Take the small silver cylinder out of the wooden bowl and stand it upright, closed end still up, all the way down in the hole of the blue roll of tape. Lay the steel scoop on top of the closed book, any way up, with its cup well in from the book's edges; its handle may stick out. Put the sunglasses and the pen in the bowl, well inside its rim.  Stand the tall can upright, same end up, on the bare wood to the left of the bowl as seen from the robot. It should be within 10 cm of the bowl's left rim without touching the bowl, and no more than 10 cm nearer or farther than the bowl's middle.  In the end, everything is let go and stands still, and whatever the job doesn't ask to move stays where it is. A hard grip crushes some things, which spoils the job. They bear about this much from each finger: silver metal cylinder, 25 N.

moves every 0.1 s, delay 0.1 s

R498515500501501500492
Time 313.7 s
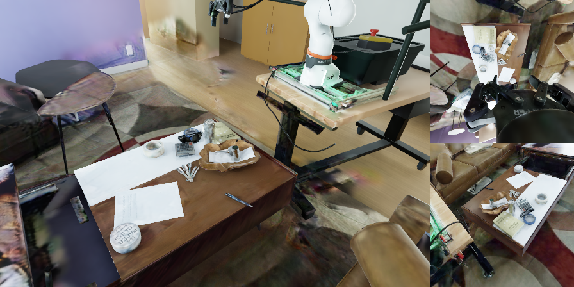C535 R503562561492594468556478420088e624466587

R496530499503501499492
R496530499503501499494
R493538498503502499500
R491541498504502500500
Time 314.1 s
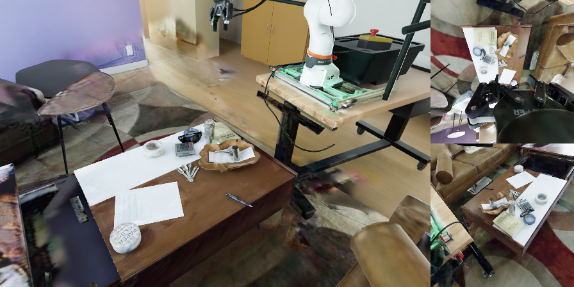C535 R504568561494595470555478419080e621466586

R489546498504503500500
R491535497503502500500
R491537497503502500500
R490539497503502500500
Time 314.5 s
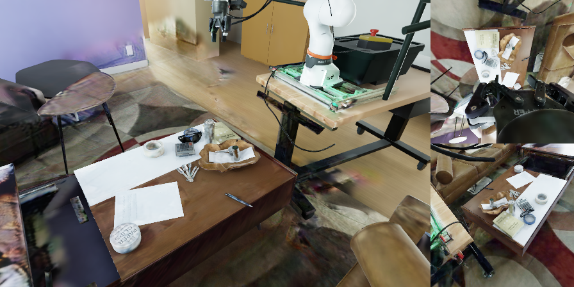C535 R502580561495596474553481417080e615467582

R489544497503502501500
R491535497
R490538498503501501500
R490540498503501500500
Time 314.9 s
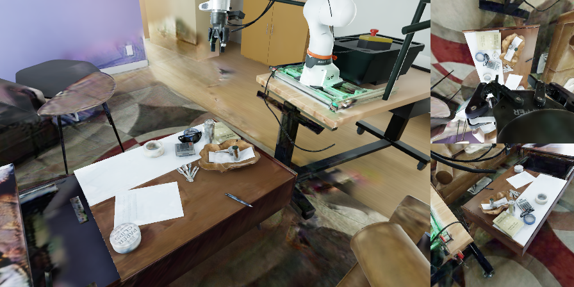C535 R501591561495597477550483415080e607468578

R489545498504501500500
R490536498503500501500
R489539498503500501500
R488540498503501501500
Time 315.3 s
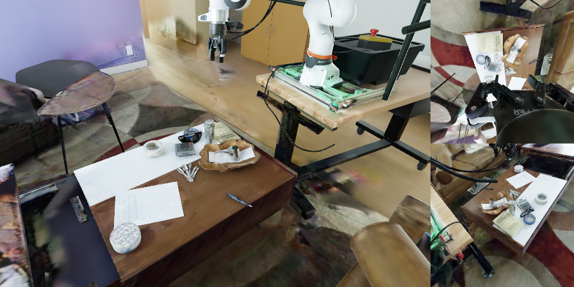C535 R500602560496598480549485414080e600470573

R487545498504501500500
R487535499503500500500
R486538498504500500500
R484540498504501501500
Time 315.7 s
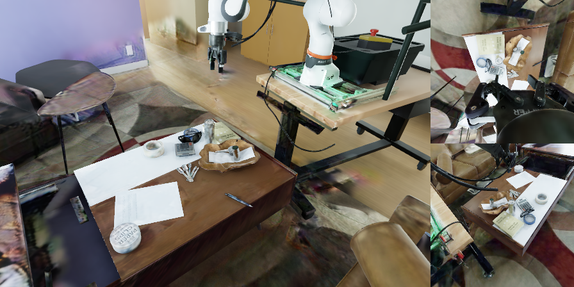C535 R500614560497599484547487413080e592474568

R483545498504501501500
R485536498503500501500
R485539499503500501500
R484541499503501501500
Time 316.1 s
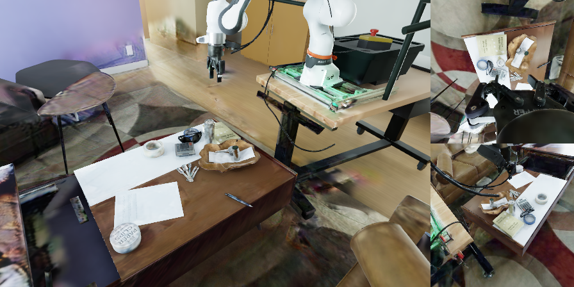C535 R499625559498599487545490411080e584479563

R483546499504501501500
R485537500503500501500
R484540500503500500500
R484542500503501500500
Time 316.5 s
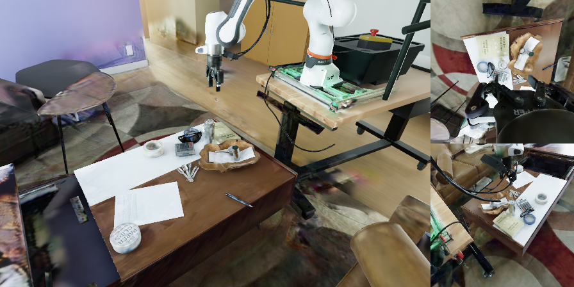C535 R497636559499600491544493410080e577486559

R482547500503502501500
R484537500502502501500
R485539500503502501500
R484537500503502501500
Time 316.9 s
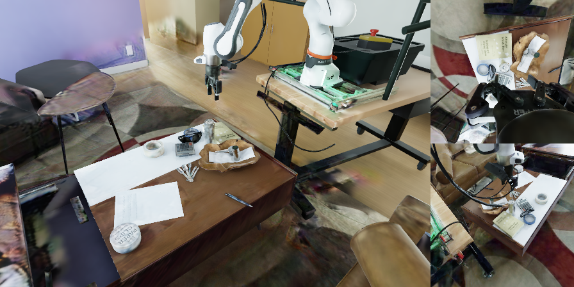C535 R496647559500600495543495410080e570494555

R484536499502503501500
R485529498502503501500
R486526498501503501500
R487523498501503502500
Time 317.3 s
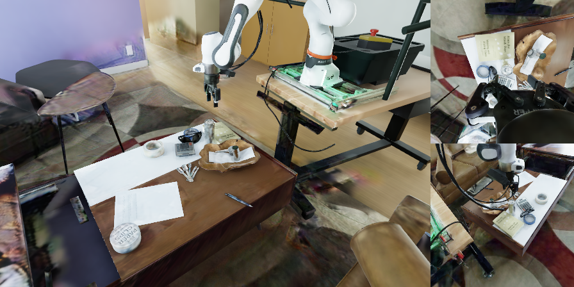C535 R495656559501600498543497410080e565501552

R487520498501503502500
R488518498501503502500
R489515498500503502500
R489513498500503502500
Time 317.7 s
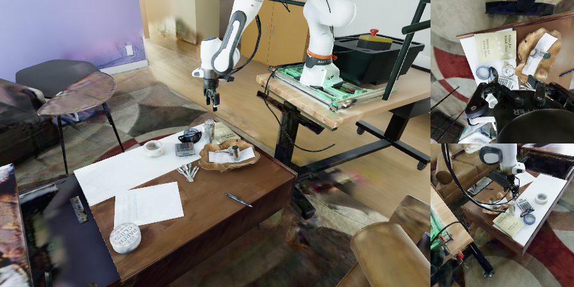C535 R494661559502600499543499410080e562505551

R489512498500503502500
R490512498500503502500
R490511498500503502500
R490510498500503502500
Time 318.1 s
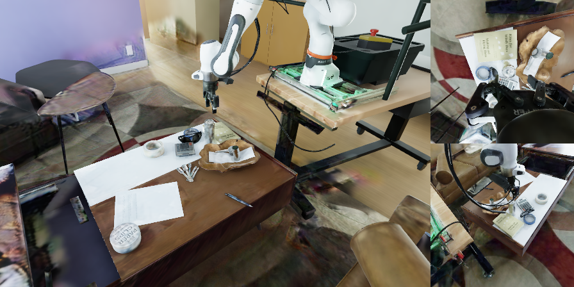C535 R493664559502600500542499409080e561508550

R491507498500503502500
R491505498500503502500
R491503498499503502500
R492502498499502502500
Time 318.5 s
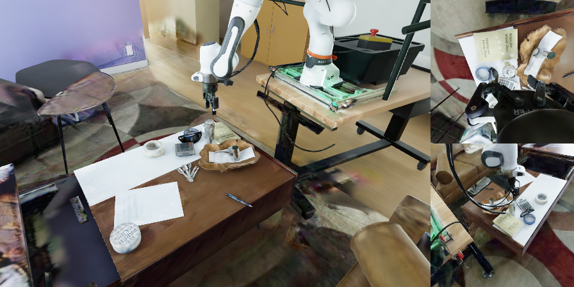C535 R493666559502600501542500409080e560509550

R492502498
R494502499
R496502499
R498502500
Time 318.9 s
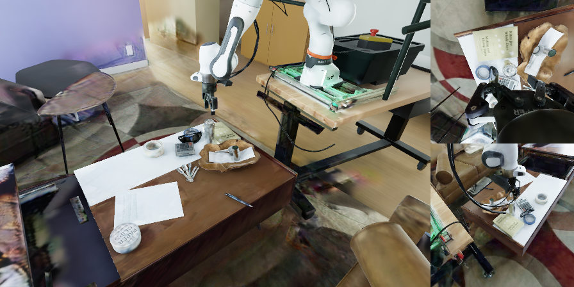C535 R491666559500600500541500409080e560510550

hold
hold
hold
hold
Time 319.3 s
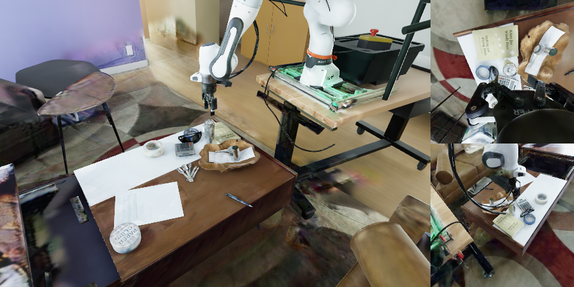C535 R491667559500600500540500408080e559511550

hold
R500513500
R500527499
R499527500
R499532501
R497531501
R496529500
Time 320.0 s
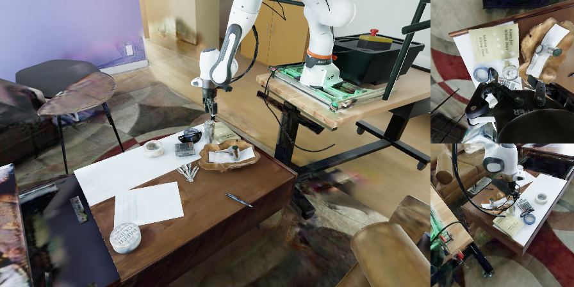C535 R492674558500600500539500408080e557516550

R496524500
R496520500
R496517501
R496514501
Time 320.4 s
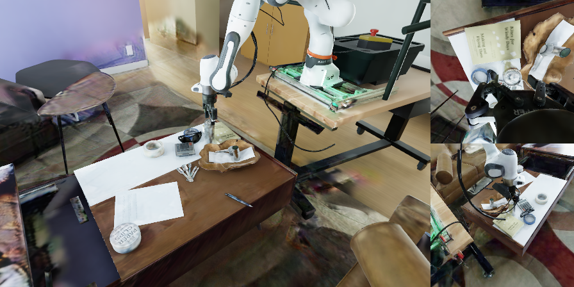C535 R492681558500600500539500408080e554522551

R497513501
R497510501
R497509500
R498509500
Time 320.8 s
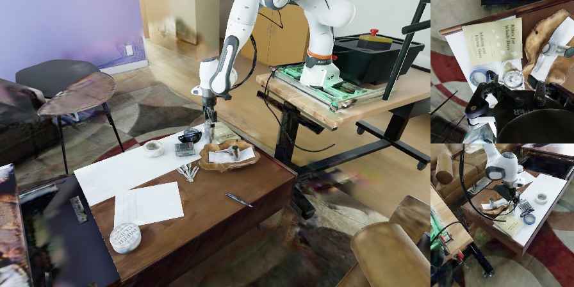C535 R491684558500600500538500408080e553525551

R498507500
R498506501
R498505501
R498504501
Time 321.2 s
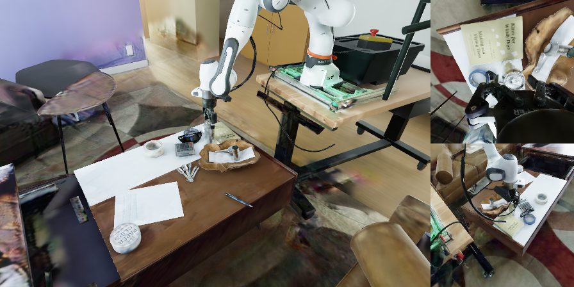C535 R491686558500600500538500408080e553527551

R498502501
R499501501
hold
hold
R499500501500498500474
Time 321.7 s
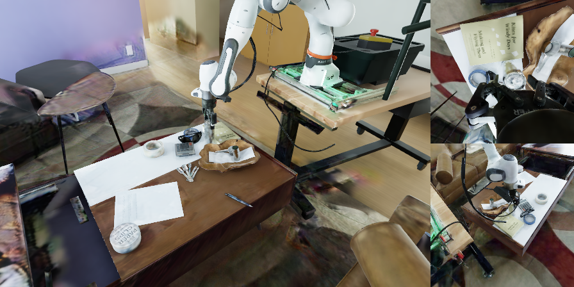C535 R491687558500600500538500408080e552528551

R499500501500498500474
R500501501500499500477
R500501500500499500488
hold
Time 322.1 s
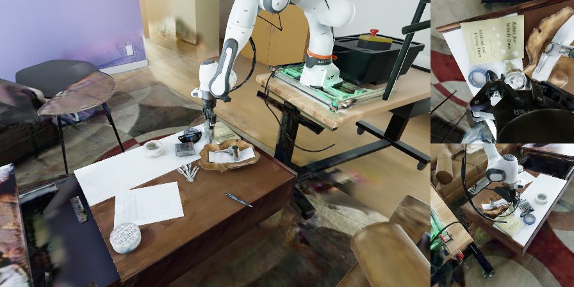C535 R491687558500600500540500408055e552528551

hold
hold
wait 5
R500483500
R500467500
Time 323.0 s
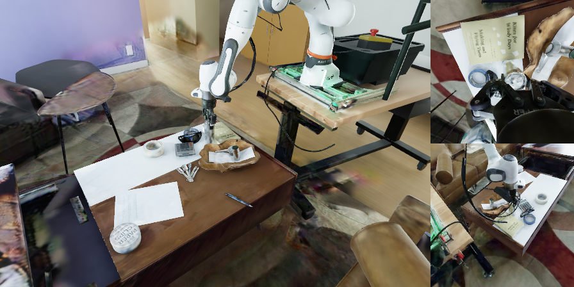C535 R491687558500600500540500408054e552527551

R501448500
R504432501
R512423497
R519420493500500496500
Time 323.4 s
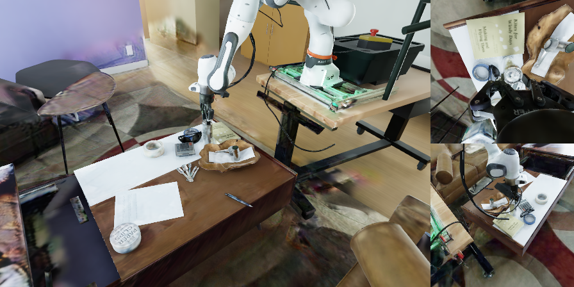C535 R486678558497600500540501408054e555521551

R528432483501494496500
R535445475501488496500
R541464467502484496500
R544478463502481496500
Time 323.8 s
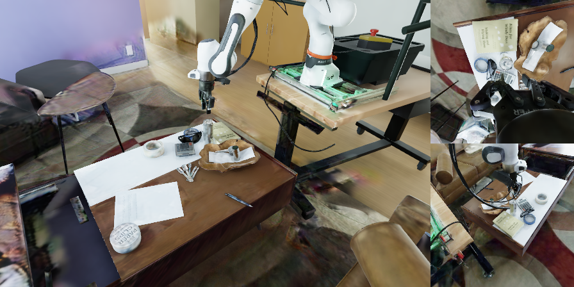C535 R488660552497600499547500412054e562507548

R540487468502482496500
R537491468501481497500
R534491468501480498500
R530491472501482499500
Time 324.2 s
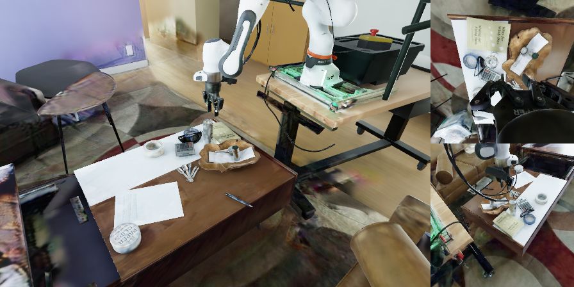C535 R497658540500600499562500422054e567503544

R530490469501481500500
R531490467501480500500
R529490470501481500500
R530490468501481500500
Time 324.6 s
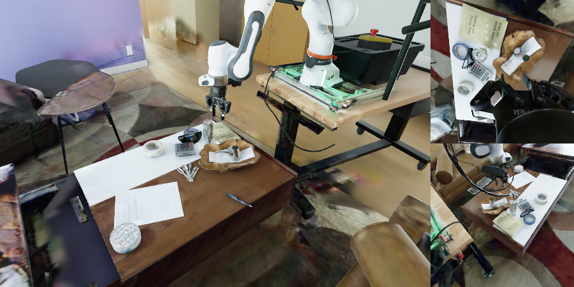C535 R503659529500600499576499435054e570502541

R530490467501480500500
R528491471501482500500
R529491469502481500500
R530491468502480500500
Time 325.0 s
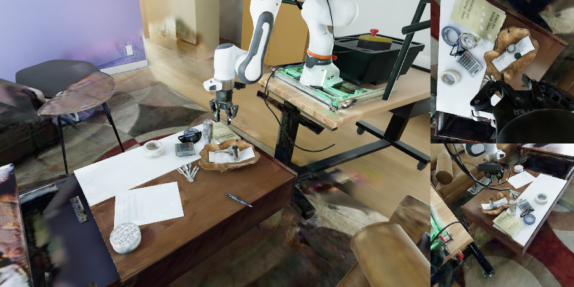C535 R509659518500600499587499450054e573501538

R528491471502481500500
R529491469501480500500
R529491469501480500500
R526491473501481500500
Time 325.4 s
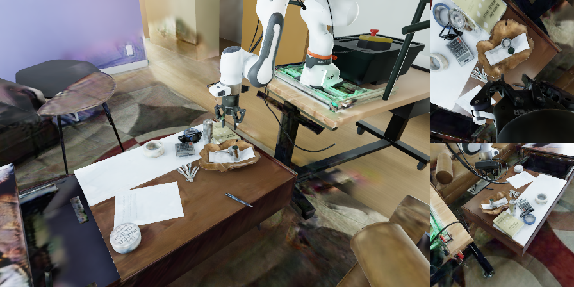C535 R516659506500600499595500467054e576501534

R526492471501481500500
R526493468501479500500
R523494472501481500500
R522500471501479500500
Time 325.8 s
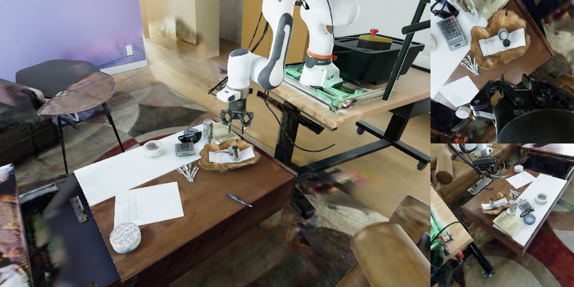C535 R523658496500600499599499486054e579501531

R520507471502477500500
R517521475502482500500
R514534479502488500500
R509537486502493501500
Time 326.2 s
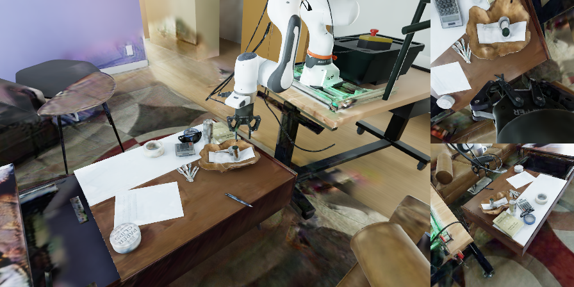C535 R529660486501600499600499505054e581503528

R504544493502496501500
R500544497502498501500
R498542499
R497531499
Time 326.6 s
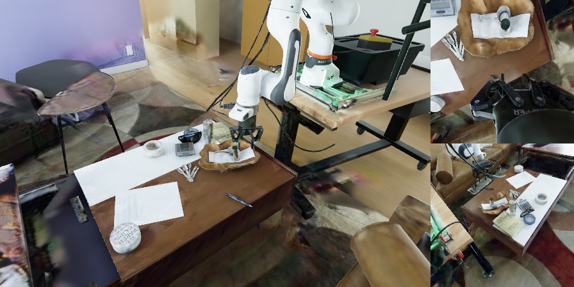C535 R532672484501600500600499508054e579511523

R497526499
R497521498
R498518499
R498516499
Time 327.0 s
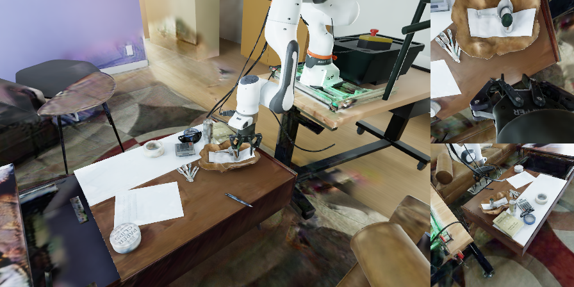C535 R531680483501600500600499509054e577518521

R499514500
R499513500
R499512500
R499511500
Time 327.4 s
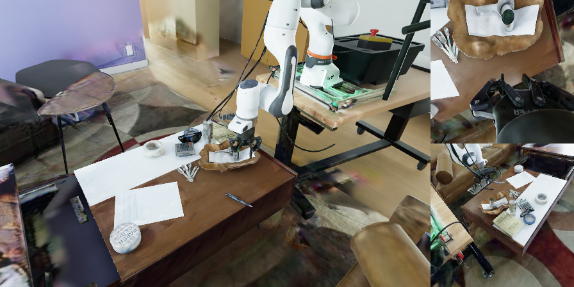C535 R531683483500600500600499509054e576522520

R499510500
R499508500
R500506500
R500503501
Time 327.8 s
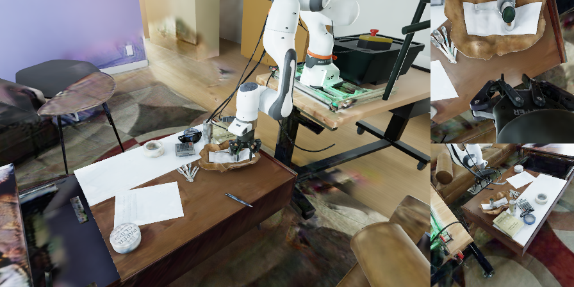C535 R531686483500600500600499509054e575524519

R500502501
hold
hold
R494497512500505500526
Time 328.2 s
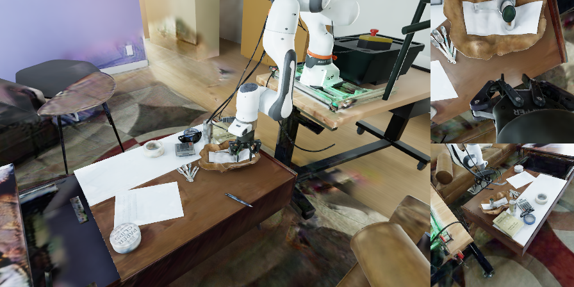C535 R531687483500600500600500509054e575525520

R488494523500510500526
R482491535500516500523
R480487543500520500513
R485485540500520500500
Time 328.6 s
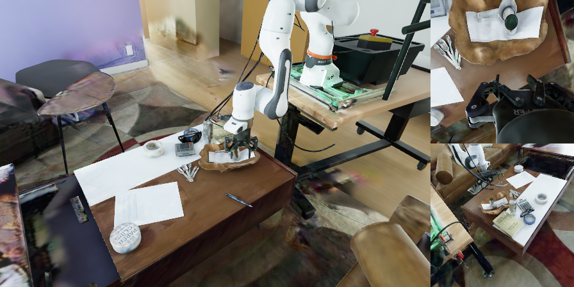C535 R526687489500600500600500501079e572525522

R487481540500520499500
R488478539500521499500
R491478536500520499500
R490477538501520499500
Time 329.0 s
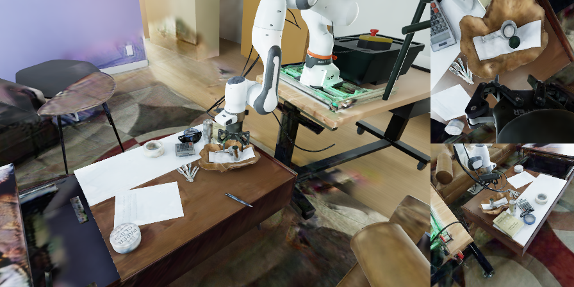C535 R519685500500600499599500483081e568523528

R489477541501521499500
R491478538501520499500
R490478540501521499500
R489477541501522499500
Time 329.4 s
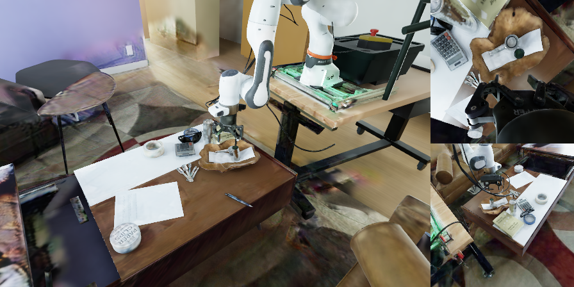C535 R513682511499600499594501466081e565520533

R491478538501520498500
R491478539500520498500
R491478540500521497500
R494479537500520497500
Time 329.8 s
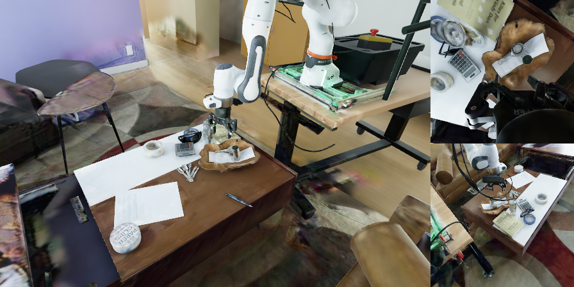C535 R506679522498600500586502450081e563518538

R493478538500521497500
R492477539500522497500
R494478535500520497500
R493478536500520497500
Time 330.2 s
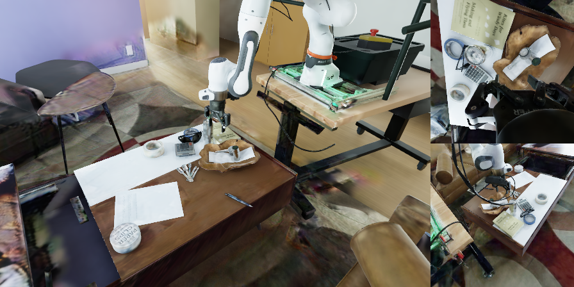C535 R500676533497600500576502435081e561516543

R491478536500521497500
R493480532499520497500
R492480531499520497500
R492482527499518497500
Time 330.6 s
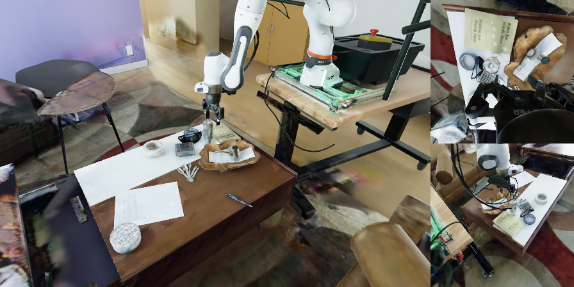C535 R495672545498600501563502422081e559514547

R492483523499517497500
R496485514498513497500
R498487510498511497500
R499488508498510498500
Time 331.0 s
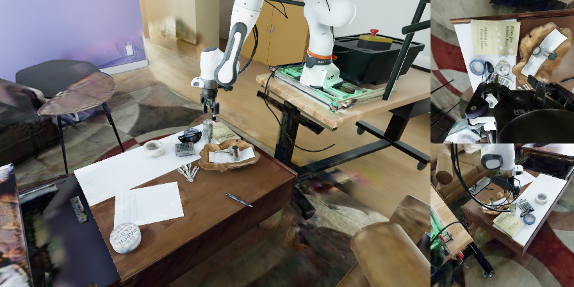C535 R491670553498600501553502415081e559513550

R499488508499510498500
R500488507499509498500
R501488505499508497500
R501489504498507497500
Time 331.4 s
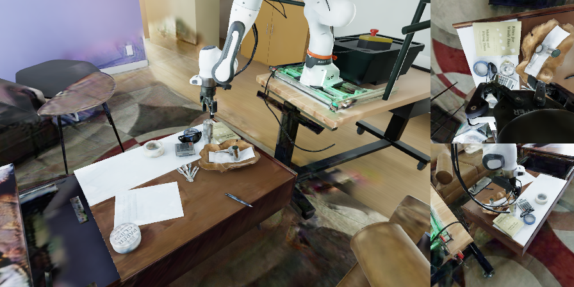C535 R489669556498600501547502412081e558513551

R501489504498507497500
R502489503498507498500
R502489502498507498500
R503490501498506498500
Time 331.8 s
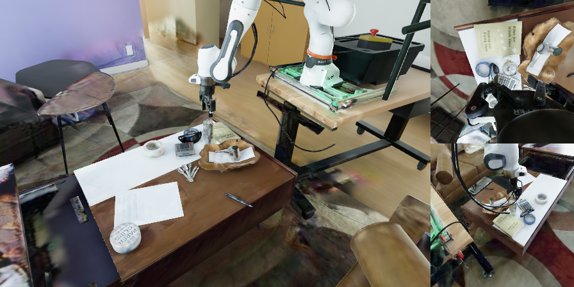C535 R488668558498600501544502410081e558513552

R504490499499505497500
R504490498499504497500
R504490497499504497500
R505490497499504498500
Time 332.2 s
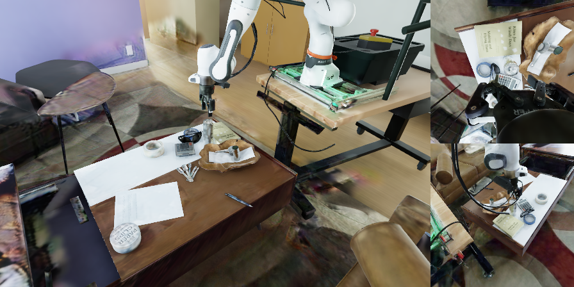C535 R488668559498600501543502410081e558512552

R505491497499503498500
R505492497499503498500
R505493497
R504496498
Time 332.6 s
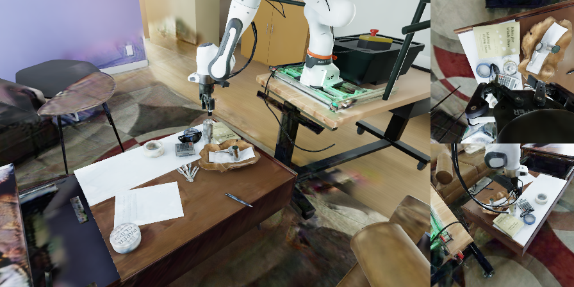C535 R488666558500600500540500408081e558512552

R504498500
R504500501
R503501502
R501501502
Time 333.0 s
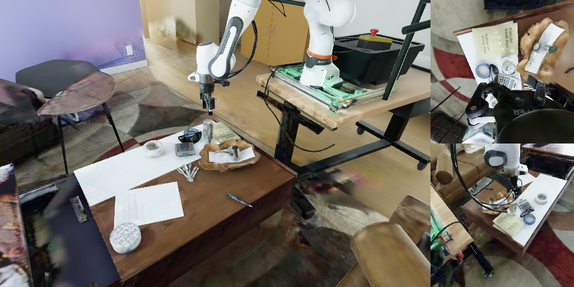C535 R489666558501600500539499408081e559511551

hold
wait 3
R499514501
R499529501
R498529501
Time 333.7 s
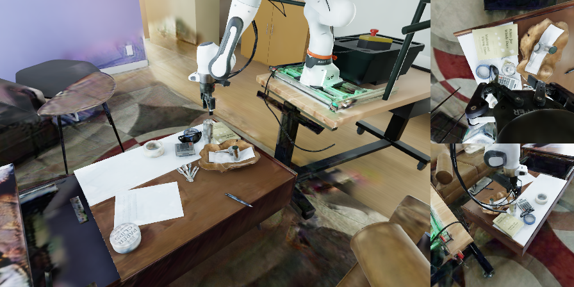C535 R489666558501600500539499408081e559511551

R497537501
R493540501
R491540501
R490535501
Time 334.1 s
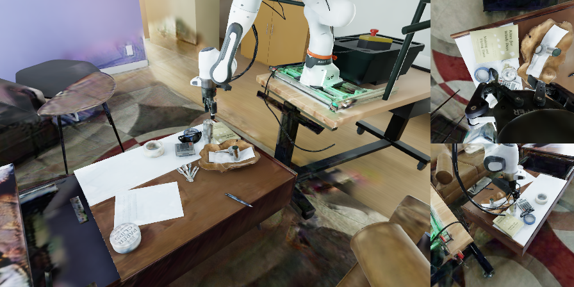C535 R491673559502600501538500408081e557515551

R489532500
R489528499499498502500
R489526498499498502500
R490524498499498502500
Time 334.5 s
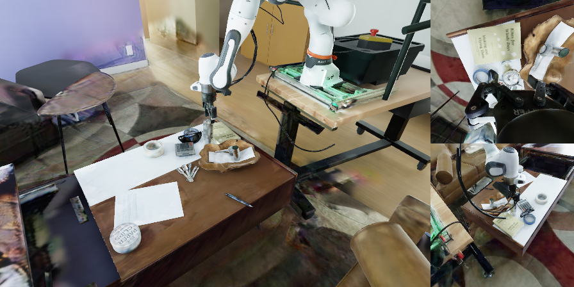C535 R491679559502600501538500408081e555520551

R491522499499498502500
R491521499
R491521499
R491519499
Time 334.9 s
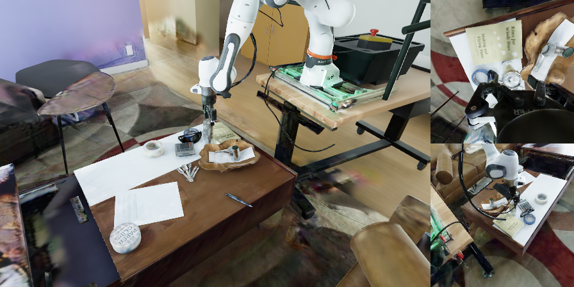C535 R491682559502600501538501408081e554523551

R491518499
R492517499
R492515499
R492514499
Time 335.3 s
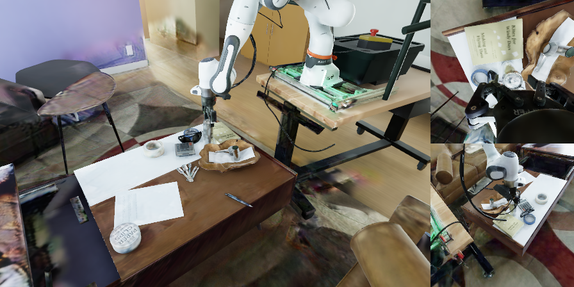C535 R491684559501600501538501408081e553525551

R492513499
R493512499
R494511500
R496508501
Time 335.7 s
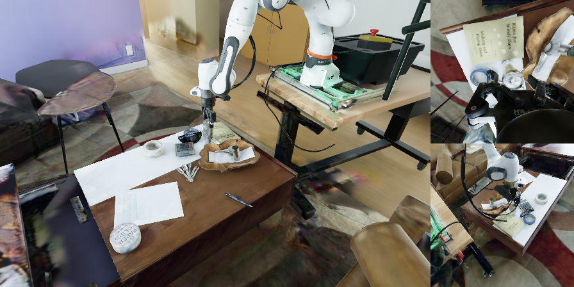C535 R490685559501600501539500408081e552526552

R497505500
R498501499
R500498498
R501497499
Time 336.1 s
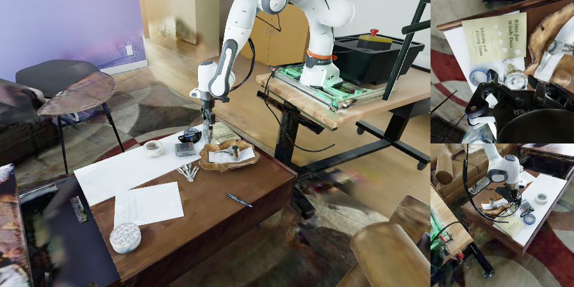C535 R489688559500600500540500408081e551529553

R502497500
R502497500
R502497500
R502497500
R502497500
R502497500
R502498500
R502498500500500500474
R502498500500500500474
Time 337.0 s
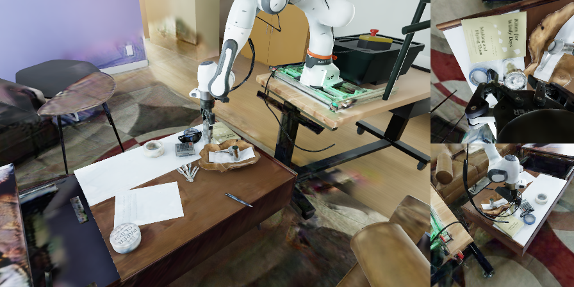C535 R488688559500600500540500408079e551529553

R502498500500500500477
R502498500500500500488
R502498500
hold
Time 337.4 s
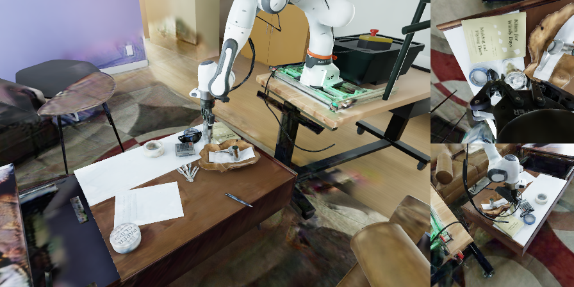C535 R489687559500600500540500408054e552528553

hold
hold
hold
hold
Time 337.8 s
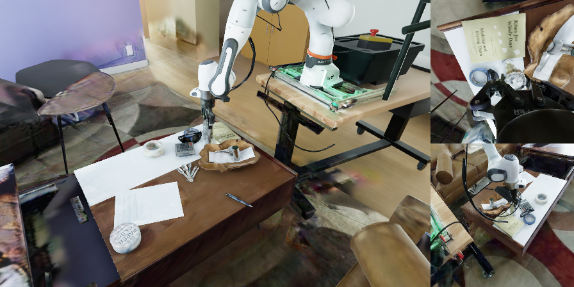C535 R489687559500600500540500408054e552528553

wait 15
R499495500
R499488500
R499485500
R501483501
R503485502
R505488503
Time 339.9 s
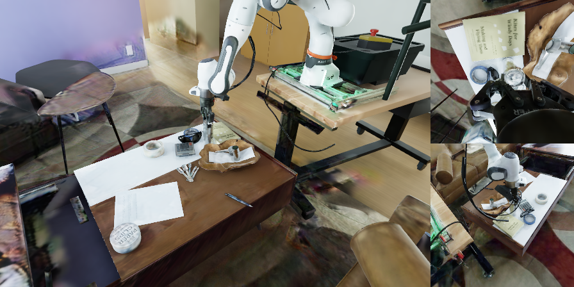C535 R488684558499600499540500408054e552526553

R505492503
R505494503
R504496503
R504497503
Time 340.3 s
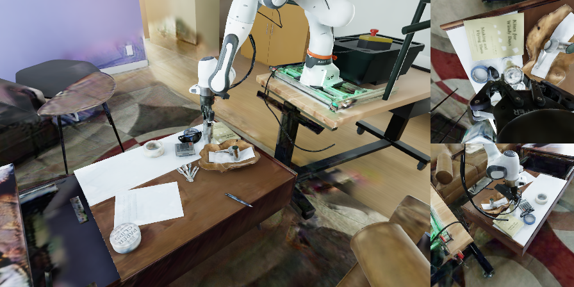C535 R488682558499600499539500408054e553524553

R504497503
R504497503
R503497502
R503497501
R502498500
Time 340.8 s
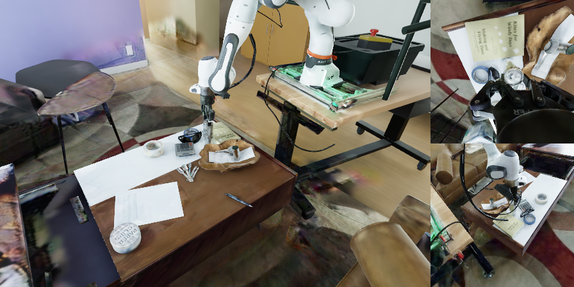C535 R488682559499600500540500408054e553524553

R502499499
hold
hold
hold
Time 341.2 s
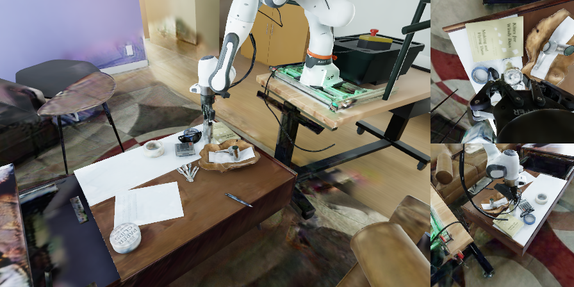C535 R489681559500600500540500408054e553523552

hold
hold
R499501500500500500509
R499501500500500500509
R499501500500500500506
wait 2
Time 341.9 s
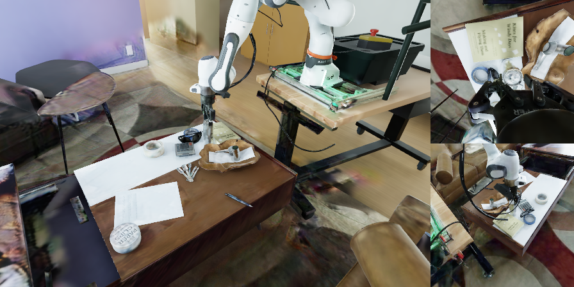C535 R489681559500600500540500408063e553523552

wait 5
R499506500
R499510500
R499513500
R498516500
R497514500
R496515499
R495515499
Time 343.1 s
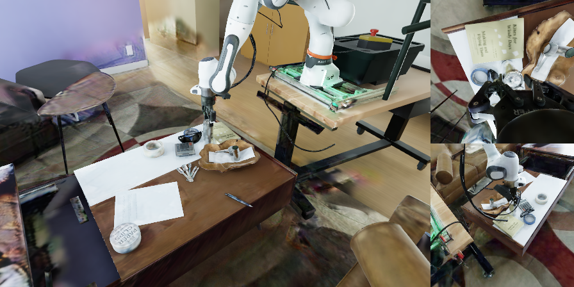C535 R490683559501600500540500408063e553525552

R494515498
R494514498
R494513498
R494511498
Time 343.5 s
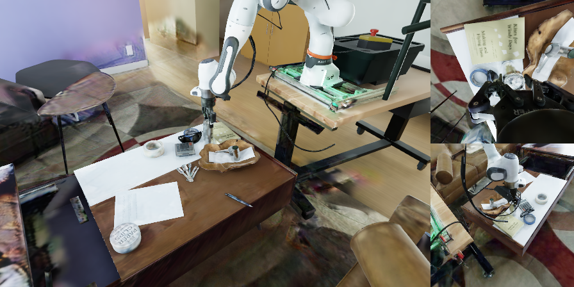C535 R490685559501600501541500409063e552526552

R494509498
R494508498
R495507498
R495507499
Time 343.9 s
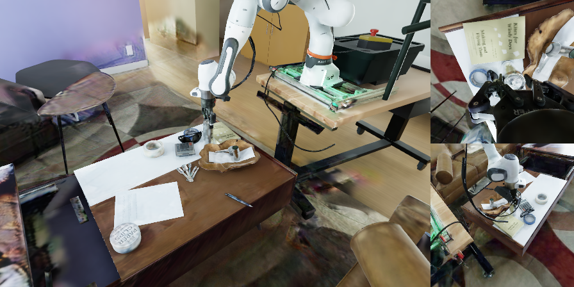C535 R490687559501600500540500409063e552527552

R496505500
R497503500
hold
hold
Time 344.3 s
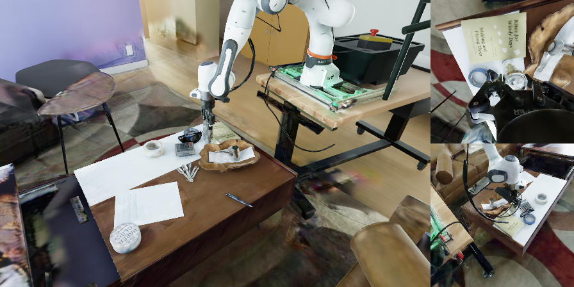C535 R489688559500600500540500408063e551529553

hold
hold
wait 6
R501499501500500499491
R501499501500500499491
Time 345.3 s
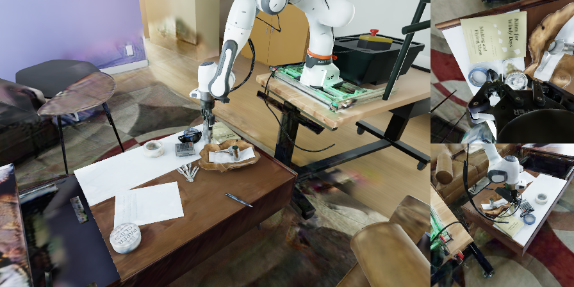C535 R489688559500600500540500408062e551529553

R501499500500500499494
hold
hold
hold
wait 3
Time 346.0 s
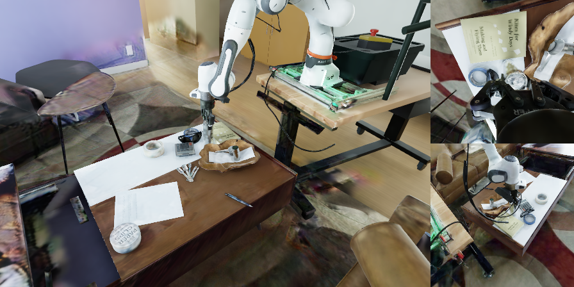C535 R489688559500600500540500408054e551529553

hold
hold
hold
hold
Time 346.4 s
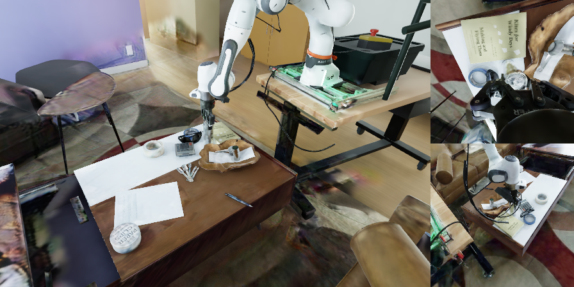C535 R489688559501600500540499408054e551529553

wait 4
R500497501
R500495501
R501494500
R502494500
R503496500
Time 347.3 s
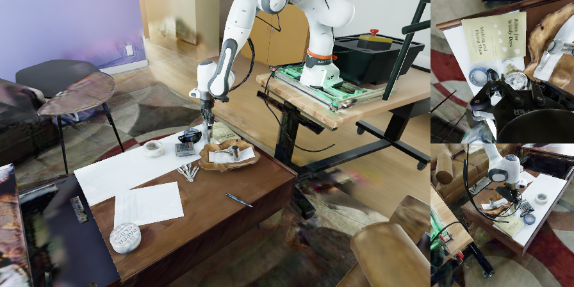C535 R488687559500600500540499408054e551529553

R504497501
R505498501
R505499501
R505499501
R504499501
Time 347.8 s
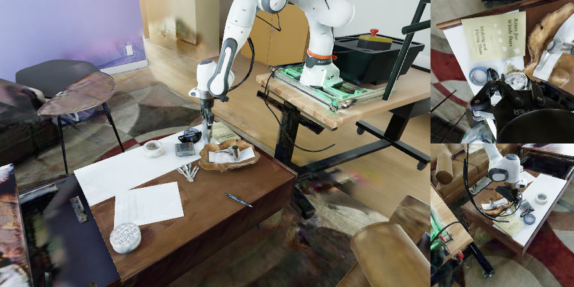C535 R488687558500600499540499408054e552528553

R503498501
R501498501
hold
hold
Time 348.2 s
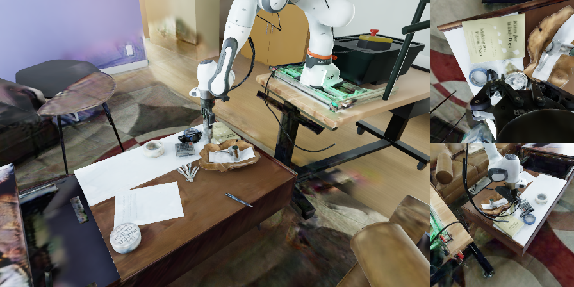C535 R489686559501600500540499408054e552527553

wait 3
R499487500
R499473500
R500458500
R501449499
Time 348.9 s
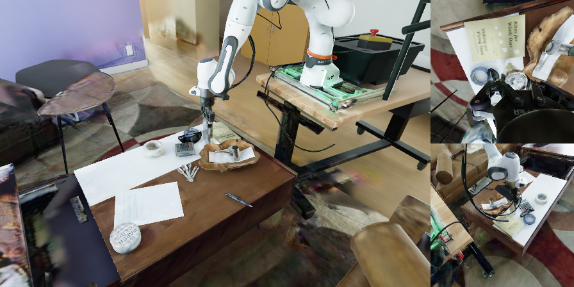C535 R488683559500600500540500408054e553525553

R505444497
R507443496
R512449490499498499500
R516454484500496499500
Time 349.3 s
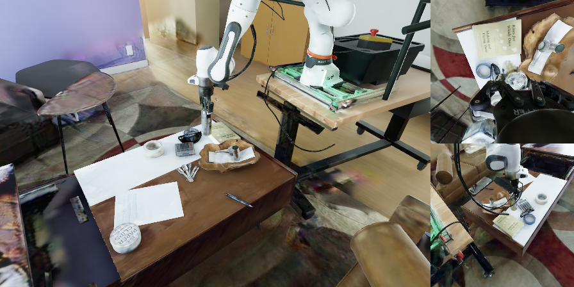C535 R487668559499600500540501408054e558513552

R522467473500489499500
R526478465500483498500
R522488470500484498500
R522494469499482499500
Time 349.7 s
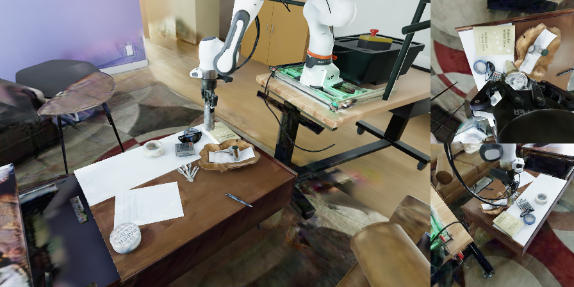C535 R492658551500600501549501413054e564504549

R521497467499481499500
R518499468499481500500
R518499464499479501500
R519499461499478502500
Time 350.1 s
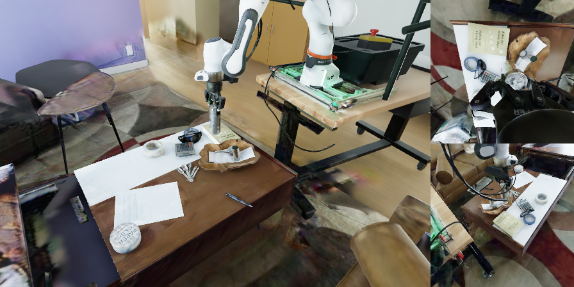C535 R499658542502600501562500421054e567502546

R517499464498479502500
R517498463498479502500
R517498462498478501500
R515497466499480501500
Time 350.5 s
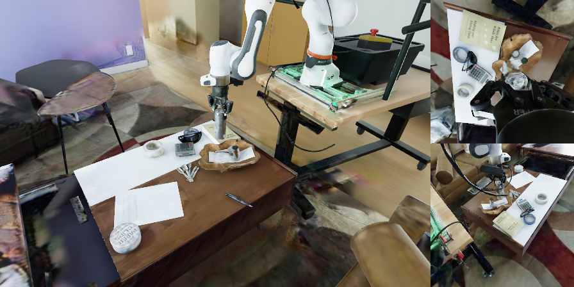C535 R506658530502600501575500434054e570500543

R516498463499479501500
R517498461499478502500
R515499463498479502500
R516499462498479502500
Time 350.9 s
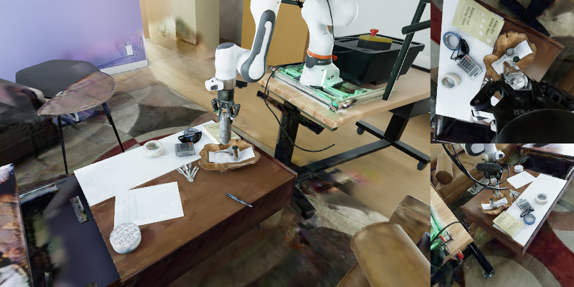C535 R512658519502600502586499449054e573500539

R517499461498478501500
R514499465498480501500
R515499462498479501500
R516499460498478501500
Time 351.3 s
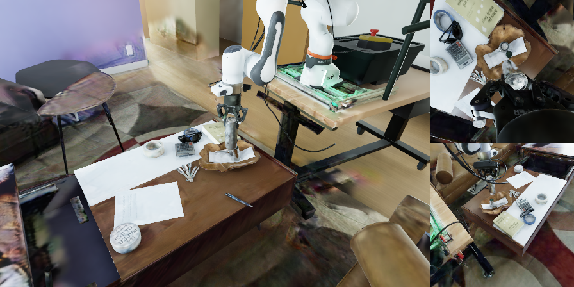C535 R519658508502600501594499466054e576499536

R513499463498480502500
R514501460498478502500
R514503458498477501500
R510504464498480501500
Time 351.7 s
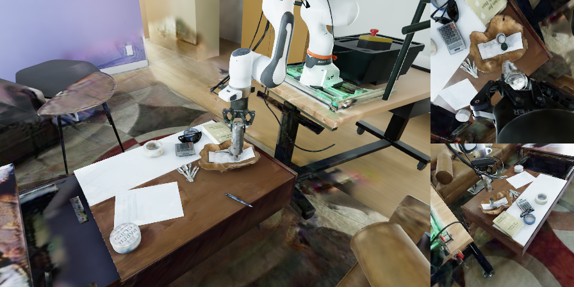C535 R525658498501600501599499485054e579499533

R508512464498480501500
R506520465499479501500
R503534469499484501500
R500547473499489501500
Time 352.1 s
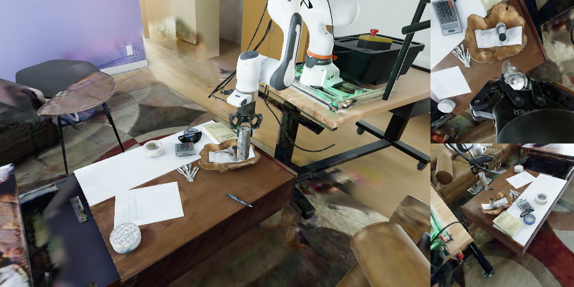C535 R531659489501600501600499503054e581501529

R496546479498493501500
R492550485498495501500
R490549488498496501500
R489546489498497501500
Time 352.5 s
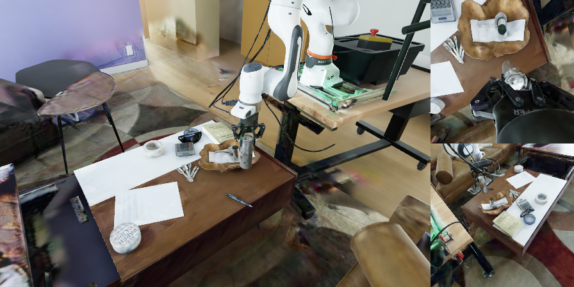C535 R534669486501600502600499508054e579508525

R489536489497497501500
R489532489497497501500
R490528489497498501500
R490527489497498500500
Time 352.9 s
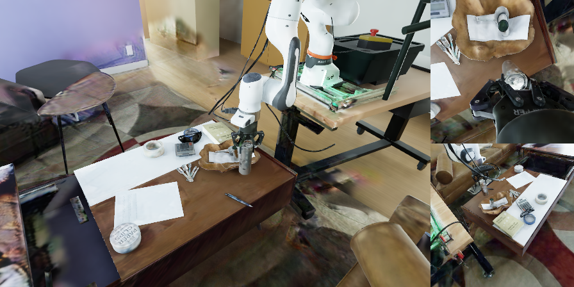C535 R534678486500600503600499508054e577516522

R490525490497498500500
R491523490497498500500
R491522491497498500500
R491521491497498500500
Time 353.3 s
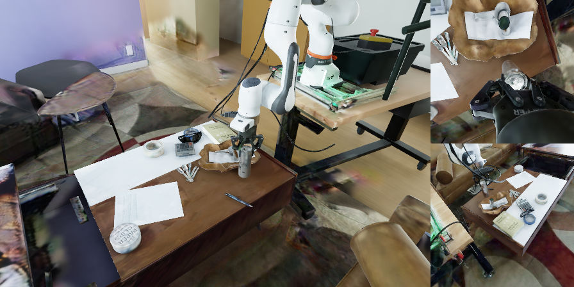C535 R533682485501600503600499508054e576520521

R492521491497498501500
R492519491497498501500
R492518491497498501500
R492515491497498500500
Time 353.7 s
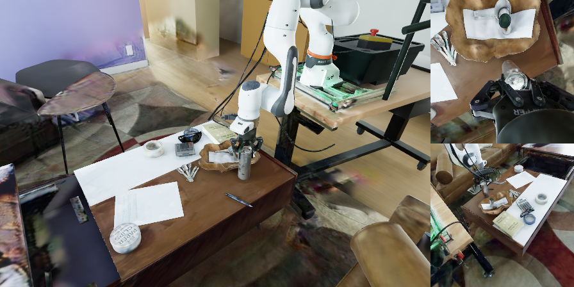C535 R533685485500600503600499508054e576522520

R492513491497498500500
R493511491497498500500
R493510492497498500500
R493510492497498500500
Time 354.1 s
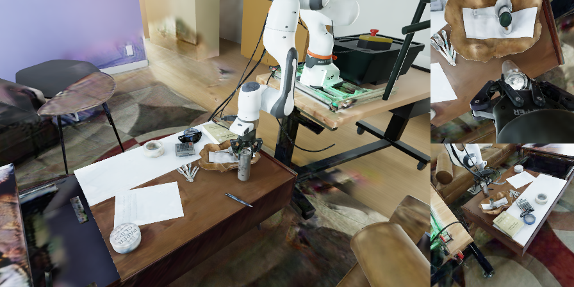C535 R533686485500600503600499509054e575523520

R494509494497498500500
R495508496
R497505498
R499501499
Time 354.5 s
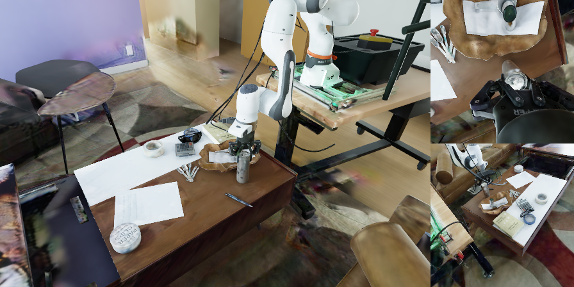C535 R531688484500600501599500511054e574526521

R501499499
R502498499
R502498500
R502498501
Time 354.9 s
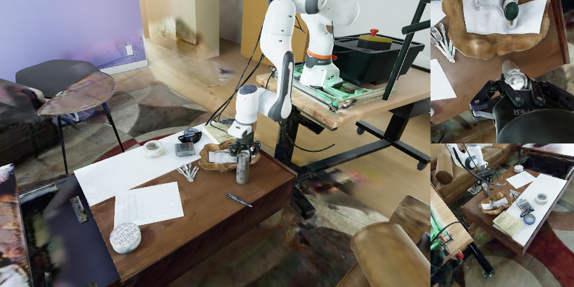C535 R531689483500600500599500511054e573527521

R501498501
R501498501
R501498501
R501498501
R501498501
R501498501
R501498502
R500498502
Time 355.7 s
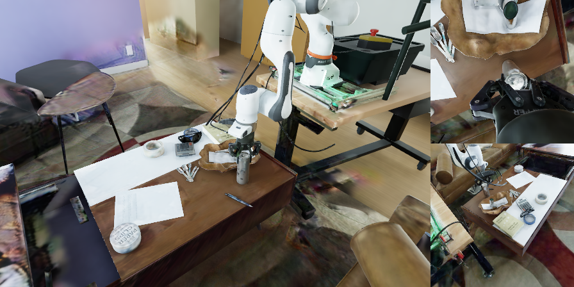C535 R531689483501600500599499511054e573527521

R500498503
R500498503
R500498502
R501498501
R501498500
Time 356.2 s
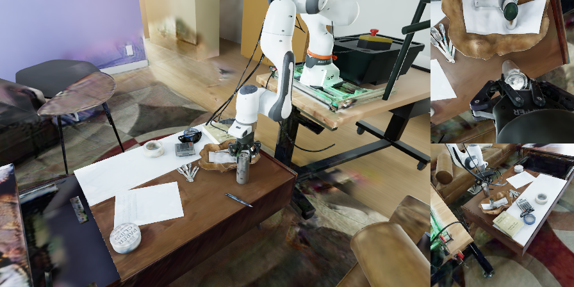C535 R531689483500600500599500511054e573527520

hold
hold
hold
hold
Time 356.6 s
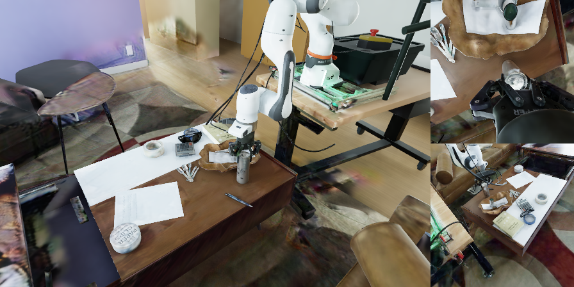C535 R531688483500600500599500511054e573526520

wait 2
R500500500500501500526
R500500500500501500526
R500500500500501500523
R500500500500501500513
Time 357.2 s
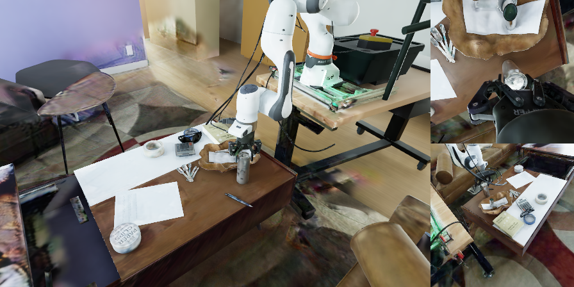C535 R531688483500600500599500511072e573526520

hold
hold
hold
hold
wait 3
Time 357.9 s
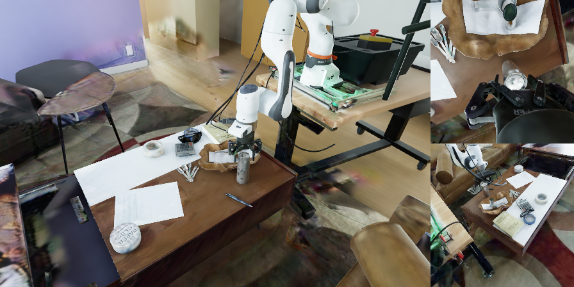C535 R531688483500600500599500510080e573526520

hold
R498496514
R497492529
R497492530
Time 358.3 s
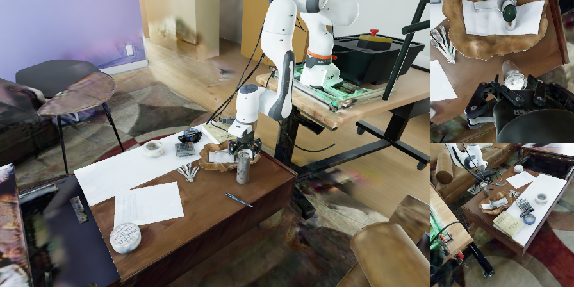C535 R531688484500600500600500509080e573525521

R497492537500499499460
R497493541499497499460
R498494540499496499460
R499497543499496499468
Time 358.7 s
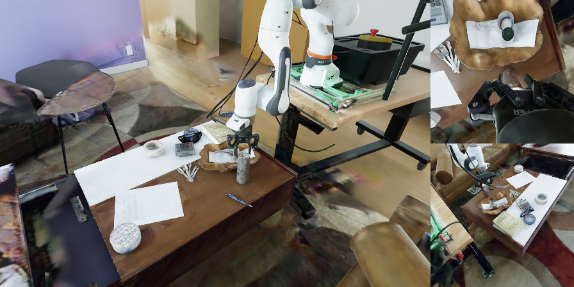C535 R529686495499600501600500507061e571523525

R501500543498496499479
R502503544498496499489
R502503534498496499500
R501504535498496499500
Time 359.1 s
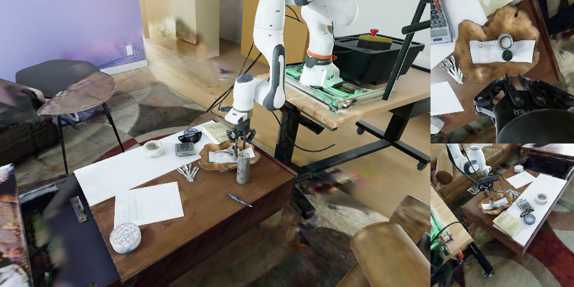C535 R529687509499600502600501506034e566521530

R501504533498496499500
R501504533498496499500
R501503525498496499500
R500503521497496499500
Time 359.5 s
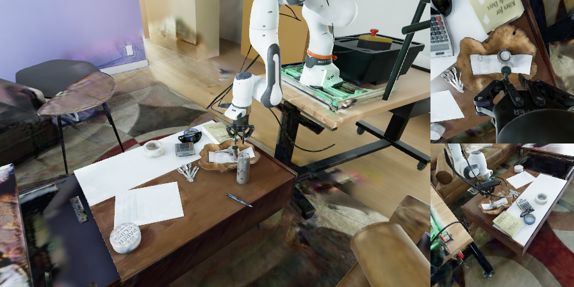C535 R528688521499600502600501506034e562521536

R500503517497496499500
R500504514497496499500
R500504513498496499500
R499504509498496499500
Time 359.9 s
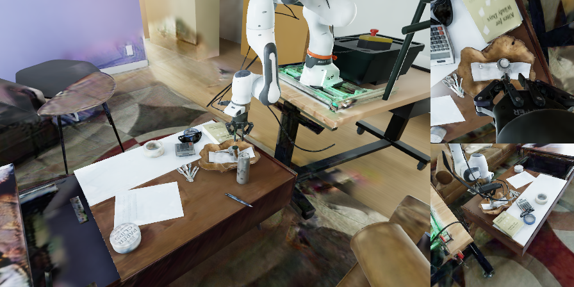C535 R528688528500600502600500506034e560521540

R499504507498496499500
R499504506498496500500
R499504506498496500500
R500504505498496500500
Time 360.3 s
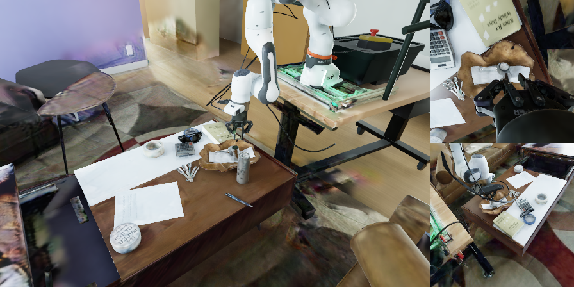C535 R528689531500600502600500505034e559521542

R499505504498496499500
R499505503498496499500
R499504501498496499500
R499504500498496500500
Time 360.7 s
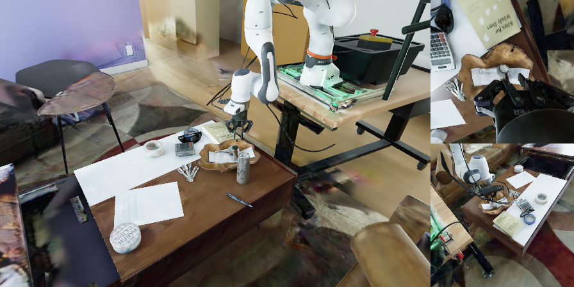C535 R528689533500600502600500505034e558521543

R499504498498496500500
R499504498498496500500
R499504498498496499500
R499504498498496499500
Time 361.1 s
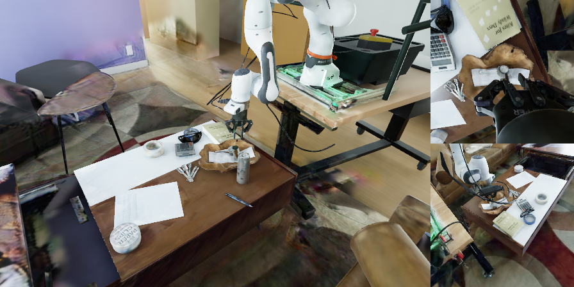C535 R528689533500600502600500505034e558521544

R499504498498497499500
R499504498
R499504499
R499504498
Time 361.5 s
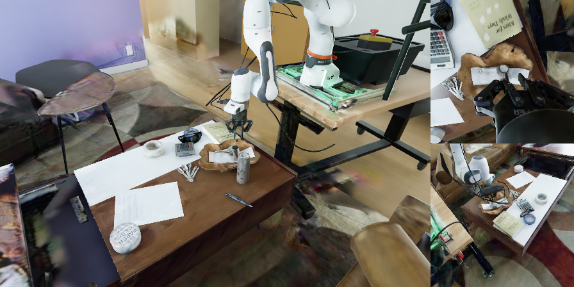C535 R528689533501600501600499508034e557521545

R499504498
R498503498
R498502499
R498501500
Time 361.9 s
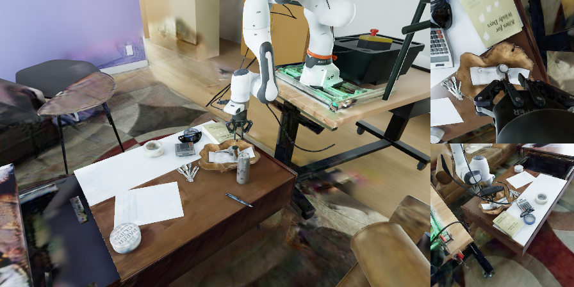C535 R528690533501600500600499508034e556522546

hold
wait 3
R501513501
R501524500
R500531500
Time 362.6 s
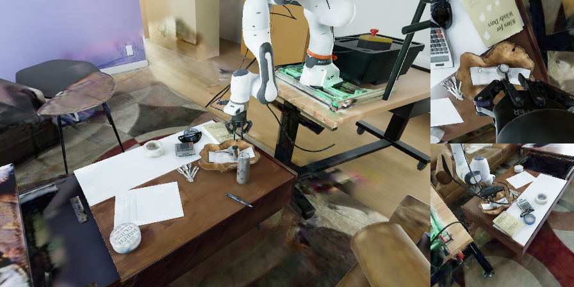C535 R528691533501600500600499508034e556523546

R500533500
R499530499
R498525499
R497520498
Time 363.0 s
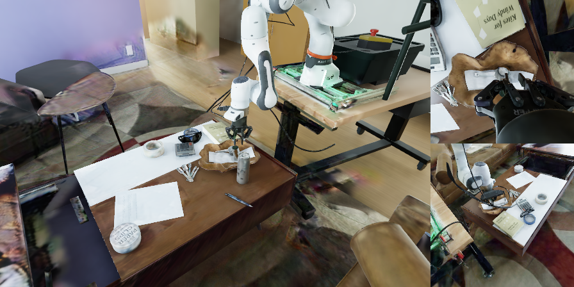C535 R529699533501600500600499508034e554530545

R496516498
R497513498
R497512498
R498511498
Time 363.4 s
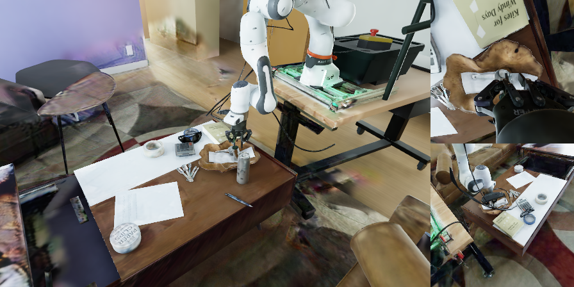C535 R529704533501600500600499508034e553535544

R498508499
R498507499
R498506499
R498504499
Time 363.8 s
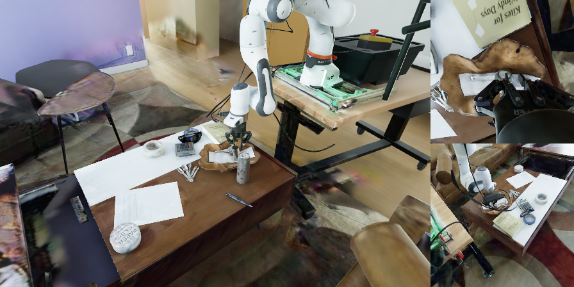C535 R528706533501600500600499508034e553538544

R499502499
hold
hold
hold
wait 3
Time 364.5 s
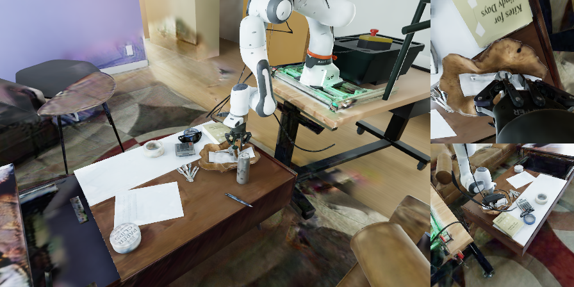C535 R528707533501600500600499508034e553539544

R500501500500500501466
R500500500500500501466
R500500500500500500469
R500500501500500500480
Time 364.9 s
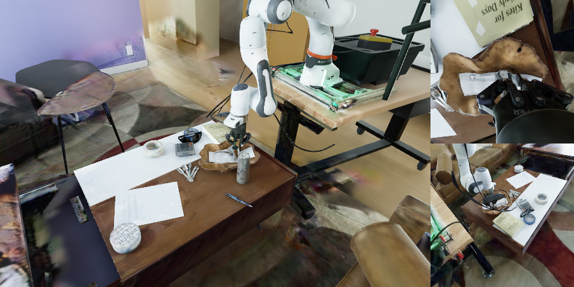C535 R528707532500600500600500509015e553539544

R500500501500500500490
hold
hold
hold
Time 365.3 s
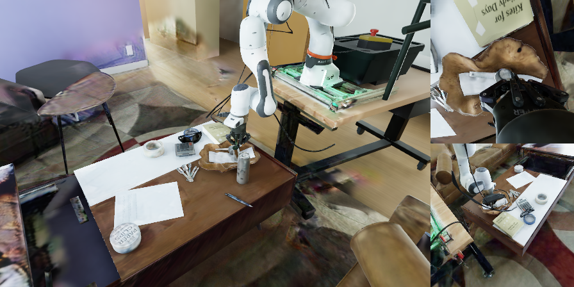C535 R528707532500600500600500509005e553538544

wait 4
R500487505
R499475510
R499461520
R499447528
R498449533500507499496
R497455535500514498496
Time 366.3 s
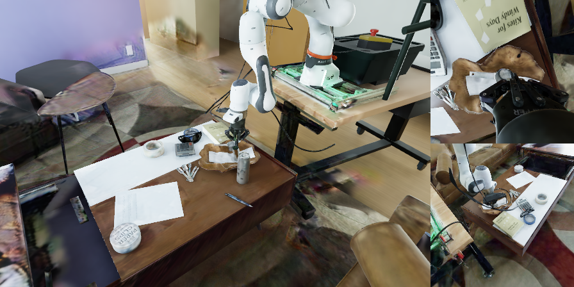C535 R526701537499600500600501508005e553534547

R497467533500520498496
R497477530500524498496
R497485527499527497496
R496488525499528497496
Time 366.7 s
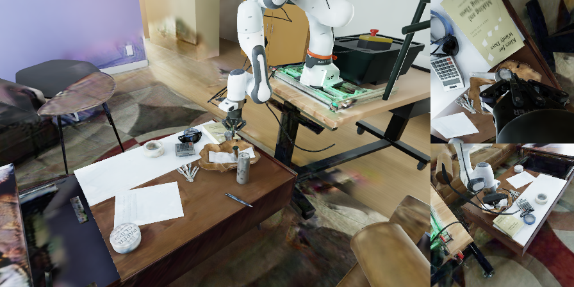C535 R522694547497600501599503489005e552526554

R495489523499529497496
R494490523498529497496
R492490521498529497496
R491490520498529497496
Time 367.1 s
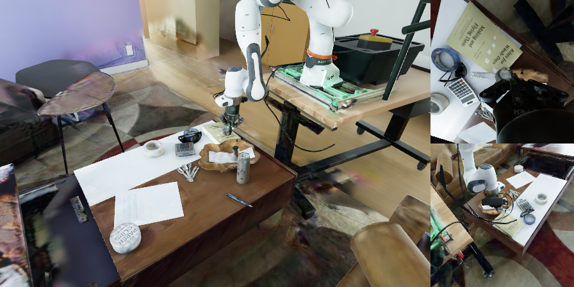C535 R519693556497600502592503462005e550526559

R489491521498529497496
R489491520498529497496
R489491519497529497496
R489492519497529497496
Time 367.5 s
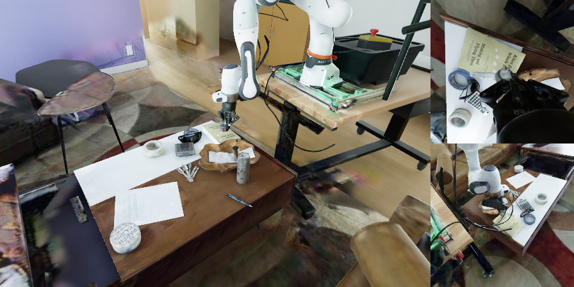C535 R515692565498600502578503438005e549525564

R489492519497529498496
R489493518497529498496
R491499515497526498496
R492505512497524498496
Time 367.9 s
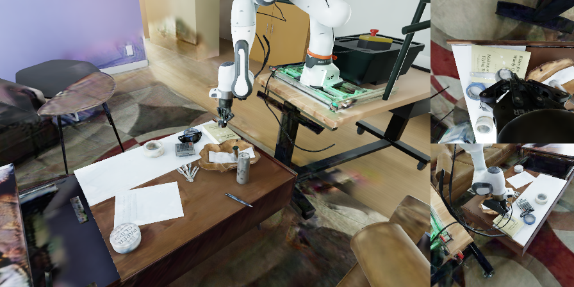C535 R511692572498600502558503418005e549526568

R495512506497516498496
R498518502497510497496
R500521498497505497496
R501521496498503498496
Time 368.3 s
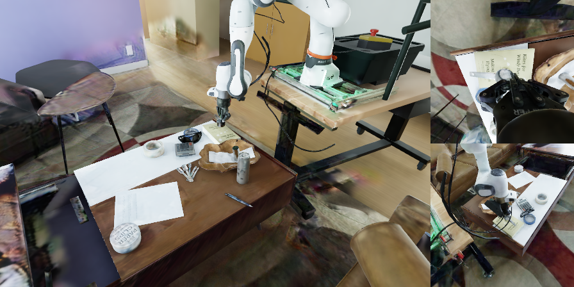C535 R510694576498600502545503411005e548528570

R500517495498503498496
R500514495498502499496
R499512495498502499496
R499511495498502499496
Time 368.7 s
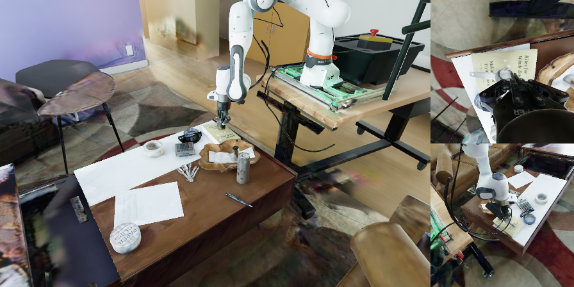C535 R510699576499600502544502410005e547532570

R499508495498502499496
R499507495498502499496
R499506495498502499496
R499505495
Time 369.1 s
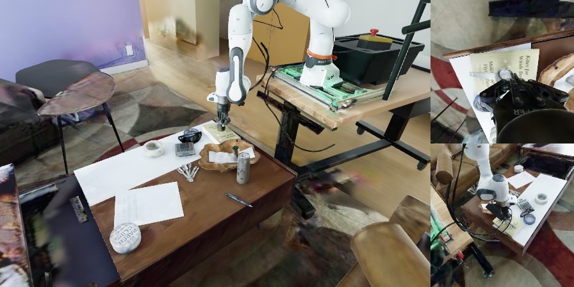C535 R510701576499600502544502410005e546534570

R500503495
R500502495
R500501495
R500501495
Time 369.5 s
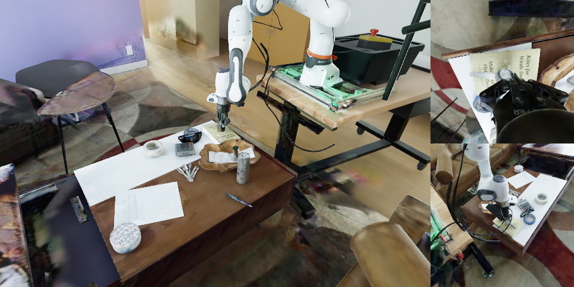C535 R510702576499600502543502410005e546535570

R500501495
R501501495
R501500496
R501500498
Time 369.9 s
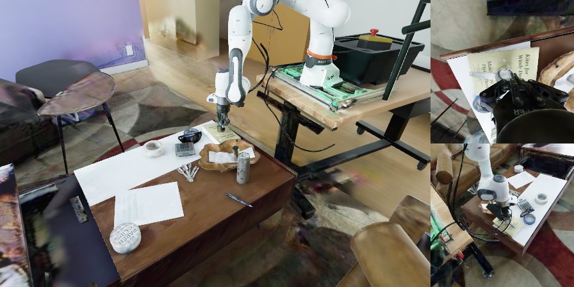C535 R509702575500600501541501409005e546535570

hold
hold
hold
hold
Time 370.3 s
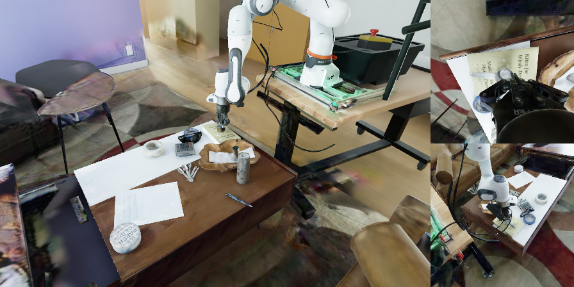C535 R509702575500600501541501409005e546535570

hold
hold
hold
hold
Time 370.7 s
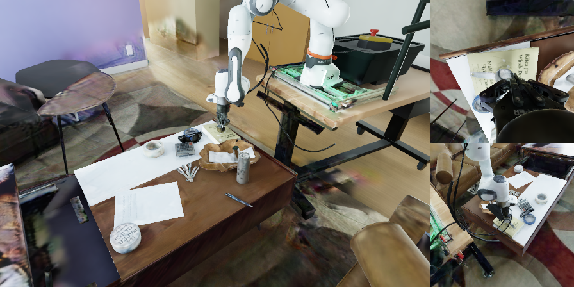C535 R509702575500600501542500409005e546535571

hold
R501500499499500500522
R501500499499500500522
R500500499500500500520
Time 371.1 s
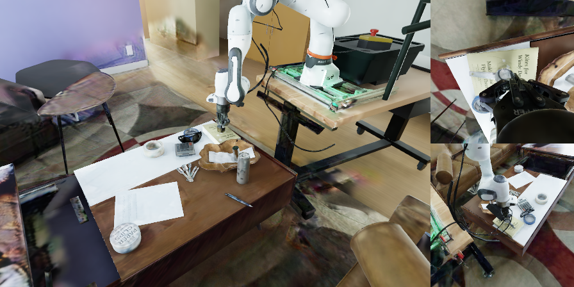C535 R510702575501600500542500409012e546535571

R498499503501500501510
R498499505
R498499505
R498499505
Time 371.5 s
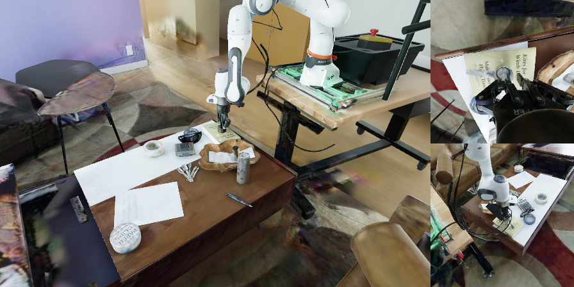C535 R510702574501600499542499409027e546535571

R498499504
R498499503
R498499502
hold
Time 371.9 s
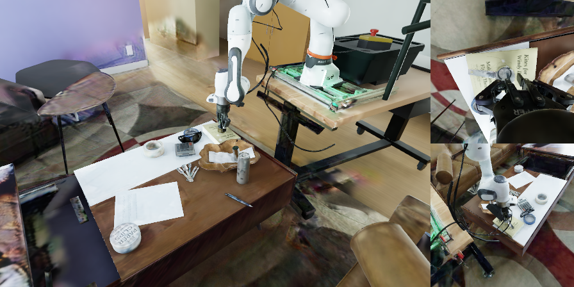C535 R510702575501600499542499409027e546535571

R500484500
R500469499
R487465498497501500526
R475465496495502501526
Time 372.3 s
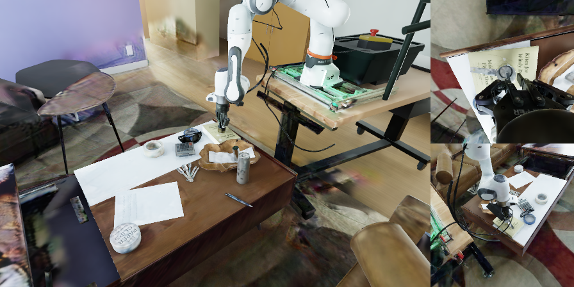C535 R508700575499600500542500409028e546534572

R476472496494503500523
R472484496491504499512
R466494494490504499500
R459501493488504500500
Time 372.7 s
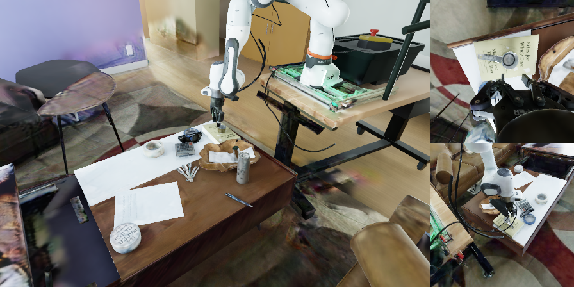C535 R499693575496600496540498408053e547529574

R467504494490503500500
R464509494490503500500
R462512493490503500500
R455514491489503501500
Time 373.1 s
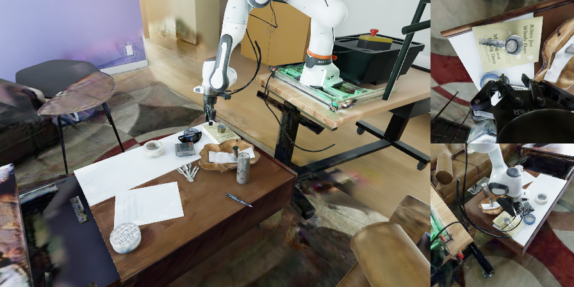C535 R488692574495599488536491407052e547531580

R464513492491502501500
R462513493490502501500
R459513493490503501500
R453513492489503501500
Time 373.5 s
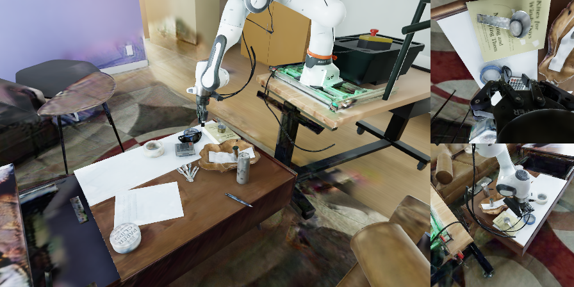C535 R477693573493598481533484407052e546537584

R461511493491503501500
R460512493490503501500
R461512493490503501500
R461512493490503501500
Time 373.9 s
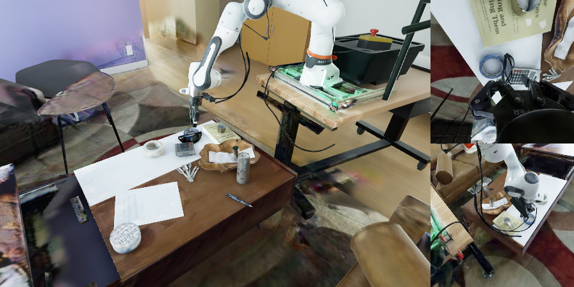C535 R466695572490596474531478407052e545544587

R468510494492503501500
R472510495493502501500
R476509494493502500500
R478508494494502500500
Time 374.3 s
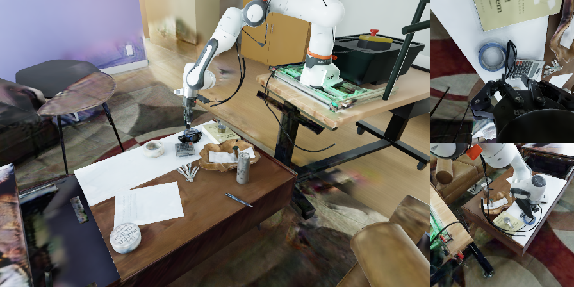C535 R457696571488594468529473408052e546552588

R480507495494502500500
R484506496495502499500
R486506496495503499500
R487505496495503499500
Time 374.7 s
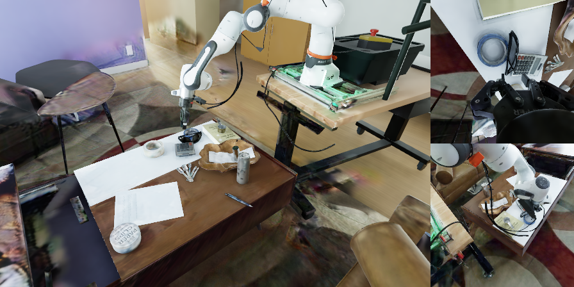C535 R452697571487593465529470409052e546558588

R488505495495503499500
R490504496496503499500
R491504496496503499500
R494503496496503498500
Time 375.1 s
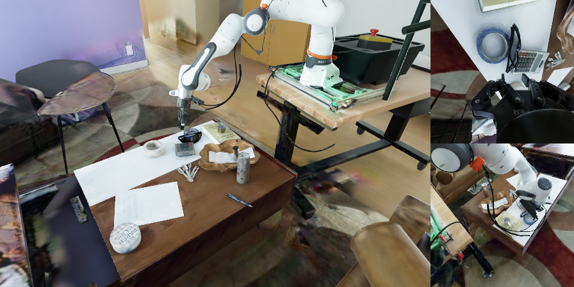C535 R449698570486592464529469410052e547561588

R496503496497503498500
R498502497497503498500
R499502497497502498500
R500502496497502497500
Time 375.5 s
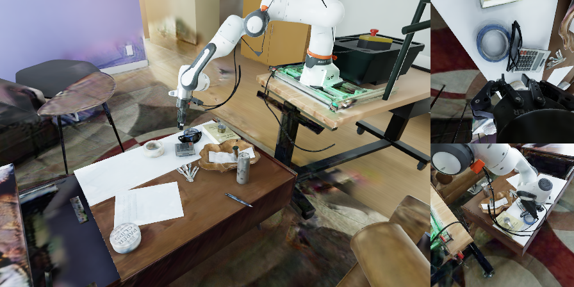C535 R448698570485592463529468410052e547563588

R500502496497502497500
R499501498498502498500
R499501499
hold
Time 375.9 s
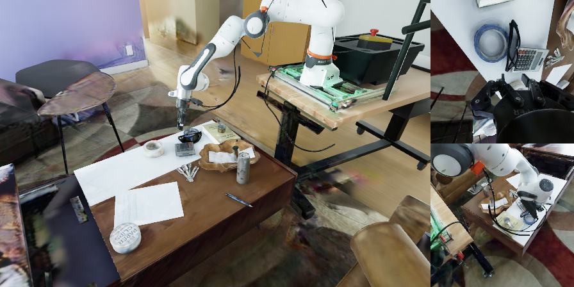C535 R448698569486591461527466410052e547564588

hold
hold
hold
hold
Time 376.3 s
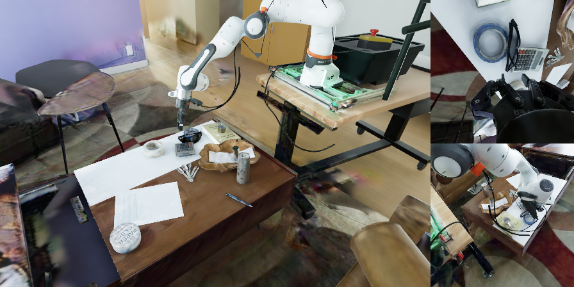C535 R448699569486591461526465410052e548565588

R503511496501499499500
R505519493501499498500
R505525490501499497500
R504527490
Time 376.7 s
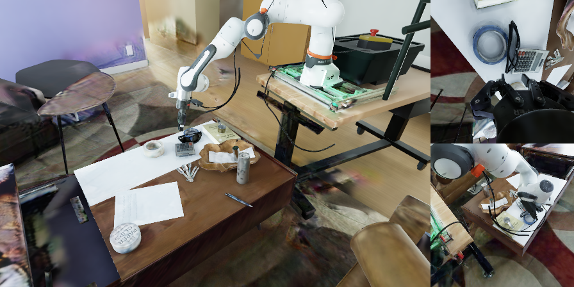C535 R449701568488591460526464410052e548567588

R502524492
R500520494
R499516496
R499512498
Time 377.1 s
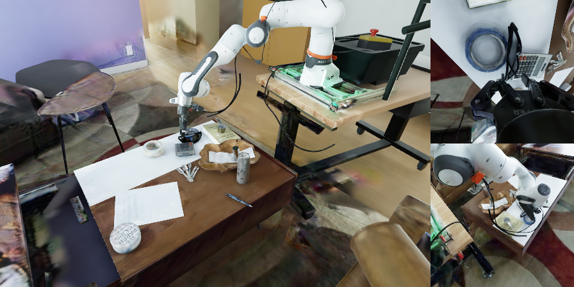C535 R451708566490591460526464411052e550575586

R499510498
R500510498
R500509498
R500508498
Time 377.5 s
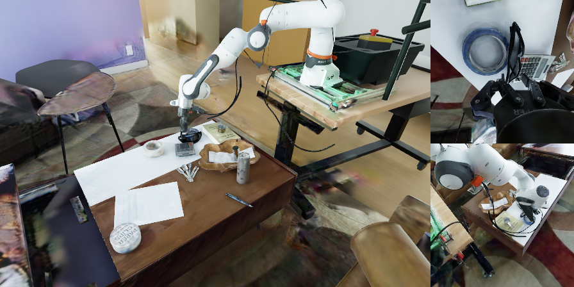C535 R452710565490591460526464410052e551579585

R499506498
R499504498
R499503499
R499502499
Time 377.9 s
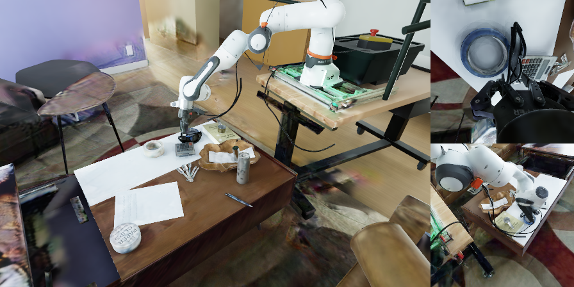C535 R452712565489591460526464410052e552581584

hold
hold
hold
hold
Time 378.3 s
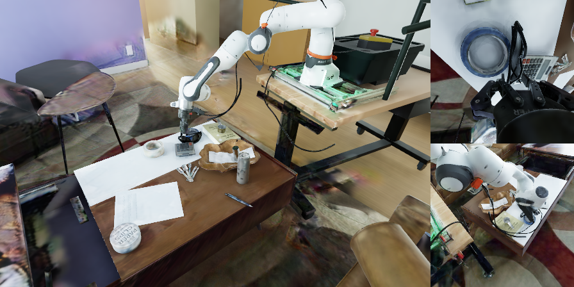C535 R452712565489591461526465410052e553581584

hold
hold
R501501501
hold
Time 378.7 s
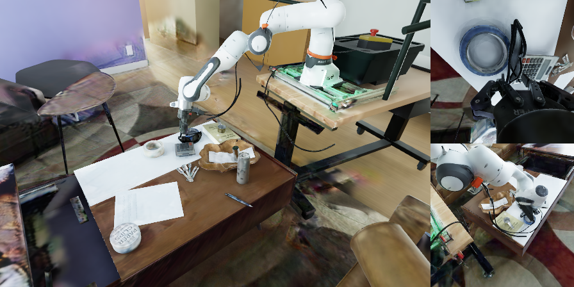C535 R451712565490592462527466410052e553582583

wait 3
R501500500500501500460
R500500500500501500460
R500499500500500500460
R498498500500500500462
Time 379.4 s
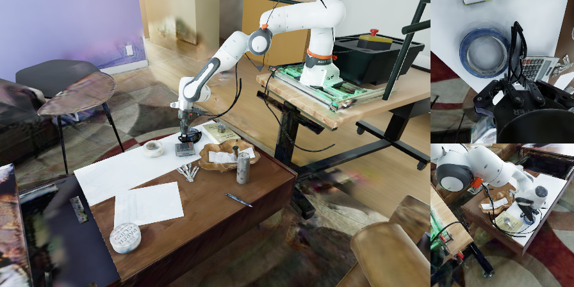C535 R452713565490592462526465410036e553582583

R498497500500500500466
R498497500500500500466
R498498500500500500466
R499498500
hold
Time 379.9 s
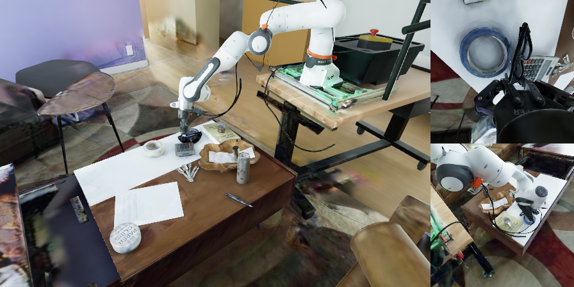C535 R452713565490592462526466410035e553582583

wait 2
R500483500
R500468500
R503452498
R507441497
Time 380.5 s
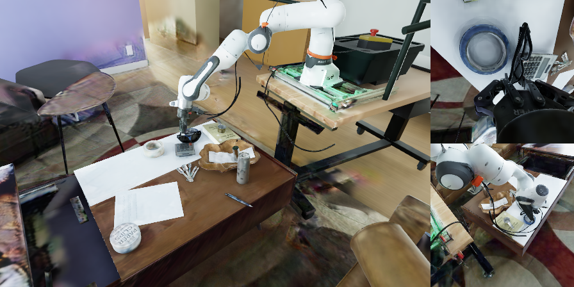C535 R450709564489592462525465410034e551578583

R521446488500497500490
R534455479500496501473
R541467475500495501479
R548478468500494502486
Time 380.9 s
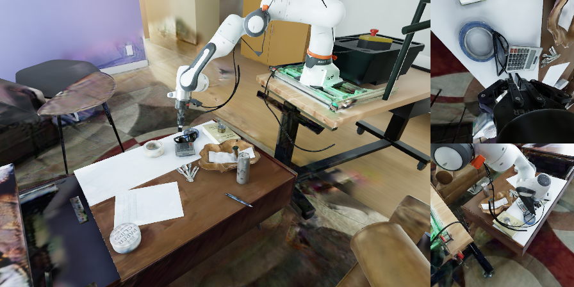C535 R450696561488591461525465410012e546561585

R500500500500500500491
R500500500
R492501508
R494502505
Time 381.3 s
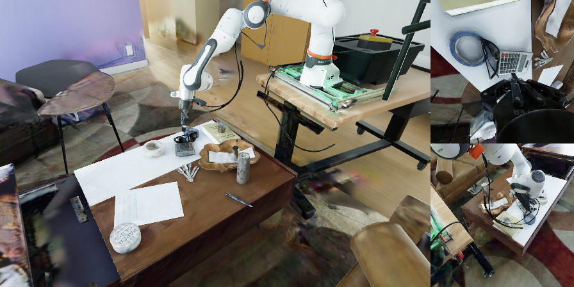C535 R454693557488592461525465410000e545553584

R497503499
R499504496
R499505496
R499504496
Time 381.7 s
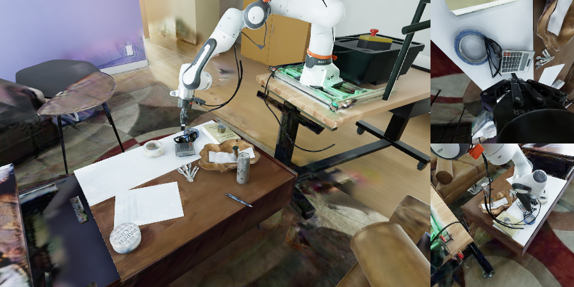C535 R453693559488592462525465409000e545554585

R499503497
R499501497
R498499498
R499498499
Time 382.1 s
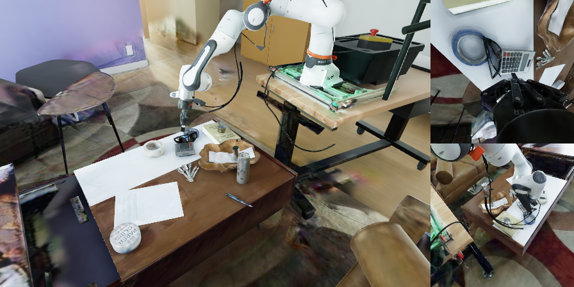C535 R453694558488591461525465410000e545555584

R499499500
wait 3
R503502504499497500500e501501505
R510509512498493501500e502506516
R517516522495487503500e505512530
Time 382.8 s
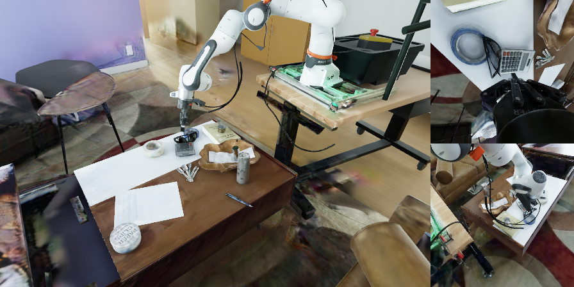C535 R453694558488591461525465410000e546555585

R523521531492481506500e509518544
R525521536490479508500e513521552
R522517533490480510500e514521551
R514510524492485509500e513516539
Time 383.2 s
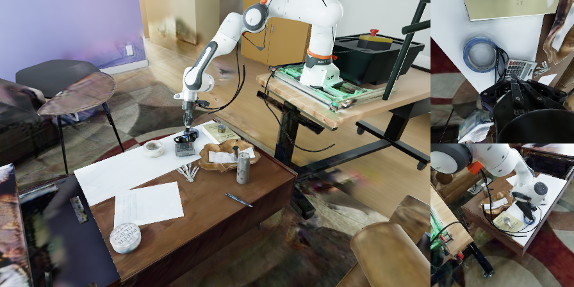C535 R460700566491588454540461417000e547559594

R506504510495490507500e508510522
R501500499497493504500
R499498493499494503500
R498498492500495502500
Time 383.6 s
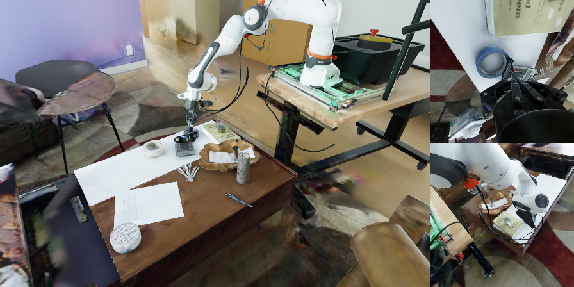C535 R463702572490585448548458423000e550562603

R500499495500496502500
R501500497500496501500
R501501499
hold
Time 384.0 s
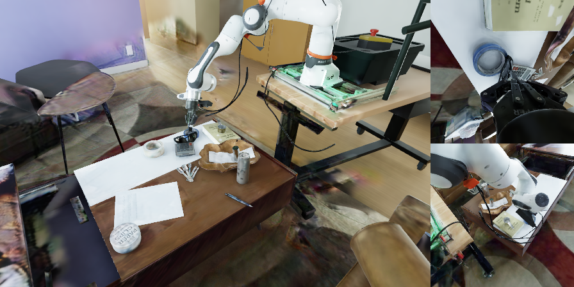C535 R462702570490585448551459424000e550562603

hold
hold
hold
hold
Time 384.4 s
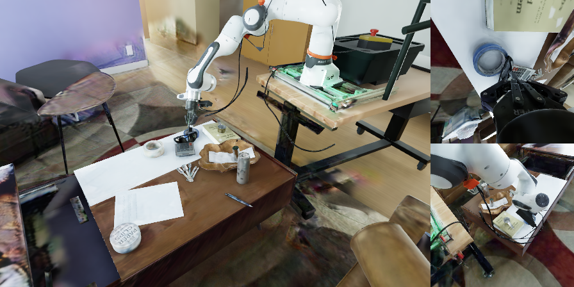C535 R462702570491585448552459425000e550563603

hold
hold
R500500500500501500519
R500500500500501500519
R500500500500501500516
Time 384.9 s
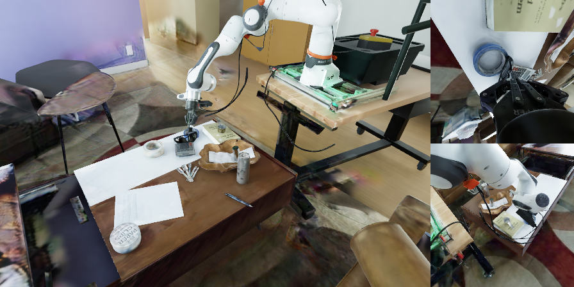C535 R462702570491585447552459425009e550563603

R500499500500501500506
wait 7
R498504497496501497500
R497509494492502494500
R496512492489502493500
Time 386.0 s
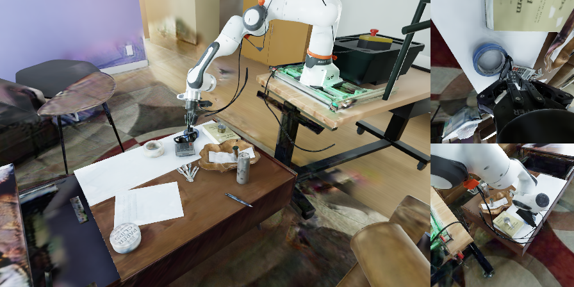C535 R462702570492584447551458425020e550564602

R494515493489502493500
R493516493492502496500
R493515493496502498500
R494512493
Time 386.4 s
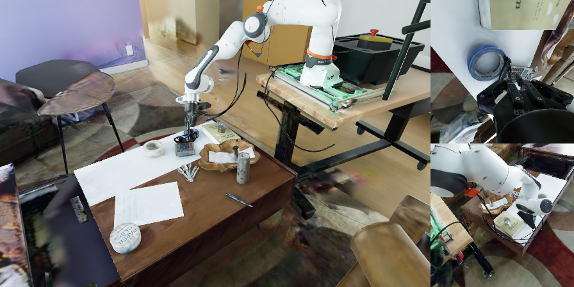C535 R462705568496579439548448429020e552572601

R495510491e502520479
R495508490e502519479
R496506492
R496505494
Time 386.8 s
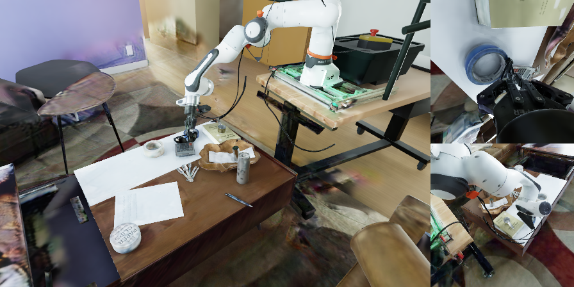C535 R462708566494579438546447428020e553576598

R498505496
R499504498
R500503499
R500502499
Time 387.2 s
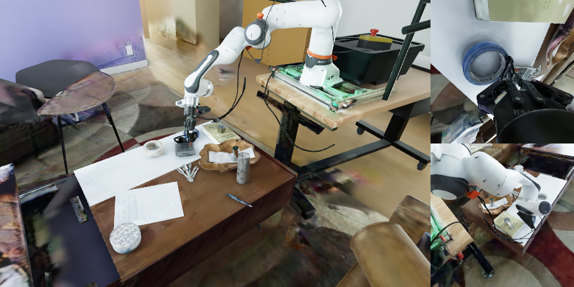C535 R461709565494579438546447428020e553578597

R500501498
R499501499
R499501499
hold
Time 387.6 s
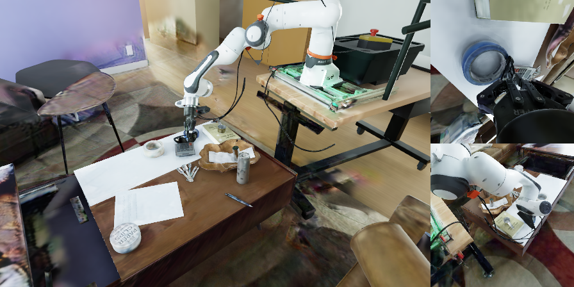C535 R461709565495579438547447429020e553579596

hold
hold
hold
hold
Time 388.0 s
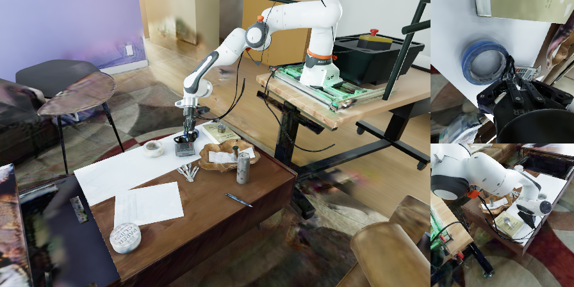C535 R461709565496579439547447429020e553580595

hold
R501502498
R501504496
R501505496
R500505495
R500505496
R501504496
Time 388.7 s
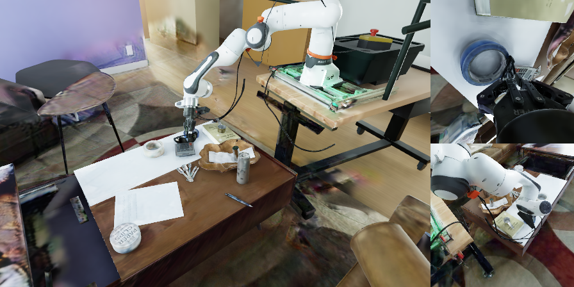C535 R460710564495579438547447429020e554581594

R502504497
R502503498
R502503499
R502502499
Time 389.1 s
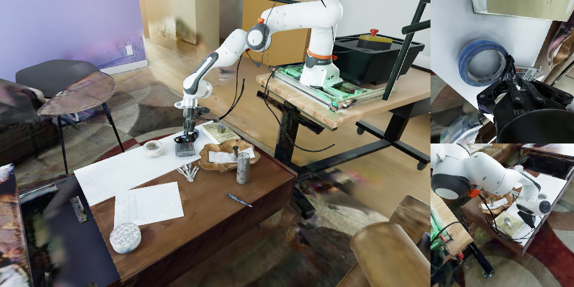C535 R460710564496579439546447429020e554581593

R502503499
R503503499
R503503499
R504504499
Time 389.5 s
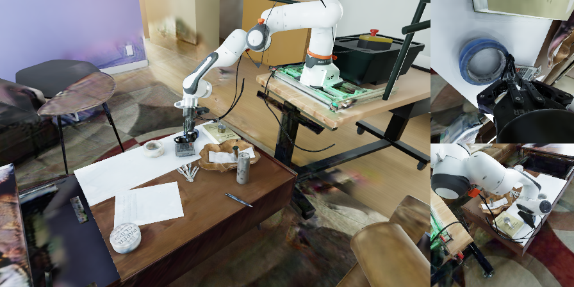C535 R460710564495579439546447429020e554581592

R503503499
R503503499
R503503499
R503503499
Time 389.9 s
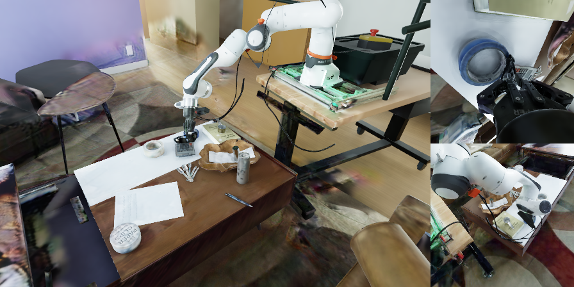C535 R460710564495579439547448429020e554581592

R503503499499500499481
R503502499499500499481
R502502499500500499484
R502502499500500499493
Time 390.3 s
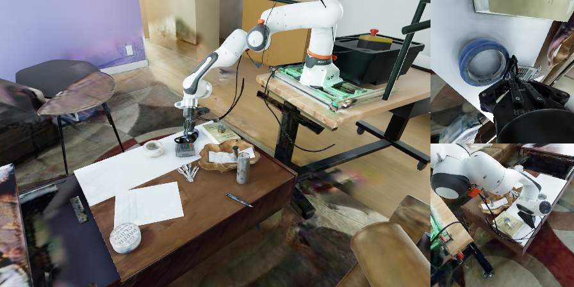C535 R460710564495579438547447429008e554581592

R502502499500500499493
R503503499500500499493
R503503500
R504504500
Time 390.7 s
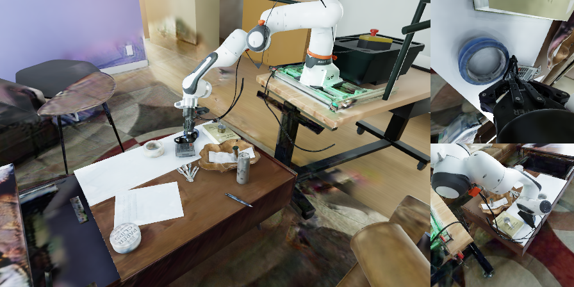C535 R460710564496579438547447429008e554582591

R504504500
R504504500
R504504500
R504504499
R503503499
R503503499
R503503499
R502502499
R502502499
R502502500
R502502500
R502502500
R502502500
R502502500
R502502500
R502502500
R501502500
R501501500
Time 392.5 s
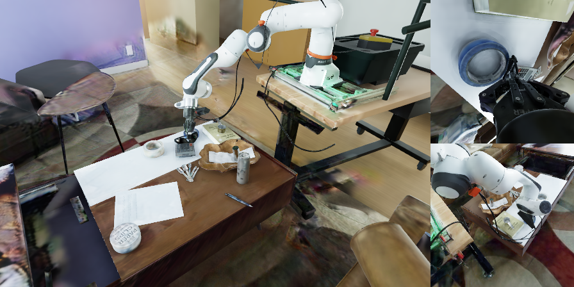C535 R460710564496579438547447429008e554582591

R502495502
R501489503
R501479504
R499469506
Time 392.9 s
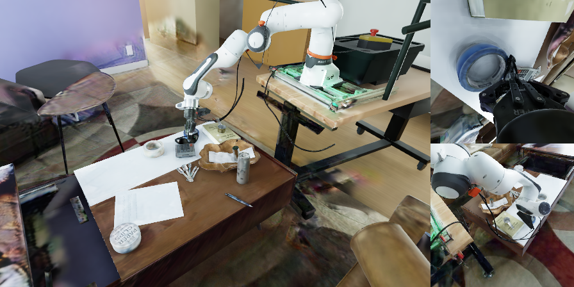C535 R462711563496578437545445429008e554581592

R499462506502498502493
R496455508503497503493
R491453509503497505493
R484449510503497506493
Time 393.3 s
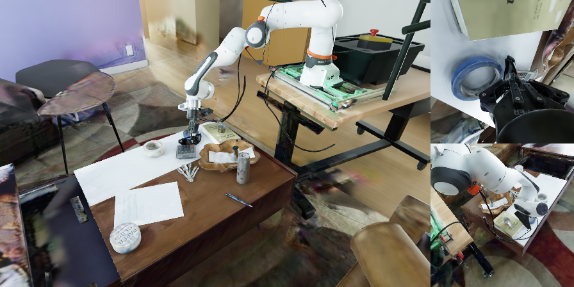C535 R467711562499577437542443430007e552577593

R478448511502498507493
R474448511502498507493
R471450511502499508493e490456505
R470452511502499508493
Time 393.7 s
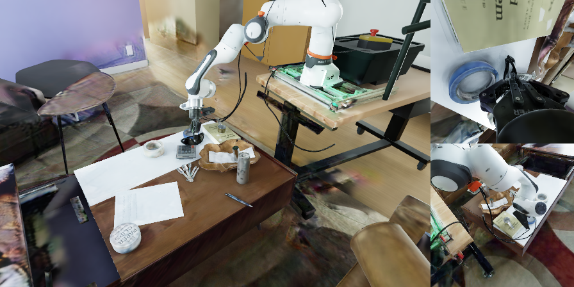C535 R470710562501578437542442430007e550572595

R470455511502498508493
R470456511503498508493
R469457510503498508493
R470458509503498507493
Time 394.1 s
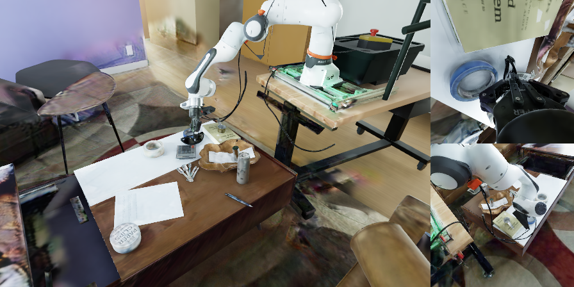C535 R470708562499577437542443430007e550570595

R473462508502498506493
R476467507502499505493
R480474506501500504493
R486483504
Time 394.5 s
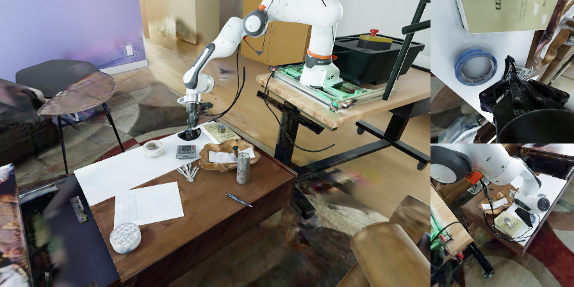C535 R465701564497578438546446430007e549564596

R492491502
R497499501
R499503501
R499504500
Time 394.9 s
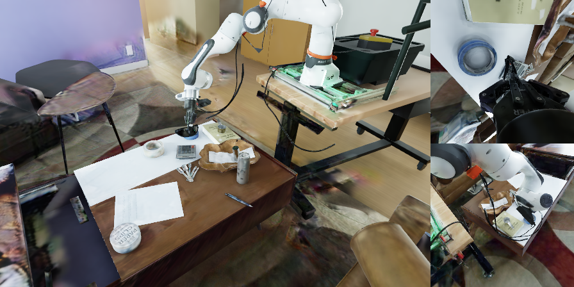C535 R463697564496579438547447429007e548561596

R498503500
R498502500
R498502500
R498502499
R498502499
R497502499
R497501499
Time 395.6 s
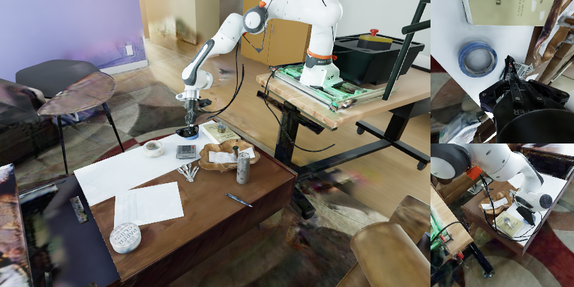C535 R464698565496579438546447429007e548561596

R496500499
R496500499
R497500500
hold
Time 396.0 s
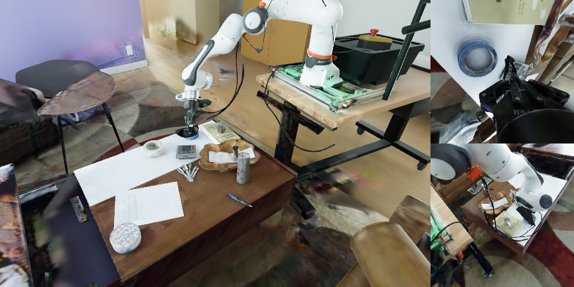C535 R463698564496578438546447429007e548562596

hold
hold
hold
hold
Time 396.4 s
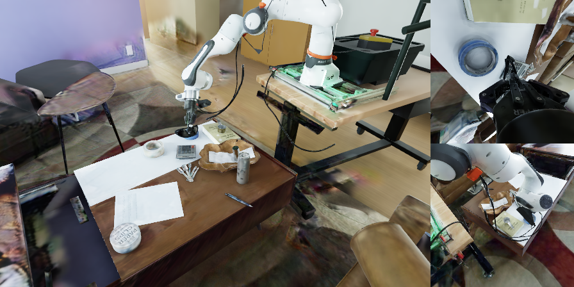C535 R462698564495578438546447429007e548562596

hold
R511492492
R521485484
R532480475
R541475471
R537475478
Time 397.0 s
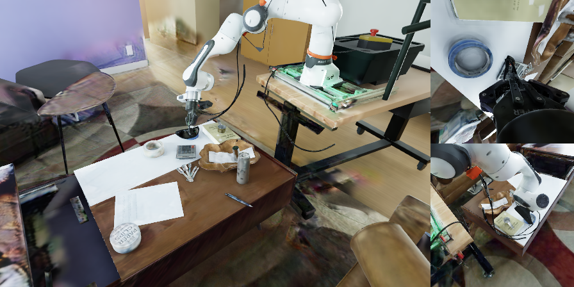C535 R465698559494577437546446430007e548559596

R541478478
R544482478
R546486476
R548489473502500499493
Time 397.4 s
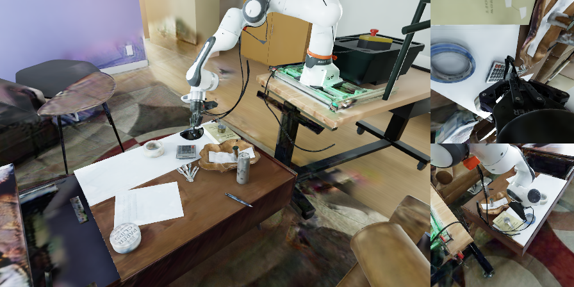C535 R472694551494577437547446430007e547551596

R549490472
R547490474
R548490474502500500493
R547489474
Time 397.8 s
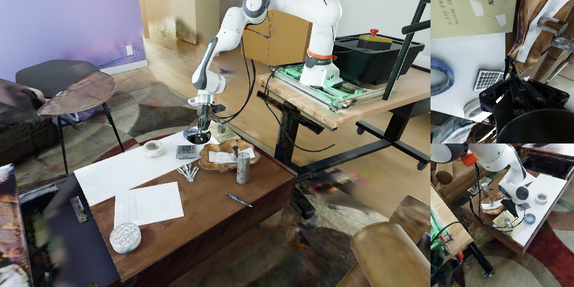C535 R483694541493577437546446429007e547547597

R546490475
R546490475501500500493
R546492475
R545493475
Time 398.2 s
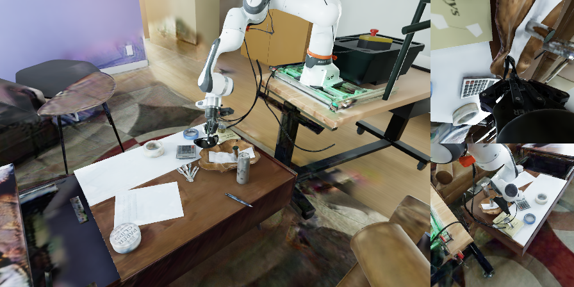C535 R493694531491577437546447429007e547546598

R542503477
R538511481
R533516485501500500493e505525513
R525519491e504526511
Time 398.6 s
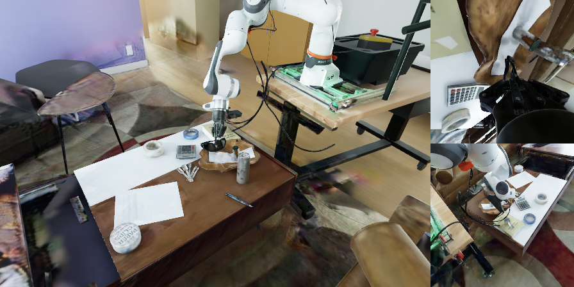C535 R502694524491577437546447429007e548549601

R519519496
R513518500
R508516501
R505513501
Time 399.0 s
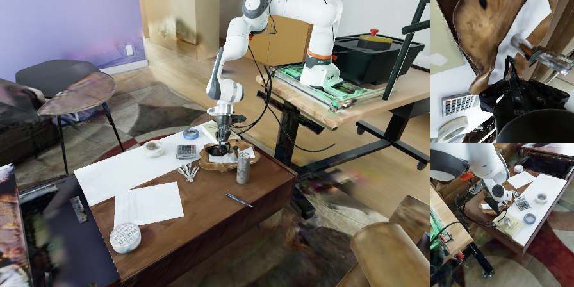C535 R507699521491577437545447428007e549555602

R505512500
R505512500
R506512500
R506511500
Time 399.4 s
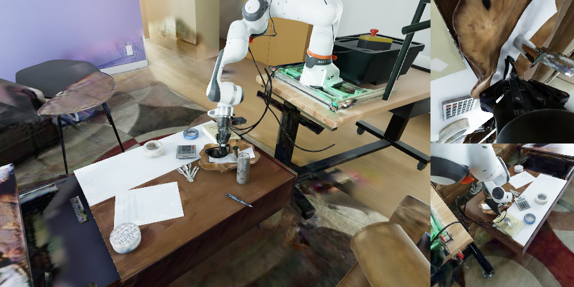C535 R507702521490577437545446428007e549558603

R506510500
R506508500
R506506500
R506504500
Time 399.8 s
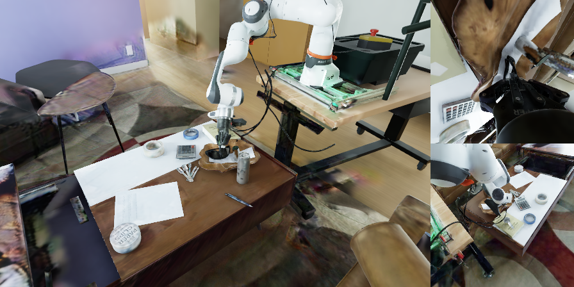C535 R507704521490577436544446428007e549560602

R506503500502498500493
R506503500502498500493
R506503500
R506502500
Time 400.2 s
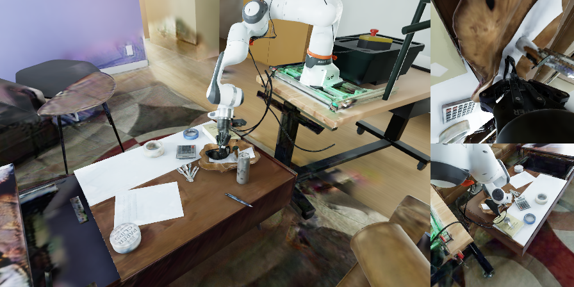C535 R507704521490577437545447428007e550561602

R505501500
R503500501
R503499502
R502499502
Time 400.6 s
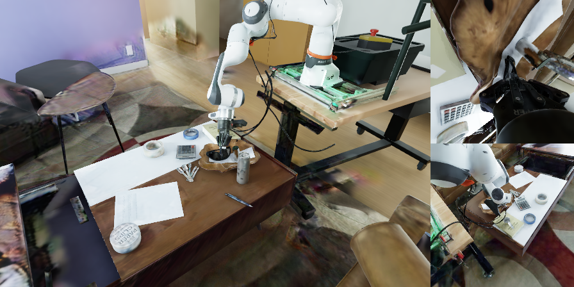C535 R508705521491578438546448428007e549561602

R502499502
R501499502
R501498502
R500498501
R500498501
R500497501
R500497501
R500497501500500500514
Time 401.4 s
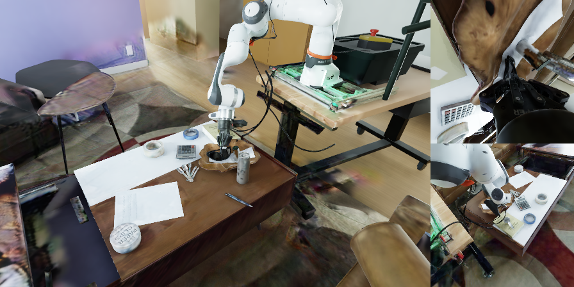C535 R508705521491578438546448428007e549561602

R500498501500500500510
R500498500500500500510
hold
hold
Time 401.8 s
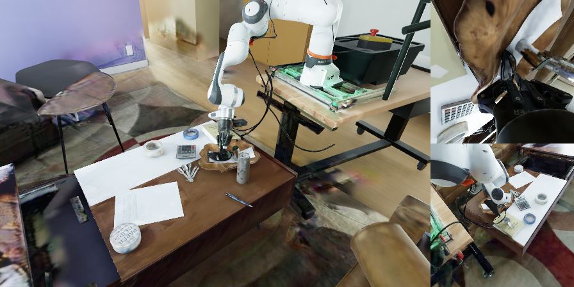C535 R508705521491578438546448428017e549560602

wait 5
R501488510
R502476520
R510461522
R517450520
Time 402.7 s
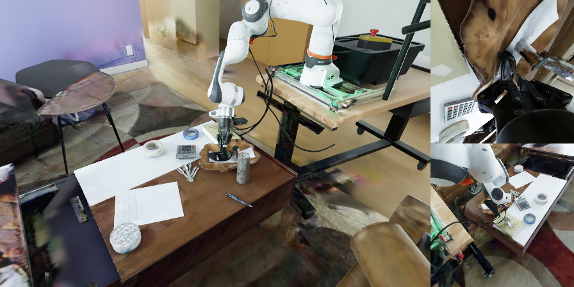C535 R509702524491578438546448428017e550558604

R527450504503501499537
R535455490506502498537
R532469485513504496534
R526482484518505494524
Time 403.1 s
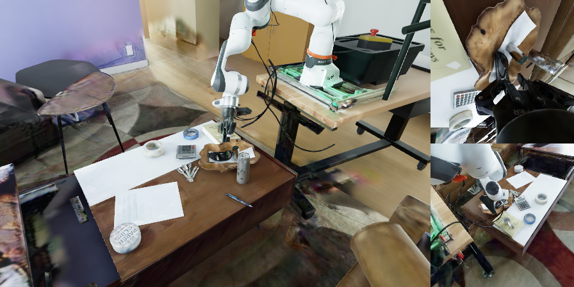C535 R514690527490580441542450424035e552550611

R519492488522507493514
R513498490524509492505
R510499490525511492500e478469409
R505499491525511493500e483461394
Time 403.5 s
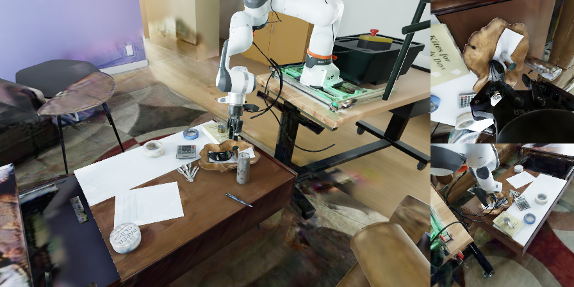C535 R522686524493591459534463413055e549547603

R497498495520509496500
R492495495519508497500
R492495496518509497500e503486423
R493499500514507497500e504493441
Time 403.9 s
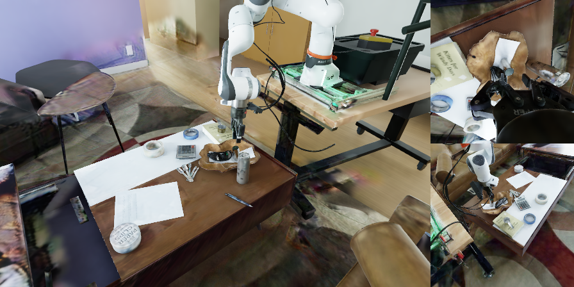C535 R526685521497598479524481405055e545539579

R493502499513505498500
R494503497512504498500
R497504497511504498500
R499506495508503497500e506513465
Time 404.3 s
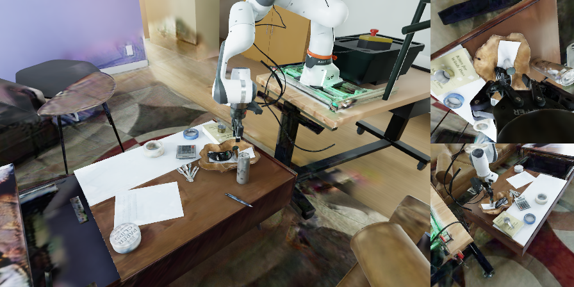C535 R525683522498600493516493402055e547537565

R499509495506501498500
R498508495504500498500
R497506495
R498506495e503508487
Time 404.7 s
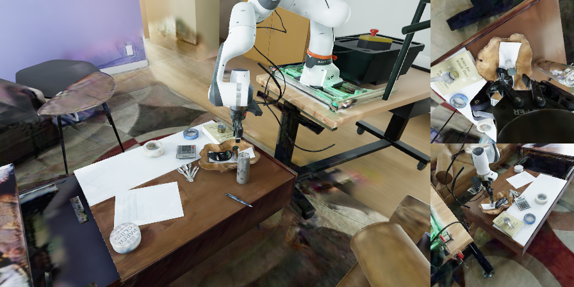C535 R525684522499600499513499401055e548538558

R499506496e502508489
R498507496
R497506494
R499504495
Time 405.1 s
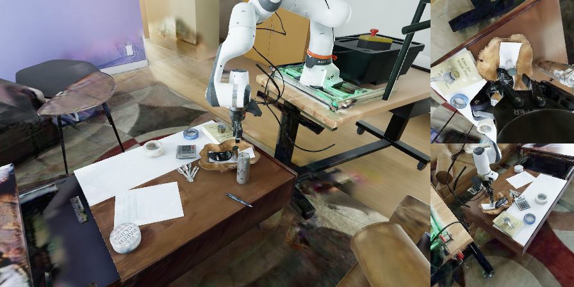C535 R525684522501600500513500401055e549539556

R500502498
R500500500
hold
hold
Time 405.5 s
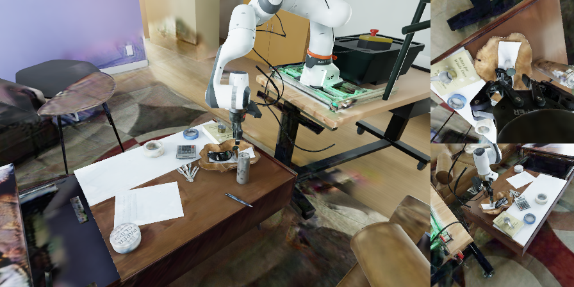C535 R525686521501600500514500401055e549540555

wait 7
R501511499
R501522499
R502529499
R501533499e505525482
R500533498e506526480
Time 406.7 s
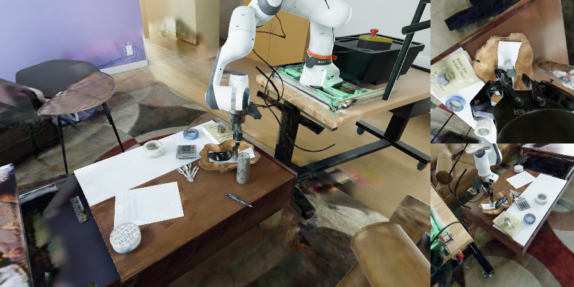C535 R525689521501600499514499401055e549542555

R498529497
R496524496
R497520496
R498518497
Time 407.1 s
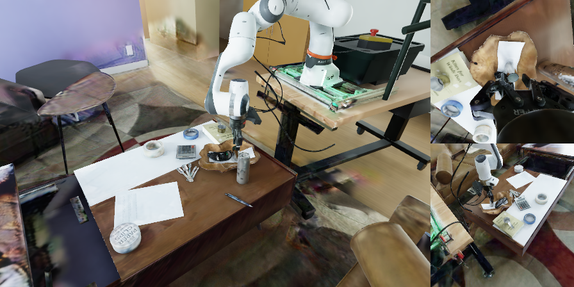C535 R526695521501600499514499401055e550546551

R498518499
R499517499e505517489
R499516499e505515488
R498515499
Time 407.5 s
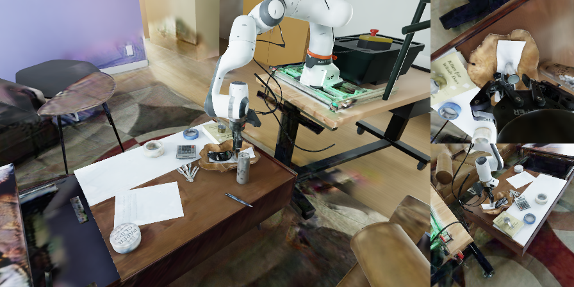C535 R526698521501600499513499401055e550549550

R498512498
R499510498
R500509498
R500508499
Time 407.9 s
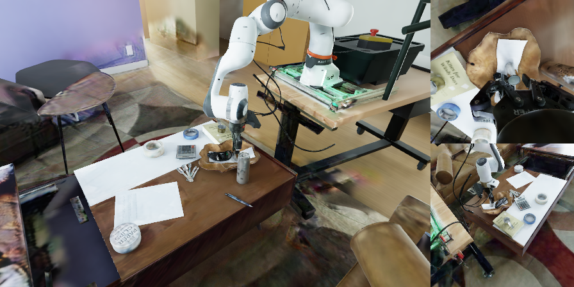C535 R525700520501600499514499401055e551551548

R500507499
R500507500
R501505500
R501502501
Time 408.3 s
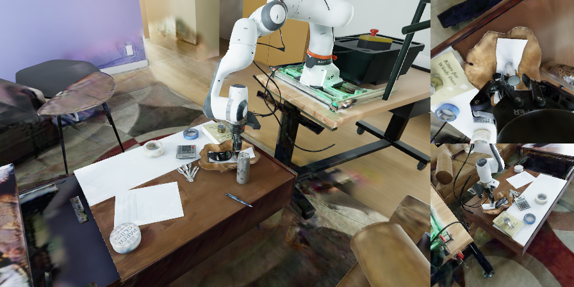C535 R525701520500600499514499401055e551552548

hold
R500498501
R499497501
R500498501
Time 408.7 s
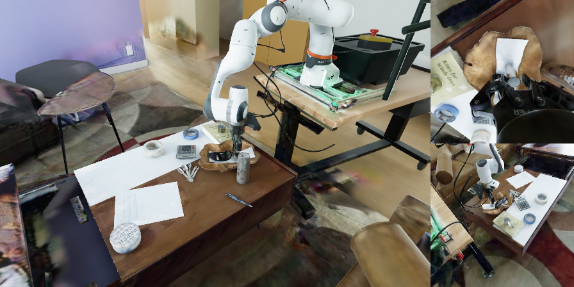C535 R525702520500600499514499401055e551553547

R501498501
R501498501
hold
hold
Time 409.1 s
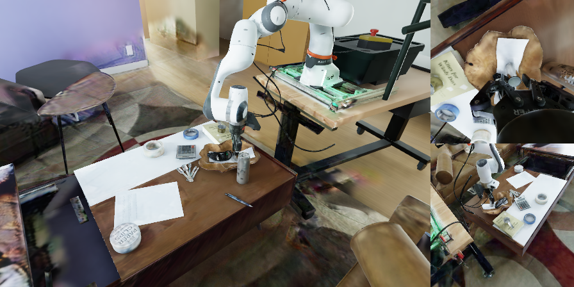C535 R525702520500600500514500401055e551553547

hold
hold
R501499499500500500460
R501499499500500500460
R501499499500500500460
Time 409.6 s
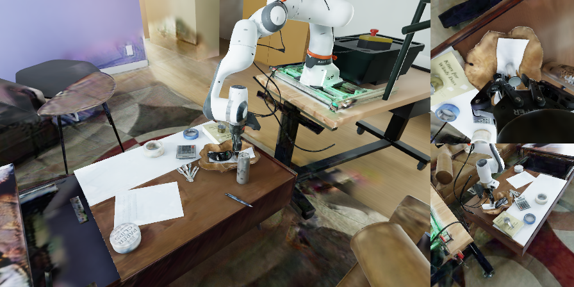C535 R525702521500600500514500401046e551553547

R501499499500500500460
R501499499500500500466
R501499499500500500466
R500499499500500500466
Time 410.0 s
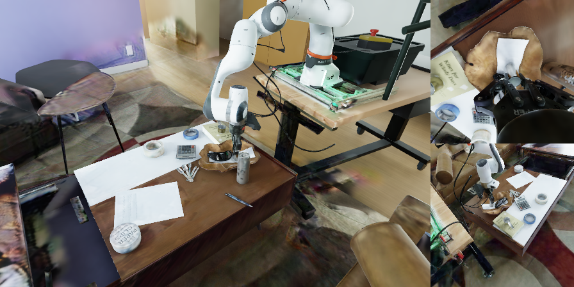C535 R525702520501600500514500401035e551552547

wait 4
R501483500
R502468501
R504451501
R505439502
R506439503
R507444505
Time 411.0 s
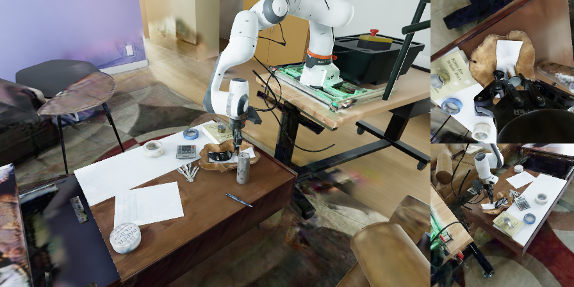C535 R525691519500600500515500401035e551544547

R507458507
R508470508
R507482508e504477503
R506488507e503483501
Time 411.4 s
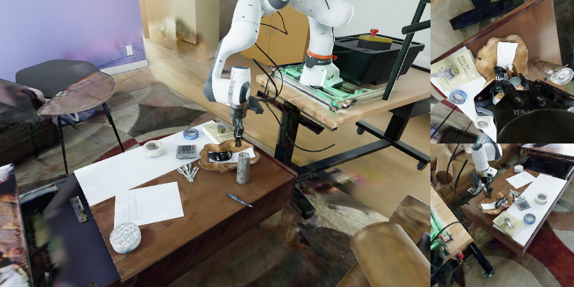C535 R526679519500600501516501401035e552532548

R503493506
R499496505
R498498503
R499499502
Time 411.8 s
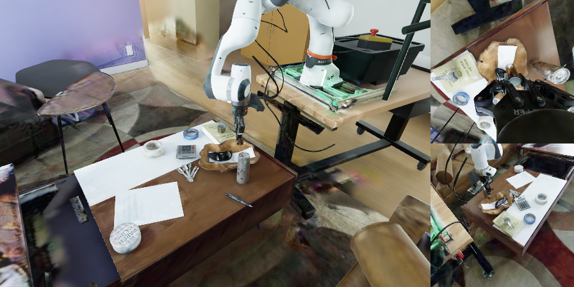C535 R528677520502600501513501401035e553530548

R499499502
hold
hold
hold
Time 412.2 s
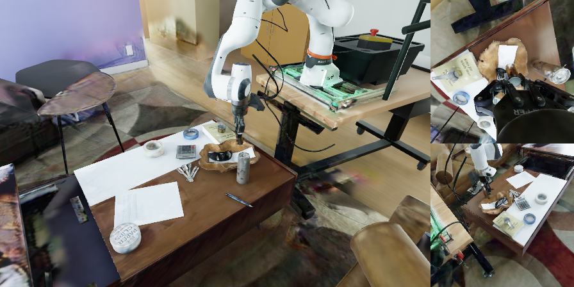C535 R527677521501600500514500401035e553528548

hold
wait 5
R497502501500501501490e500502499
R490504504500501502490e499503500
R478507508500502505490e498504501
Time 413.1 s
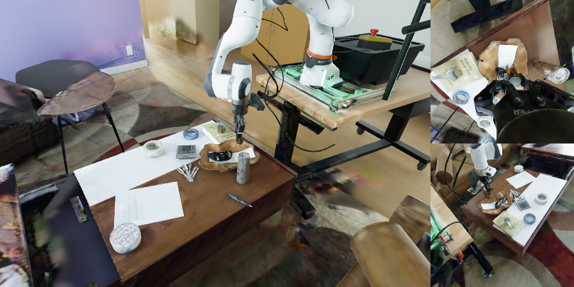C535 R527676521500600500514500401035e553528548

R464510514499503508490e497506503
R449512519499504511490e496508504
R437513523498506513490e495511506
R428514526497506514490e494513508
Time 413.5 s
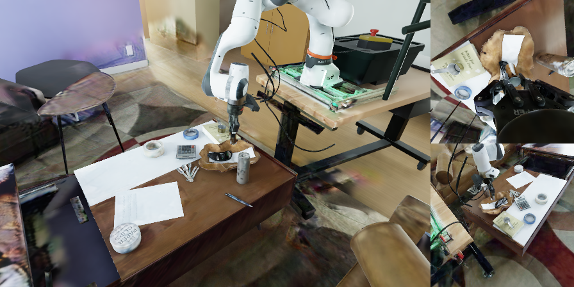C535 R518678525492600498514500401035e553528549

R423515528496506515490e493516509
R419516530495506515490e492520511
R420517531494505513490e491523512
R422517530493504511490e490525513
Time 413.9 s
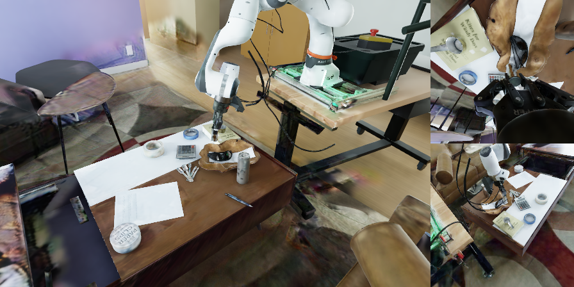C535 R495680534476597495511497401035e552529551

R425517530493503510490e490527514
R431516530493502507490e491527513
R437515529493500505490e492528514
R444516529494499502490e492528515
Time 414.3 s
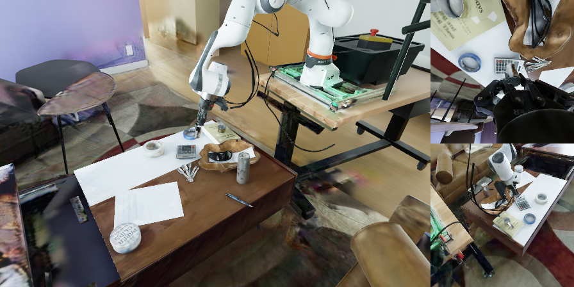C535 R473681544467594488512492401035e550533555

R454518529495499499490e492528515
R463520531497499495490e493528515
R472522532499499493490e493528515
R481524534501499490490e494528514
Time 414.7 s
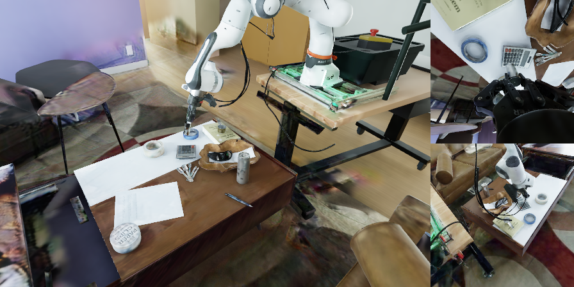C535 R460682554469593483516487402035e548536559

R489525536503500489490e495527514
R495525538505500488490e495526514
R500525540506501488490e496525514
R503524540507502488490e496524513
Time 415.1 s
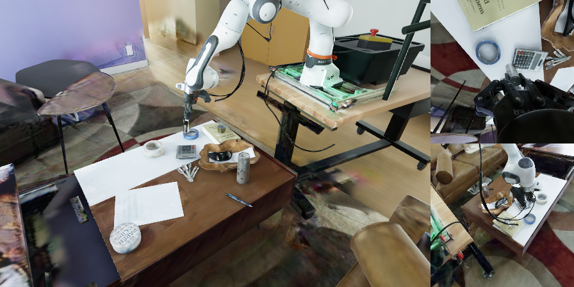C535 R458685566480597486517489402035e547540563

R505523538508502488490e497523512
R506521535509503489490e497522511
R505519530508503491490e498521509
R504518523507503493490e498519508
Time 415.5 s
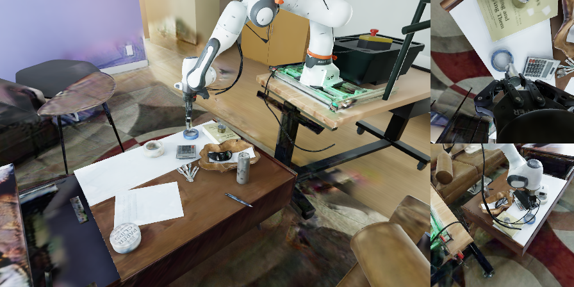C535 R460688578491599494516496401035e546542566

R502516515505502496490e499518506
R500515508503502497490e499516505
R498514503
R497513501
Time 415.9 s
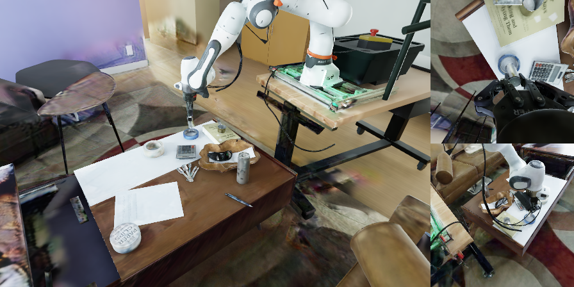C535 R462689583495600499515499401035e546543567

R497513500
R498513500
R498513500
R498512500
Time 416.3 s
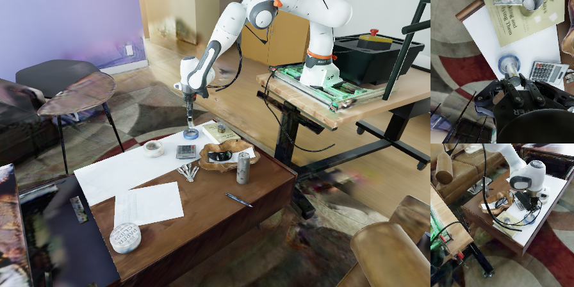C535 R462690583496600499515500401035e546544567

R497509500
R497504499
R498501498
R499498498
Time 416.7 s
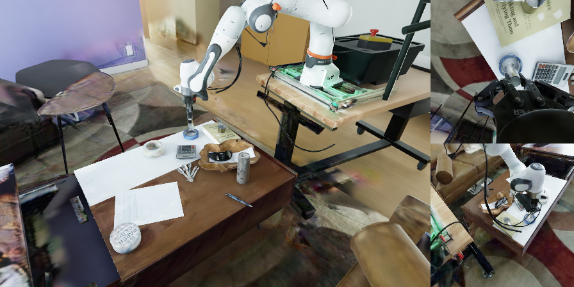C535 R461693584496600500514501401035e546547567

R500497498
R501497499
R502498499
R502498499
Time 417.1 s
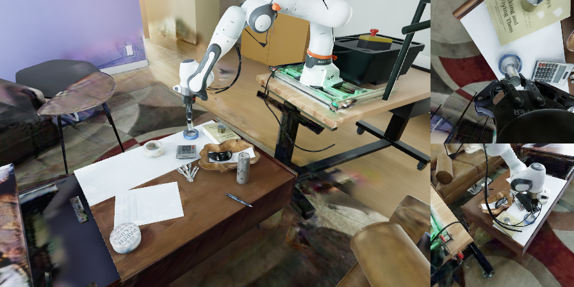C535 R460693583496600500513500401035e546548568

R502498499
R502498500
R502498500
R502498500
R502508500
R502516499
R501522499
R499526500
R496526500
R494524501
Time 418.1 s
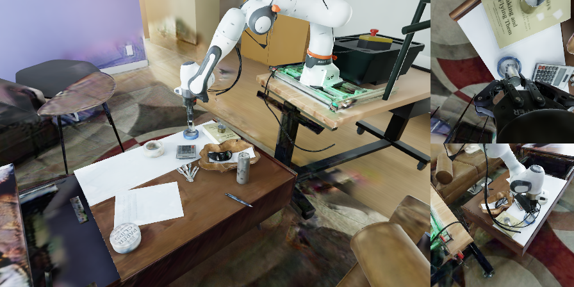C535 R462696583498600499514499401034e546550568

R493521501
R493517500
R493516500
R493516500
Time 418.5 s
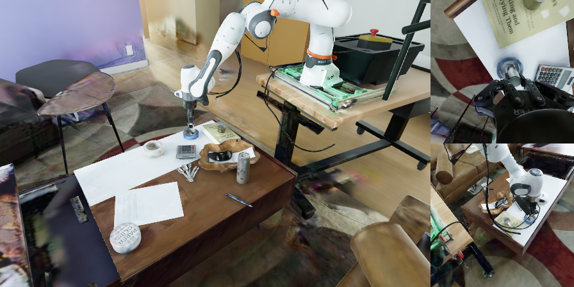C535 R462700583498600499514500401034e546554568

R493514500
R494513500
R495512500
R495510500
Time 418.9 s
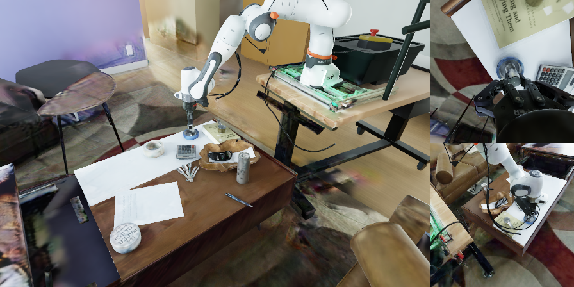C535 R462702583497600499514500401034e546556569

R495509500
R495508500
R496508501
R496508501
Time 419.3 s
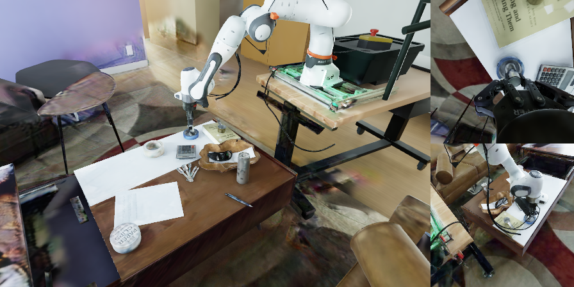C535 R462703582497600499514500401034e546557569

R497507501
R497505501
R498503500
hold
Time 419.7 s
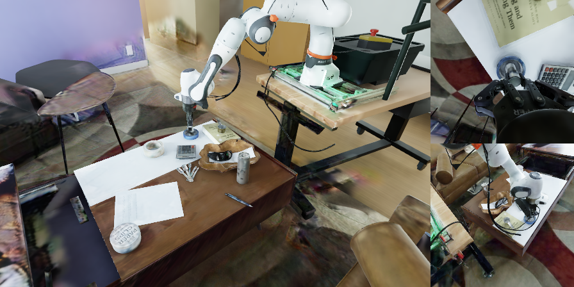C535 R461705583497600499514500401034e546560569

hold
hold
hold
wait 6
R501499501500500500520
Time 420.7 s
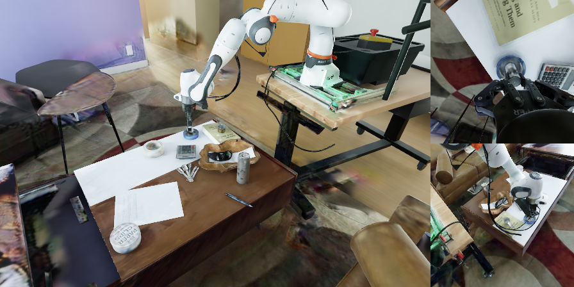C535 R460705582496600499514500401034e547560569

R501499501500500500520
R501499501500500500520
R501499500500500500512
hold
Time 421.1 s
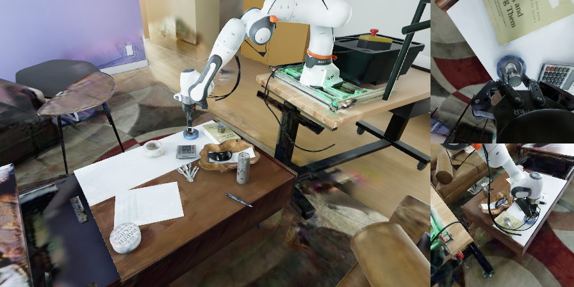C535 R460705583496600499514500401053e547560569

hold
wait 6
R501483499
R501468499
R502455493
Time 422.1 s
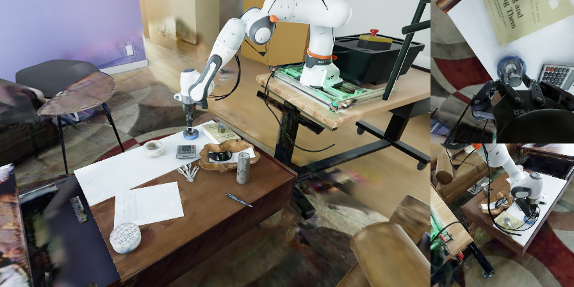C535 R461704583496600499513500401054e546558569

R504447486
R508458473
R512473461
R514488454
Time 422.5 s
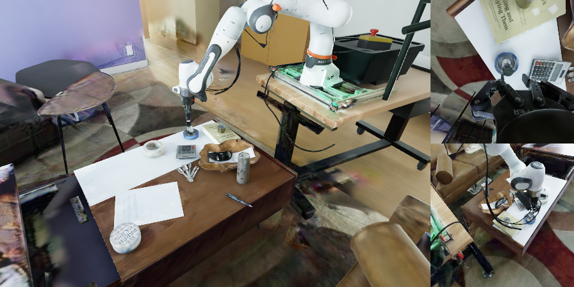C535 R460692578496600499514499401054e546548566

R512497465
R509501466
R506502466
R504501462
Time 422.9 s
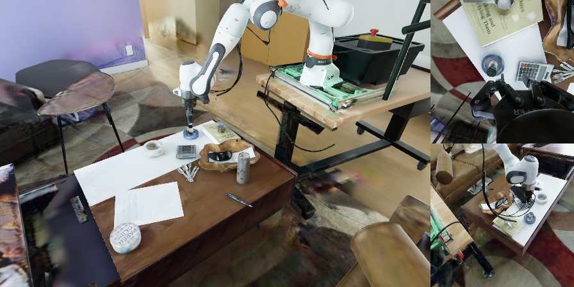C535 R464690565498600499515499401054e548543559

R501500469
R501502466500503502460
R501505464500504501460
R501507460501505501460
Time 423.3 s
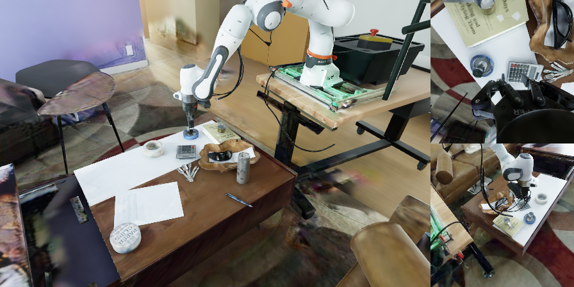C535 R466691554498600499515499401046e549543553

R500508469501504501460
R500511466501504500471
R499515465501504500481
R498518460500504499491
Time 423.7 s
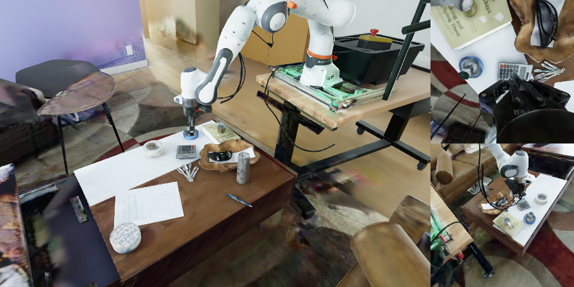C535 R468691543498600499511500401005e551544548

R496517468500503500500
R495518465500503500500
R495518467500504500500
R495518466500504500500
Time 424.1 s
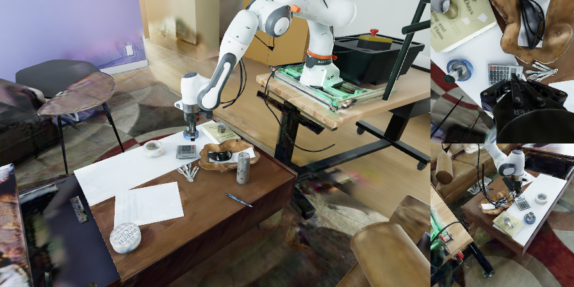C535 R470694533499600499509500400001e553547543

R494516473500503500500
R494515476
R494514480501502500500
R494513482
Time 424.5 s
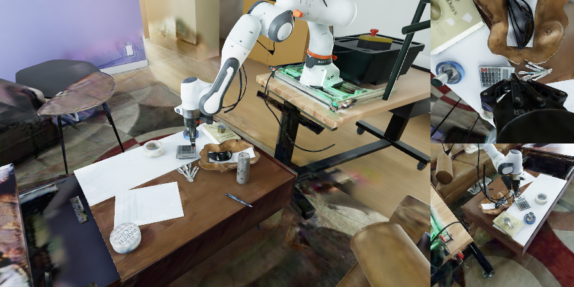C535 R471696525500600500506500400001e555551540

R494512483500502500500
R494512485
R494511487
R494511488
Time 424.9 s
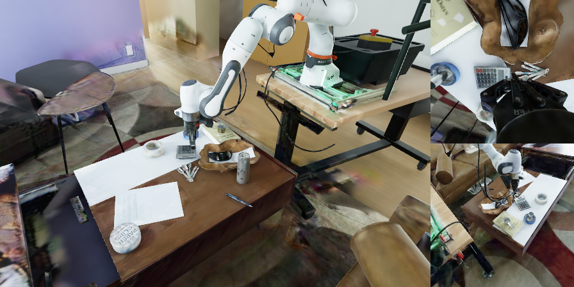C535 R471697521500600500505500400001e556553538

R494511488500502500500
R495510489
R495510490
R495509493
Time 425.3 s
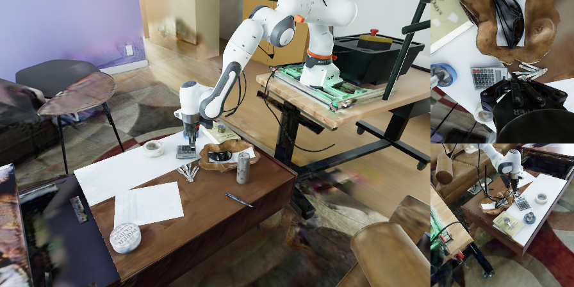C535 R471698518500600499504499400001e556555538

R495509495
R495508496
R495508497
R495507497
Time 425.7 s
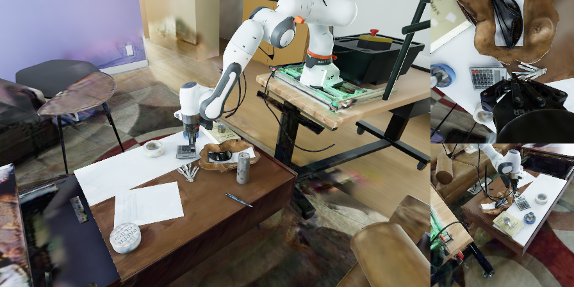C535 R471698517500600499503499400001e556556538

R495507497
R495506496
R494504495
R495501495
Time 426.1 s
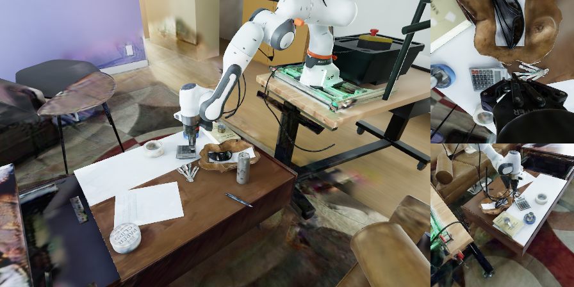C535 R471700518501600500503500400001e557558538

R496499497
R498498499
R500498501
R501498501
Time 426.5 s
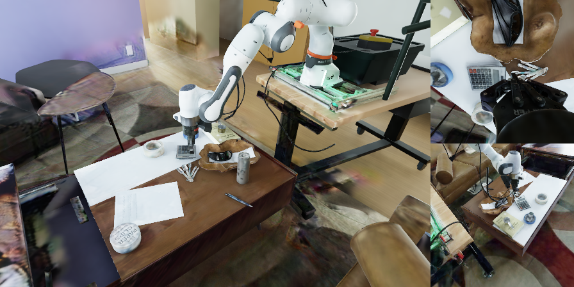C535 R469701516500600500503500400001e557560538

R501499501
R502499501
R502499501
R502499501
R502499501
R502499501
R502499501
R502511501
R501523501
R500534500
R498540499
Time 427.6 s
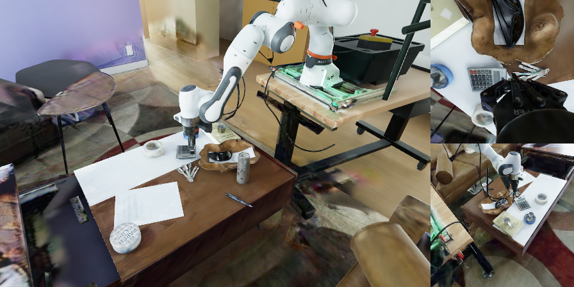C535 R471703517501600500503500400001e557562538

R495534498
R493526501
R491517504
R490510508
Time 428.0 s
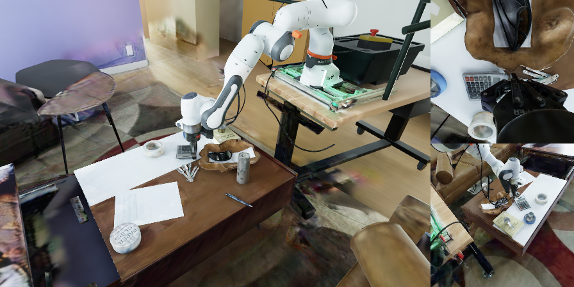C535 R472711518501600500503500400001e558570541

R491505512
R492504510
R493503510
R495503509e495502512
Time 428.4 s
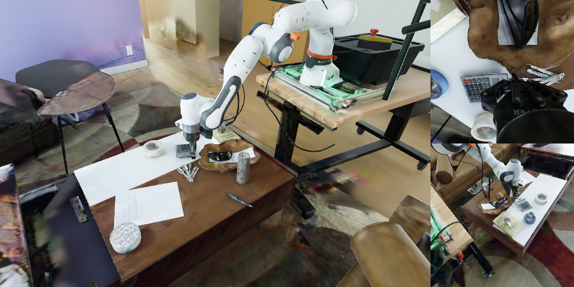C535 R471712521501600500501500400001e558572543

R496503509e495501512
R496502510
R494500510
R494499507
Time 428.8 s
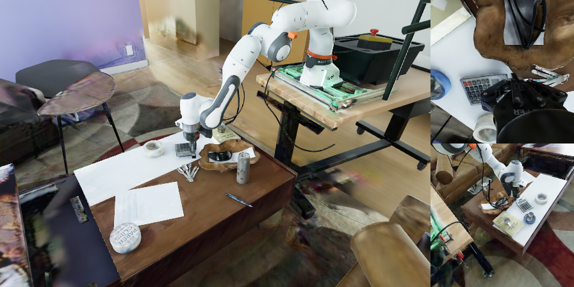C535 R471713524502600500502500400001e557572545

R496499505
R496499503
R497499502
R497499501
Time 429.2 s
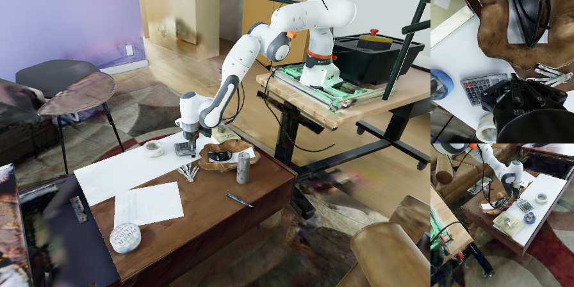C535 R470714526502600500501500400001e556572546

R497499501
R497499501
R497499501
R498498501
R499498501
R500498500
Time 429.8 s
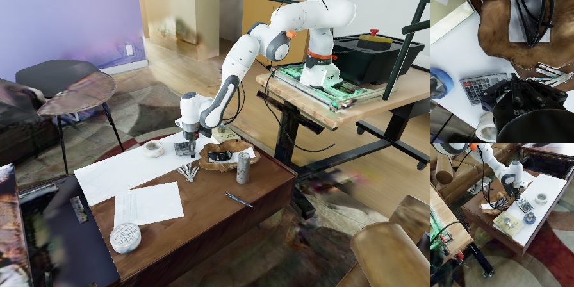C535 R469714526500600500502500400001e556572546

R500498500
hold
hold
hold
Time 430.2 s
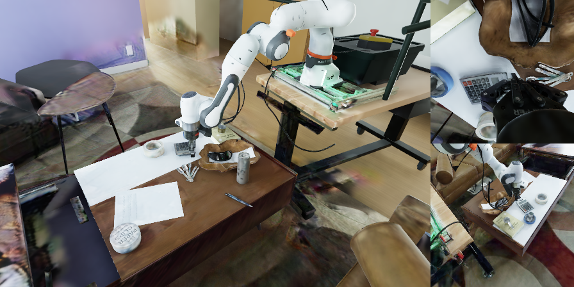C535 R469713526500600500503500400001e556571546

hold
hold
R501488495
R500476490
R503457482
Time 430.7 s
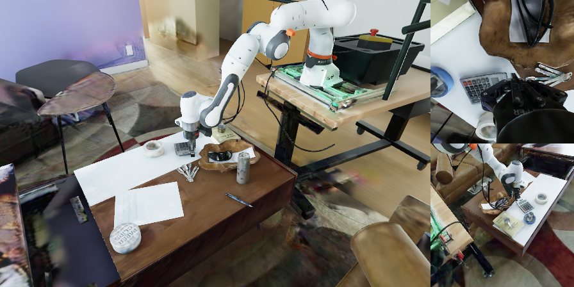C535 R469712526500600499503499400001e555569546

R506441476
R516449468
R525461463
R531476462
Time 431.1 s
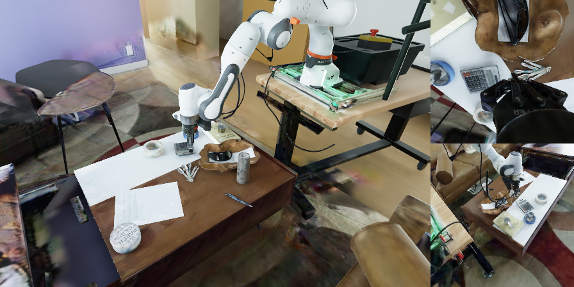C535 R469699518499600498505499400001e555558541

R526489474502503499500
R524495474502504500500
R522496472501505500500
R522496467501505501500
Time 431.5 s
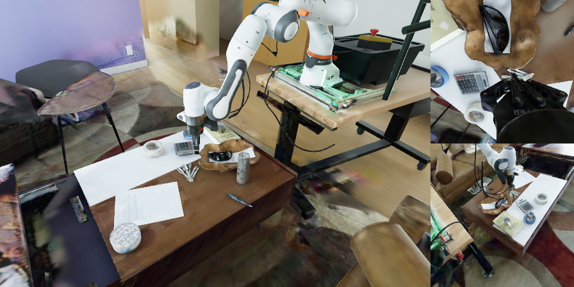C535 R477695507501600499508499400001e558550534

R516496473501505501500
R517495470501505501500
R518495468501505501500
R519495464500505501500
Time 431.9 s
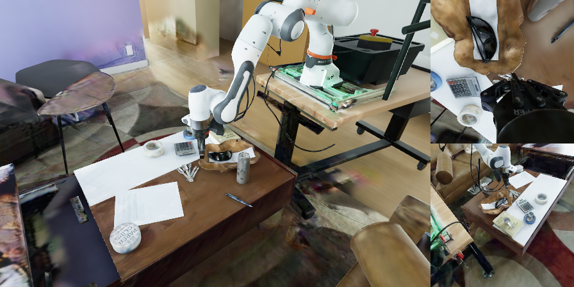C535 R484694497501600500508500400001e562549529

R515495472500505501500
R517496471500505501532
R519497470501506501532
R522498466501506501529
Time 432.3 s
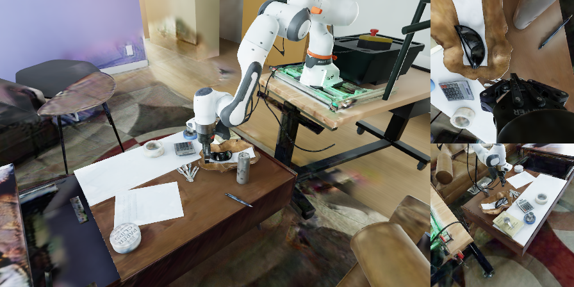C535 R490693488502600499508499400009e565548525

R517498473501506502518
R519499473501514502509
R520500473501522501500
R523501472501528501500
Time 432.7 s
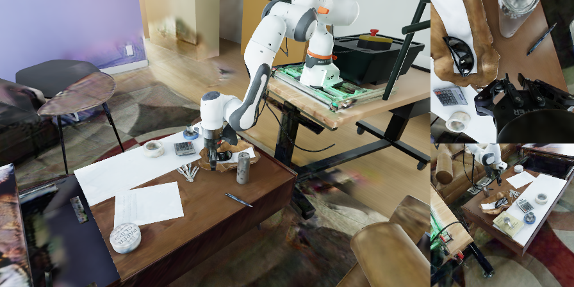C535 R498693478502600499503499400033e570547520

R526502469501530501500
R529503468502531502500
R528504470502530502500
R519504479502524502500
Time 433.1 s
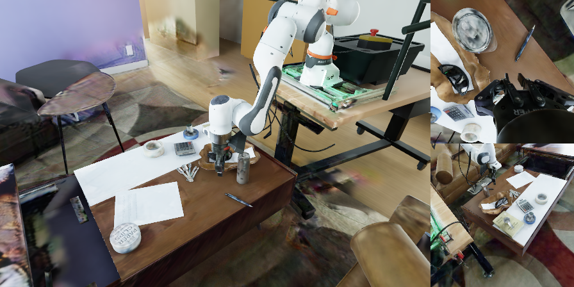C535 R507693468502600499477499403033e576547515

R515505483501521502500
R510506486501520502500
R508506487501519501500
R504506490501515502500
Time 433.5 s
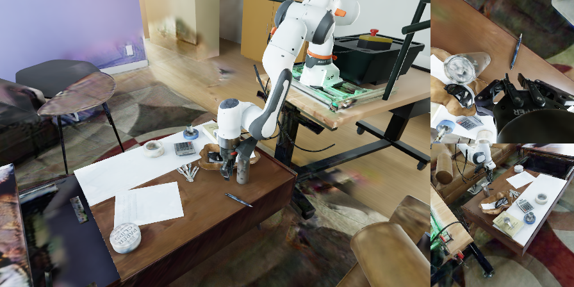C535 R514694462502600499460500408033e581547511

R504506490501513502500
R504507491501512502500
R503507491501511501500
R503507491501510501500
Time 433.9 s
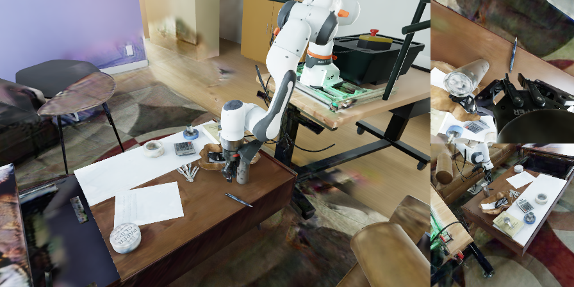C535 R517694460501600499451500413033e583547510

R501506492501509501500
R500506492501509501500
R501506492501509501500
R500506492501508501500
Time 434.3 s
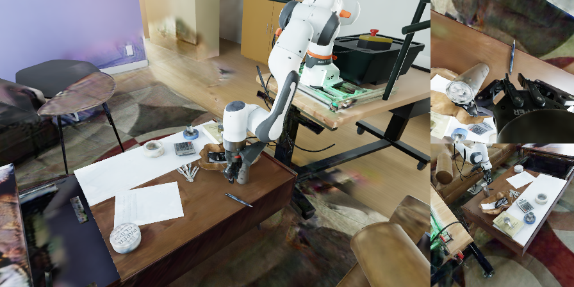C535 R519694458501600499446500416033e585547509

R500507492501507501500
R498506494501506501500
R497506495501505501500
R496506495501504501500
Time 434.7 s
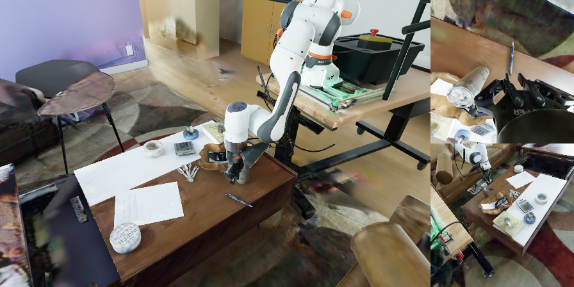C535 R520694457501600499444500417033e585548508

R496506496501504501500
R496506495501504501500
R497506495500503501500
R497505494
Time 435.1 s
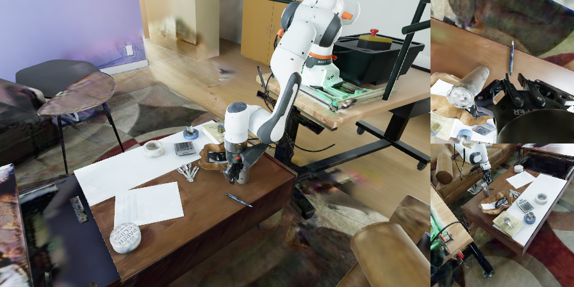C535 R519695458501600500442500419033e586549508

R498503495
R498501498
R498499499
R499498500
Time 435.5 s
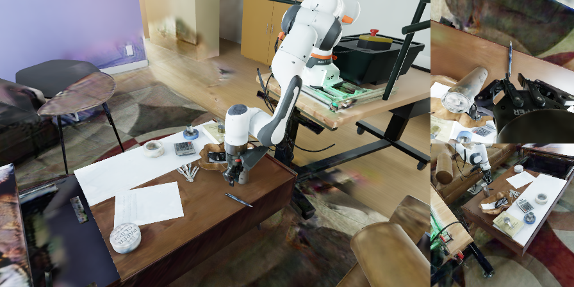C535 R519696456500600500441500419033e587551508

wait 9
R502499501
R502499501
R502499500
R507512496
R511525491500498500500
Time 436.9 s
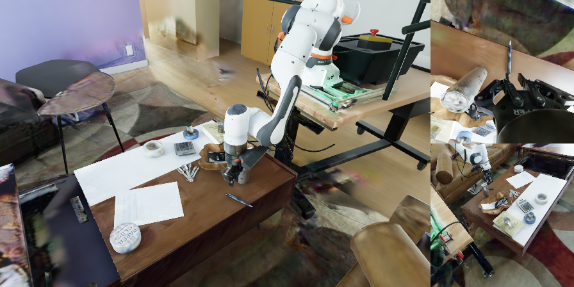C535 R519696456500600500441500419033e587552508

R510527491
R508534489
R505536488501498502500
R503536487501498502500
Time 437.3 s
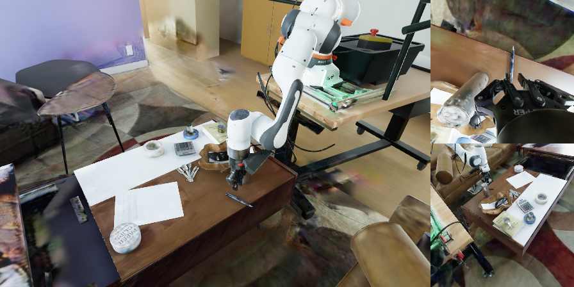C535 R523701455502600500442501419033e587555508

R502532487501498502500
R500529489501498503500
R497525491500498503500
R496522493501499503500
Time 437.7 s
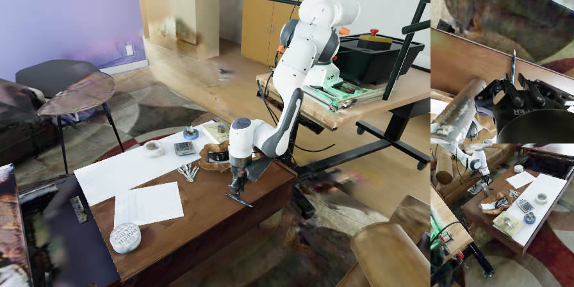C535 R525709453503600500443501418033e588563509

R495520495
R494517496e496525510
R493516497e495523511
R494515497
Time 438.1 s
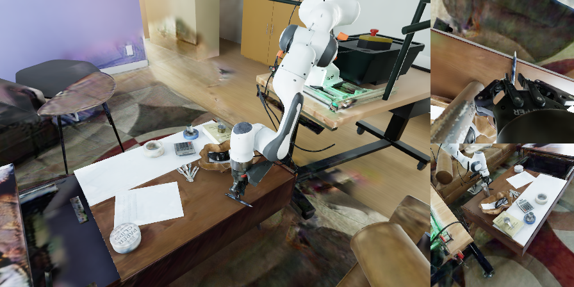C535 R526713452502600500443501418033e588568510

R494514496
R495513496
R497512496
R498510496
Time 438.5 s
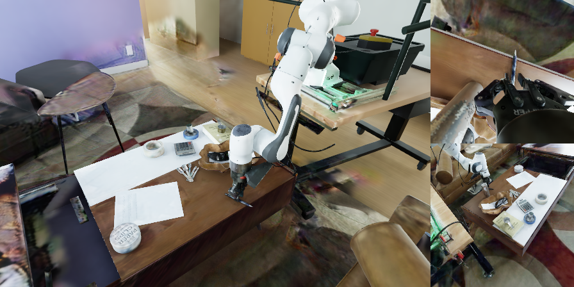C535 R525715452502600500443501418033e586570511

R498508497
R497507497
R497507497
R497506498
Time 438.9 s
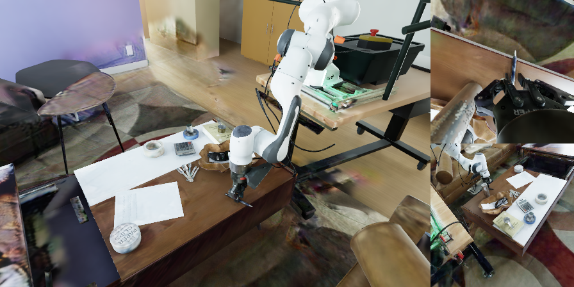C535 R525716452501600500443501418033e587572512

R498505498
R498503499
hold
hold
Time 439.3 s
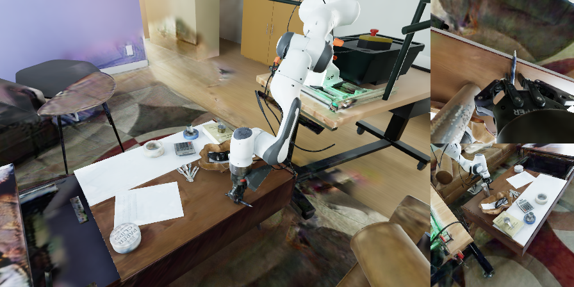C535 R525717451500600500443500418033e587574513

hold
R500499501
R500499502
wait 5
R501499501500500500468
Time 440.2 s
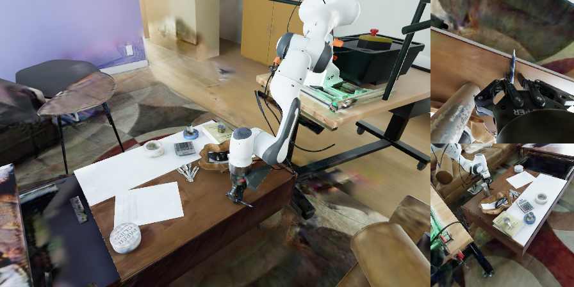C535 R524717451500600500443500418033e586575513

R501499501500500500468
R501499501500500500472
R501499501500500500482
R501499501500500500492
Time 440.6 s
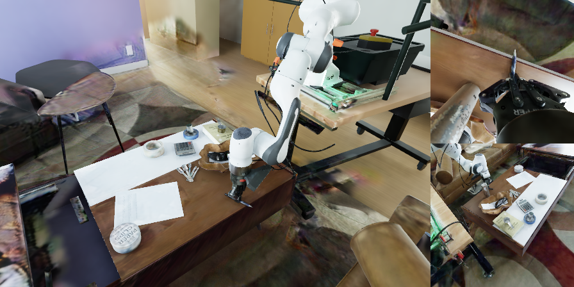C535 R524717451500600500443500418008e586575513

R501499500500500500492
R501499500500500500492
hold
hold
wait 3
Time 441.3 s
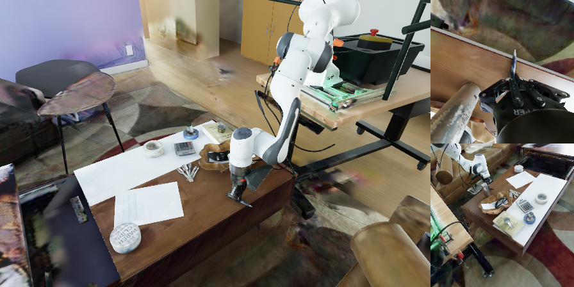C535 R524717451500600500443500418008e587574513

hold
hold
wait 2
R496484500
R493470502
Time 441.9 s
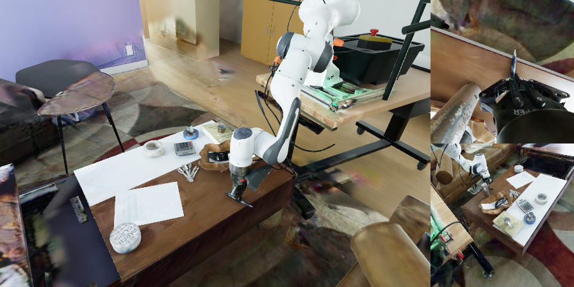C535 R524717451500600501443500418008e586573513

R485458510
R479451518
R475457528
R473466535
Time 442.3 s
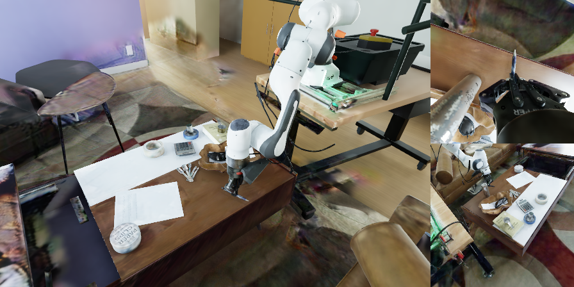C535 R519707453498600500442499419008e585564511

R472474538500498498493
R480485529499498498493
R483488529499497498493
R484489530498495499493
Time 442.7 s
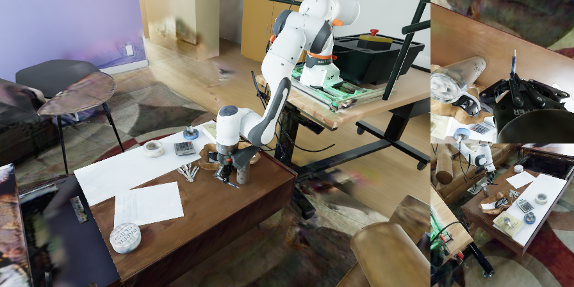C535 R510699463499600502442501419008e580554512

R482489534498495499493
R487491526498495499493
R490492529498493498493
R493493532498490498493
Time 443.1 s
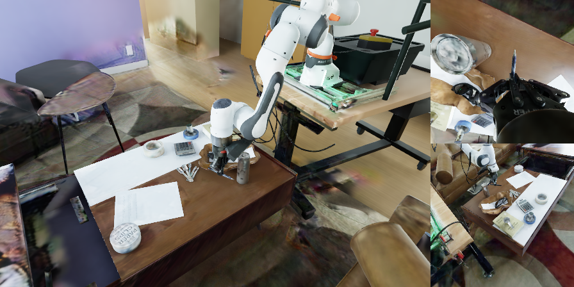C535 R504697473499600502444501417008e577550514

R494494538497488498493
R496495530497490499493
R498495532497489499493
R500495534498488499493
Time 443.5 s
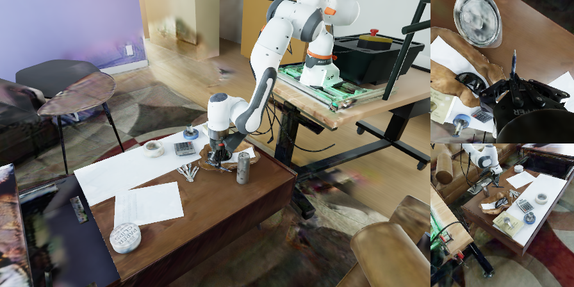C535 R502696484499600502451501413008e573545517

R501495539498487499493
R501496530498489499493
R505496527498485498493
R509497525498480499493
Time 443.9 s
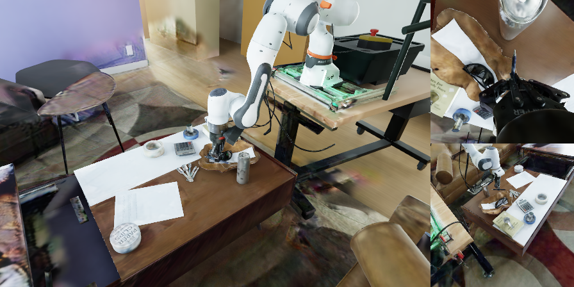C535 R502695496499600502459502409008e569541521

R512498521498475499493
R513498519498472499493
R514498516498471499493
R514498513498471499493
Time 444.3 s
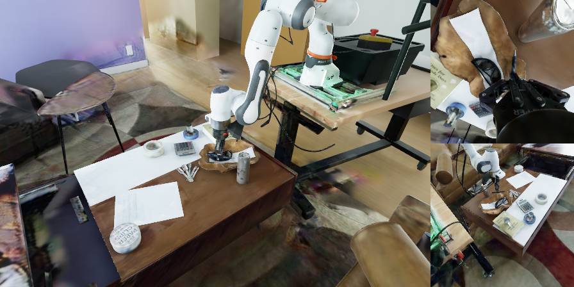C535 R505696503500600502480502402008e566538525

R515498512498471500493
R516498511498470500493
R517499511498470500493
R517499511498470499493
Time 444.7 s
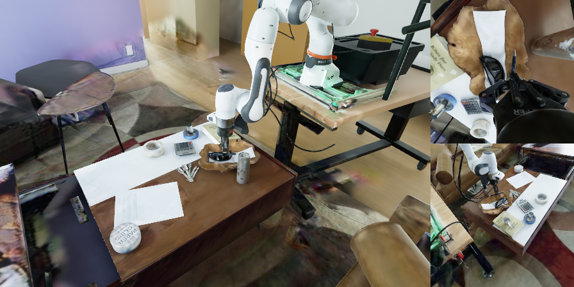C535 R511697508500600502507502400008e564535528

R516500511498471499493
R514502510497471500493
R513510508497476500493
R512517507497481500493
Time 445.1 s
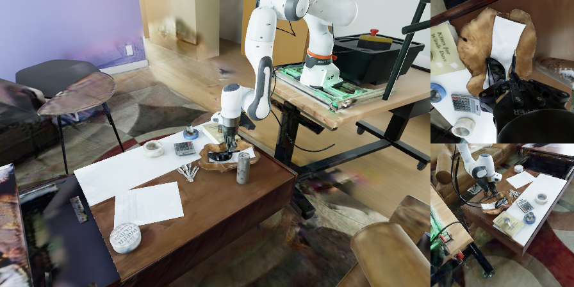C535 R517698512500600502534502406008e562533531

R507517504498487500493
R502521500498492501493
R499524497498495501493
R497525495498496501493
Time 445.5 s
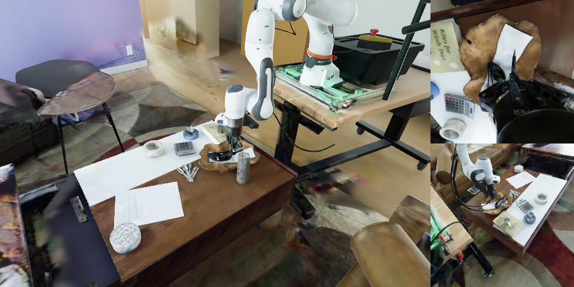C535 R522700514501600502544501410008e561534532

R494524495498497501493
R491522494497497502493
R489521493497497502493
R490521493497497502493
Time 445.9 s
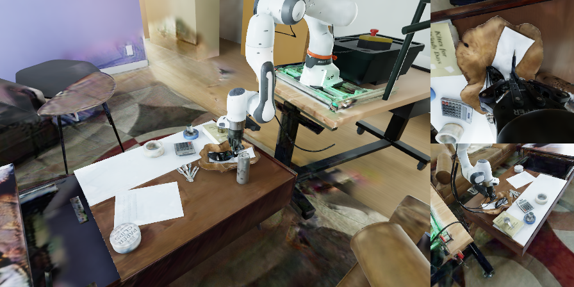C535 R524704515502600502545501411008e560537532

R490521493498497501493
R490519494498498501493
R489518494498498501493
R489516494497498502493
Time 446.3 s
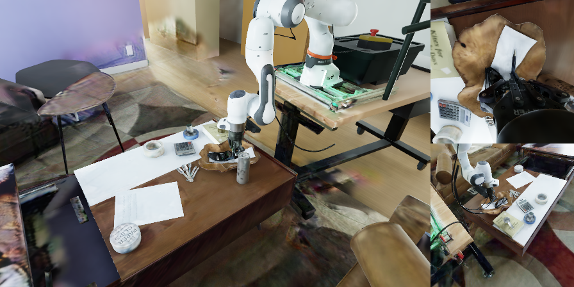C535 R525707515502600502545501411008e560540532

R489514493497498502493
R489512493497498502493
R489511493498498501493
R489511494498498501493
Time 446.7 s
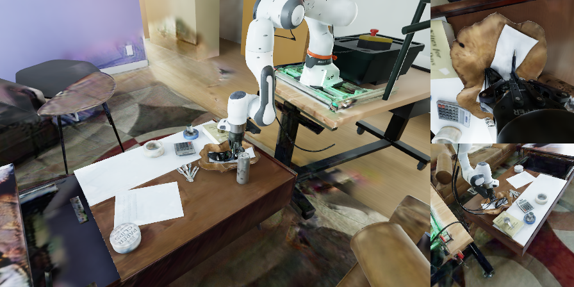C535 R525708515501600502545501411008e560541532

R489511494498498501493
R490510495
R492508496
R495504498
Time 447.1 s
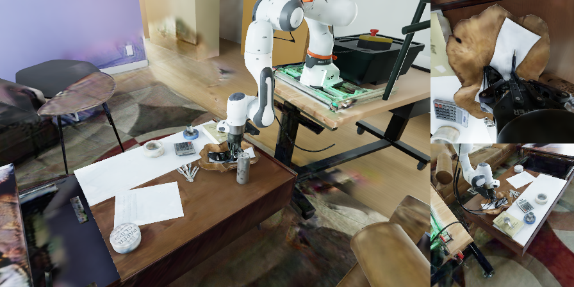C535 R523710514500600501546501411008e560543532

R497501498
hold
R502498499
R502498500
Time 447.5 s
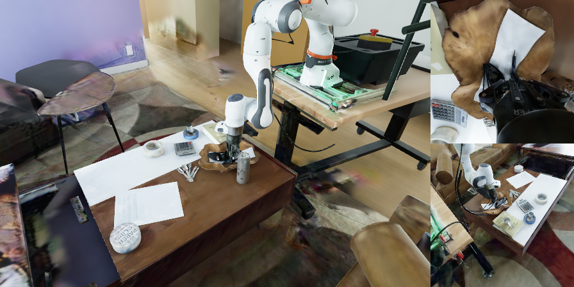C535 R521711513500600500547500412008e559545533

R502498501
R502498501
R502498501
R502498501
R502498501
R502498501
R502498501500500500517
R502498501500500500517
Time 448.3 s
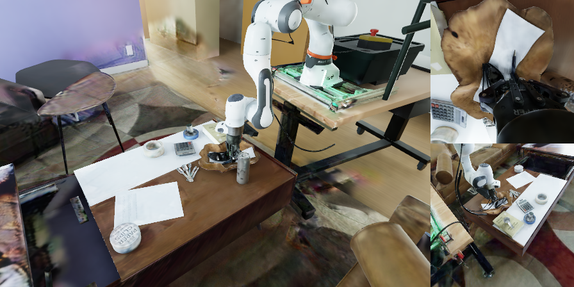C535 R521711513500600500547500412008e559545533

R501498501500500500516
R500498501500500500506
R500497500
R499497500
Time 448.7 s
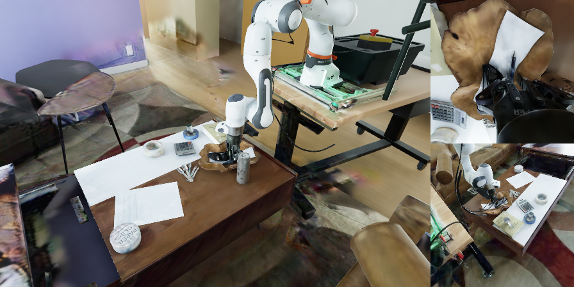C535 R522711513500600500547500412025e559545533

R499497500
R499498500
hold
hold
hold
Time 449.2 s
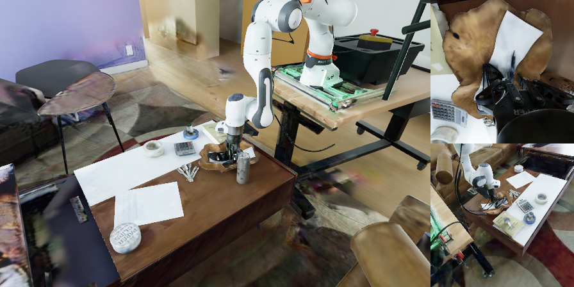C535 R522710513500600500547500412025e559544533

R500484500
R500468500
R499451501500500500540
R498439503500500500540
R493429508501500499540
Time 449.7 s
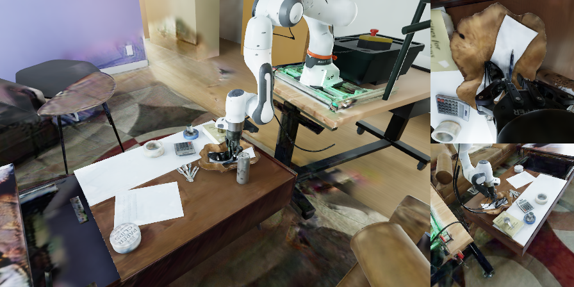C535 R521703513499600499547500412033e559537534

R489422515501500498540
R487421519501500498540
R487422521501500497531
R490433520501500497521
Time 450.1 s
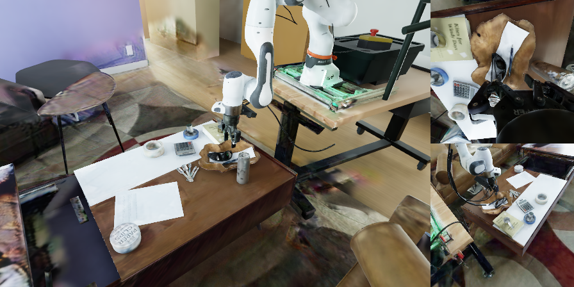C535 R516683514498600499547500412072e562520537

R493443518501500497512
R497459513
R499471510
R500483507
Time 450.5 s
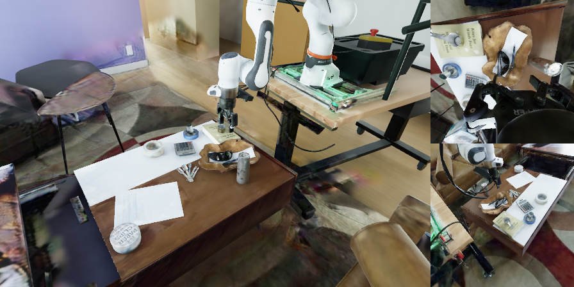C535 R512666518498600499546500411088e566506543

R500490505
R500495504
R500497503
R499498503
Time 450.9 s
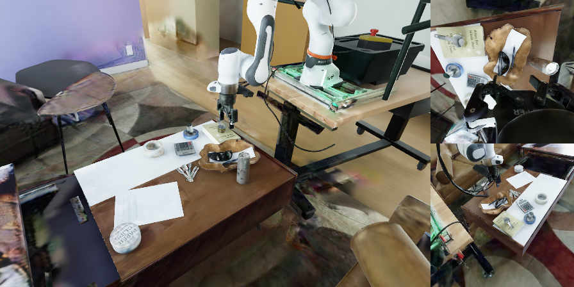C535 R512663519499600499547500411088e568503544

R499498502
R498498502
R498498502
R497498502
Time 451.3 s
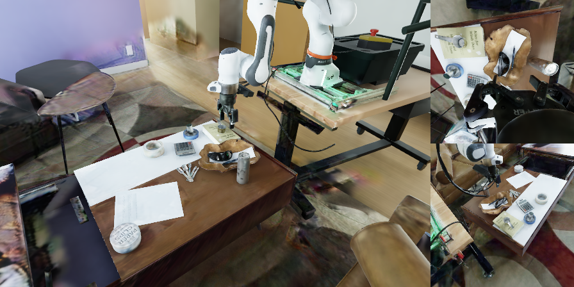C535 R513663520499600499547500412088e568502544

R497499501
R497500499
R497501498
R498502498
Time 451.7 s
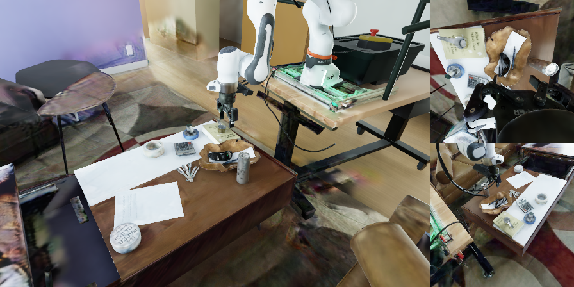C535 R512662520500600500547500412088e568502545

R499502498
R499503499
R500503499
R500503499
R500503499
R500503499
R500503499
R500503499
R500502499
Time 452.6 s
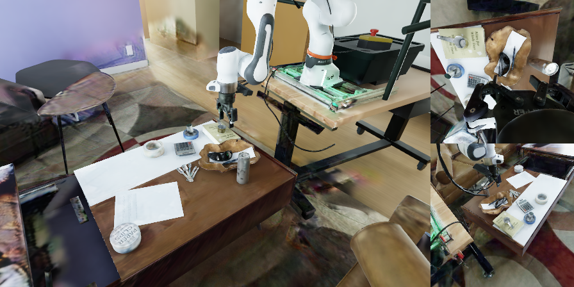C535 R512662520500600500547500412088e568502545

hold
hold
hold
hold
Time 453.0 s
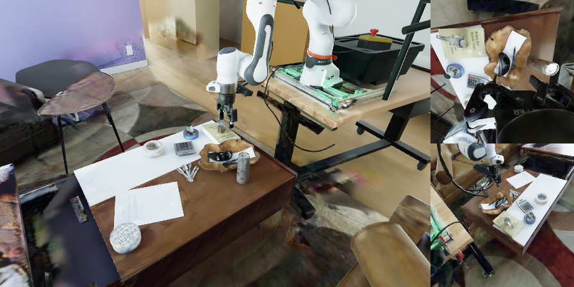C535 R512663520501600500547500412088e568502544

hold
hold
hold
hold
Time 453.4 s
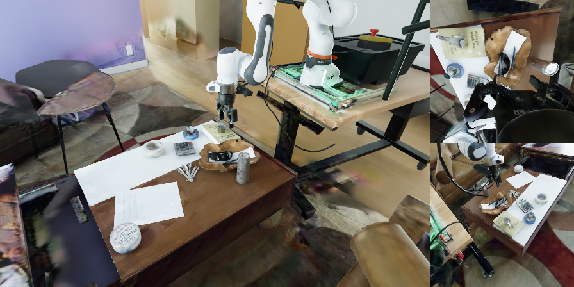C535 R512663520501600500547500412088e568502544

done
